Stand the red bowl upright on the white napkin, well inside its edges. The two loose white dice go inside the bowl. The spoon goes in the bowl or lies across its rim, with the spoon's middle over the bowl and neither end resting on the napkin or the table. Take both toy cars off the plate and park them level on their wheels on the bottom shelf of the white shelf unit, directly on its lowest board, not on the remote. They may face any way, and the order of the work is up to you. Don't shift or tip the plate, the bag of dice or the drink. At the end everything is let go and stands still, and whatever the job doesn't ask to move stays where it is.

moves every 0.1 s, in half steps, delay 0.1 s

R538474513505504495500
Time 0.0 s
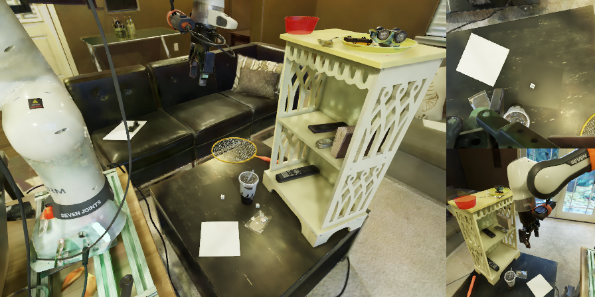C535 R476568434479597492458498591085e416467351

R577448526510508490500
R613424537513512486500
R633412540513516484500
R641412542513516484460
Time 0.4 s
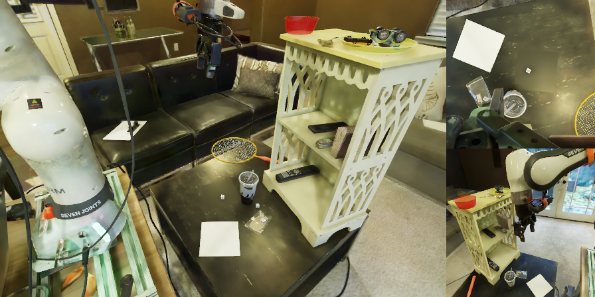C535 R485561437483599498461495592085e418467352

R640414544513516484460
R640416546511516484460
R640416546511518484469
R640416548511518484478
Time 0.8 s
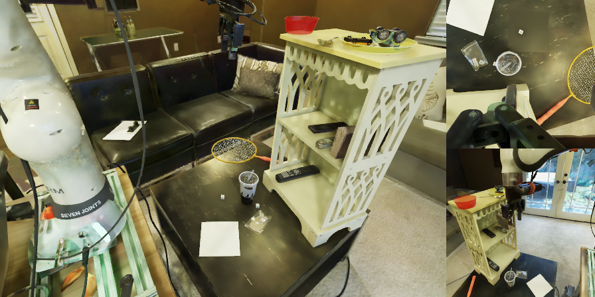C535 R504547443492599508467490594060e424468355

R642416548511518484486
R644416548513516484495
R646416549513516484500
R633426542511516486500
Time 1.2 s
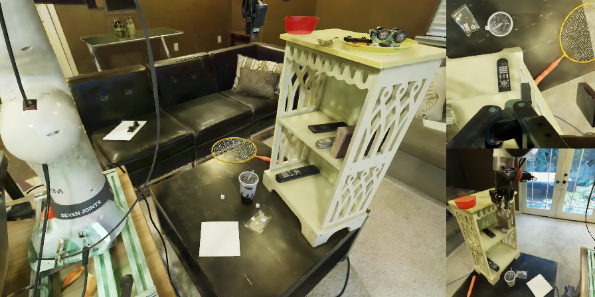C535 R523534450501599516473485595042e432470360

R619436538509514485500
R606446533508512487500
R598450532508512489500
R596452530508510487500
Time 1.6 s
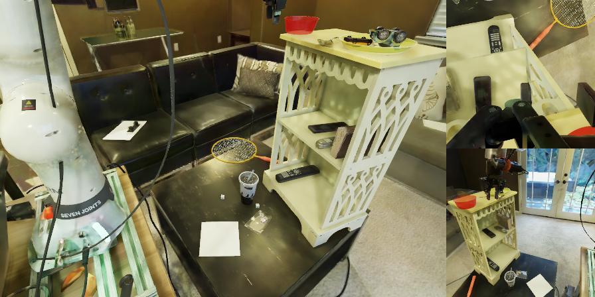C535 R539524455510597522477480595042e440473364

R597452528508510487500
R599454528511510486500
R599454528511510486500
R576468520508508489500
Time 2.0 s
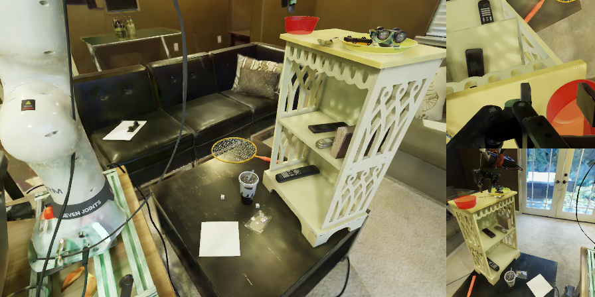C535 R551517459516595527479476595042e447477368

R573480521506508489500
R569490523506508489500
R569494525506508489500
R552498517503506492500
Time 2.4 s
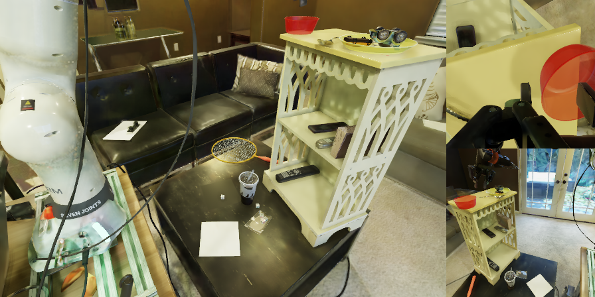C535 R560514462522593531480473594042e452481371

R540510513501504494500
R531516510
R525520509
R521520508
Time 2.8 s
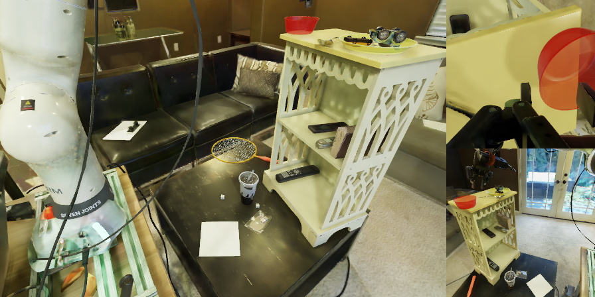C535 R564515465523592532480472594042e455483373

R519518507
R517518507
R515516507
R515516509
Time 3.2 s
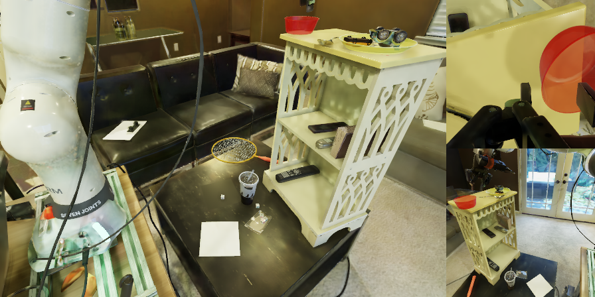C535 R566518466524592532481472594042e457484374

R513512506
R509508504
R508504503
R508500501
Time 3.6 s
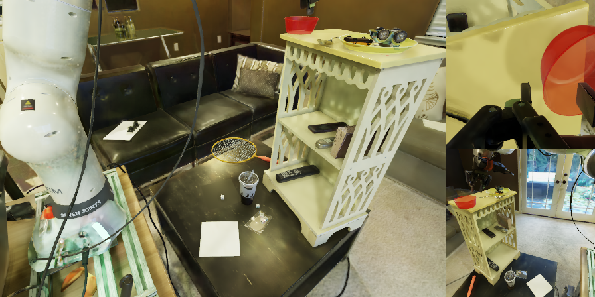C535 R567520466524592532481472594042e457485374

R508500501
R508500501
R506500501
R504502503
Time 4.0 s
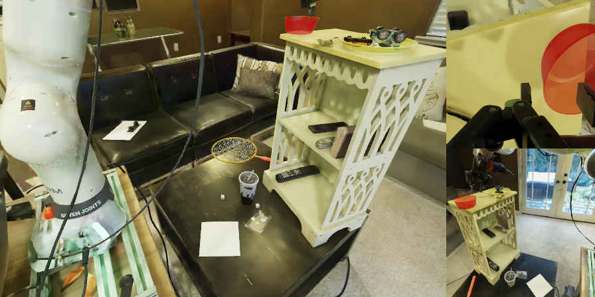C535 R567520466524592532481473594042e457485374

hold
hold
hold
hold
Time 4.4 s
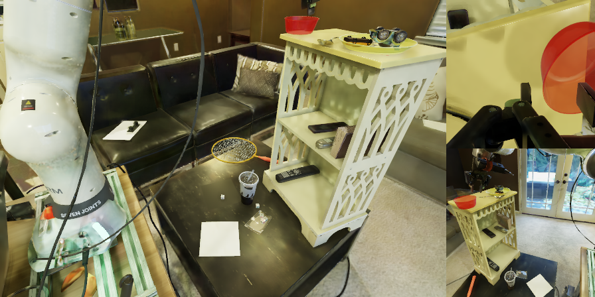C535 R567520467525592531481473594042e458486375

hold
R507522505
R514544511
R518558515
R517564517502500500500
R512552512
R505540507
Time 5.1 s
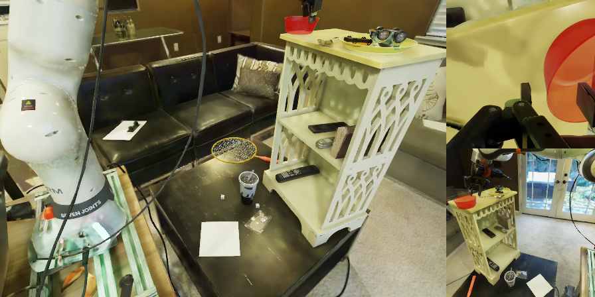C535 R571527469525591532481472594042e460488376

R498522502
R492510497
R491504494
R491504494
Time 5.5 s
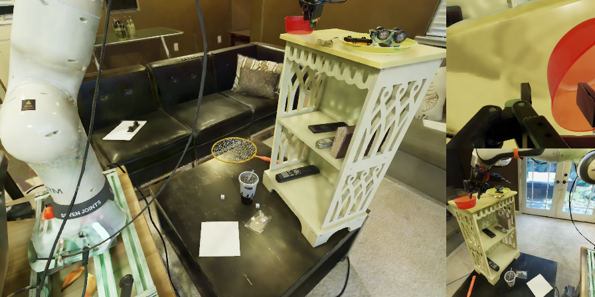C535 R572531471526591532482472594042e461489377

R491504494
R491504494
R491504494500500502460
R489502494500500502460
R491498494500500500461
R493496495500500500470
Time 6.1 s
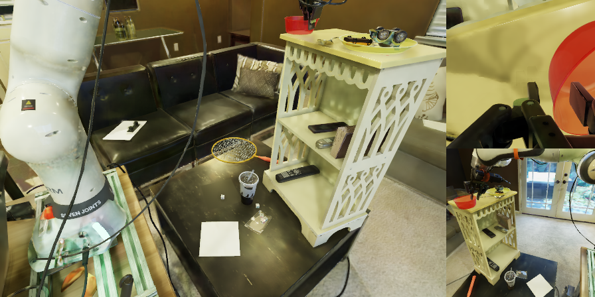C535 R572531470525591532482472594026e461489377

R493496495500500500479
R496498497500500500487
hold
hold
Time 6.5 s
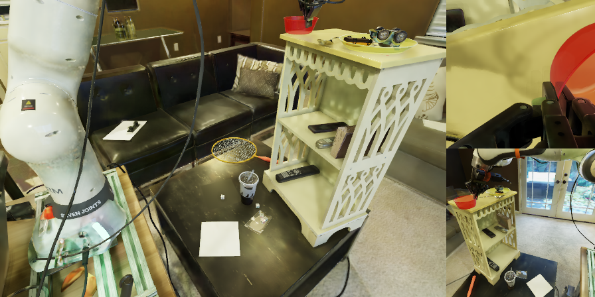C535 R571531470525591532482472594004e460488376

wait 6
R502480502
R502460502
R502440502
R500428502
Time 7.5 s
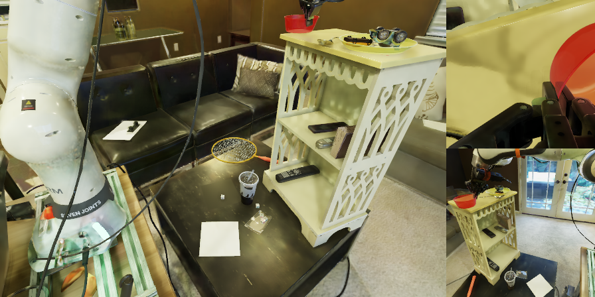C535 R571529470526591532481472594004e459487376

R500446502
R502468502
R505490505
R507502505
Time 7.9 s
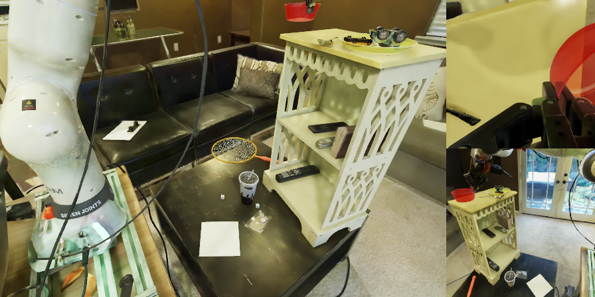C535 R570521469527591533481472594004e459488376

R507504505
R506502503
R506496503
R506490503
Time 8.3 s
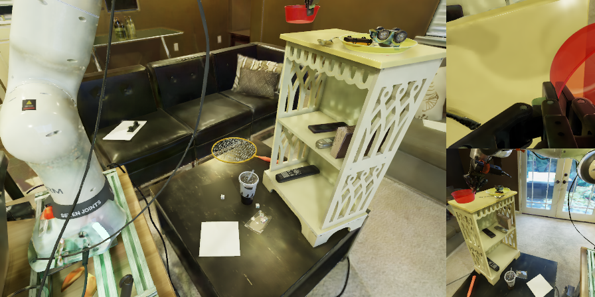C535 R570522470525591532481472594004e460489377

R504488501
R502490500
R500496498
hold
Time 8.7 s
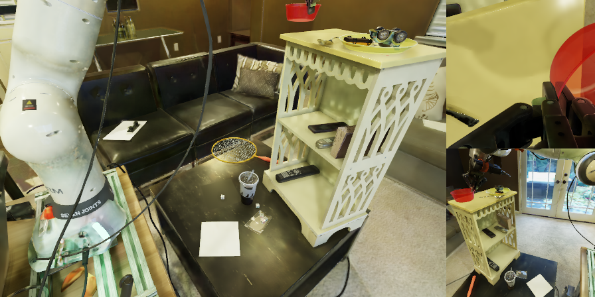C535 R571521470525591532481472594004e462490378

hold
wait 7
R471498491500500502497
R444492482504498503497
R419486475506498503497
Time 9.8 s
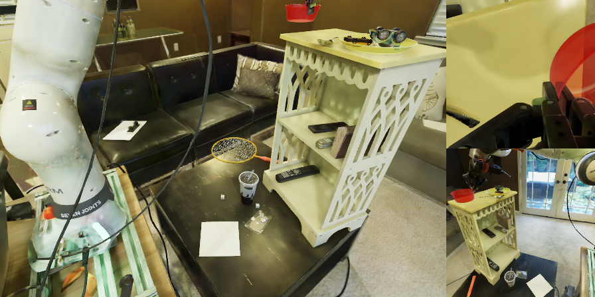C535 R570522470525591532482472594004e461489377

R397480471508496503497
R384480467509496506497
R378484464509496506497
R381494460509494506497
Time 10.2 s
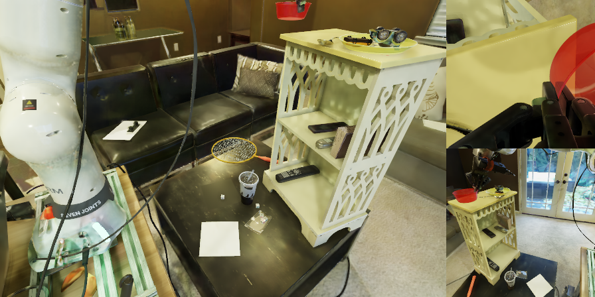C535 R560519467524591533481471594004e452481372

R383504459509492504497
R392522456509490504497
R399536453510488502497
R411550451510486502497
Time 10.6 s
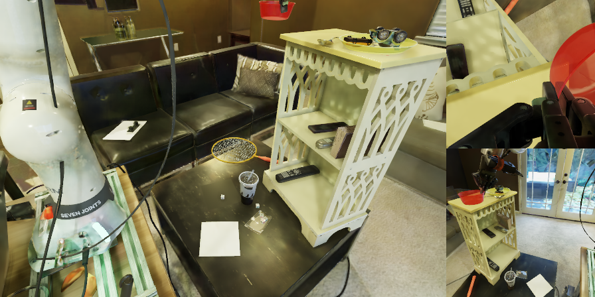C535 R545520463520591536480468593004e440473364

R421560451508484499497
R434568451509484497497
R441572455507484497497
R451574457507484497497
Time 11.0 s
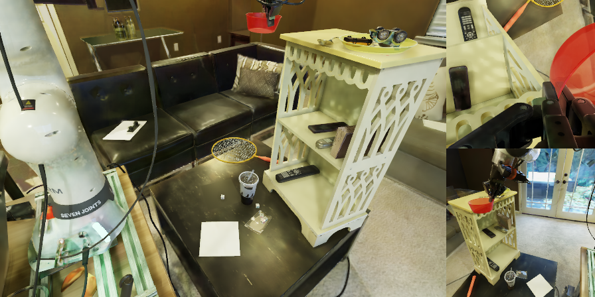C535 R535529457516591538476466591004e431470358

R459574458507484495497
R469574460507484495497
R474574463507484495497
R476574463507484495497
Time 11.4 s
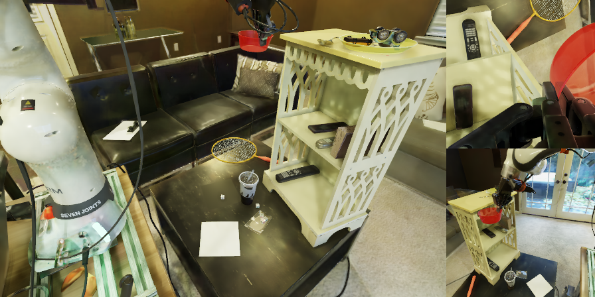C535 R530543451514591539470466589004e426468355

R480574466505484493497
R479572468505484493497
R481572468505484493497
R481570470507484493497
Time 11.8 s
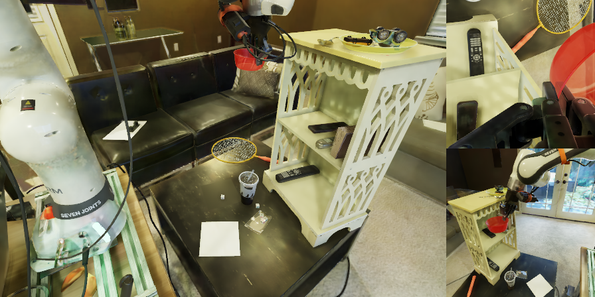C535 R527557445511591540465466587004e425468354

R483570471507484493497
R485570471505484493497
R485572473505484495497
R488572476505484495497
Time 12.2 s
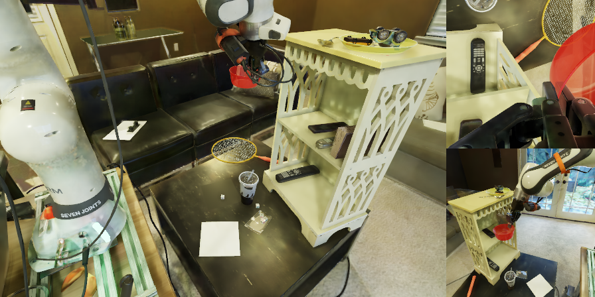C535 R524569440509591541459466585004e426468353

R490576478505484495497
R493578481505484493497
R493580481505484493497
R495580481505484493497
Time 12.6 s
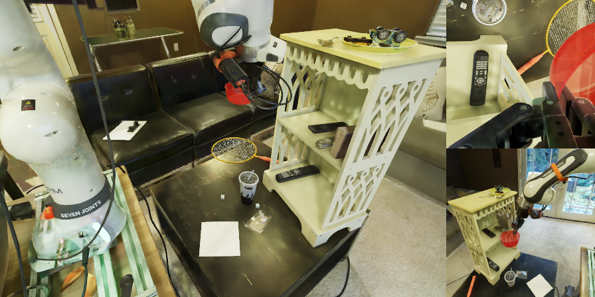C535 R521582434506591542453466582004e428469354

R495580481505484493497
R497578481503484492497
R498580479503486492497
R498580479503486492497
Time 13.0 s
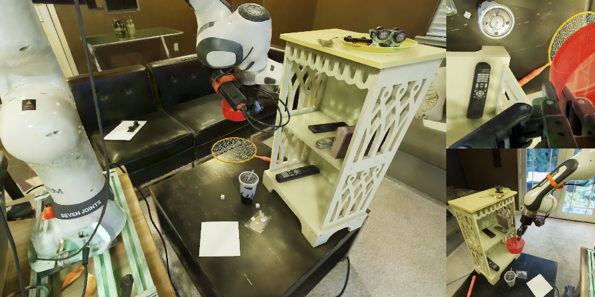C535 R518595430504590542448465578004e432470357

R498582479503486492497
R500582480503484492497
R502582478503484492497
R502584478503486492497
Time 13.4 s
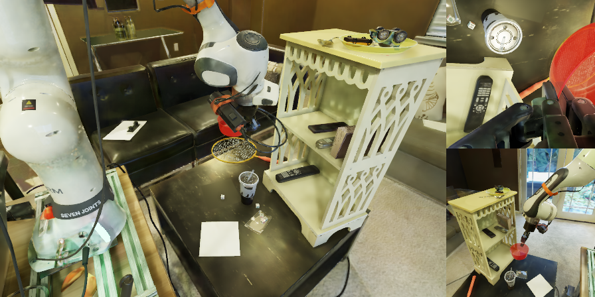C535 R515608425501590543443465574004e438472360

R504584476501486492497
R505586474501486492497
R505586474501486492497
R504586476503486492497
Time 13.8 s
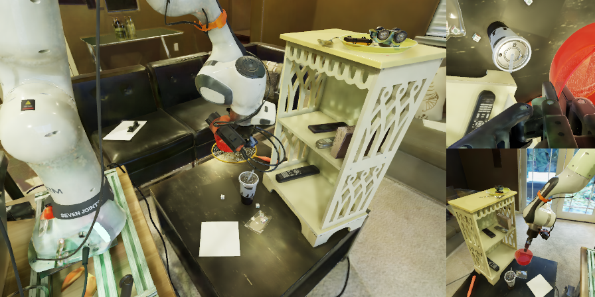C535 R512621420499590543438466571004e445475364

R506586479503486492497
R509586481503486492497
R513586484503486492497
R515588486503486492497
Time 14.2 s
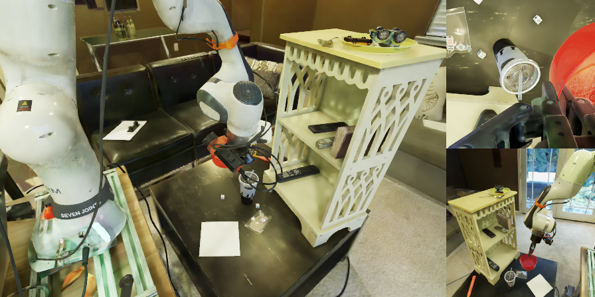C535 R508634414497591542433466567004e453480367

R515590486503486492497
R515592486503486492497
R515594486503488492497
R515594486503488492497
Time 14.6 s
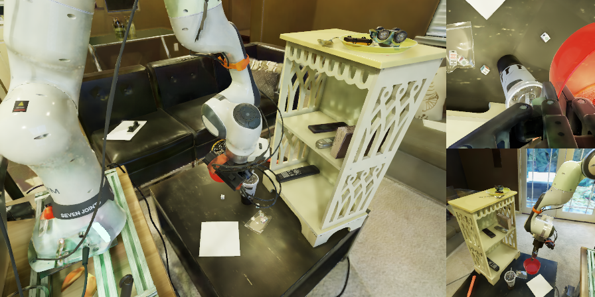C535 R506647409494591542429467562004e462487370

R515596486503488492497
R513596486503488492497
R513596486503488492497
R513598486503488492497
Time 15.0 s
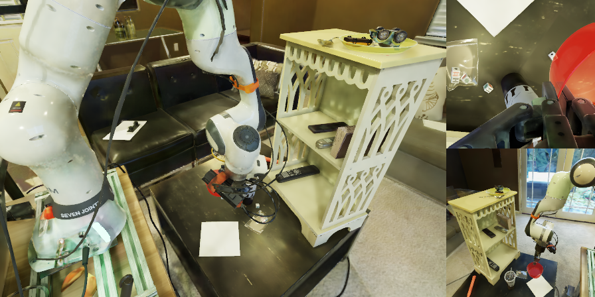C535 R504660404492591541425467557004e471496372

R515598484503488492497
R515600484503488492497
R515600482503490492497
R515600482503490492497
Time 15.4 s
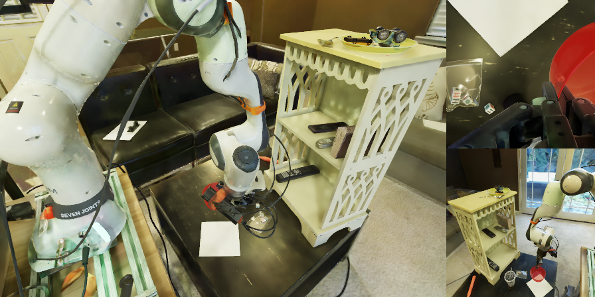C535 R502673400489591541421467552004e479506372

R515602482503490492497
R515602482503490492497
R517602483504492491497
R519604483504494491497
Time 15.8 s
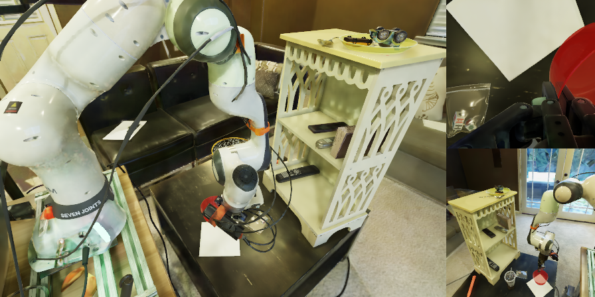C535 R500686395488591539418468548004e485517373

R523604486504496491497
R525578494506498491497
R526574501506498491497
R527568507506500491497
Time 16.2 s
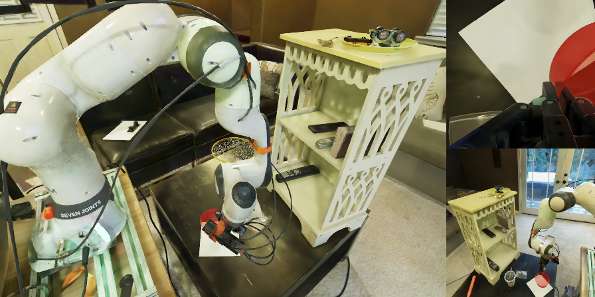C535 R499699391488592537416470546004e489529374

R527564509505500493497
R525550511507502493497
R522546512507502493497
R522540514507502493497
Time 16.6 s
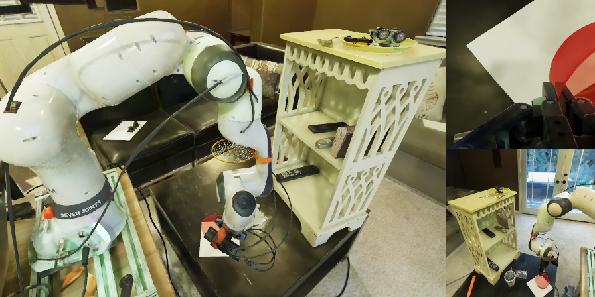C535 R500706390488592537416471546004e490536374

R522538514507502493497
R521534516507502493497
R520532516507502495497
R520530514507502495497
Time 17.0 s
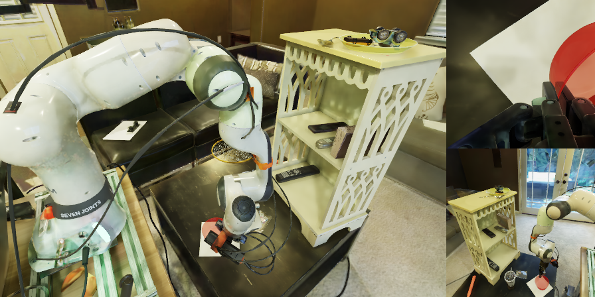C535 R500711390489592537416471546004e491541374

R518530513507502495497
R518528513505500495497
R518522515505500495497
R518516515505500495497
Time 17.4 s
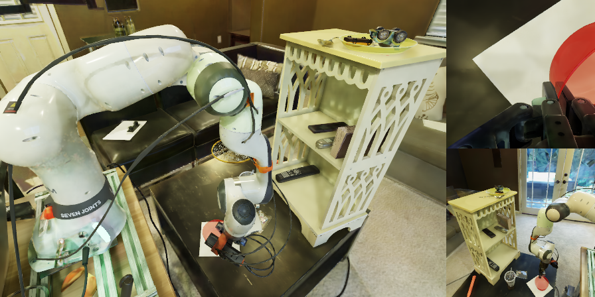C535 R501714389489592537416471546004e491543374

R516512515505500495497
R516508515505500495497
R514508515505500495497
R512506512505502495497
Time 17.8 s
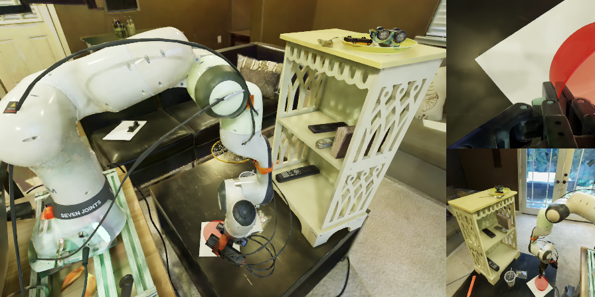C535 R501715390489592538416472545004e491545374

R506504509
R503502507
hold
hold
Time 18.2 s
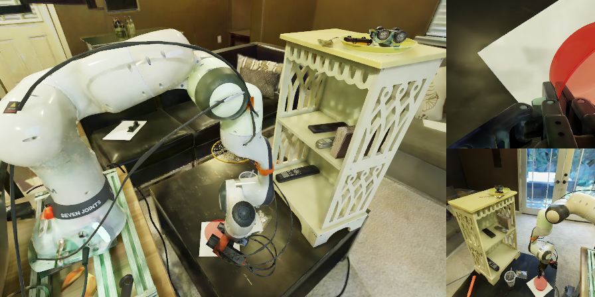C535 R503716391491592539415473545004e491546374

hold
hold
hold
hold
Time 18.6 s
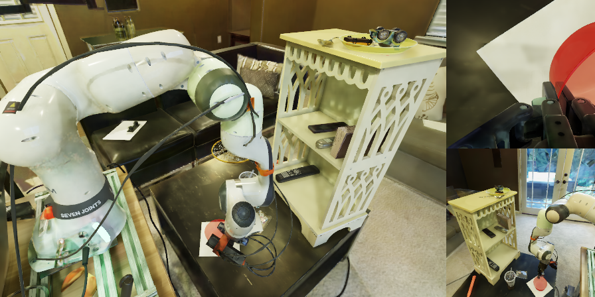C535 R503716392491591540415472546004e491546374

hold
hold
R498498500500498500539
R498496500500498500539
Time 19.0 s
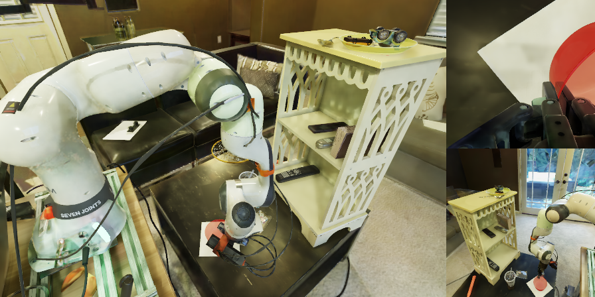C535 R503716391492591540415472546005e491546373

R498496500500498500536
R498496500500500502528
R498496500500500502520
R498496500500500502511
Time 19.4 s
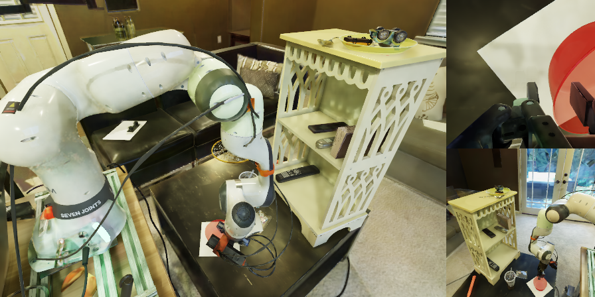C535 R503716391492591540415472545035e491546373

R498496500
R498496500
R498496500
R498496500
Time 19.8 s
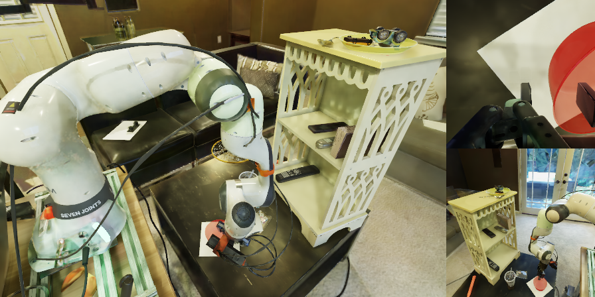C535 R503716391492591540415472545042e491546373

hold
hold
hold
hold
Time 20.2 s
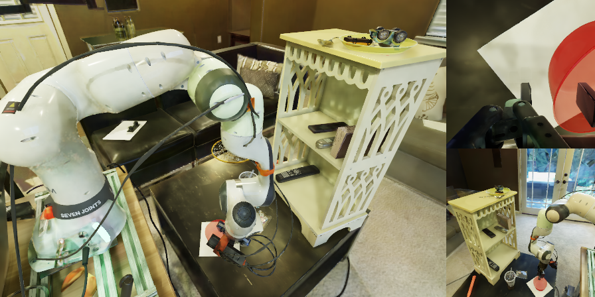C535 R503715392491591540415472545042e491546373

hold
hold
hold
hold
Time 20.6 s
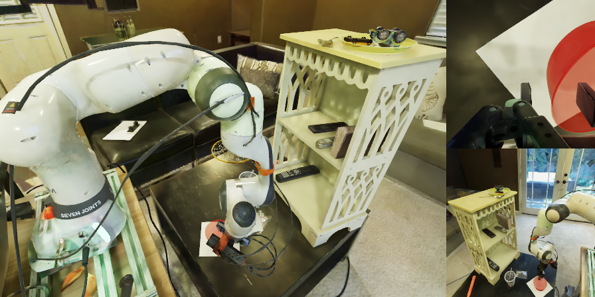C535 R503715391491591540416472545042e491545373

hold
R501484492
R505468485
R506430481498498498500
R509394481497496495500
R503406515496494491495
R495428548492490486495
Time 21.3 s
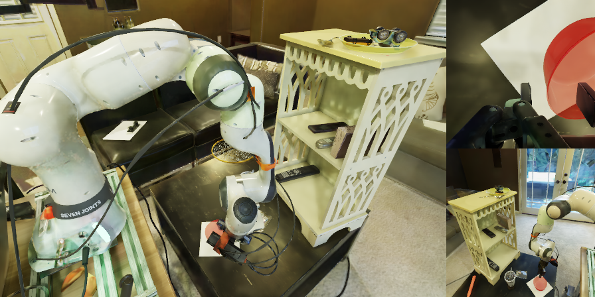C535 R504707389491592539415473545041e491539374

R487460575489488484500
R478486589485484483500
R477502593485484483500
R483508593485484481500
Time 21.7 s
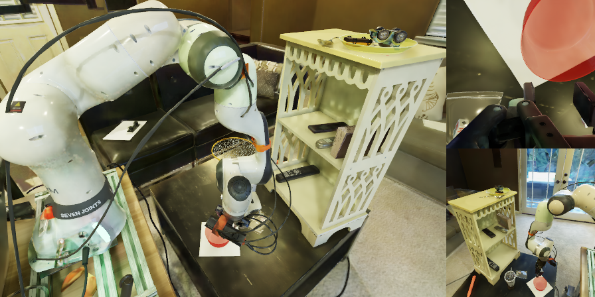C535 R502699400495593537412479542037e486530380

R494512590485484479500e435518610
R499514587485482479500e425524612
R501518586484482479500
R499522587484482479500
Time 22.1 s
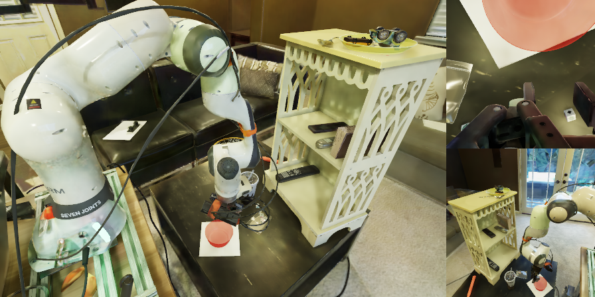C535 R498698415499595532408487536037e477530395

R497528587484482479500e411546600
R495534584484482479500e408554595
R493538582484482479500
R491538584484482479500
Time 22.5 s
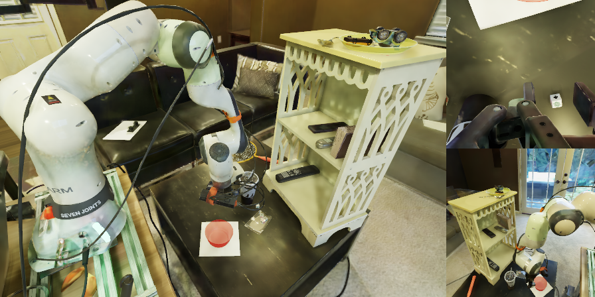C535 R496698429504596528404496526037e465532408

R493538586485482479500
R495538584485482479500e421572557
R504536556489490484500e440562542
R506544548489492484500
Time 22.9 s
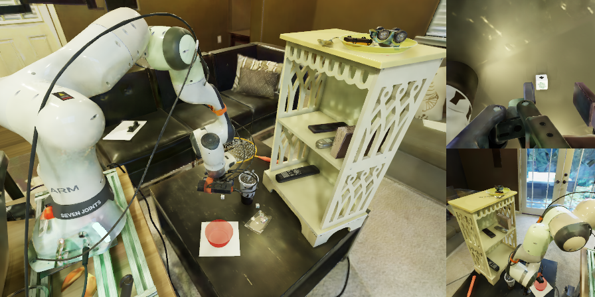C535 R492700443509597524401505516037e454537417

R505550541490492486500
R509552540490490486500
R511546528492494490500
R513550517491496492500
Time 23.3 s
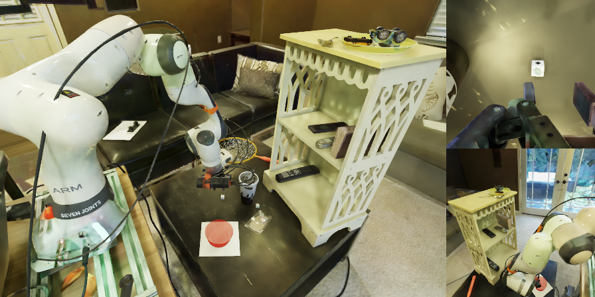C535 R491702450512597522401510511037e447542421

R513552508493500495500
R511552506495502495500
R511552504
R512548502
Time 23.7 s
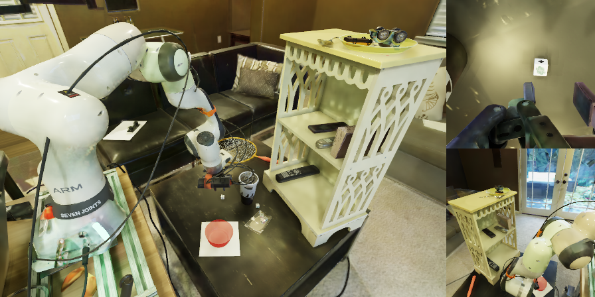C535 R492706452514597521401512509037e447547421

R510546502
R510544502
R510544502
R508538499
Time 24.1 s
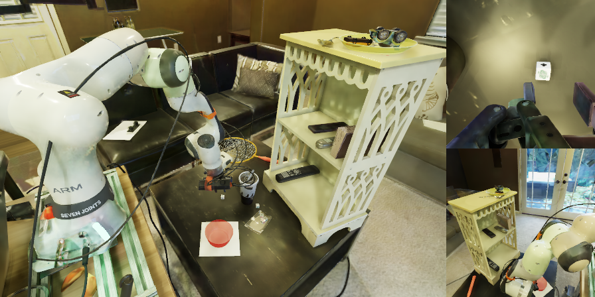C535 R492710453514597521401512509037e447551421

R507532497
R505526497
R505522497
R505522497
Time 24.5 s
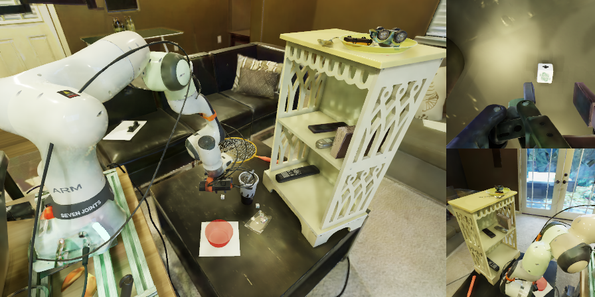C535 R493711454514597521401512509037e448553421

R503522494
R503520494
R503516494
R502508498
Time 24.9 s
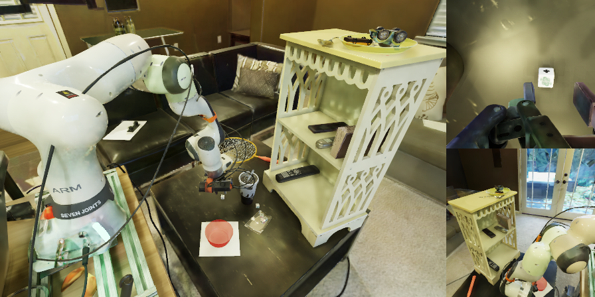C535 R493713453515597519401513510037e448555420

hold
R500496502
R500494502
R498496500
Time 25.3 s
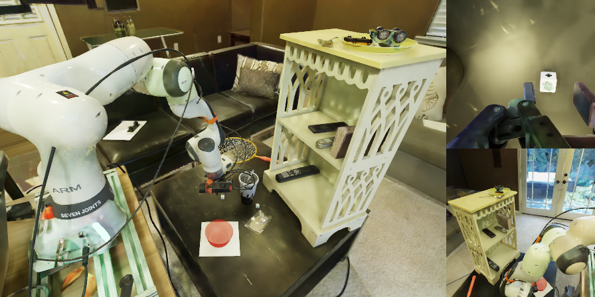C535 R493714453516597519402514511037e448557420

R498496500
R498496500
R498496500
R498496500
R498496500
R498496500
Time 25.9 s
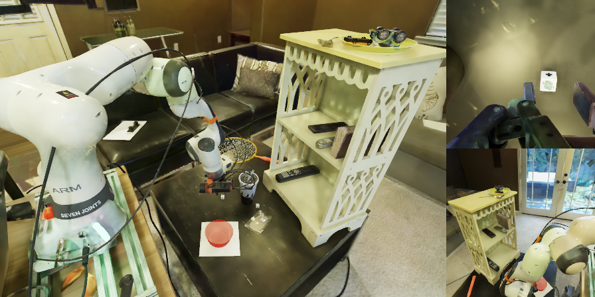C535 R493714453516597519401514510037e448557420

R499510508
R501526516500502500500
R505536517
R509548516502506500500
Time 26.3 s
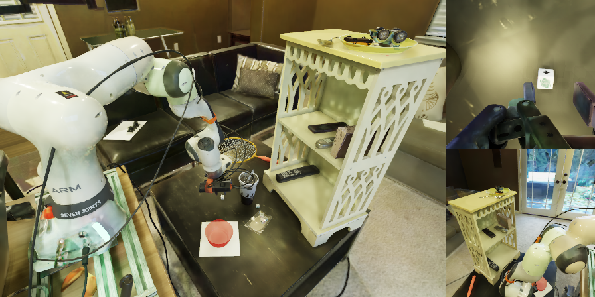C535 R493715454515597519401514508037e449557420

R513550508502508500500
R511548504500508500500
R510536502500508500500
R506526503500508498500e492532497
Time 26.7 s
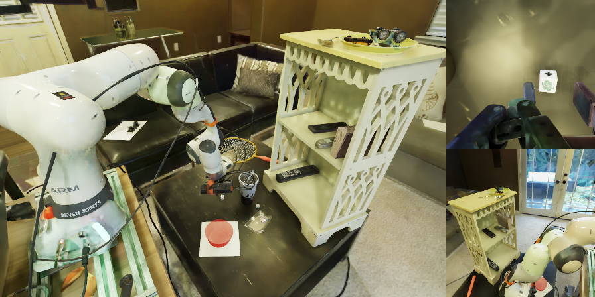C535 R493719456514597519401513508037e452562418

R506520503502508498500e487522502
R504516501500506498500
R502514500500506498500
R502514498500506500500
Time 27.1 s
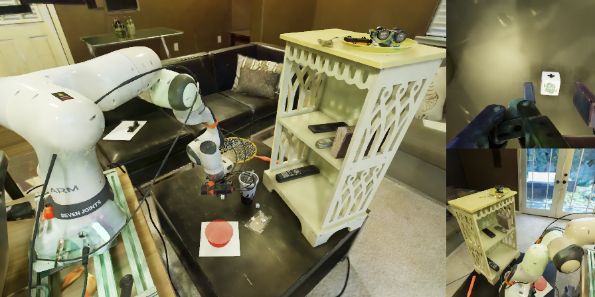C535 R494720456515597519401513509037e452564417

R502514498500506500464
R502510498500504498464e485510505
R502506500500502498466e487506506
R500502502500500498475
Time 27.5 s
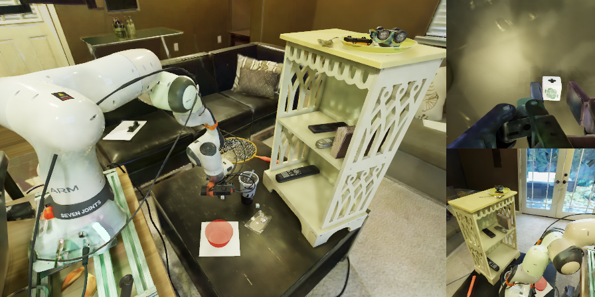C535 R494722456515597519402514511021e452565417

R497500506500500500484
R497500504502500502484
R500500500502500502484
hold
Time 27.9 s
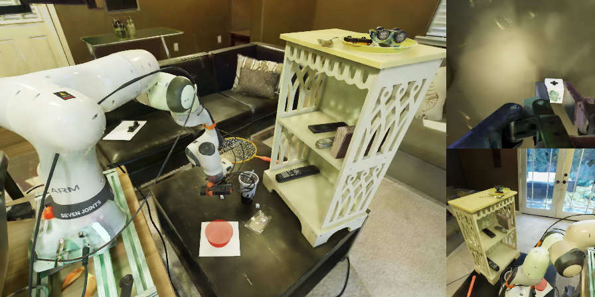C535 R494722456517597519402515511016e450566418

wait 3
R498480498
R498460498
R498440498
R496422497
R492430497
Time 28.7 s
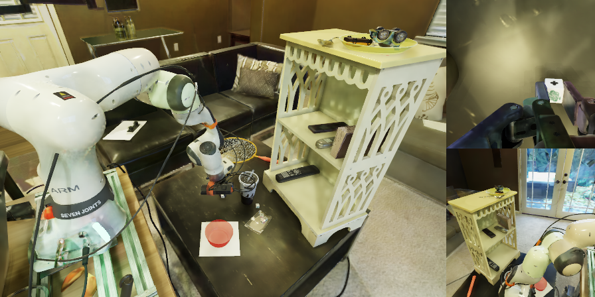C535 R495720457517597519402514513016e451564418

R489444494e489434514
R486462489e488452512
R484476487
R484480487
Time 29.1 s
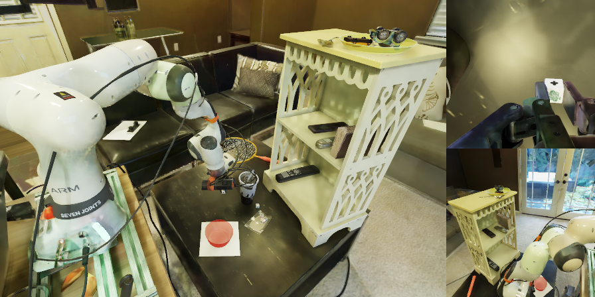C535 R496714457516597520402514512016e451558419

R485482491
R489482496
R494484499
R498490500
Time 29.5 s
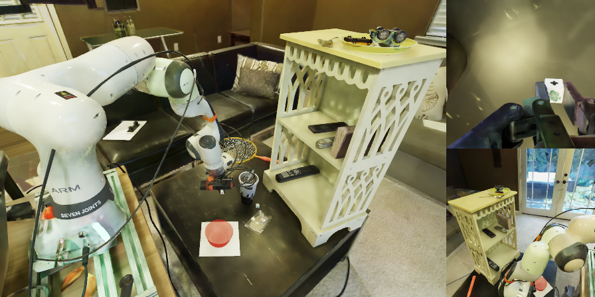C535 R494713456516597519402514512016e450556419

R500496500
hold
R502504498
R502506500
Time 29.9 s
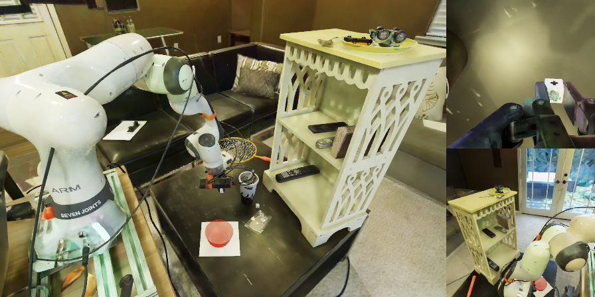C535 R494711456515597519402514511016e449554420

R502504502
R502504502
R502504502
R502504502
R502504502
R502504502
R496480465496508501490
R493456428491518504490
R488436396489522506490
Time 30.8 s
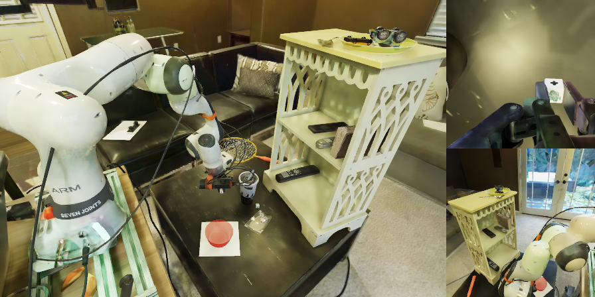C535 R494711454515597518402513513016e450553420

R486418384486524508490e507392493
R486416388488520508490
R482420397490520508490
R479434403492520509490
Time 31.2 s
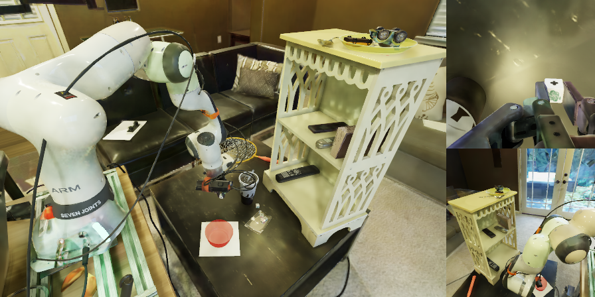C535 R493704439515598510403512521016e451544419

R479446405494518509490
R481460405494516511490
R485468404496516511490
R489478404496514511490
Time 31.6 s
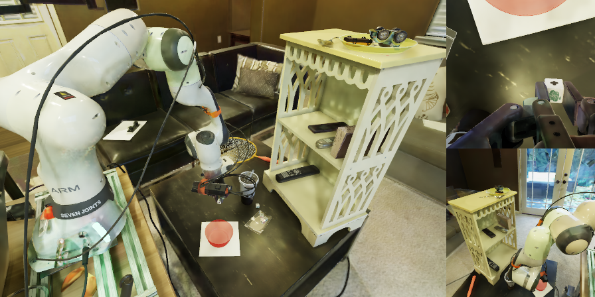C535 R491699426512599505404510527016e453536417

R492486407498512512490
R496494410498508512490
R498498412498506512490
R500504413496502511490e521492484
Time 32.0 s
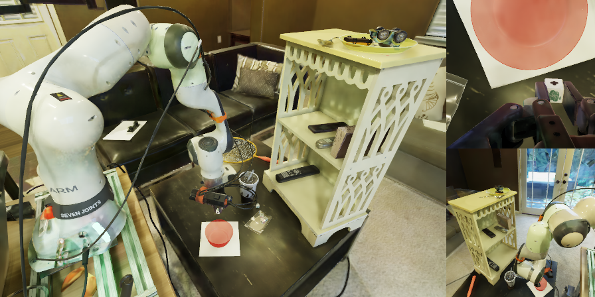C535 R490699412507600502406506534016e458534414

R499510414496502511490e519500487
R499528425496502509490
R498546435497504508490
R498562455497504506490
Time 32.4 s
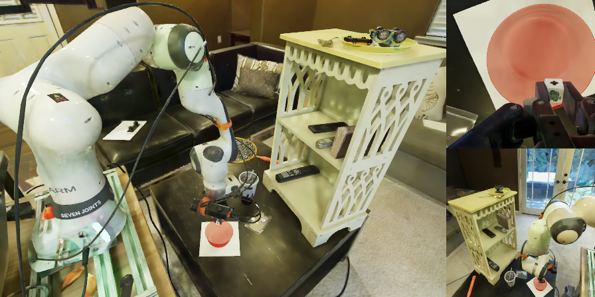C535 R491702400502600501406502534016e461535412

R499570469
R505568485
R511552494
R514544499
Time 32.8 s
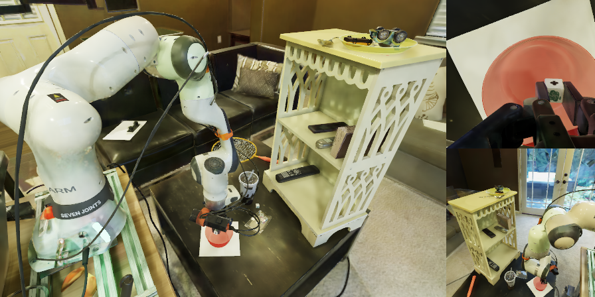C535 R488709395499600501406499534016e462542412

R516538501
R516536503
R514534501
R514532499
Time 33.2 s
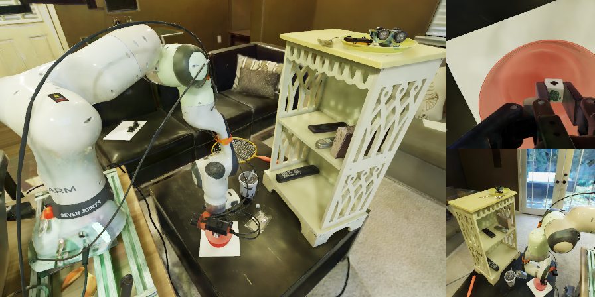C535 R489714395499600501406499534016e462547412

R513530498
R513530498
R513526498
R513520498
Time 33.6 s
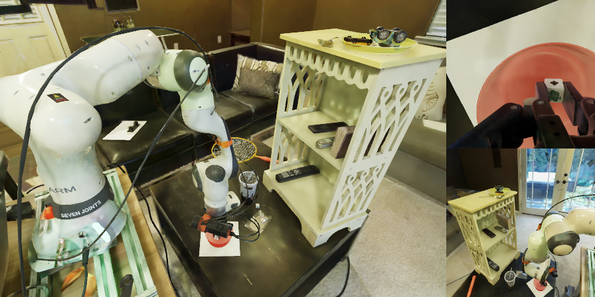C535 R489717395499600501406499533016e462550412

R513516498
R512510500
R512508500
R510506500
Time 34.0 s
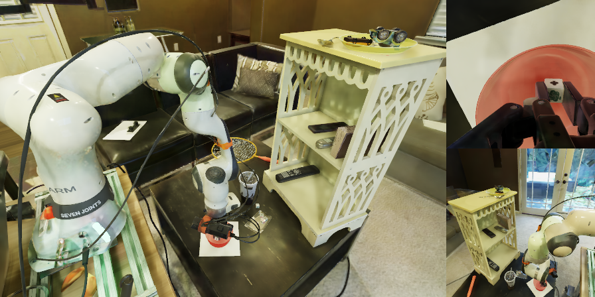C535 R489719395499600501406499533016e462552412

R511506498
R509506497
R505506497
R502504498
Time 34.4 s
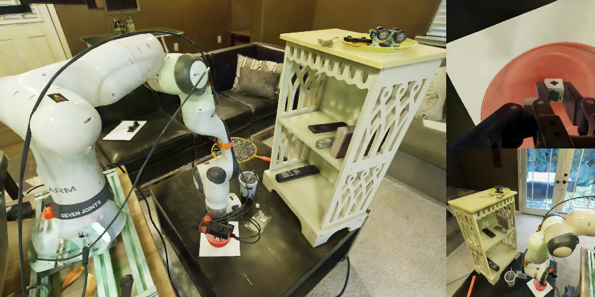C535 R490719395500600501406500535016e462552412

hold
hold
hold
hold
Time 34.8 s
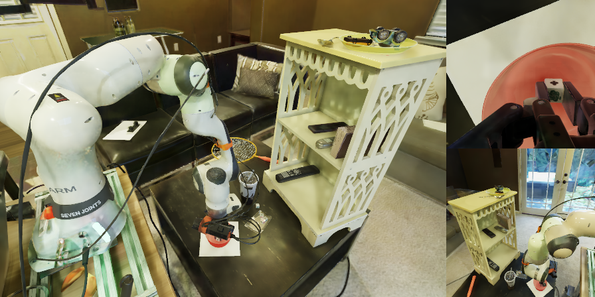C535 R490720395500600500407500536016e462553413

hold
hold
R500496498500500502514
R498496498500500502513
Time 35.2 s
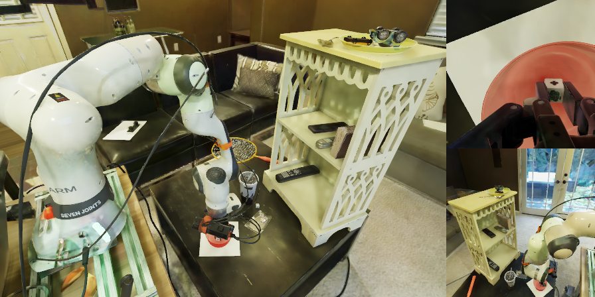C535 R490720395500600500407500536016e461553413

R498496498500500502513
R498496498500500502505
R498496498
R496496499
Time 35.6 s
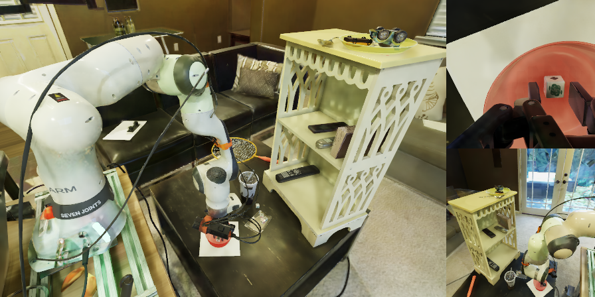C535 R491720395500600500406500535029e462553413

R496496499
R496496501
R496496501
R497496504
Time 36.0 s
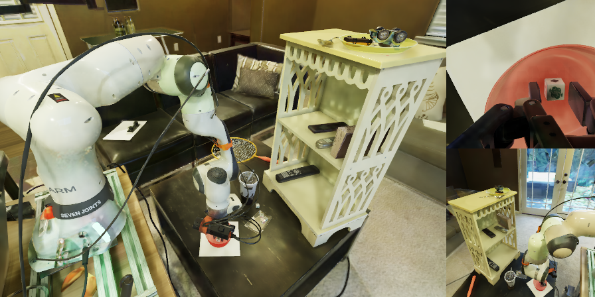C535 R491720394500600500407500536028e462553412

R499494504
R499494504
R500496502
hold
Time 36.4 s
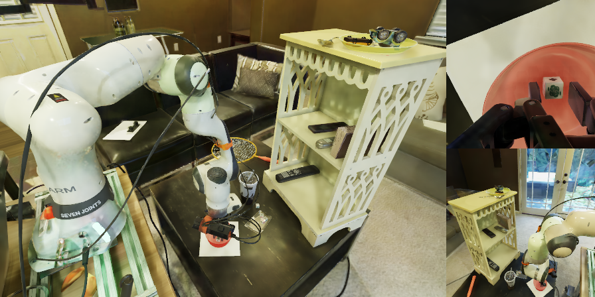C535 R490720395499600500407500536028e463553412

hold
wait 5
R500482500
R500466500
R504420503
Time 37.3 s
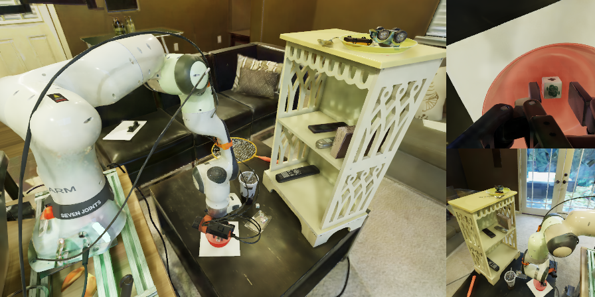C535 R490719394499600500407499536028e463551412

R505380505502498498500
R526382523509492497500e493384495
R546398539515486497500
R541432534513486496500
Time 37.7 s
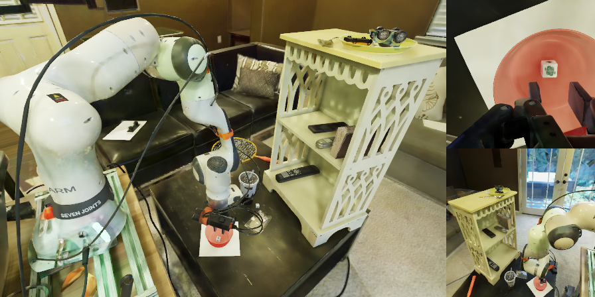C535 R493707396501600501406500534028e463541412

R546468539517484497506
R549494543519482497506
R562510550521478498505
R575516558521476496500
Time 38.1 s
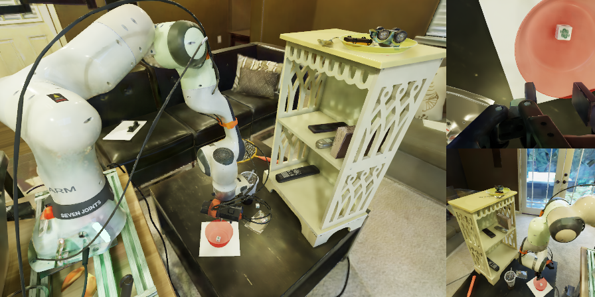C535 R500700402502600508404500528035e463533410

R586518564523476494500
R590522565524474492500
R590526563524474492500
R591528561522472492500
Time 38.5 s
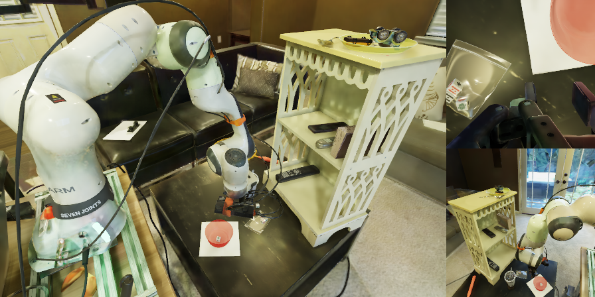C535 R510699410503598520401499517035e466534408

R590530563522472492500
R590528563522470492500
R588528565522470492500
R588528565522470492500
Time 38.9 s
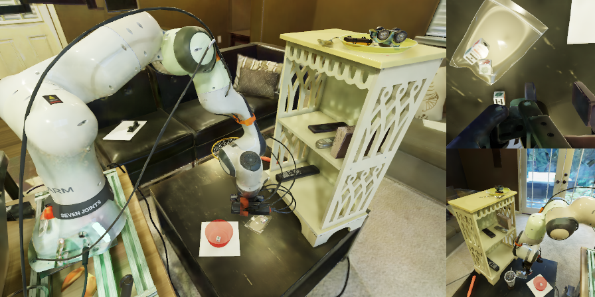C535 R522699418503595530400501505035e469537405

R564528548516476493500
R555538546513478494500
R544544547511480496500
R542546550511480496500
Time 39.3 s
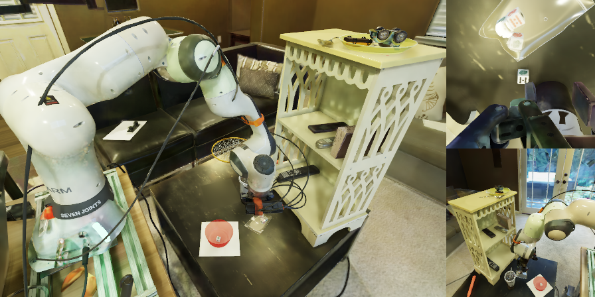C535 R531700424502592538400504495035e473541403

R532542538509484496500
R521546532507488497500
R511548526504492499500e492562509
R508548526502492498500e490560508
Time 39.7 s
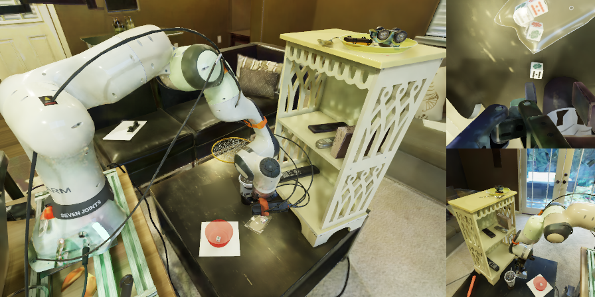C535 R535703429502591541401506491035e474547402

R506546525502494498500
R504544525
R501542527
R501540527
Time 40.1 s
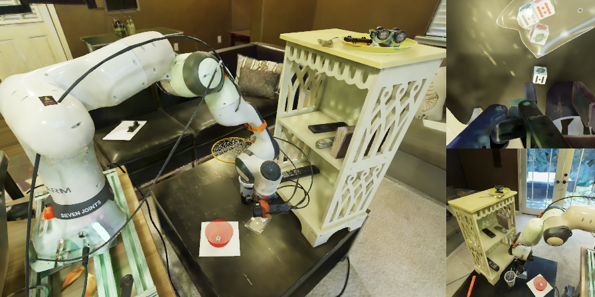C535 R536707430501591542401506489035e474551402

R501540527
R500534524
R498530522
R498524520
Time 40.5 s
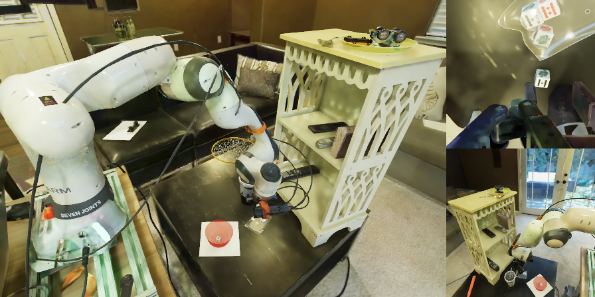C535 R537709431501591542401507488035e474554402

R499522518
R497520518
R495518515
R496514509
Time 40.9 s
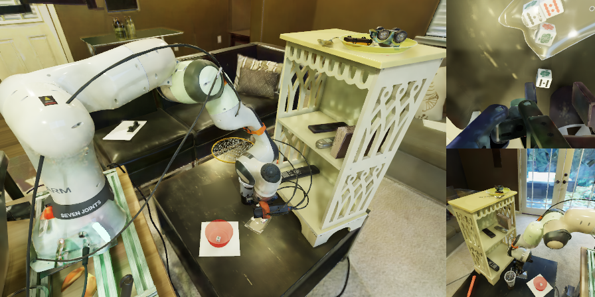C535 R537710432501590543401507488035e473555402

R499508504
hold
R504498499
R502496498
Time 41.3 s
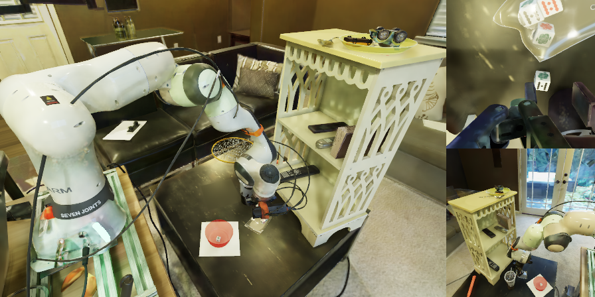C535 R536712433501591542401507488035e472558403

R502496498
R498496500
R498496500
R498496500
R498496500
R498496500
R498496500
R498516514
R499534526
R500548533
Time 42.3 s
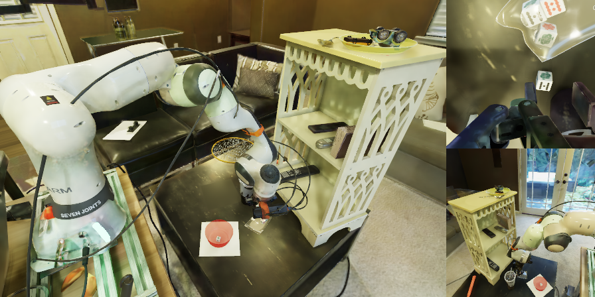C535 R536712434501590543401507488035e472559403

R502560533
R502560523
R503554517
R504540511e501546484
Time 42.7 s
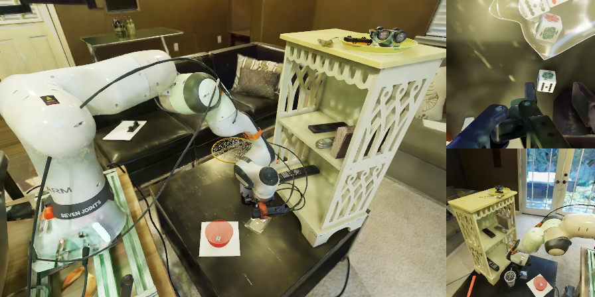C535 R536718438500590544401506489035e471564403

R507526507e502532486
R509518504
R512512500
R511512496
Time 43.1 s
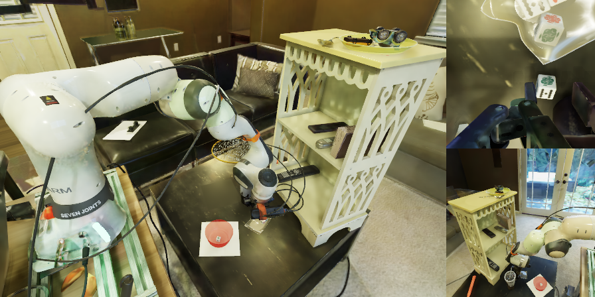C535 R535720440500590544401506488035e471568402

R509512496
R505512495496498499466
R502508498498498500466
R502506498498498500469
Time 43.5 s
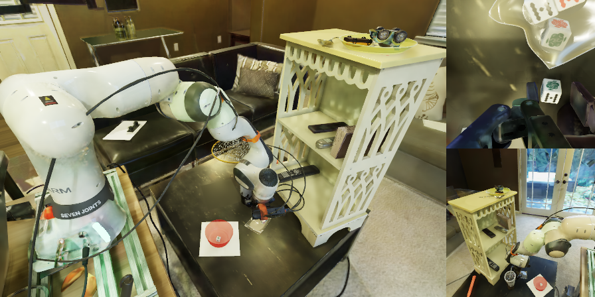C535 R537721439501590543401506488027e471569401

R500502500500500500478
R500500500500500500485
R498500500500500500485
R498500500500500500485
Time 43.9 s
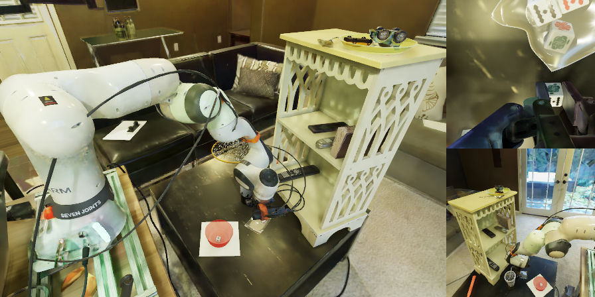C535 R537722439501591542401507488016e472569401

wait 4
R497480493
R498460487
R498442479
R496422475
R494428479
R491442484
R488458488
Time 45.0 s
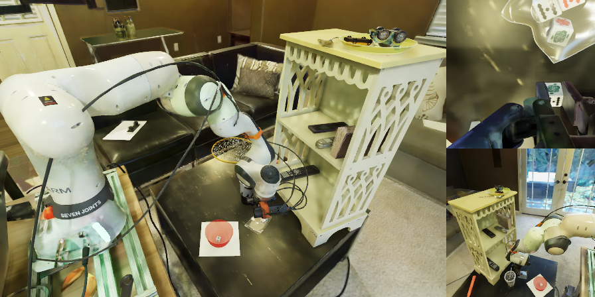C535 R538716437502591542401507489016e473564402

R484470489
R485476491
R485478495
R488480498
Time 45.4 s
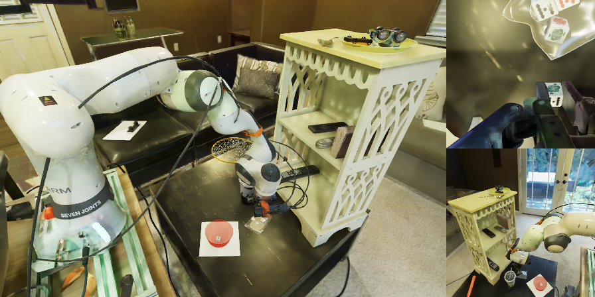C535 R538714436501591541401507488016e473561402

R488484498
R491492496
R492498497
R496504497
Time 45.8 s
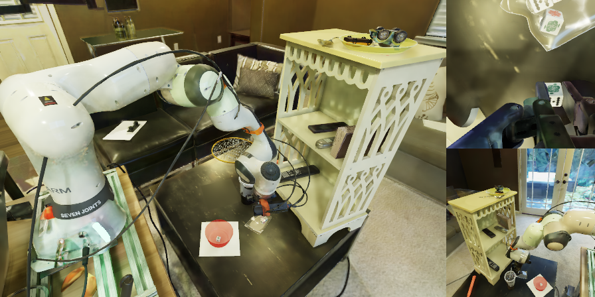C535 R537711436501590543401507488016e473557402

R498506500
R502506500
R504504501
R504504501
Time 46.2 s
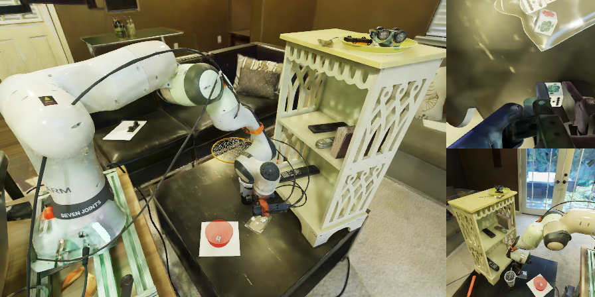C535 R536711436500590543401506487016e473557402

R506504499
R506504499
R506504499
R506504501
R504504501
R504504501
R504504503
R491474480498504500490
R479442458494506501490
R454440441487512504490
R429440432483518505490
R408448433479522506490
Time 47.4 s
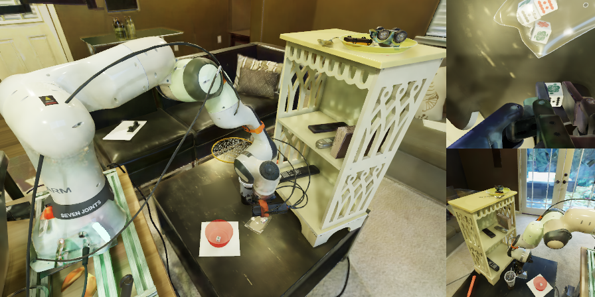C535 R535709431502591540401506491016e473553403

R396458435474524508490
R390464435474524510490
R392466436474526510490
R396466435476528510490
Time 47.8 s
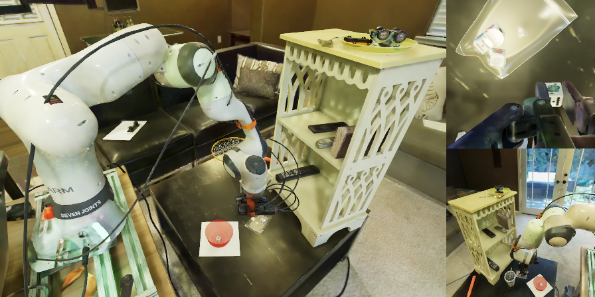C535 R524706422503595530400503501016e469545407

R398464433476530508490
R402464434476532508490
R402464436476532508490
R404464436476534508490
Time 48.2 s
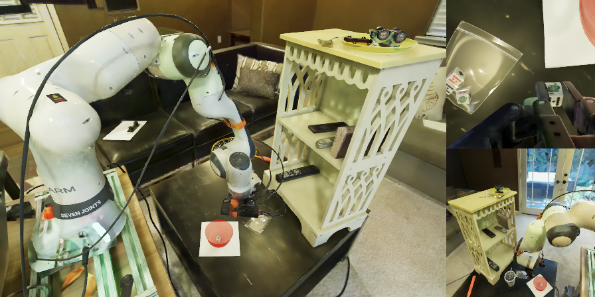C535 R511705413503598518401501514016e465541410

R403466438476534508490
R409482441476532508490
R415498444478530508490
R436522460485524505490
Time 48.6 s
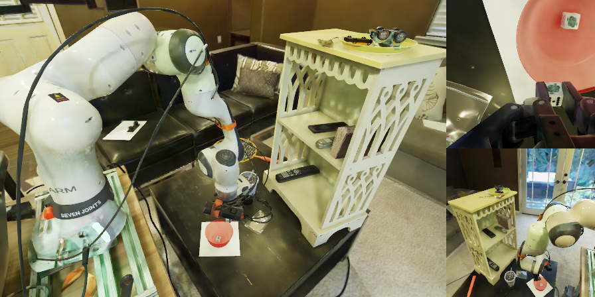C535 R499704404501600506404500529016e462539412

R458538472489516504490
R477548480492510501490
R490538488494508499490
R496536497494506497490
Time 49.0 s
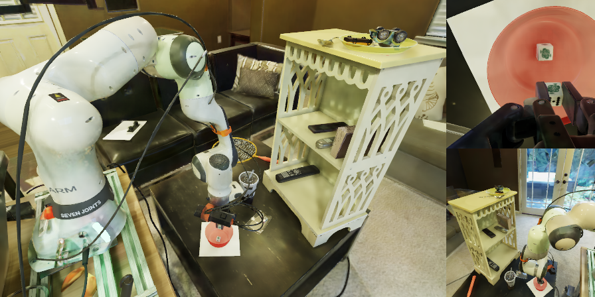C535 R492709400499600502406498535016e461542413

R500532502496504497490
R501530504
R501528504
R502526502
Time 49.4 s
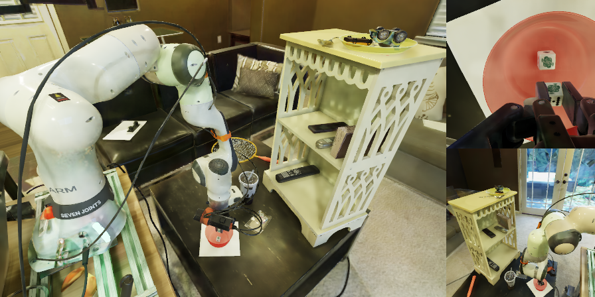C535 R492714399499600501407499536016e461547413

R502524502
R500522502
R500522502
R500516502
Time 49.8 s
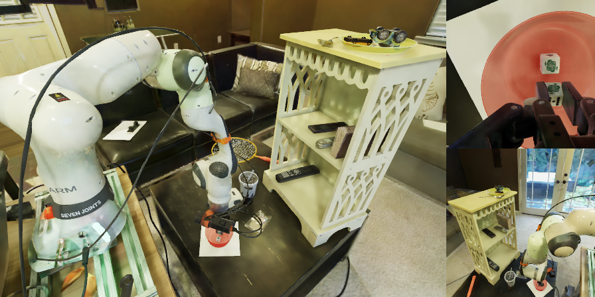C535 R492717399499600501407499536015e461550413

R500510502
R500506502
hold
hold
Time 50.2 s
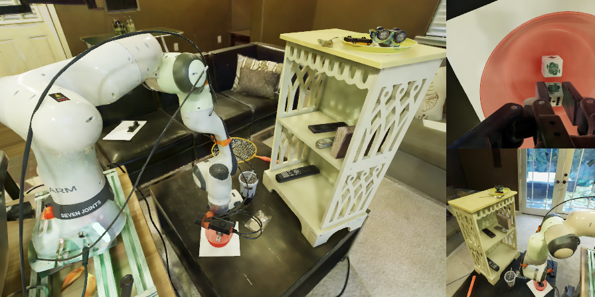C535 R492719399499600501407499536015e461552413

hold
hold
hold
hold
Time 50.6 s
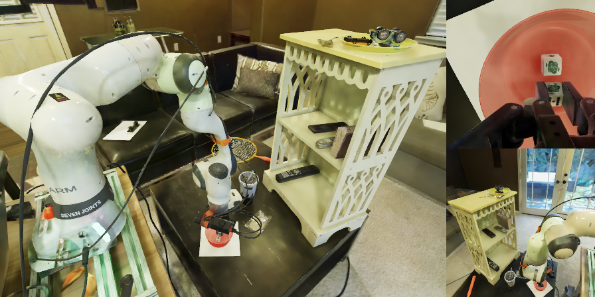C535 R492719400500600500407500537015e461552413

hold
hold
R500498500500500500514
R500498500500500500513
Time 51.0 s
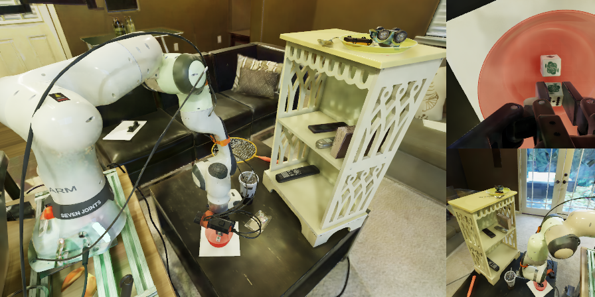C535 R492719400500600500407500537015e461552413

R500498500500500500513
R500498500500500500506
hold
hold
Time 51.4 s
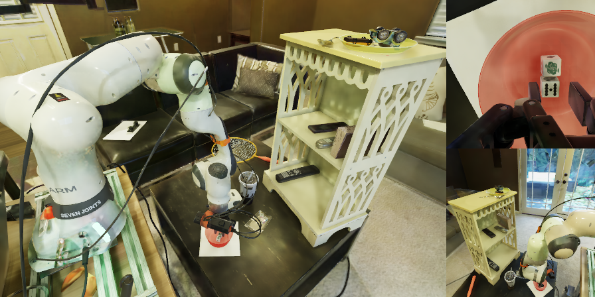C535 R492719399500600500407500537029e461552413

R500480500
R500462500
R500416502
R498372502
R502336511504500503500
R507316518508502503500
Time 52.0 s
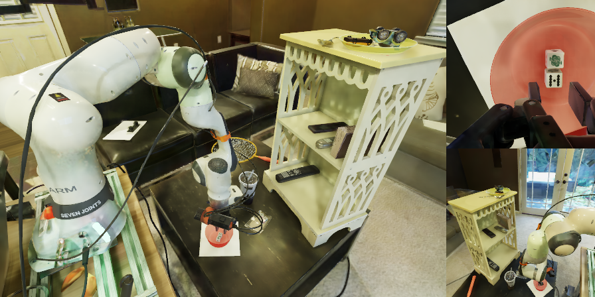C535 R494712399502600499407503538029e461546413

R497354516509502506500e495348469
R501356518511504506500e494350456
R507356518513504506500
R516346521513506506500
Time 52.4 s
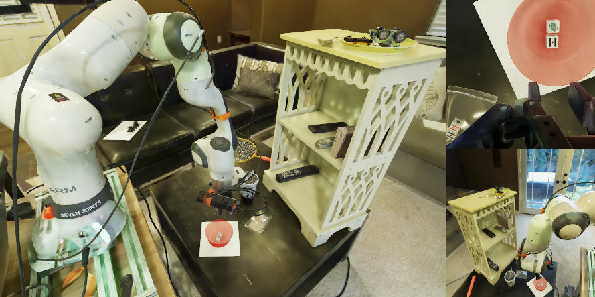C535 R498692404504600501408503539029e460526410

R524334527515506505500
R523326529517508505500
R517324531519508507500
R513324531517508507500
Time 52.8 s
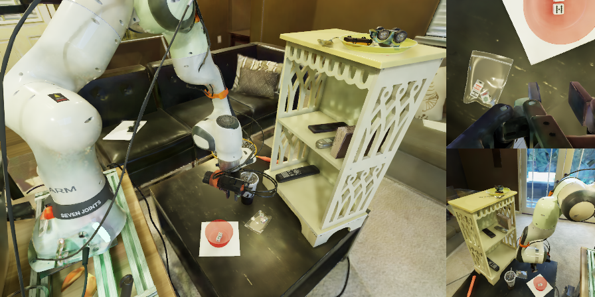C535 R506672409506600506409503542029e457509403

R507326530517506509500
R503330531515506509500
R501334529515506509500
R501338527515508507500
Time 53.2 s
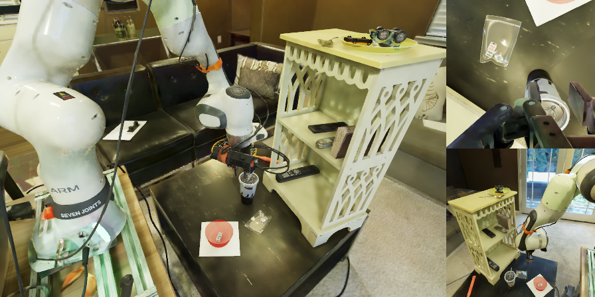C535 R514648415507599513411501545029e448492394

R501340527515508507500
R503342527515506509500
R503344527515506509500
R505344527515506509500e464434372
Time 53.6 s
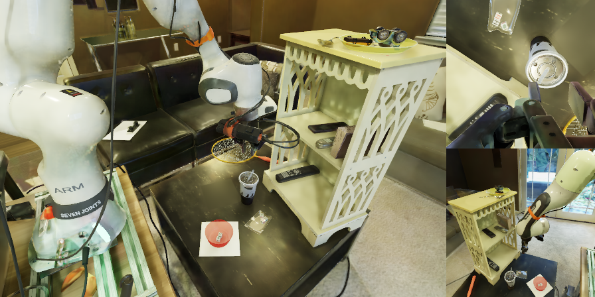C535 R521625421509598518413499549029e440480382

R508346526515506507500e470444373
R513346527515506507500
R519344528515506507500
R523344529515506507500
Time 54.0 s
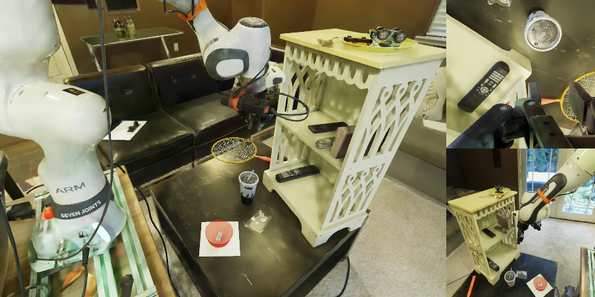C535 R526603427510596525415496552029e436473368

R525346529513504506500
R526350527511504506500
R528352527509504506500
R532354526509506504500
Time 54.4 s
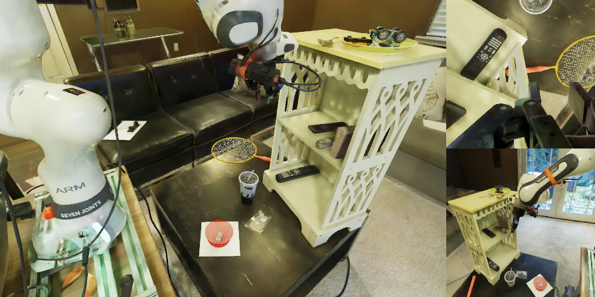C535 R532580433511594532417491555029e433470357

R534354524508506503500
R537356523506506503500
R537356521506504503500
R543358520504506503500
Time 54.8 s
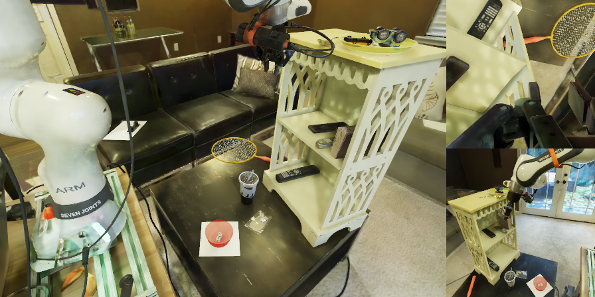C535 R538557440513591539419488557029e432469353

R547362519504506503500
R560366519502508502500
R571374521500508500500
R589390522496510499500
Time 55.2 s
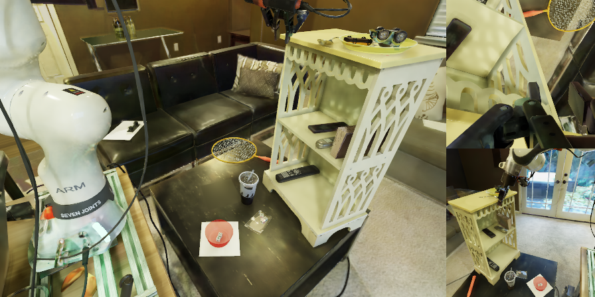C535 R545535444516589544421485559029e433470354

R604406523492510499500
R609438516488510498500
R612464512484510497500e575552605
R611492504482508497500e581560594
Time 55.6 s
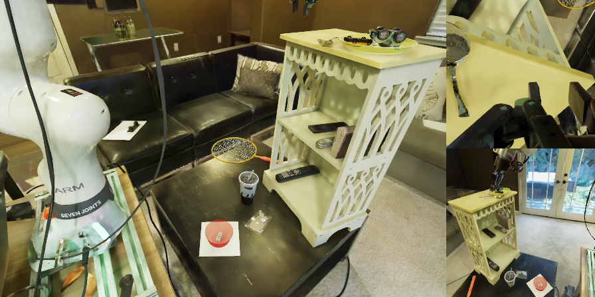C535 R558518447521588544424486563029e438473364

R608508499480508496500
R607516495482508497500
R605518494482508497500
R576514497486504499500
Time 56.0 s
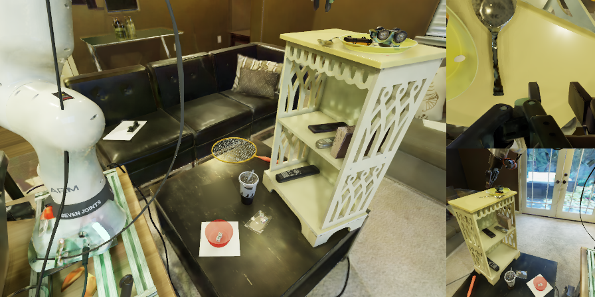C535 R573518446526589537427494568029e447480375

R567522502488504500500
R558526504489504502500
R552526503489504502500
R538522501491502503500
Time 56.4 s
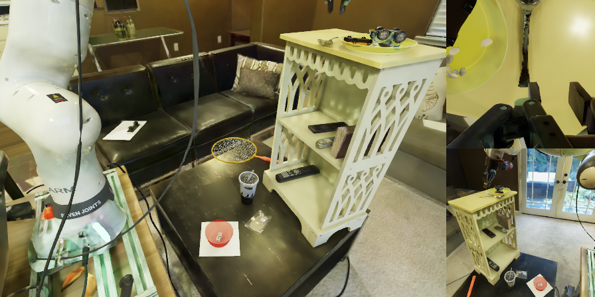C535 R583520446529590532429498570029e456487380

R526528503493500503500
R515530505495500503500
R509530506497498506500
R508528503
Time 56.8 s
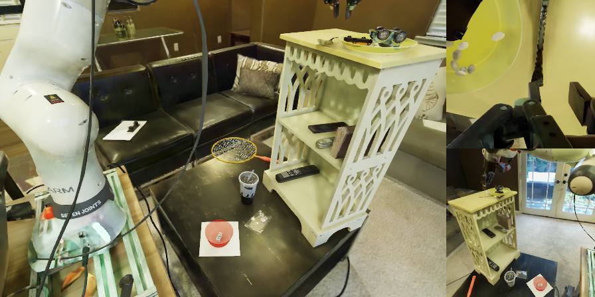C535 R588523447531591529430501571029e460492383

R508526501
R506526501
R506524501
R506524503
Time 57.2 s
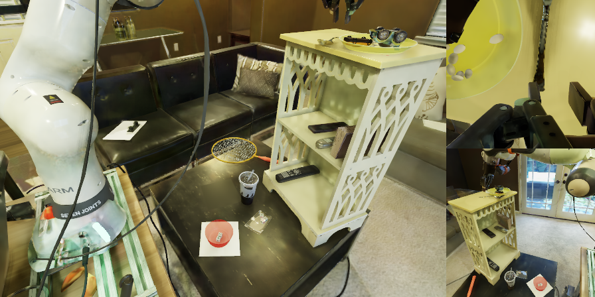C535 R589526448530591529430501571029e462494384

R506518501
R506514499
R504510499
R505506497
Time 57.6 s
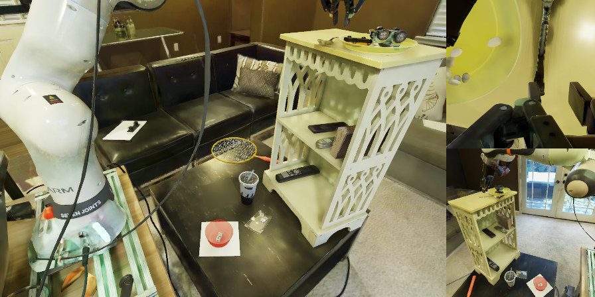C535 R589528449529591528430500571029e462494384

R504506499
R505506497
R500506498
R498504498
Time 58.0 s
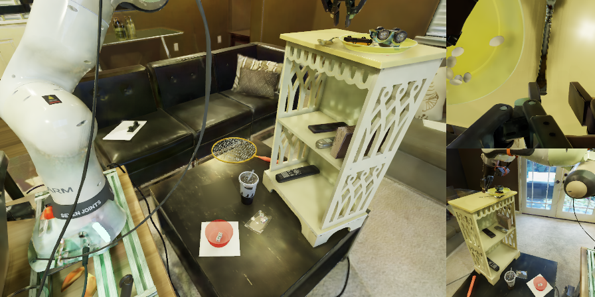C535 R590528449529591529430500571029e463495384

R494502499
R494500499
R494498499
R496500497
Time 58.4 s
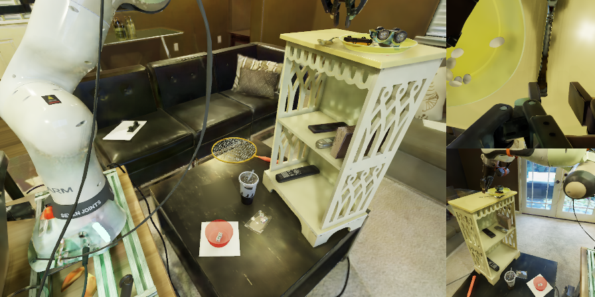C535 R590529449529591529430500571029e463495384

hold
hold
hold
hold
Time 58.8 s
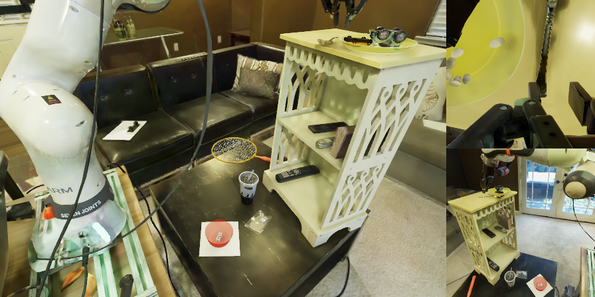C535 R590529449528592529429500570029e464496384

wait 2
R503514505
R507526507
R510536510
R511532508
R513528508
R515522509
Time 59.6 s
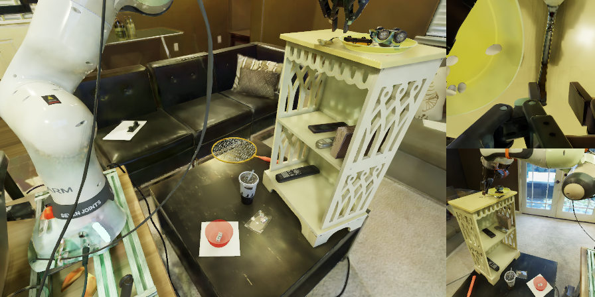C535 R590533449527592528429499570029e464497385

R515518509
R516518511
R516520511
R516520511503498494500
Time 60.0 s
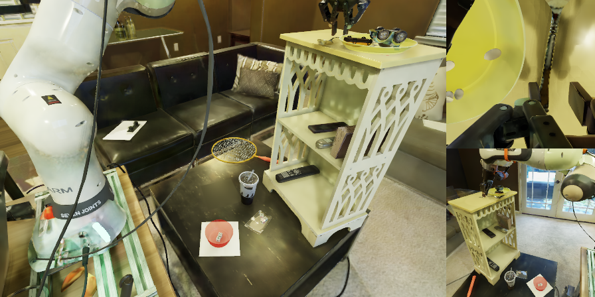C535 R590536450526592528429499570029e465498385

R515516509
R513512508
R509506506
R507504505
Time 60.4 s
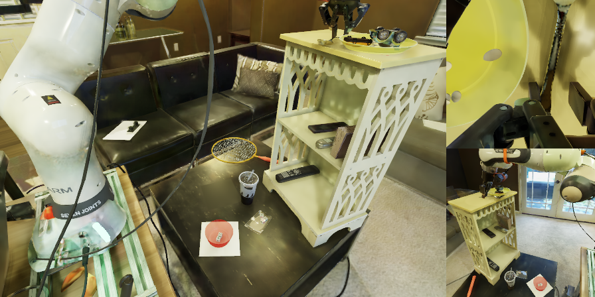C535 R592538451527592528428500569029e465499386

R508502503
R508502503
R506504503
hold
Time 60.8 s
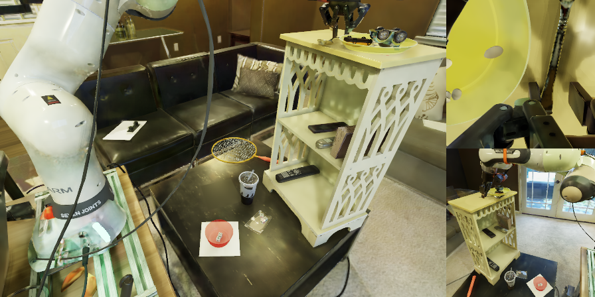C535 R592538451528592529428500570029e465499386

hold
hold
hold
R496500499
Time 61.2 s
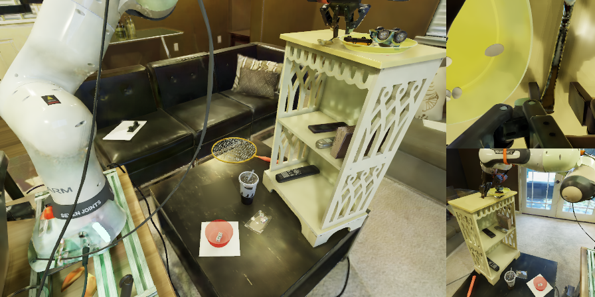C535 R593538451529591529428500570029e465499386

R496500499
R496500499
R496500499
R496500499
hold
R496500499498500502472
R498500500498500502472
R498500498498500502475
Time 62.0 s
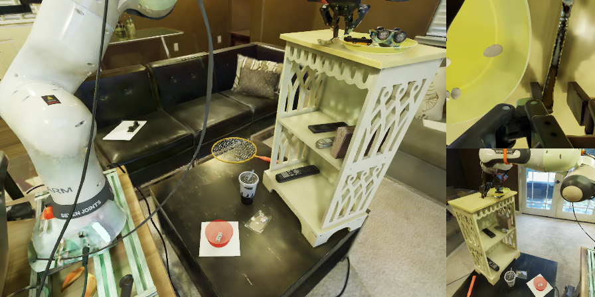C535 R593538452529591530428500570021e465498386

R499502496498502502484
R501502496498502502490
R501502496498502502490
R501502496498502502490
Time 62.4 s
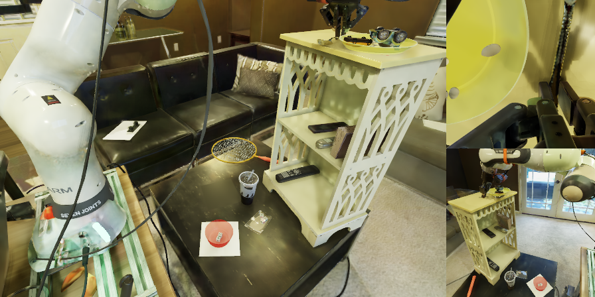C535 R592538452528591530428499569010e465498386

R501502496
R501502496
hold
hold
R504482499
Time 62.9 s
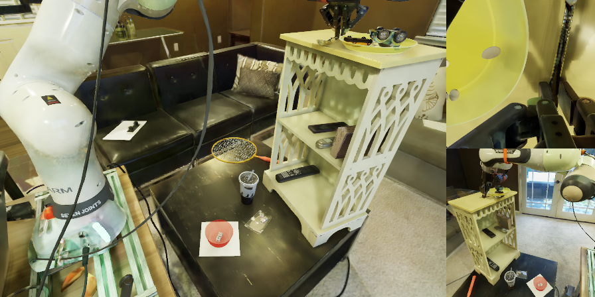C535 R592538451527591530428499569010e465498386

R504462499
R506442501
R509426504
R511440508501502494490
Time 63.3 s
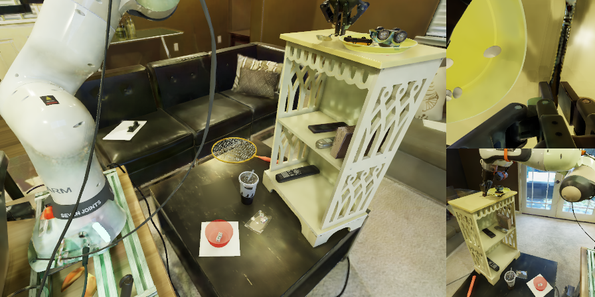C535 R591534450525592529428498570010e467499385

R512460510501500494490
R514482513501500494490
R514490515
R512492514
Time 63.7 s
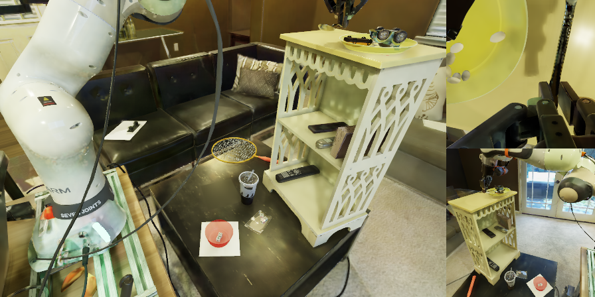C535 R591529449526592528428499570010e469501384

R510490514
R508488512
R504490509
R503494505
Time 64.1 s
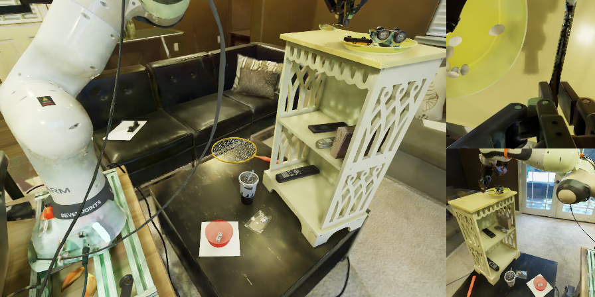C535 R592528451527592528428500570010e470502384

hold
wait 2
R478494486505496507490
R454488471508492514490
R429484457512486523490
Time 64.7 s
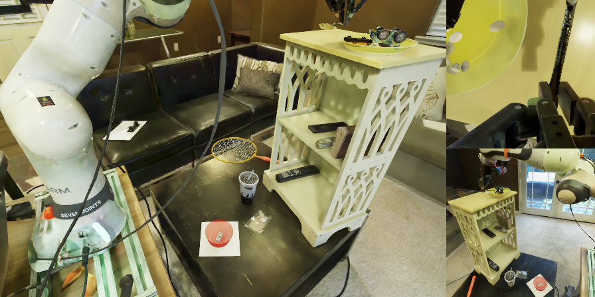C535 R592528451528592529428500570010e470502384

R404478446515480527490
R389476441517476531490
R380478442518476534490
R378480443518476534490
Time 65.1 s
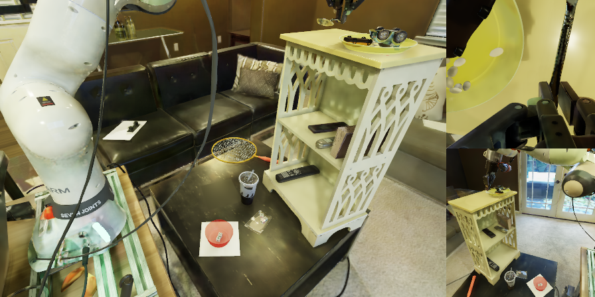C535 R585525444517593534426490567010e466495380

R380484446519476532490
R380490446521476532490
R380494446521478532490
R382506446523482533490
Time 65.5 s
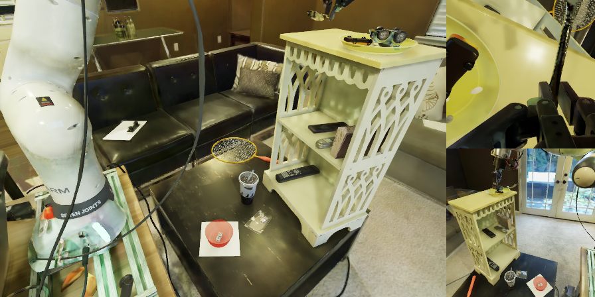C535 R572522436502592540424475560010e461487374

R384514447523486533490
R385528449523494531490
R387540453523498531490
R390554458521504528490
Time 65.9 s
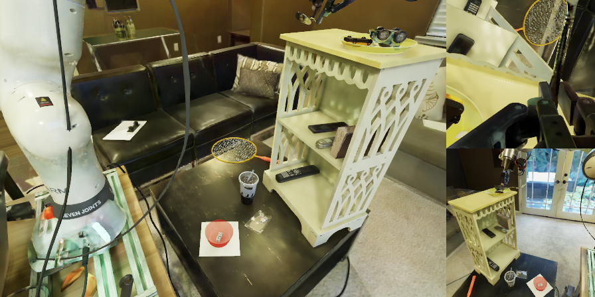C535 R561523428488588546427461556010e455481368

R395564465519510528490
R405576473518516524490
R414582480516520521490
R424588484515526519490
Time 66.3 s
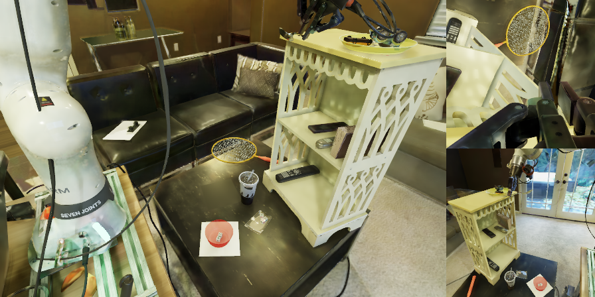C535 R552533422481583552435450557010e449476362

R429590487513530519490
R433590490513532517490
R437590491511534516490
R439590491511534516490
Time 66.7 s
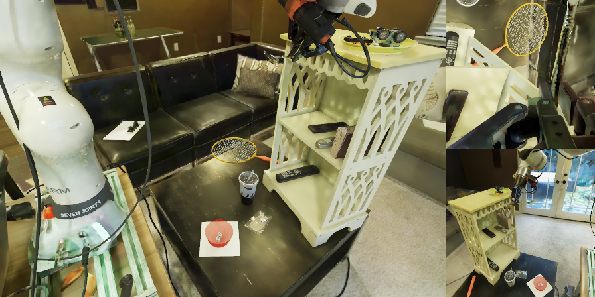C535 R547546420482580557448444564010e443473358

R441590491509534516490
R443590492509534516490
R445590490509536516490
R445588490507536516490
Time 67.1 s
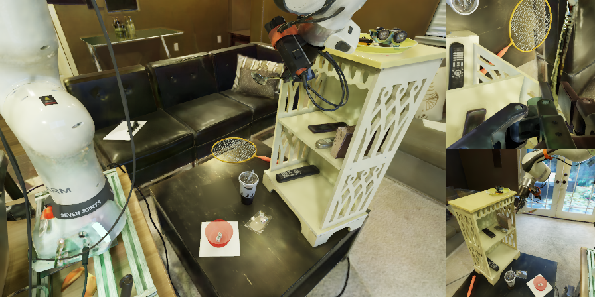C535 R543561418487578561463439570010e441472355

R445588490508536514490
R445588490508534514490
R447586490508534514490
R447588490507534516490
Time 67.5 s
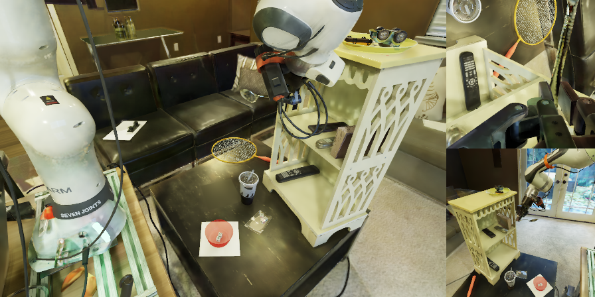C535 R540575416493577564479436574010e440472355

R451588489505534515490
R453592490506534513490
R455596488504534513490
R457600488502532513490
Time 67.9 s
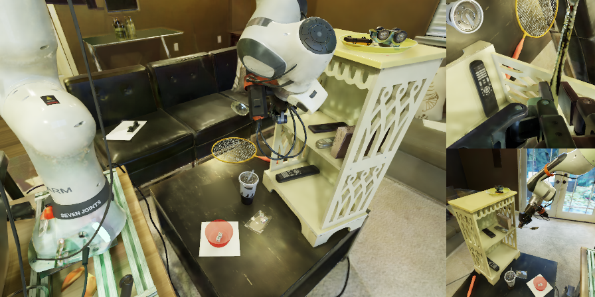C535 R536587415499574567497433574010e440472356

R458602486502530513490
R460602485502530511490
R462602483500530510490
R463602481500530510490e530516524
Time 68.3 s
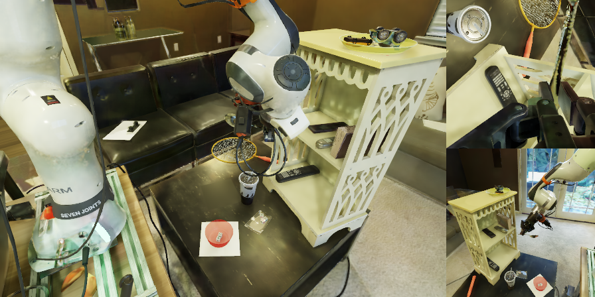C535 R533601414505573568515432572010e443474360

R463600481500528510490e532520524
R463600479500528510490
R466598476499528508490
R466598474497530508490
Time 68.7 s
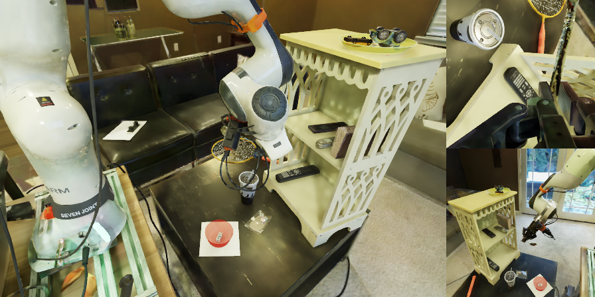C535 R529616413511573567531433568010e449477366

R464598473495528507490
R465598471493528507490
R465598469489528506490
R463596467487526506490
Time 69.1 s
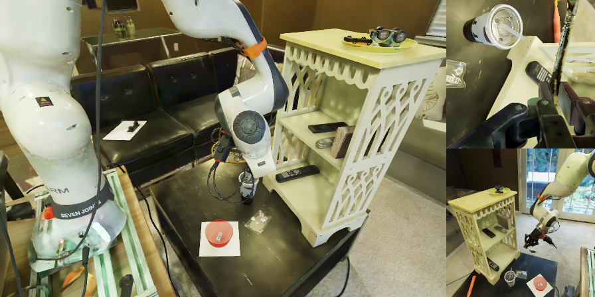C535 R526630411518575564545436563010e454482372

R463596467485526505490
R463594467481524505490
R466594465479522504491
R468594466475522504490
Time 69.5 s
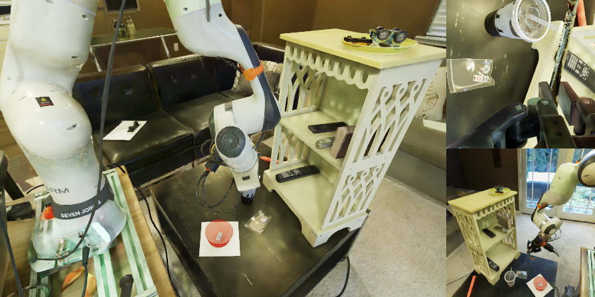C535 R521644408523579556556442558010e459489379

R468594466473520503491
R468594464469518503490
R466594461465518504491
R467594459461516503491
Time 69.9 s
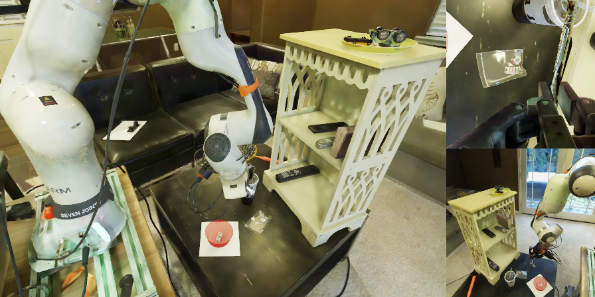C535 R517657404527585544565450557010e462496387

R467592457459514503491
R467592456455512502491
R466590451453512502491
R468588450451510501491
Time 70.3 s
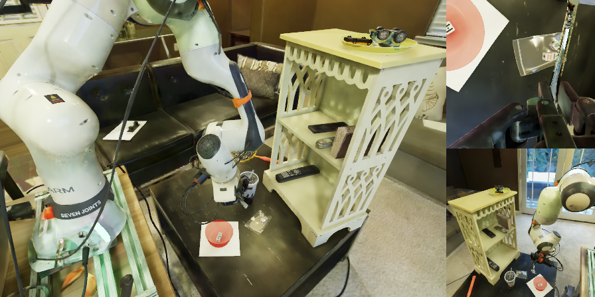C535 R512670400527593526573462558010e461507398

R469588448449510501491
R473586444447510501491e441630601
R476584443445510500491e437640592
R478584441445512500491
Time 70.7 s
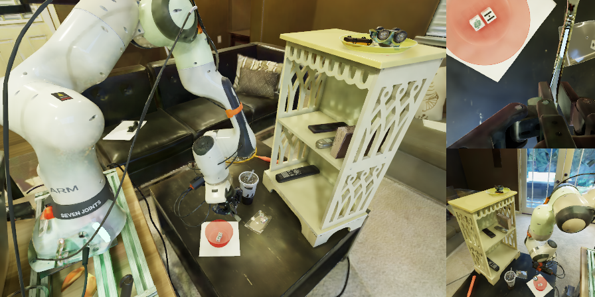C535 R505683395525597503577478559010e457522410

R480584444445512500491
R494560456460508499491
R499556459466506498491e486602520
R503548462470506497491e494590509
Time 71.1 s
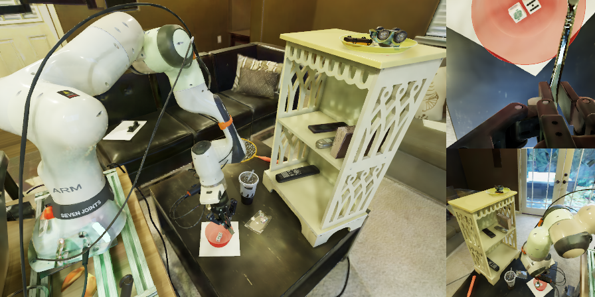C535 R500695389523595481581492559010e452540418

R502542466472506499491
R502528476478502498491
R506524481486502499491
R511520484490500498491
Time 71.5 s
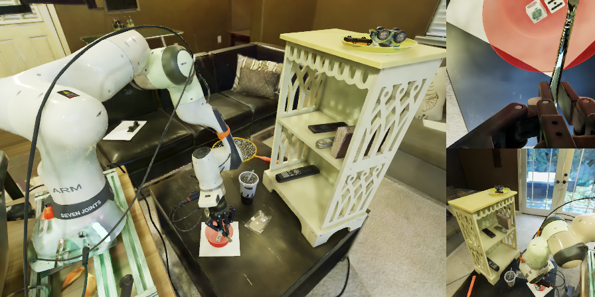C535 R498703387523593470582498557010e451551419

R511516484492500499491
R511512484492500499491
R509510485494500501491
R509508485494500501491
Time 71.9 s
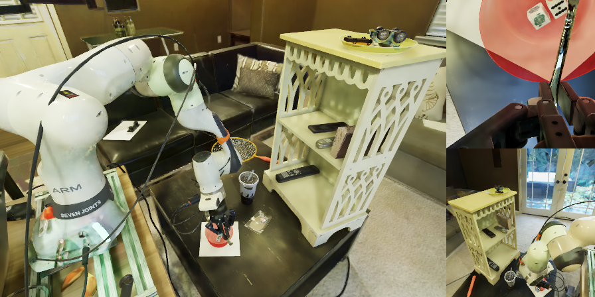C535 R499707386523592469583498556010e451557419

R509508485494500501491
R509506485494498501491
R507500485494498499491
R507494485494498499491
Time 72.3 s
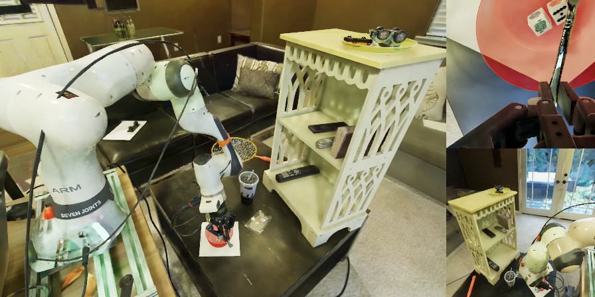C535 R499710386522592469583499556010e452559418

R506490487494498499491
R506486487494498499491
R506486487494498499491
R506486487494498499491
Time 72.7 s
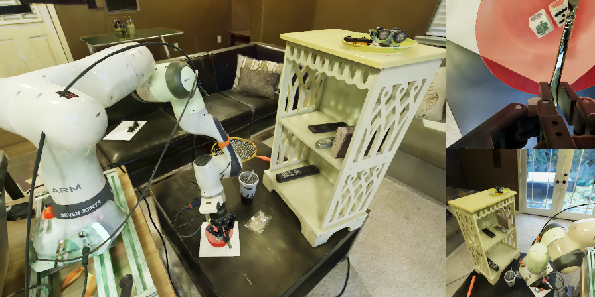C535 R499711386522592468583499556010e452560418

R506486489494498499491
R507488493
R507492495
R504494499
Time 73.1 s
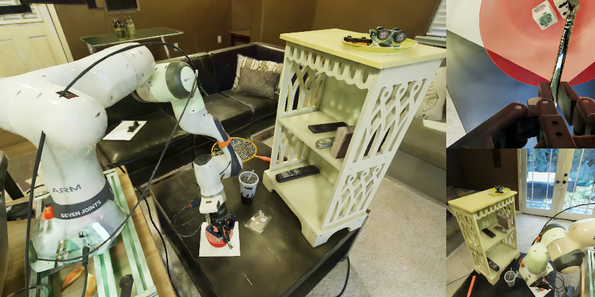C535 R499710384523591466583500556010e452560418

R502496500
hold
hold
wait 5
R500498500500500500521
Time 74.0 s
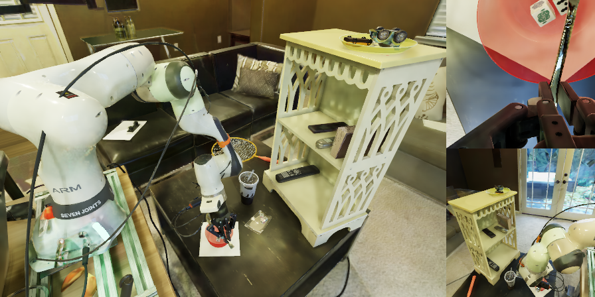C535 R500709384523591466582500557010e452560418

R500496500500500500521
R498496500500500500520
R498498500502500502511
hold
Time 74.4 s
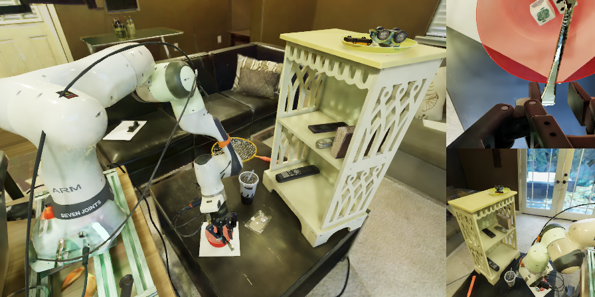C535 R500709384524591466582500557029e452560418

hold
hold
hold
hold
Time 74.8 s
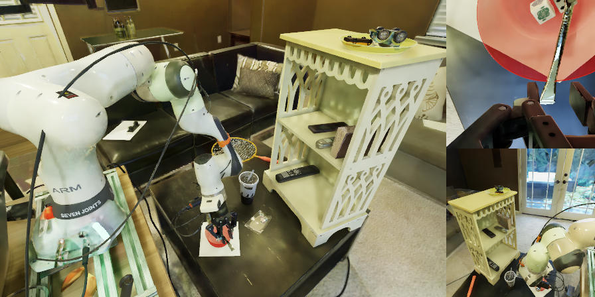C535 R500709384523591466582500557030e452560418

hold
R498504502
R498504502
hold
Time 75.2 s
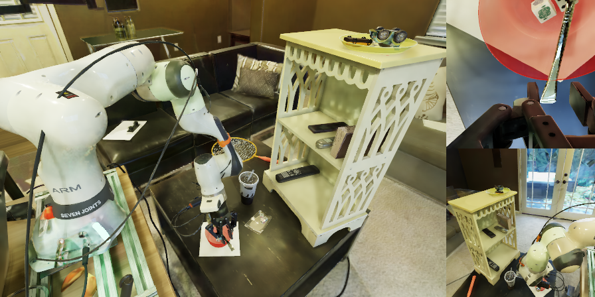C535 R500709384523591466583500556030e452560418

hold
hold
hold
hold
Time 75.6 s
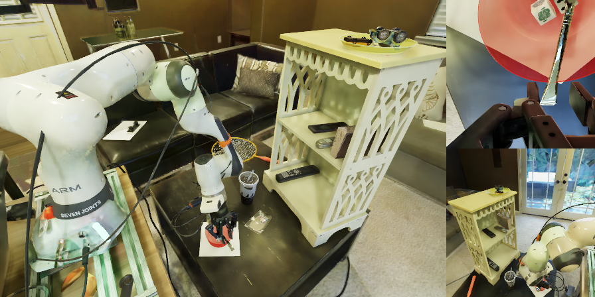C535 R499709384522592467583500556030e453559417

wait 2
R497482506
R494466513
R487428526506498501500
R483396536514496502500
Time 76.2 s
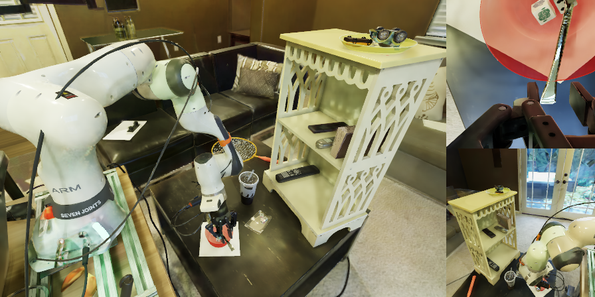C535 R499707385522592467582501557030e453556418

R490390535530490505500
R499394528541488507500
R505404515549486509500e505338472
R509412504553486512500e520352455
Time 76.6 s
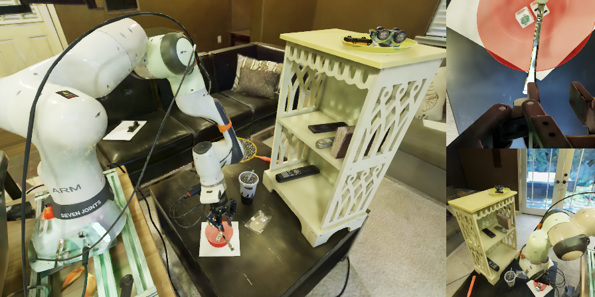C535 R499696391521596481579495561030e453540417

R510412502552488514500
R511406504552490514500
R524382512553488512500
R540360517552486507500
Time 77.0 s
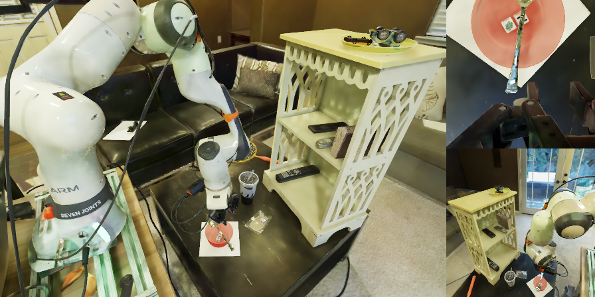C535 R501685391515599508574484566030e458521409

R551338519544486502500
R555324522539486499500
R555320524529488497500
R552322526523490496500
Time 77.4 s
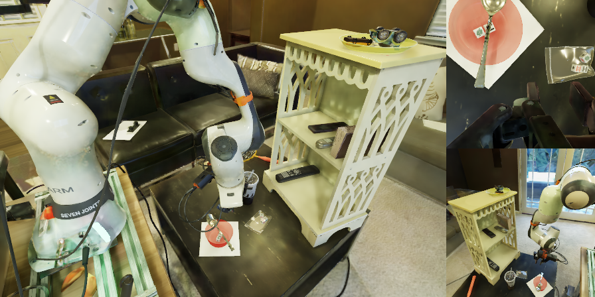C535 R508666393510595530567472568030e462502392

R550326525517492495500
R551328523513494494500
R553330520511494494500
R556332516510496492500
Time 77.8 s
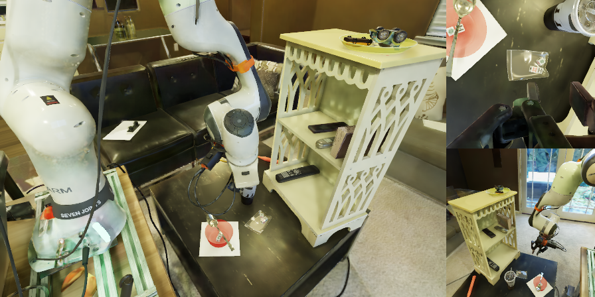C535 R515642397509592539560464571030e454485377

R558332515508498491500
R558332517506498491500
R558332519502498488500
R559332521500500488500
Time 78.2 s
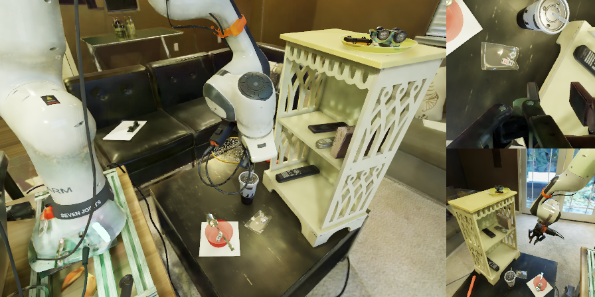C535 R523619398509590543553459574030e443474362

R559332521497502485500
R562334519493502482500
R564334520490504478500
R568334518486504475500
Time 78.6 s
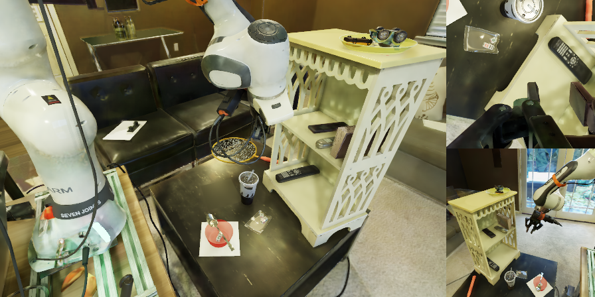C535 R530596400513591540545458579030e431469349

R574332517481506470540
R578332518477508467540
R578336518472510466540
R576340518468512466540
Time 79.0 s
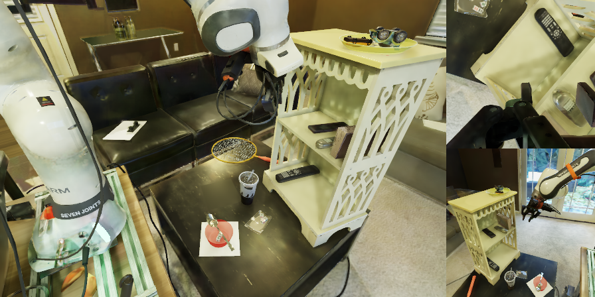C535 R537573402527591530536461585045e422468340

R580346518466512465536
R582352521466512463528
R591356527464512463519
R596360532464512463511
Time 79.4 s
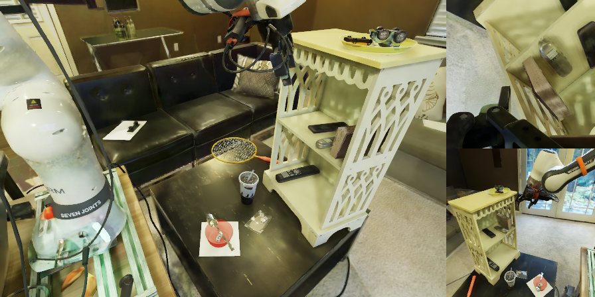C535 R545551403544589512530473592078e415467341

R611366540466510463500
R627372549466510461500
R608414546480510474500
R609438550485508479500
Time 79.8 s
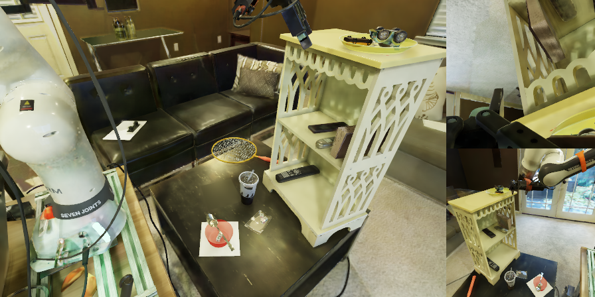C535 R555531405561579494527487596085e416467345

R608454552489508482500
R597462548493508484500
R602466555494506487500
R607470560494506487500
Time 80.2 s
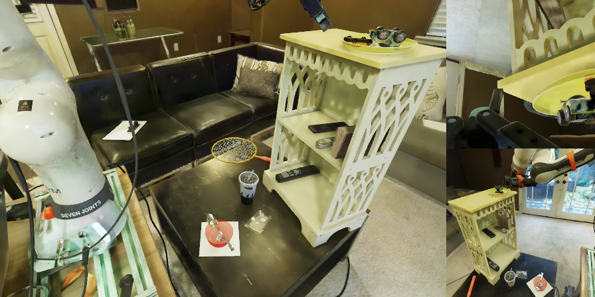C535 R565524407567573486527494596085e423468350

R615468563493506484500
R622470569493506482500
R597482562498506487500
R593490559500506490500
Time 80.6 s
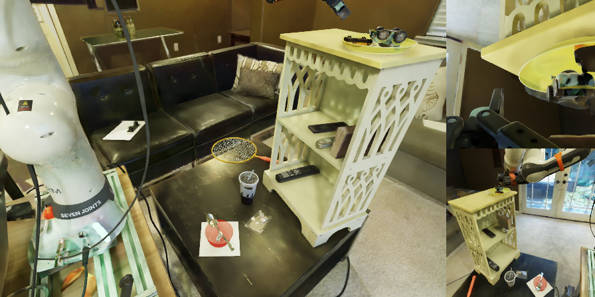C535 R576519411572567480527500596085e432470355

R588494554500504490500
R586494552500504490500
R568498549501504492500
R562508542503504492500
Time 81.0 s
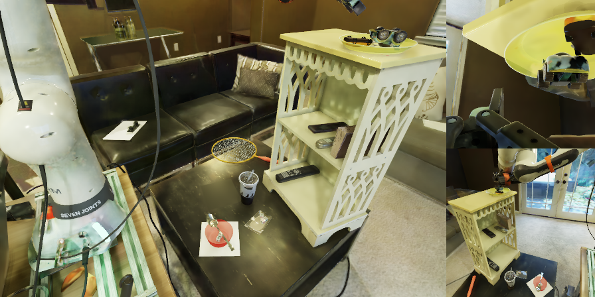C535 R585518413574564477527503596085e439472359

R554514536505504495500
R551516532507504495500
R547516531507502495500
R545516532507502495500
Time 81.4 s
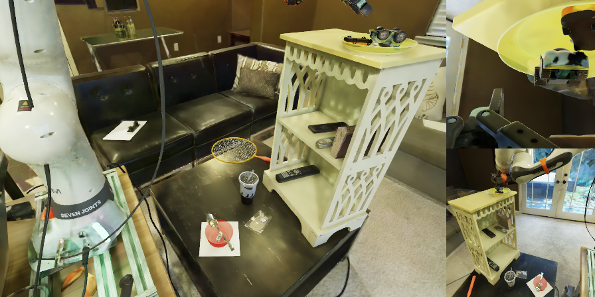C535 R590519414574563476528504596085e443474362

R545516532507502495500
R545516534507500495500
R545516534507500493500
R540514536507500493500
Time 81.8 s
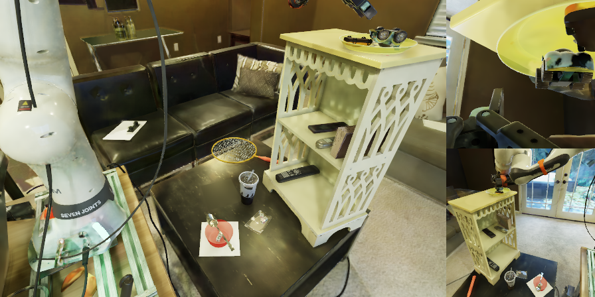C535 R592521413574563475529504596085e445475362

R536510537509500494500
R532508538509500494500
R530506538509500494500
R528506538509500494500
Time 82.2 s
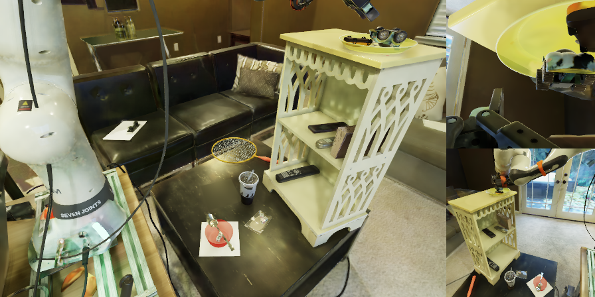C535 R593521413574562474529505596085e447476363

R528506538509500494500
R525508533509500496500
R518506526505500497500
R509502516
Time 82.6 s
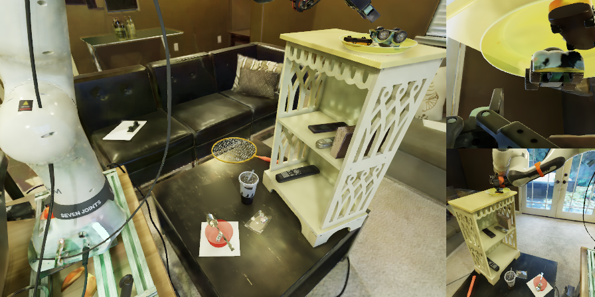C535 R596522416575562476529501596085e449477364

R503498507
R498494500
R495496495
R495498493
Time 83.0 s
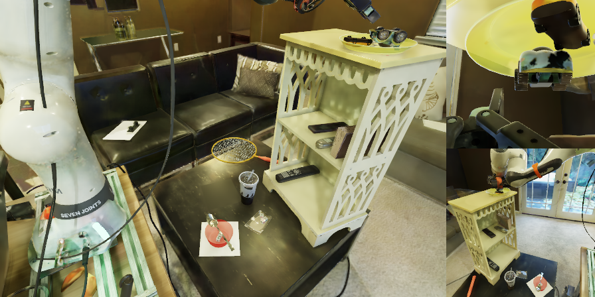C535 R598522418576561477529500596085e450478366

R493500495
R493500495
R492500497
R492500497
R492500497
R492500497
R492502497
R492502497
R492504497
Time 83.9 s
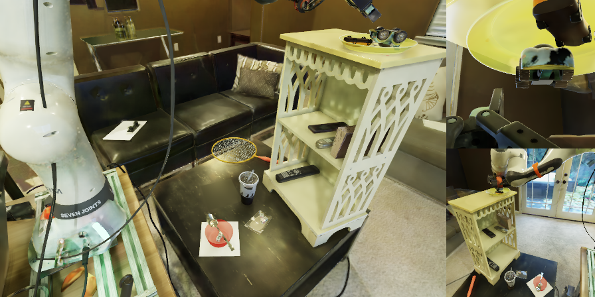C535 R598522418576561477529500596085e450478366

R494502497
R496502497
hold
hold
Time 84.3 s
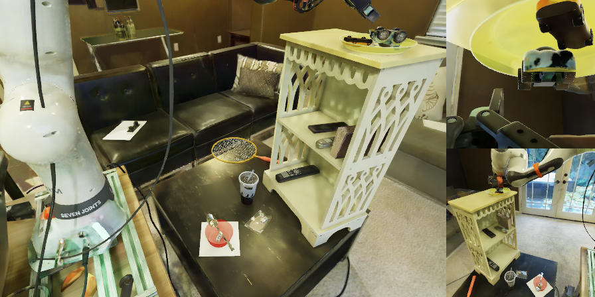C535 R597522417575561477529500596085e449477365

hold
hold
R515510497498496489500
R526520492494494479500
R534530490494494475500
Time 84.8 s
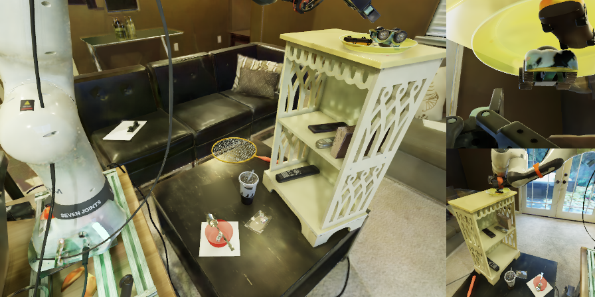C535 R597522417577559476528502596085e449477365

R536538490496494475500
R535538496499496482500
R536538502502496486500
R533534508504498491500
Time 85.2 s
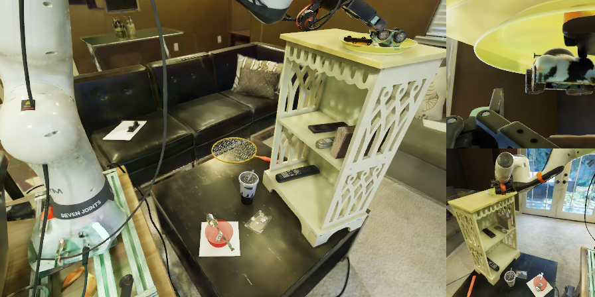C535 R601527414583549475526504596085e450478365

R531530510505498493500
R526522511505498495500
R525516511507498497500
R522510512507498497500
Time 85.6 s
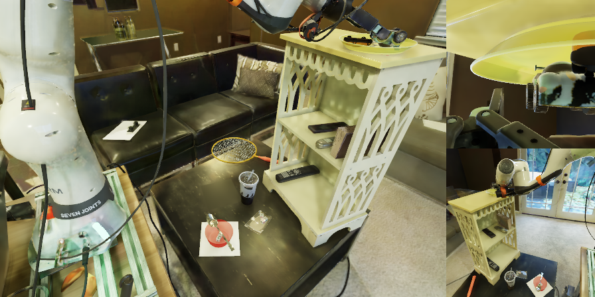C535 R604531413584548476526503597085e452479366

R520506514507498497500
R520504514505498497500
R518504513505500497500
R518504513505500497500
R518504513505500497500
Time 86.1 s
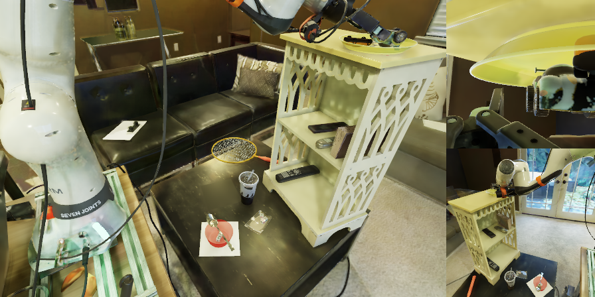C535 R604531413584548476526503597085e452479366

R518502513505500497460
R516500511503500496460
R513498506503500496460
R508498503500500498460
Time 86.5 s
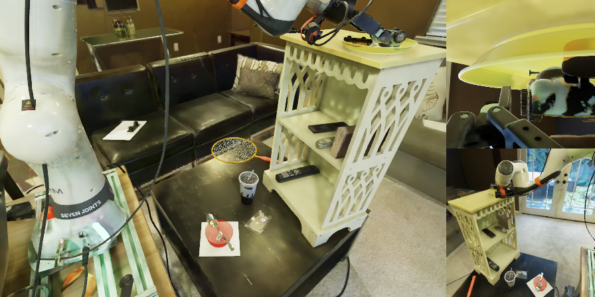C535 R606532414585547477526501597069e454480367

R502496500500500500460
R498496500500500500460
R496498497500500500460
R496498497500500500460
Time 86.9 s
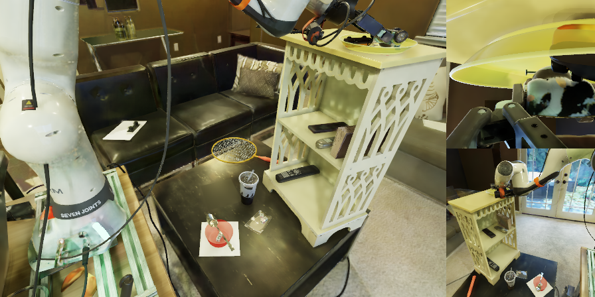C535 R607532415585547477526501597055e454481367

R496498497500500500460
R496498497
R496498499
R496498499
R496498499
R496476497
R496454497
R496434497
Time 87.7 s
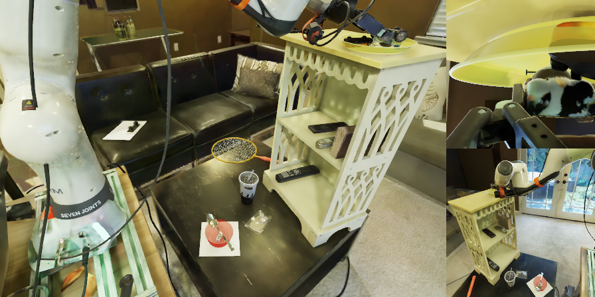C535 R607531415586546477526500597055e454480367

R494424497
R494446497
R493472495497500506490
R495494495497502508490
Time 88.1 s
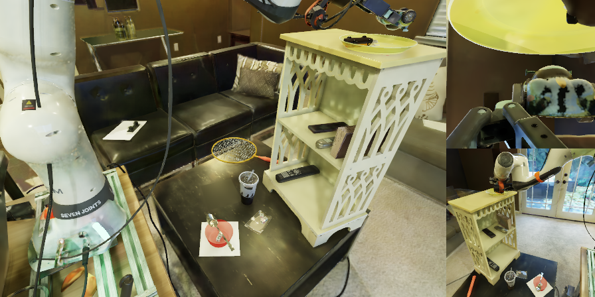C535 R607520415587545479525498597055e452479366

R495506495497502508490
R495508495497502508490
R495508495495502507490
R496506497497502506490
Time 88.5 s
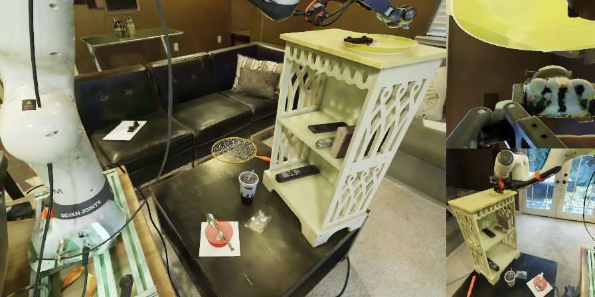C535 R607520415586546478525499597055e452479366

hold
hold
hold
hold
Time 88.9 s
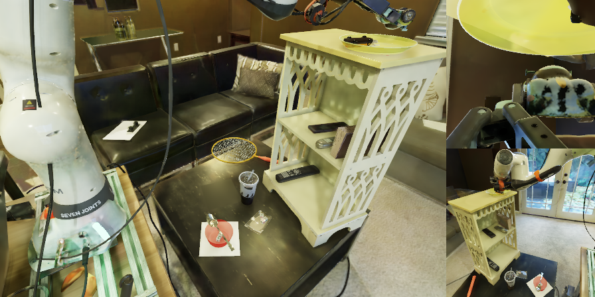C535 R606521414585547477526500597055e452479366

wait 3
R466474486493486507490
R428448471488472512490
R396424459483460517490
R370414444482454519490
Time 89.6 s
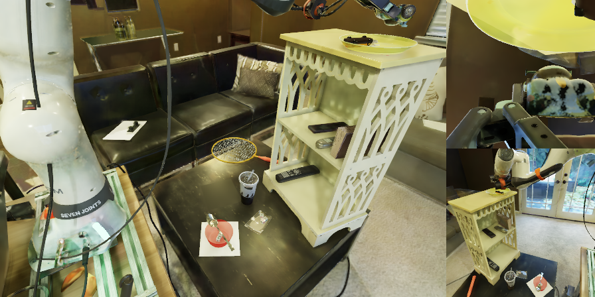C535 R604517414585549480520505598055e449477364

R364432441482454519490
R366458443481456517490
R377494449479454516490
R387520451474454518490
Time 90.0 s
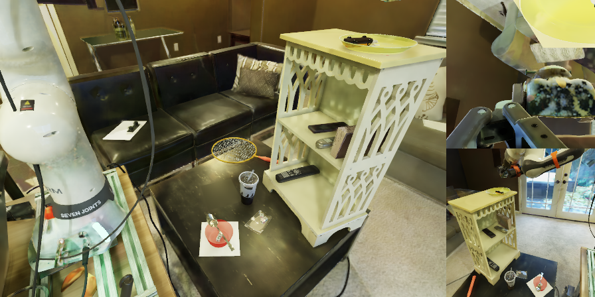C535 R589504407583556492498516599055e434470354

R399546453472452517490
R406560457473452515490
R413572462471452513490
R419580465472454511490
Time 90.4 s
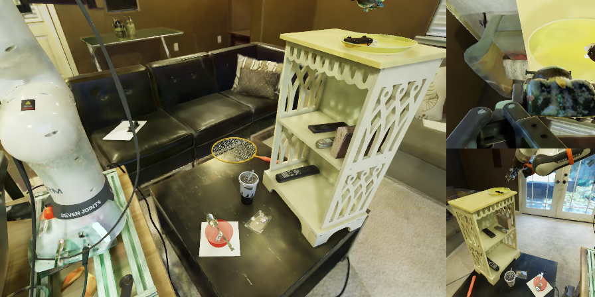C535 R577508401577563501475530592055e424468346

R422582468472454511490
R426584470472454511490
R430584473472454509490
R433582476470456509490
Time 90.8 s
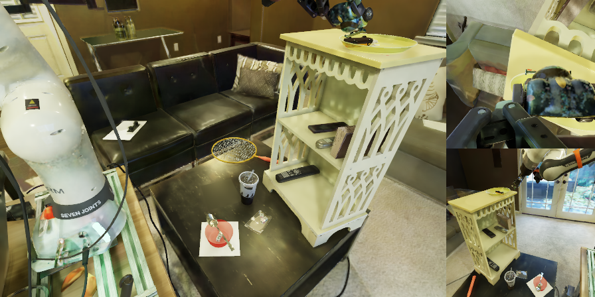C535 R569521395571570505453542578055e418467341

R438584481470456507490
R442584485469456505490
R447586488467456502490
R451586489467458502490
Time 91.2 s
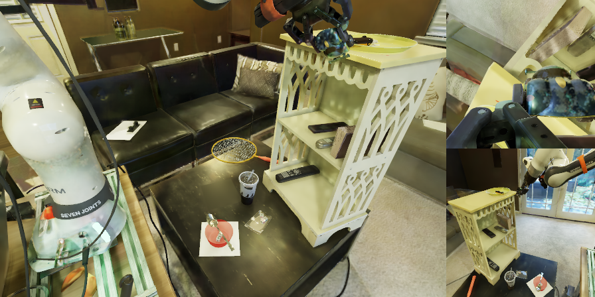C535 R562534392566575507436551558055e416468338

R457586492464458500490
R463584493464458498490
R468584496462458495490
R474588497463460493490
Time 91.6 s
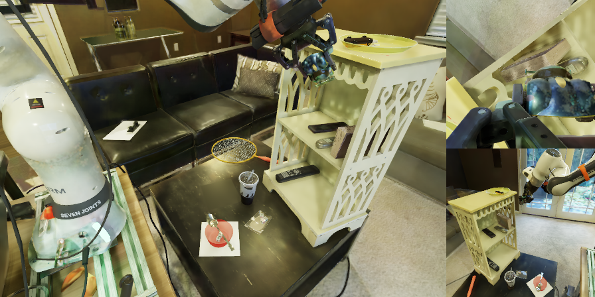C535 R556547391562578504425558533055e417468338

R480590500463460493490
R484594501463460493490
R485594503461460493490
R487594506461460493490
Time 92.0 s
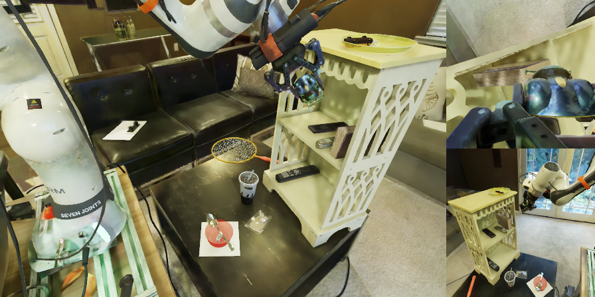C535 R553560391563578500422563505055e420467341

R486594508463462493490
R488594512465464494490
R485596514467466494490
R487596514467466494490
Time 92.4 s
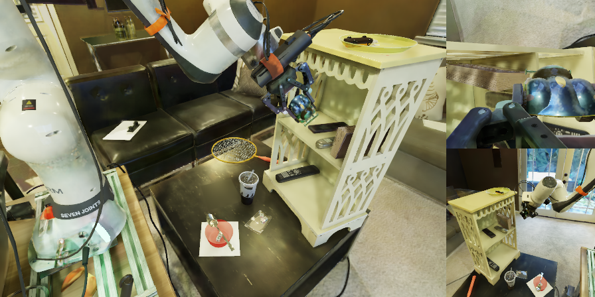C535 R552574391565575494426562474055e426468346

R489596514469466494490
R494596513467466494490
R499596514467466494490
R503596515465468494490
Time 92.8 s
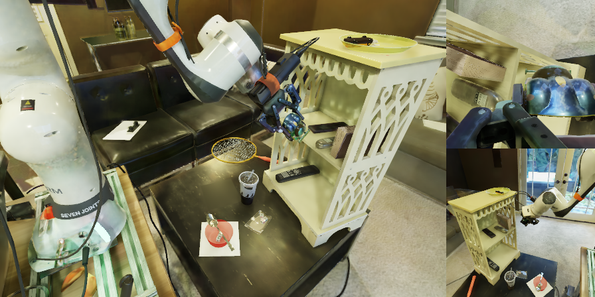C535 R549588392568572491435555448055e434470351

R507598519467468492490
R508598522467468492490
R510600526469468490490
R510600526471470491490
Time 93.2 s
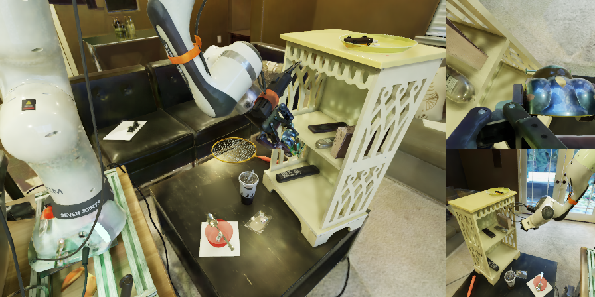C535 R550602393572568489447544427055e443473359

R513602527473470491490
R515602527473470491490
R519602528475470491490
R521602528477470492490
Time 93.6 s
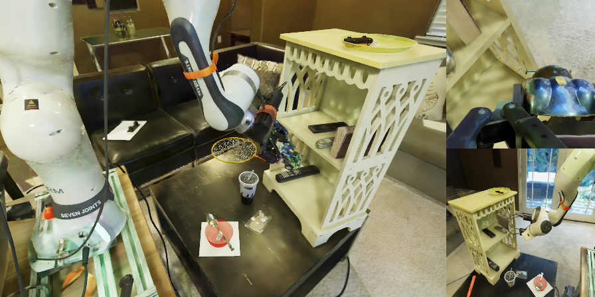C535 R552615395577562488462531413055e452480367

R525602529479472492490
R527602529481472491490
R531602530483474491490
R533602530487474492490
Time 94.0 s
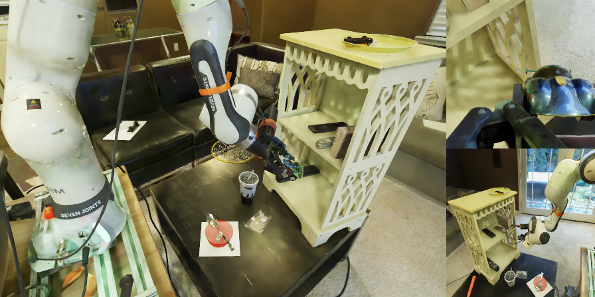C535 R556628398582557490476518405055e461489375

R537602531489476492490
R541600532491476492490
R545598532496478491490e559594531
R549596531497478491490e556596526
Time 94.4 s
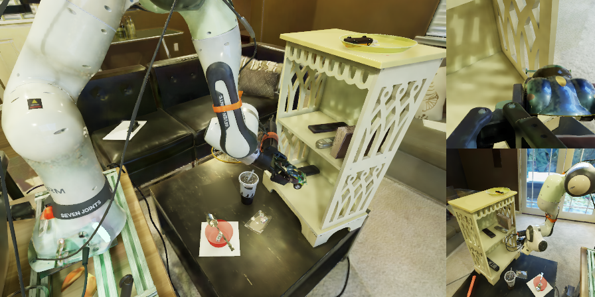C535 R562641401586551495489509401055e469500382

R551594532499480492490
R554594528501482492490
R556594526503484492490
R556594526505484493490
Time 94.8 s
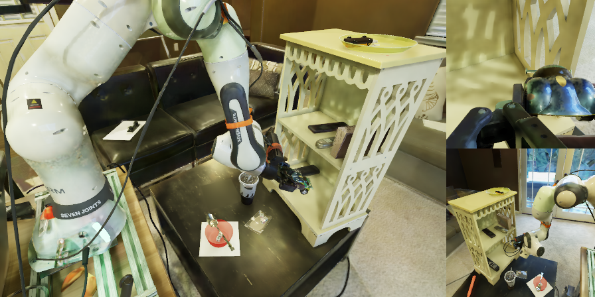C535 R570652405589545501499503400055e476513387

R557596524505484493490
R559596525503484492490
R559596525503484494490e523618516
R559596525503482494490e517622519
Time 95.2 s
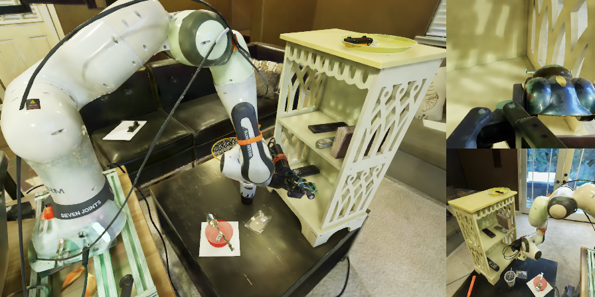C535 R578662409592539506507501400055e480528389

R559596525503482494490
R554598526505484495490
R552602526504486499490
R551606523506488501490e495642503
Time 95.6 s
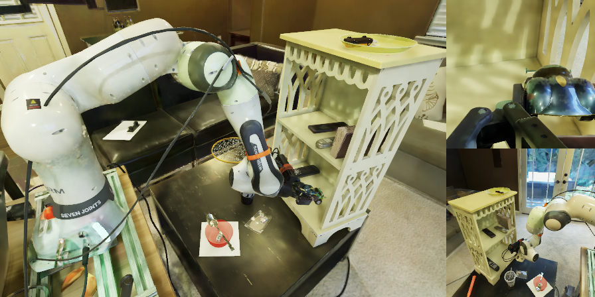C535 R587673412593534512513497401055e483543391

R548608517506490503490e493642495
R545602512507494505490
R532588512507496507490
R519580507509498508490
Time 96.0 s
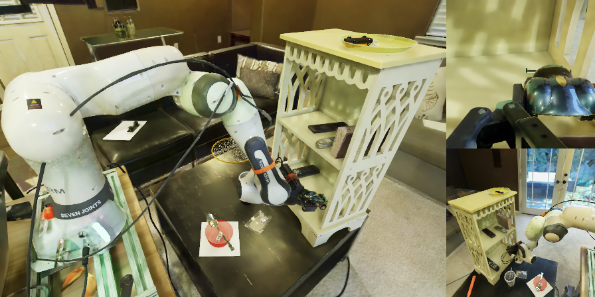C535 R594684414594532516518496402055e482560390

R510572500507500507490
R506564491506502509490e487574483
R502558488504502509490e488562486
R498550489504502509490
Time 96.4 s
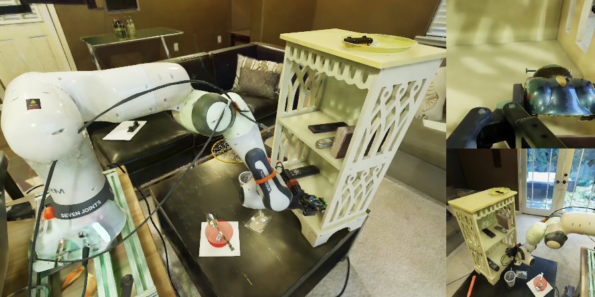C535 R597692416593531517519497402055e481571388

R491544494504502509490
R485540493504502509490
R483540491504502509490
R478544488504500509490
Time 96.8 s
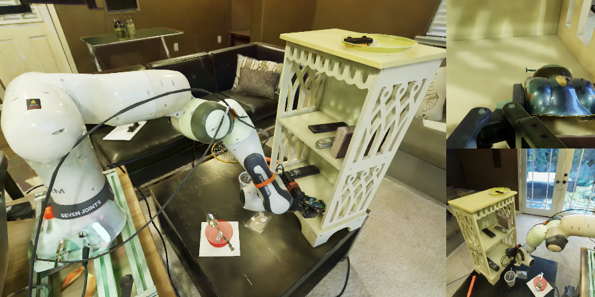C535 R597694416594531517518498402055e480575387

R476544486502500511490
R476544486502500511490
R474544485502500511490
R474544485502500511490
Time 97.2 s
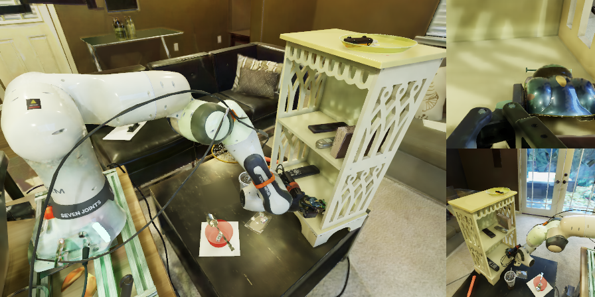C535 R598694416594530517518498402055e480576387

R475544483502500511490
R475544483502500511490
R475544483502502511490
R475544483502502511490
R475544483502502511490
R473544483502500513490
R473544483502500513490
R473544483502500513490
R475542483502500513490
R475542483502500513490
R500500500500500500490
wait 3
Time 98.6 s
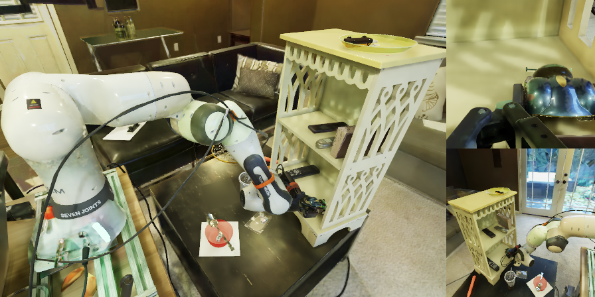C535 R598694417594530517518498402055e479577387

hold
R501502496
hold
hold
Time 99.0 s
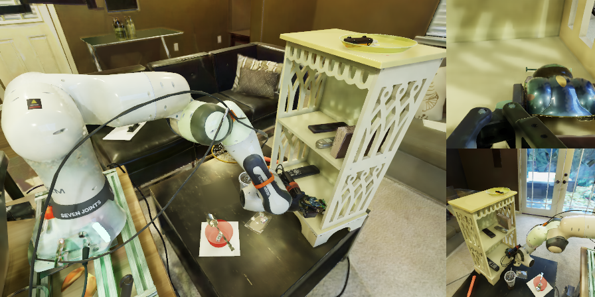C535 R598694417594529517518498402055e479577387

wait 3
R494506499
R490512498
R484516497
R478520496
R472524495
R467528494
R469528494
R465530494
R459532493
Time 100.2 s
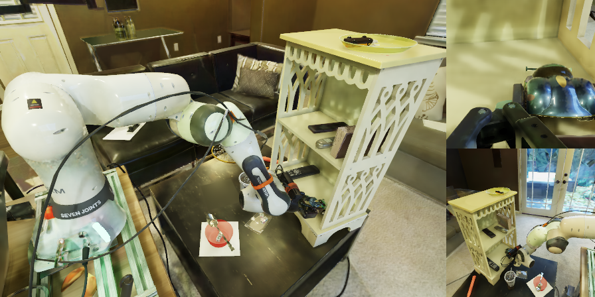C535 R598694416595528516518498402055e479577387

R459534493
R455536492
R453536491499500506490
R455534492
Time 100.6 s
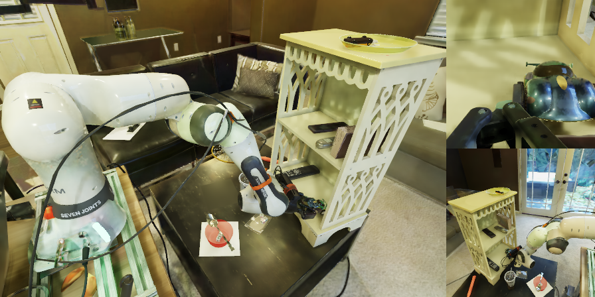C535 R596695416595527517518498402055e478578388

R461532491499500506490
R465528492
R469524492
R471522493
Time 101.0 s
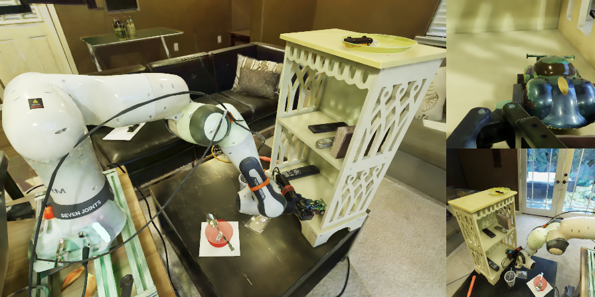C535 R594697416595528516518497402055e478578388

R473520493
R475518493
R480512496
R488506498
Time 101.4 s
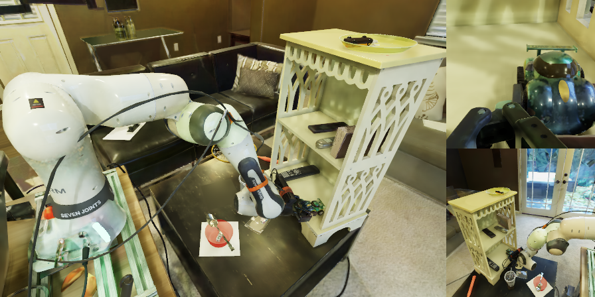C535 R592699415594529516518498402055e478578389

hold
R502496500
R504496501
R504496501
R504496501
R504496501
R504496501
R504496501
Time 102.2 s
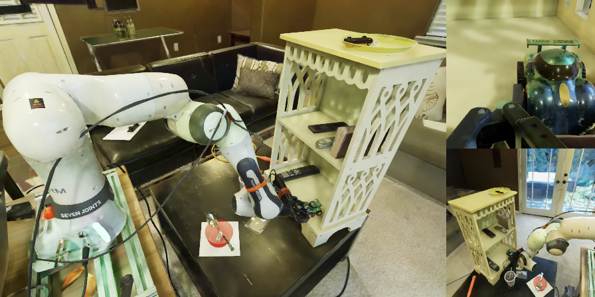C535 R590700415594530516518498402055e477578389

R504496501
R506496501
R506494501500500500530
R506494501502500500530
R506494501502500500530
R506492501502500500523
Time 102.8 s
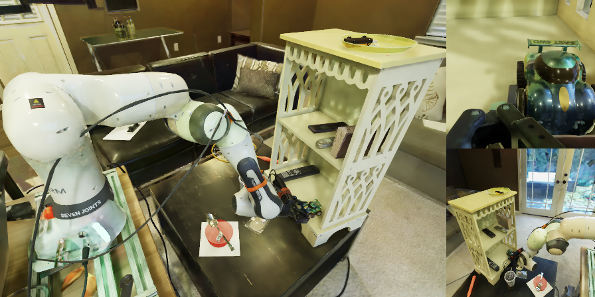C535 R590700415594530517518498402066e478578389

R506492501500500498515
R506492501500500498507
R504494501
R502496500
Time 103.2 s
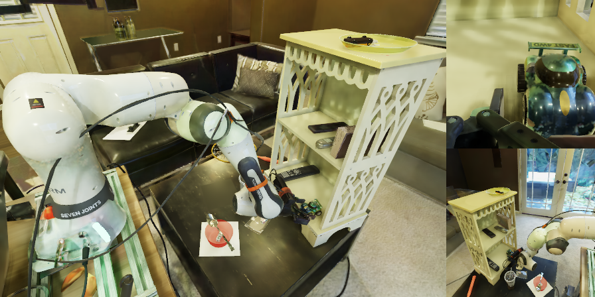C535 R591700415594530517518498402085e478577389

hold
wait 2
R498482500
R496466499
R474438495
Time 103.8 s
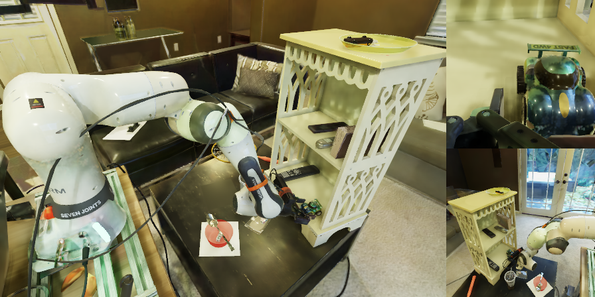C535 R591699415594531516518498402085e478576390

R450414495
R421390490506502501500
R402372482510506502500
R402354470519516506500e456314573
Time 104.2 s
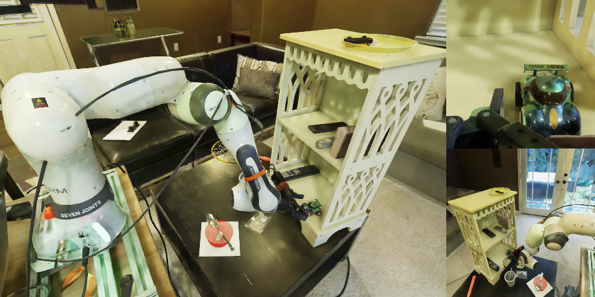C535 R586690414594530516517499401085e478564395

R424384468515516505500e459356556
R434374458521524506500
R443366453527530507500
R444352447533538508500
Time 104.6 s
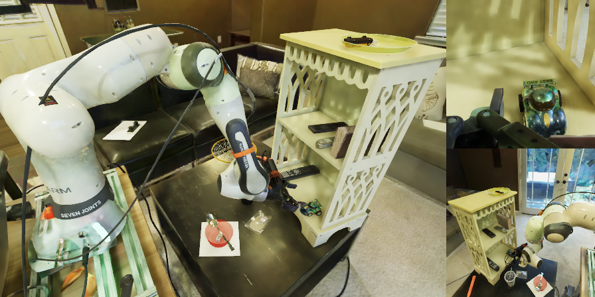C535 R575675412593533513510509401085e473543402

R447340446537540509500
R442336449539542511500
R441338455541542511500
R442340459541542511500
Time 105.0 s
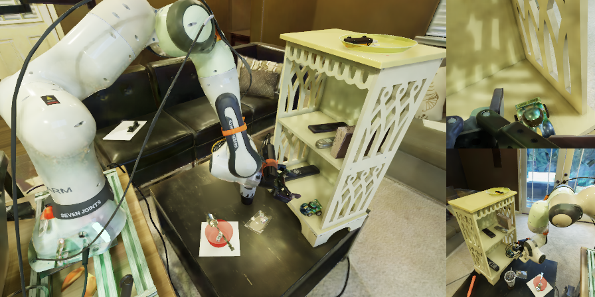C535 R568655406593537502492526404085e469521399

R449344466543542512500
R454348473545540512500
R461352481545538510500
R468354484545538508500
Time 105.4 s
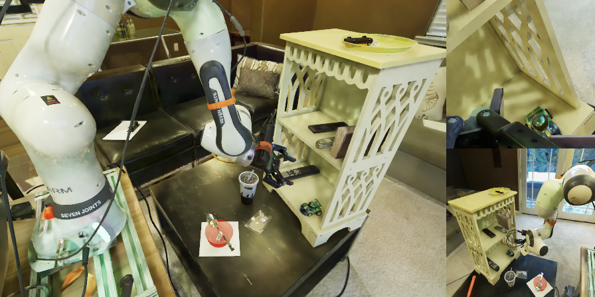C535 R560635402590544494473544414085e462499390

R476358488547538509500
R481360491548538507500
R489364496550536507500
R492366501550536507500
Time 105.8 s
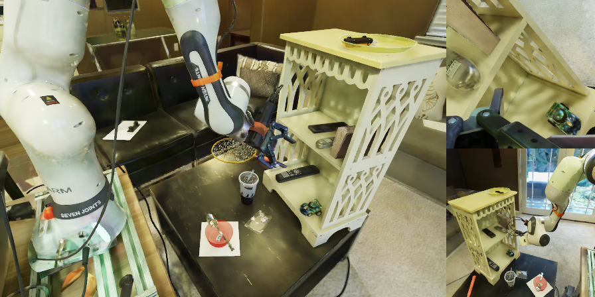C535 R555617402586550490457559432085e452484378

R495368505550536505460
R499370508550534505460
R502374513548534505462
R503376515548532505471
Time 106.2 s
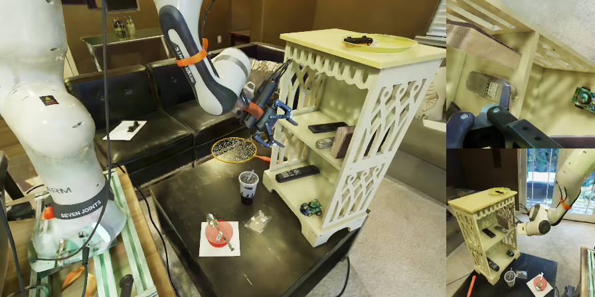C535 R552600405582556490446572456069e443475366

R507378519548530507480
R510380522548528507488
R512380524548528505500
R514382525548528505500
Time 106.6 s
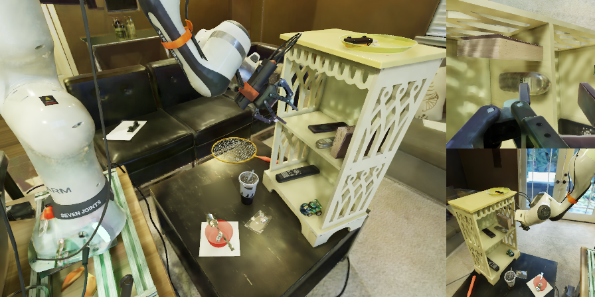C535 R550584410579560493439578484044e435470357

R516384525548528505500
R517384529548528505500
R521384530548528505500
R525384533548526505500
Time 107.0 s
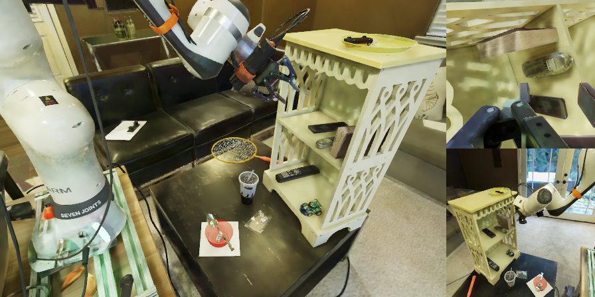C535 R549569413577564497437577512044e428468350

R531386532548526503500
R537388531546526502500
R542392526548526503500
R546394525550528503500
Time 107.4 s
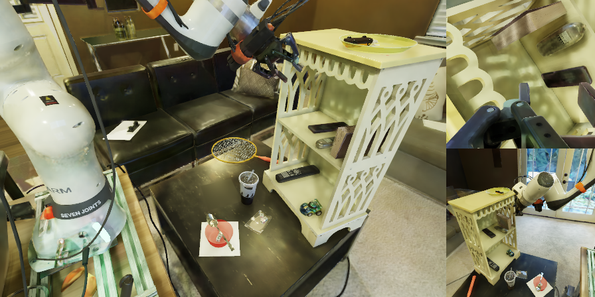C535 R550555417576565503439569538044e423468345

R553398520550530503500
R558402515551530501500
R565406510553530501500
R570410505553530501500
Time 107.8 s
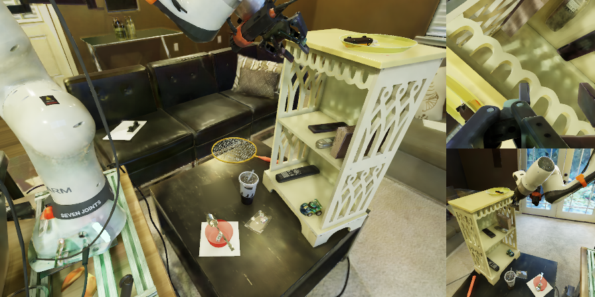C535 R553542419575565509444557561044e422468342

R575414499553532501500
R578416498551532501500
R580420498550532503500
R582424498550532503500
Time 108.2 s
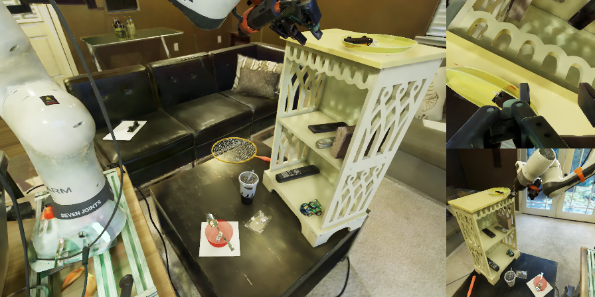C535 R560532418576564514454538580044e422468341

R581430500550532503500
R583438503550532505500
R584454509550532507500
R585466513547534509500
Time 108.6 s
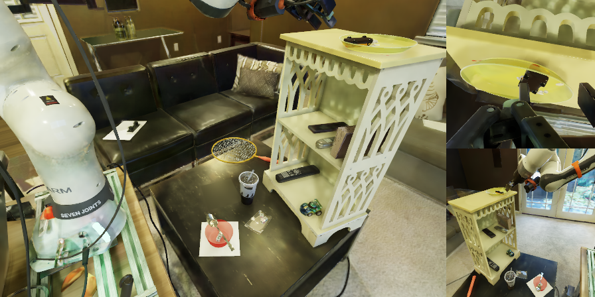C535 R566524416576562518466515593044e423468341

R572476515533524506500
R568488518520516502500
R564494520512510500500
R562496519508506499500
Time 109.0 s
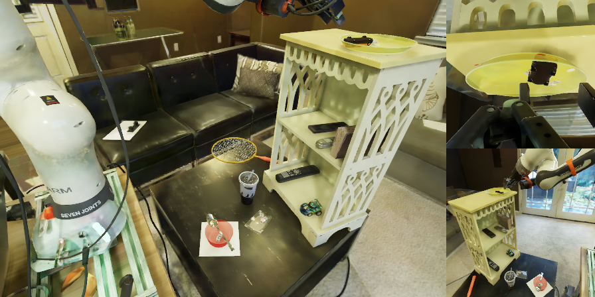C535 R571523416575563519476499597044e426468344

R560496517507506497500
R558494517503504496500
R556492514
R556492514
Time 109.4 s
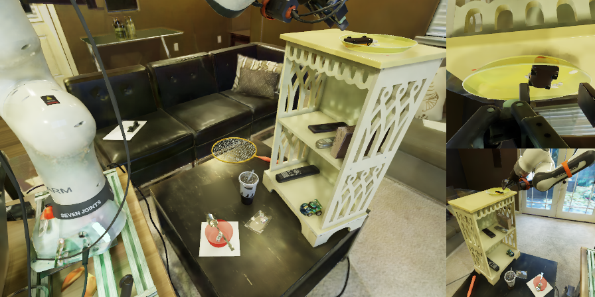C535 R574525417575563520477497597044e429468347

R556492514
R550488513
R545486512
R541482511
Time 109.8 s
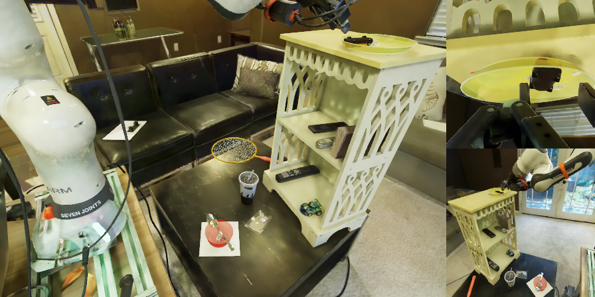C535 R577527417575563519478496598044e431469349

R539480509
R537480509
R537480509
R533482508
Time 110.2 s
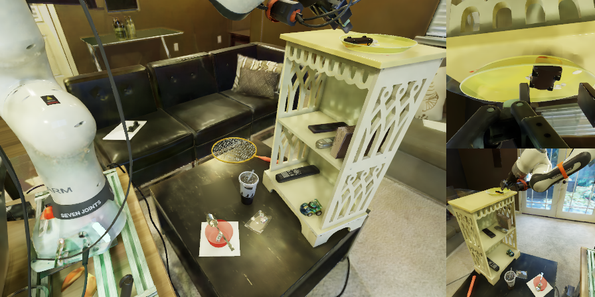C535 R578526418575563519479496598044e432469350

R525486509
R515490505
R506494501
hold
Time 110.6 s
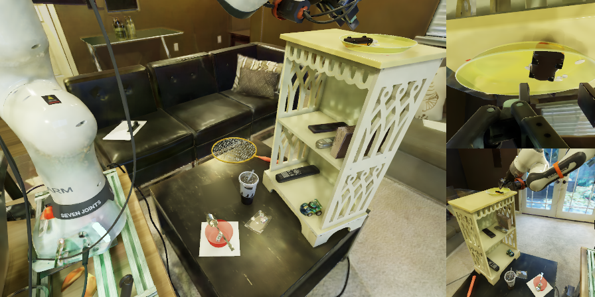C535 R582524419576562519479497598044e434470352

R496498497
R494500497
R494500497
R494500499
R494500499
R494500499
R494500499
R494500499
R504512501509506496500
R513524504514514488500
R521536506517516485500
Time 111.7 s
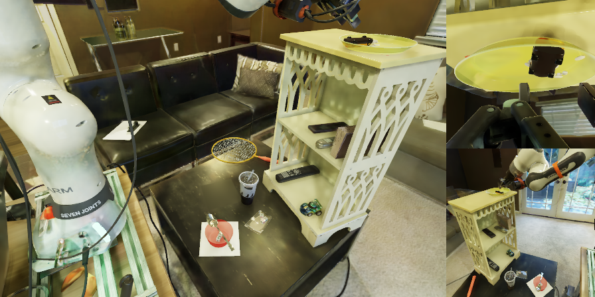C535 R582524419578560519479496598044e435470353

R528546505517516487500
R526540503514512492500
R528534503509508496500
R530524503505506495500
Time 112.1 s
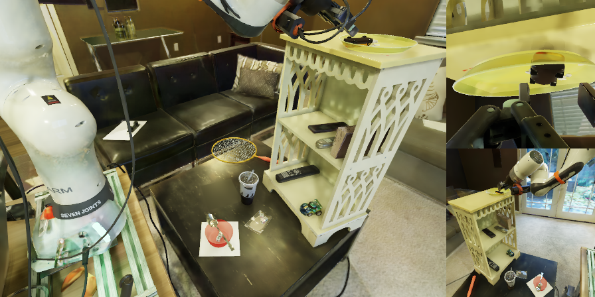C535 R583529420582555518484490598044e437471354

R532518504503506494500
R530514501503506494500
R530514503503504496500
R528514503
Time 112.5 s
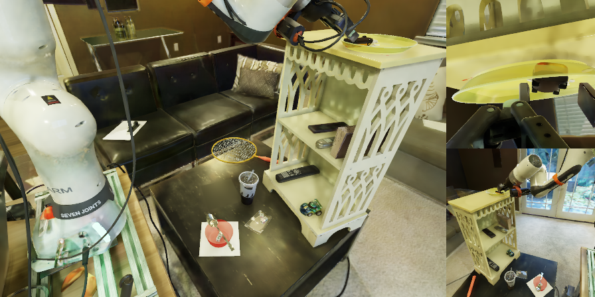C535 R585531420582554518486489598044e439471356

R530516503
R528518503
R526514503
R524510500
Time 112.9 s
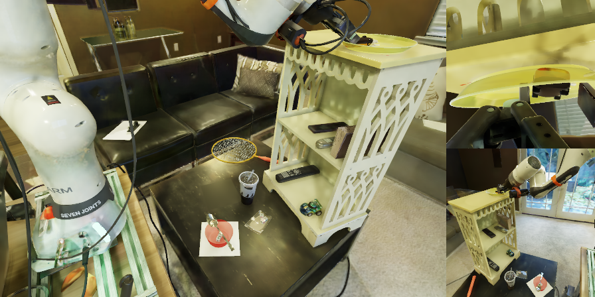C535 R586533421582554518486489598044e440472357

R520506500
R520504500
R518504499
R518504499
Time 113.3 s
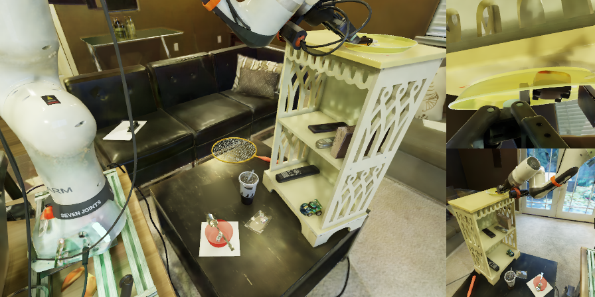C535 R587534421582554518486489598044e441472358

R516504501
R512504502
R506502503
hold
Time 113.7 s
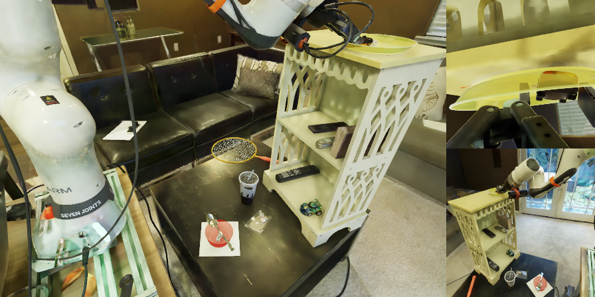C535 R589534421583553517487489598044e442473359

hold
R496496499
R496498499
R496498497
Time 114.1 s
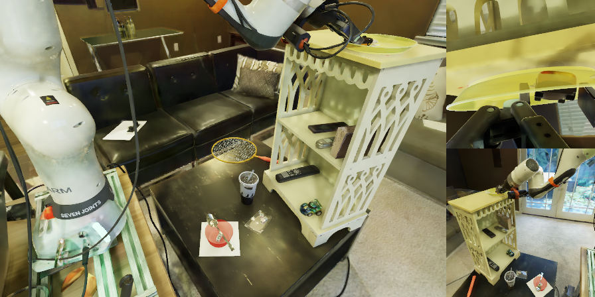C535 R590534421583553517487489598044e443473360

R496498497
R496498497
R496498497
R496498499
R496498499500500500460
R496500499500500500460
R496500497500500500460
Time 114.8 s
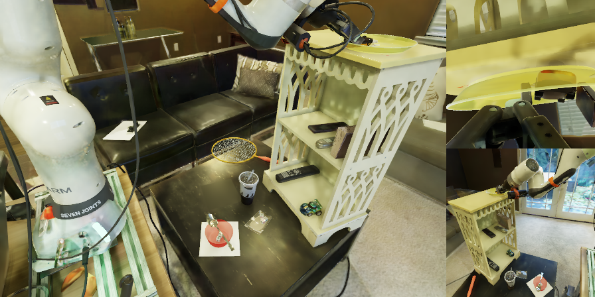C535 R590534421583552517487488598037e443473360

R496502497500500500468
R496502497500500500471
R496502497500500500471
R496502497500500500471
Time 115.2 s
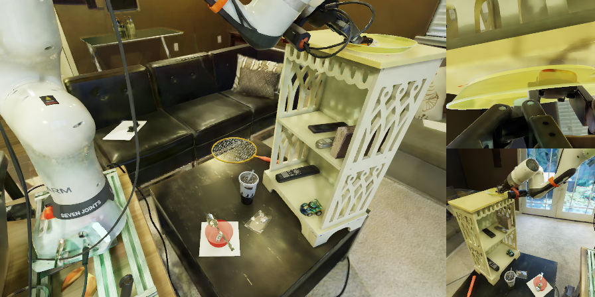C535 R589534421583552517487489598030e442473360

R496502497
R496502497
hold
hold
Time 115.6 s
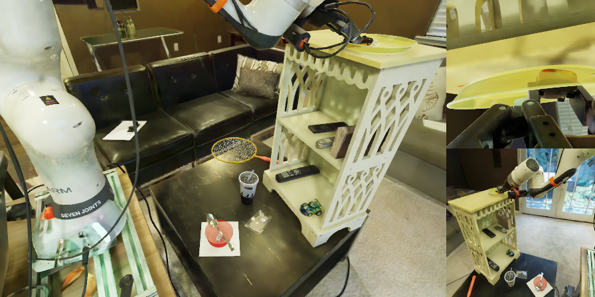C535 R589534421584552517487489598030e442473360

R498478500
R498456502
R500436502
R498426502
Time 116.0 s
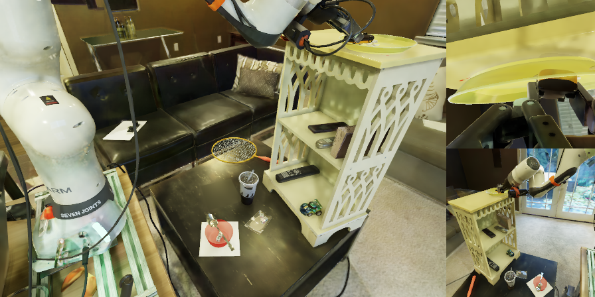C535 R589531421584552518487487598030e441473359

R498446500
R500470500
R502490498
R506502499495500503490
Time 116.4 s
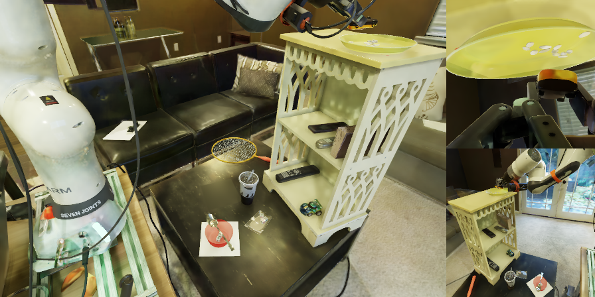C535 R588522421584551518486487598030e439471356

R506504499495500503490
R506504501
R506504501
R506502503
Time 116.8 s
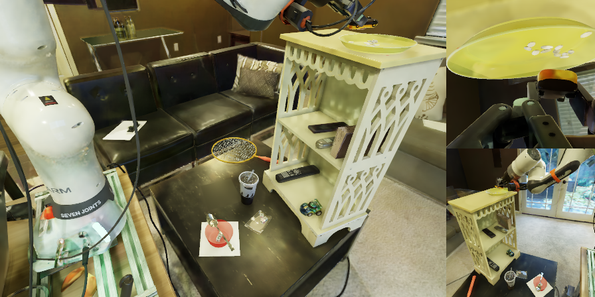C535 R588523421583552518487488598030e439471356

R506502501
R506500501
R506500501
R506500501
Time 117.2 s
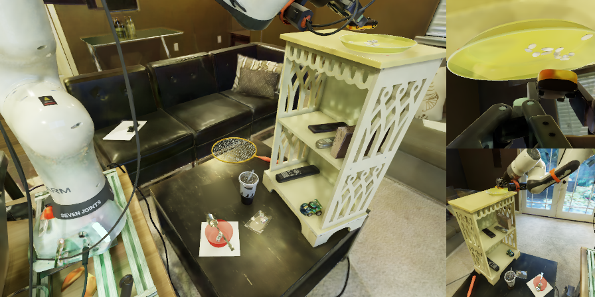C535 R589523421583553517487489598030e439471356

R504498503
R504496503
R504496503
R504496503
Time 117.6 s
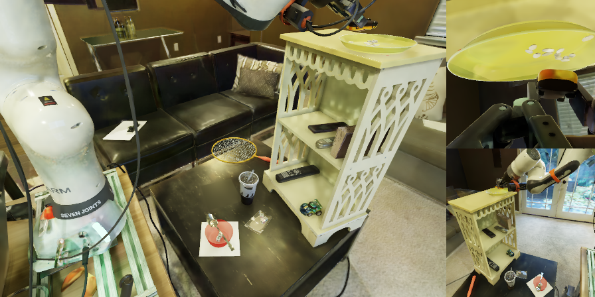C535 R589523421583553517487489598030e439471356

R504498503
hold
hold
hold
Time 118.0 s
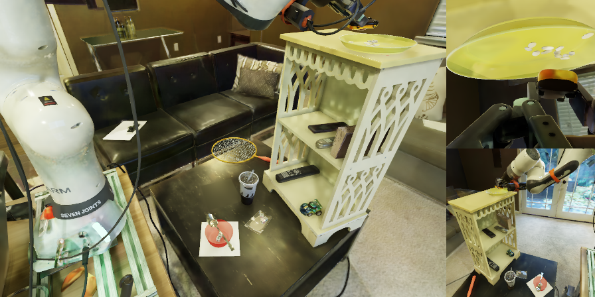C535 R589523421583553517487489598030e439472357

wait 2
R472488499504510513490
R445476500508518526490
R420462502508524536490
R400450502509524542490
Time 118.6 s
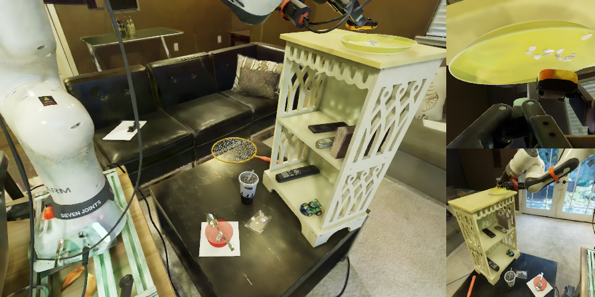C535 R587522421581558514494485599030e438471356

R391450499508524544490
R389454494508522544490
R390468490508518548490
R392480491505514550490
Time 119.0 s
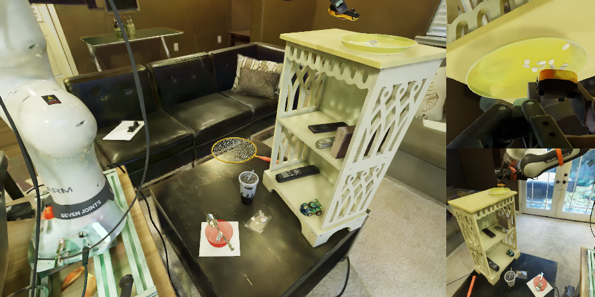C535 R573515422567574507511481597030e431469352

R394500491503506551490
R398514492503498553490
R404534491501486551490
R413546488499478549490
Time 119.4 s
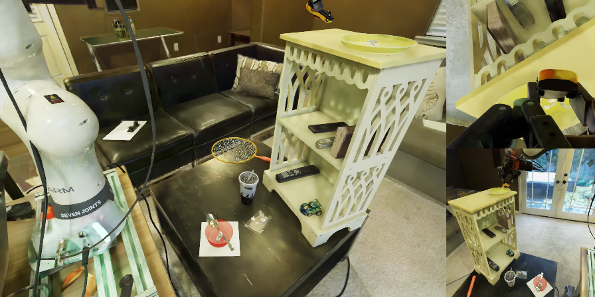C535 R558515421546589507520482596030e429468350

R424560484498470544490
R432568484499468540490
R442578485503472537490
R449588489506478534490
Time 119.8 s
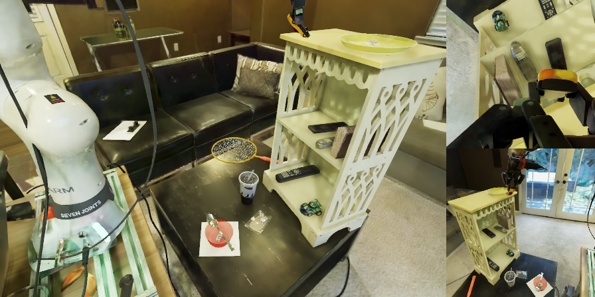C535 R547523420523597511511486598030e429469350

R457596490511486530490
R461600491515494529490
R465600490520504526490
R471600491522512524490
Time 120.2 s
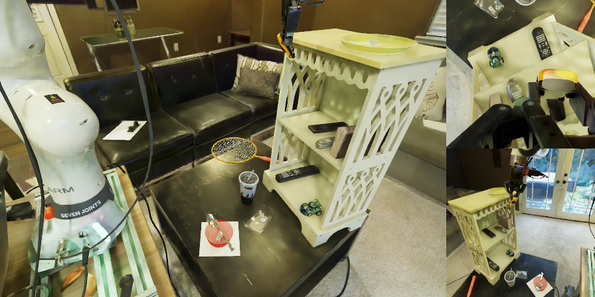C535 R541536420507598518507482598030e431469351

R479600492525520521490
R483602493525524519490
R487602494525530517490
R489604494526534515490
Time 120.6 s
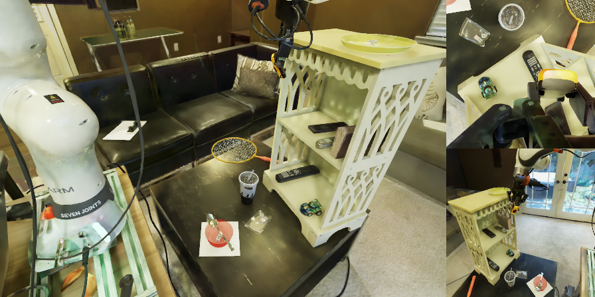C535 R539550421497596529519472594030e433469351

R491602494528538515490
R493602493528540515490
R495602493528542515490
R497600491528544513490
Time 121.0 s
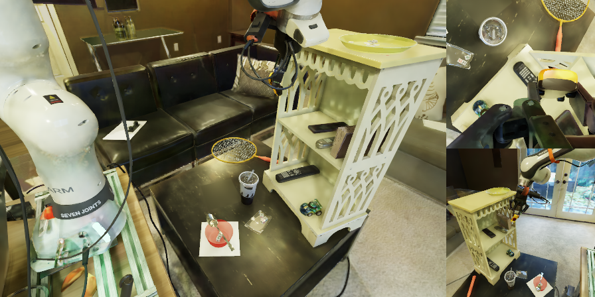C535 R538565422496590543538462584030e434470353

R497600491528546513490
R497600491526548513490
R497598491526548513490
R500598490524546512490
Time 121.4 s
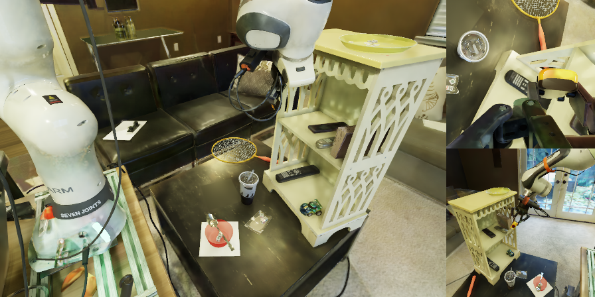C535 R539579423501582557559453566030e437471356

R502598490524546512490
R506600491524546512490
R507602493524546514490
R509602494524544514490
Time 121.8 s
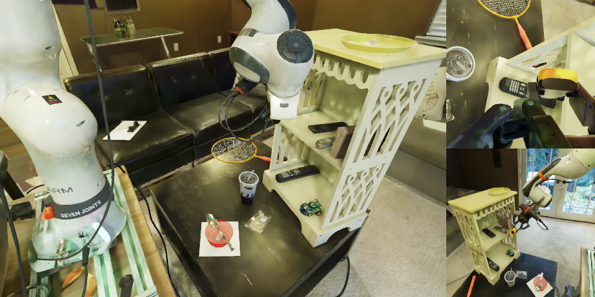C535 R540592424510573568575450543030e442474362

R511602496522544514490
R513600498524542514490
R514596502526540515490e561544535
R516594503526540515490e565548534
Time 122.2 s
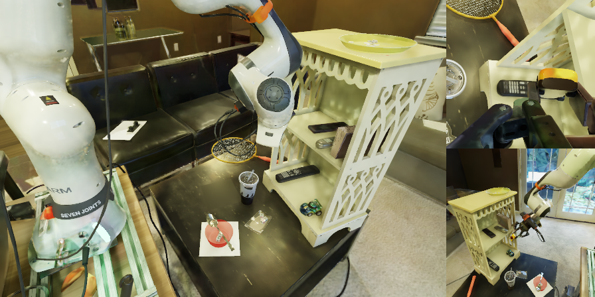C535 R542607425522565573586452517030e450479369

R524592504526538513490
R529590507526538513490
R535590510526536511490
R536592513526536511490
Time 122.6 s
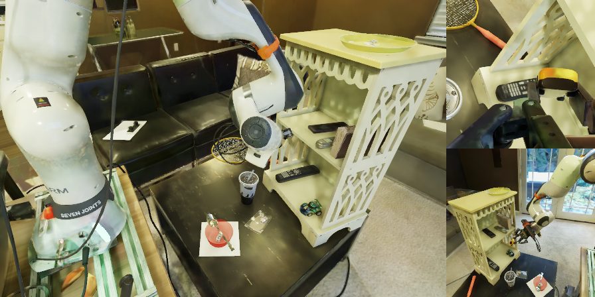C535 R545620427533556576590457493030e459487375

R538594513525536511490
R538594513524534512490
R542592516524532512490
R544590516525532511490
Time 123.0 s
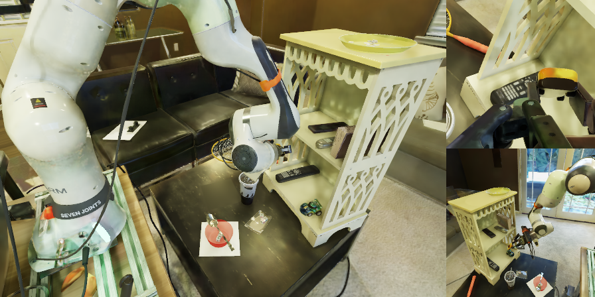C535 R549634430544548576589464471030e468498381

R547588519525530511490
R549588519524530512490
R551586521524528512490
R553586522524528514490
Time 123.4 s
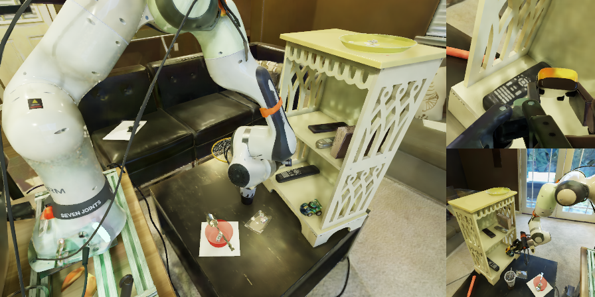C535 R556646433554541573584471454030e475510385

R553586524526528515490e552596491
R553586524526528513490e552598481
R555586522526530513490
R556586518526530513490
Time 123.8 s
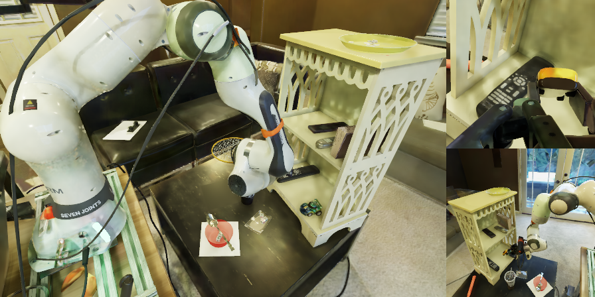C535 R562658437562536570578481440030e482523385

R555588522524528512490e542610469
R550588525524524512490e539616462
R552590526521522510490
R553594520517520509490
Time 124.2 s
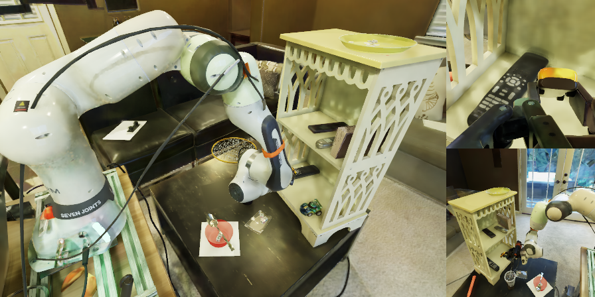C535 R569669441569531565570493429030e487538382

R551598523509514508490e516630466
R545600531507510507490e508634467
R541598530503506505490
R537592523
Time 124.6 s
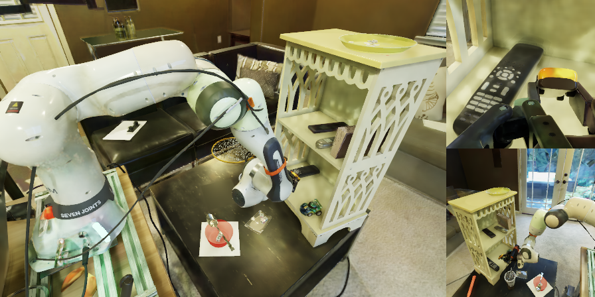C535 R576681444574529561564500423030e489554378

R525578519e488612476
R508566512e491588470
R498554502
R497538493
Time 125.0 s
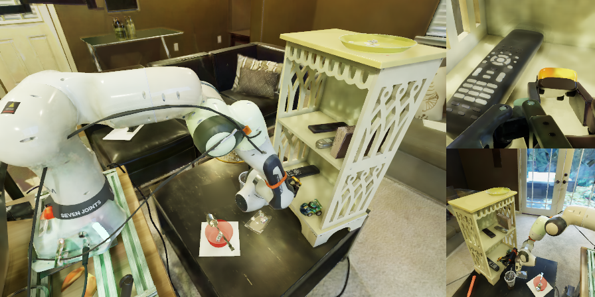C535 R579690447575528560562501422030e488568375

R489534494496494501490
R482530499495494503490e501526474
R477528502495492503490e503522472
R478526500497494504490
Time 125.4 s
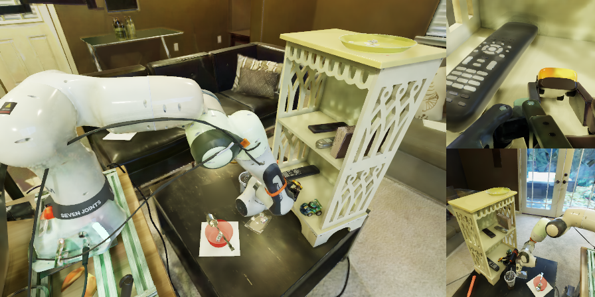C535 R580693445576527560562500421030e488573372

R474530495497494506490
R473536493495494505490
R469540492495494505490
R467544490495494505490
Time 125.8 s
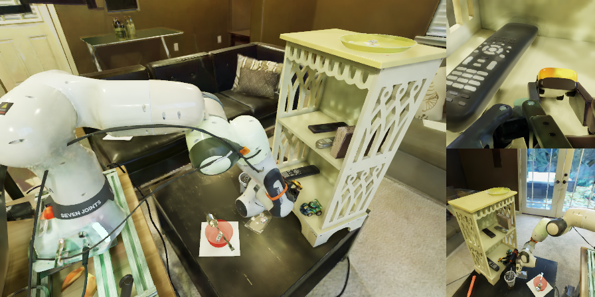C535 R580694445576526560562500421030e488575369

R467544490495494505490
R467544490495494507490e497520485
R467542490495494507490e499518486
R467542490495494507490
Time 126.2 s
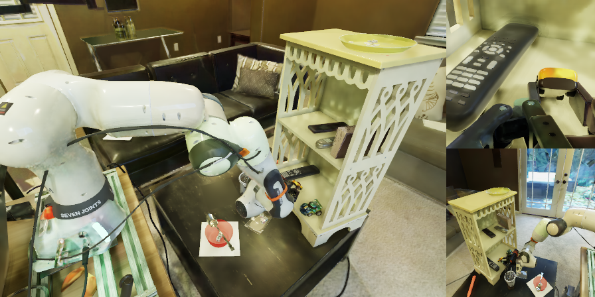C535 R580694445576525560562500422030e488575369

R467542492494494509490
R467542492492494509490
R469542492492494509490
R469540494492494509490
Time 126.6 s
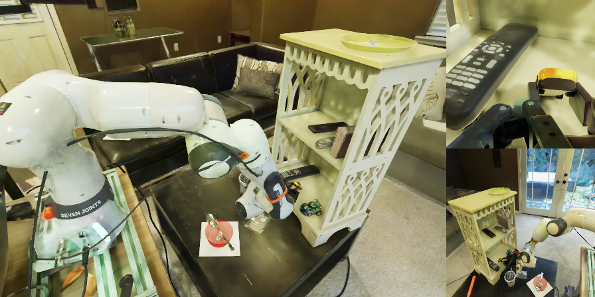C535 R580694445576525560562500422030e488576368

R469540494494494509490
R469540494494494509490
R469540494494494509490
R469540494494494509490
R469540494494494509490
R469540494494494509490
R469540494494494509490
R500500500500500500490
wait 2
R493504503
R487508504
R487508506
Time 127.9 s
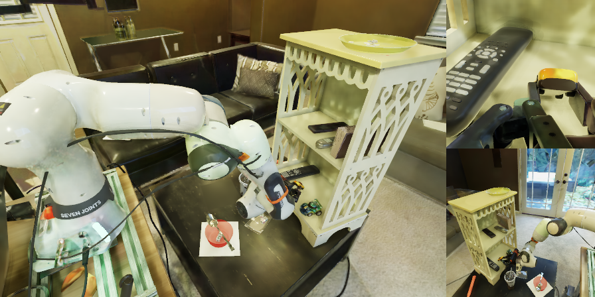C535 R582693444577524559561500421030e488576367

R489506504
R491504503
R495500503
R496500501
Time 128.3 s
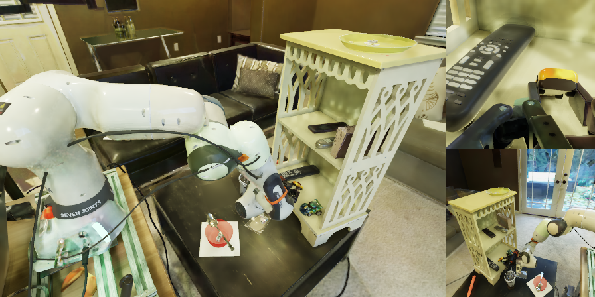C535 R581694444577524559561500421030e488577367

R496500501
hold
hold
hold
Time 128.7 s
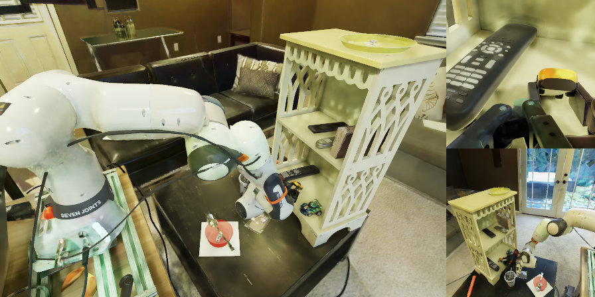C535 R580694445576524560562499422030e488577367

R492506497
R489512492
R484516489
R479520484
R475524481
R469528478
R471526481
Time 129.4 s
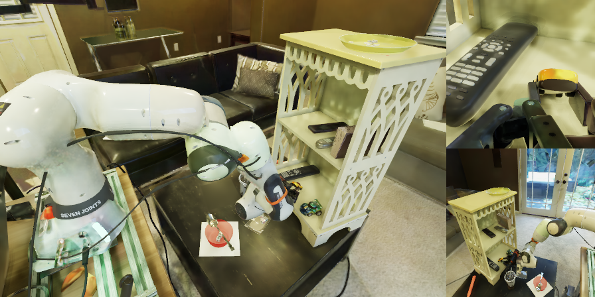C535 R580695444576524560562499422030e488577367

R473526481
R473526483
R476524486
R475526483
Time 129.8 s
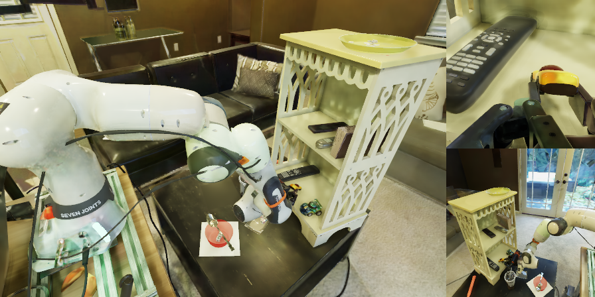C535 R578696442576525560562500422029e489577366

R475528481e499516486
R477526482e497516485
R482522485
R486516487
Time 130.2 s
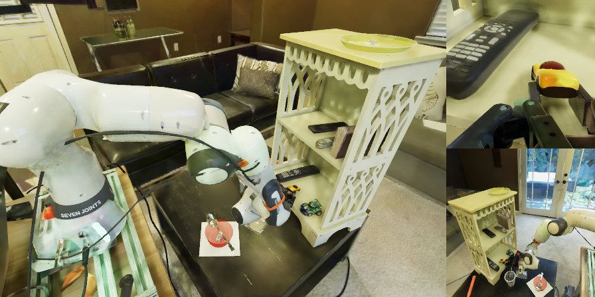C535 R575698441575526561563500422029e489577365

R490512490
R492510490
R492510490
R492510490
R491510492
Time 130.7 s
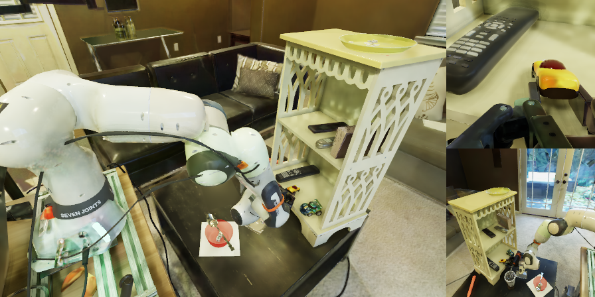C535 R575699441575525561563500422029e488578364

R493508493
R495506495
R498504498
hold
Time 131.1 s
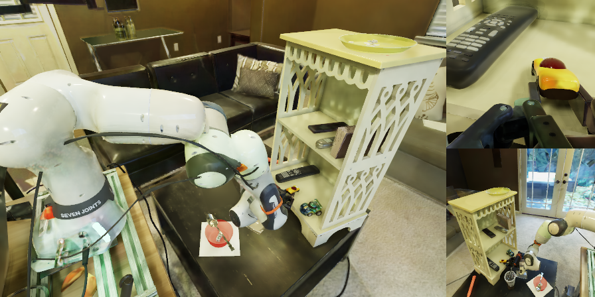C535 R574700440576524560562500422029e488579364

hold
hold
R500500498500500502520
R500500498500500502520
R500500498500500502520
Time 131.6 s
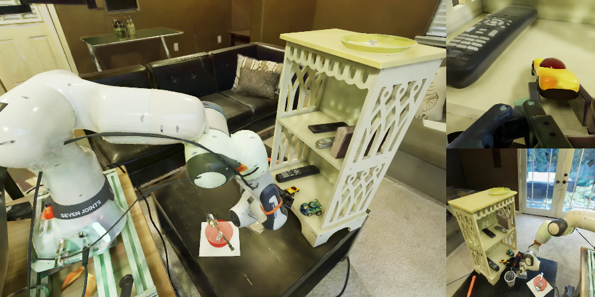C535 R574700440576524560562500422032e488579364

R500500502500500502513
R497498506500498500505
R497498508
R497498508
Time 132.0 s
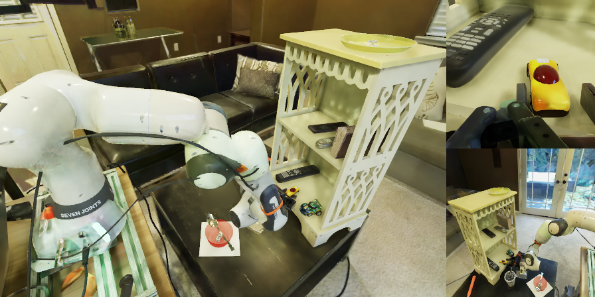C535 R574700439576525560562500421049e488579363

R497498508
R497498508
R497498508
R497498508
R497498508
R497498506
R497498506
R499498506
R499498504
R499498504
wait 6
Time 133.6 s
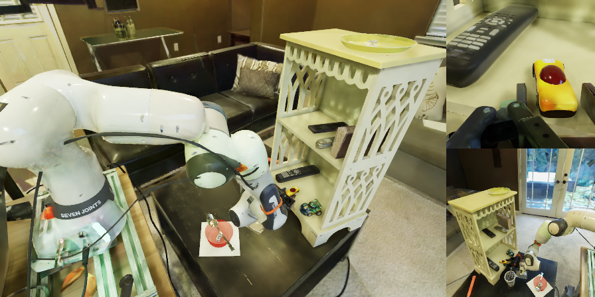C535 R574700440576525560562500422049e488579364

R503498496
R501482496
R501466494
R493432481
R488400467
R482366444
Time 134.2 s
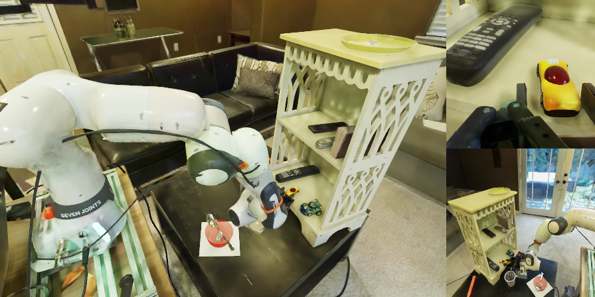C535 R572698440575526562564500423049e490575363

R475342426
R479370437
R481402458e520404434
R487434481e510444455
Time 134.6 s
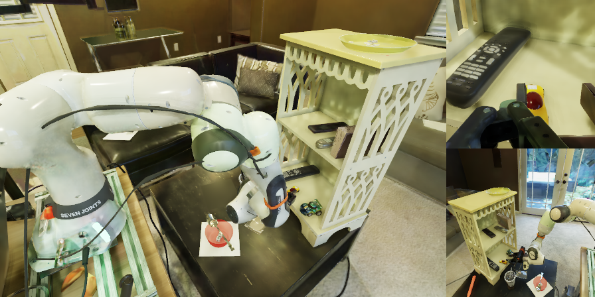C535 R570684432575526561563500423049e495559355

R492456499503504496500
R501466506503504494500
R509470506503504494500
R514474502503504494500
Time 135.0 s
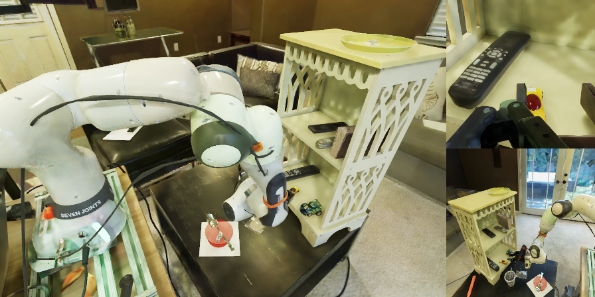C535 R567680431574527561564500423049e496554352

R515482497
R511490494
R505496495
hold
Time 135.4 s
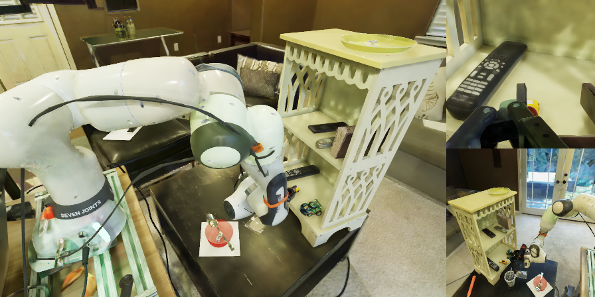C535 R569677431576525560562500422049e496553350

hold
R500504502
hold
hold
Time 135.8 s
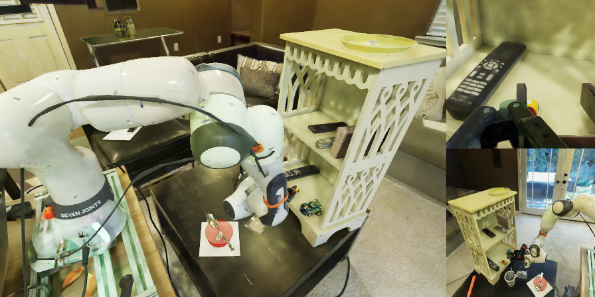C535 R569677431576525560562500422049e496553350

hold
hold
hold
hold
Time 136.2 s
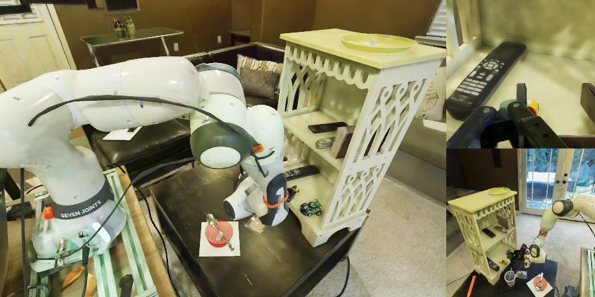C535 R569677431576525560562500422049e496553350

hold
hold
hold
hold
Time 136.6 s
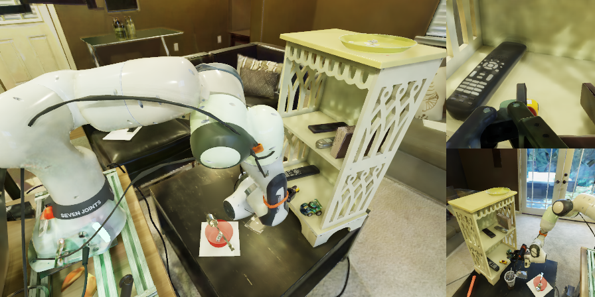C535 R569677431576525560562500422049e496553350

done
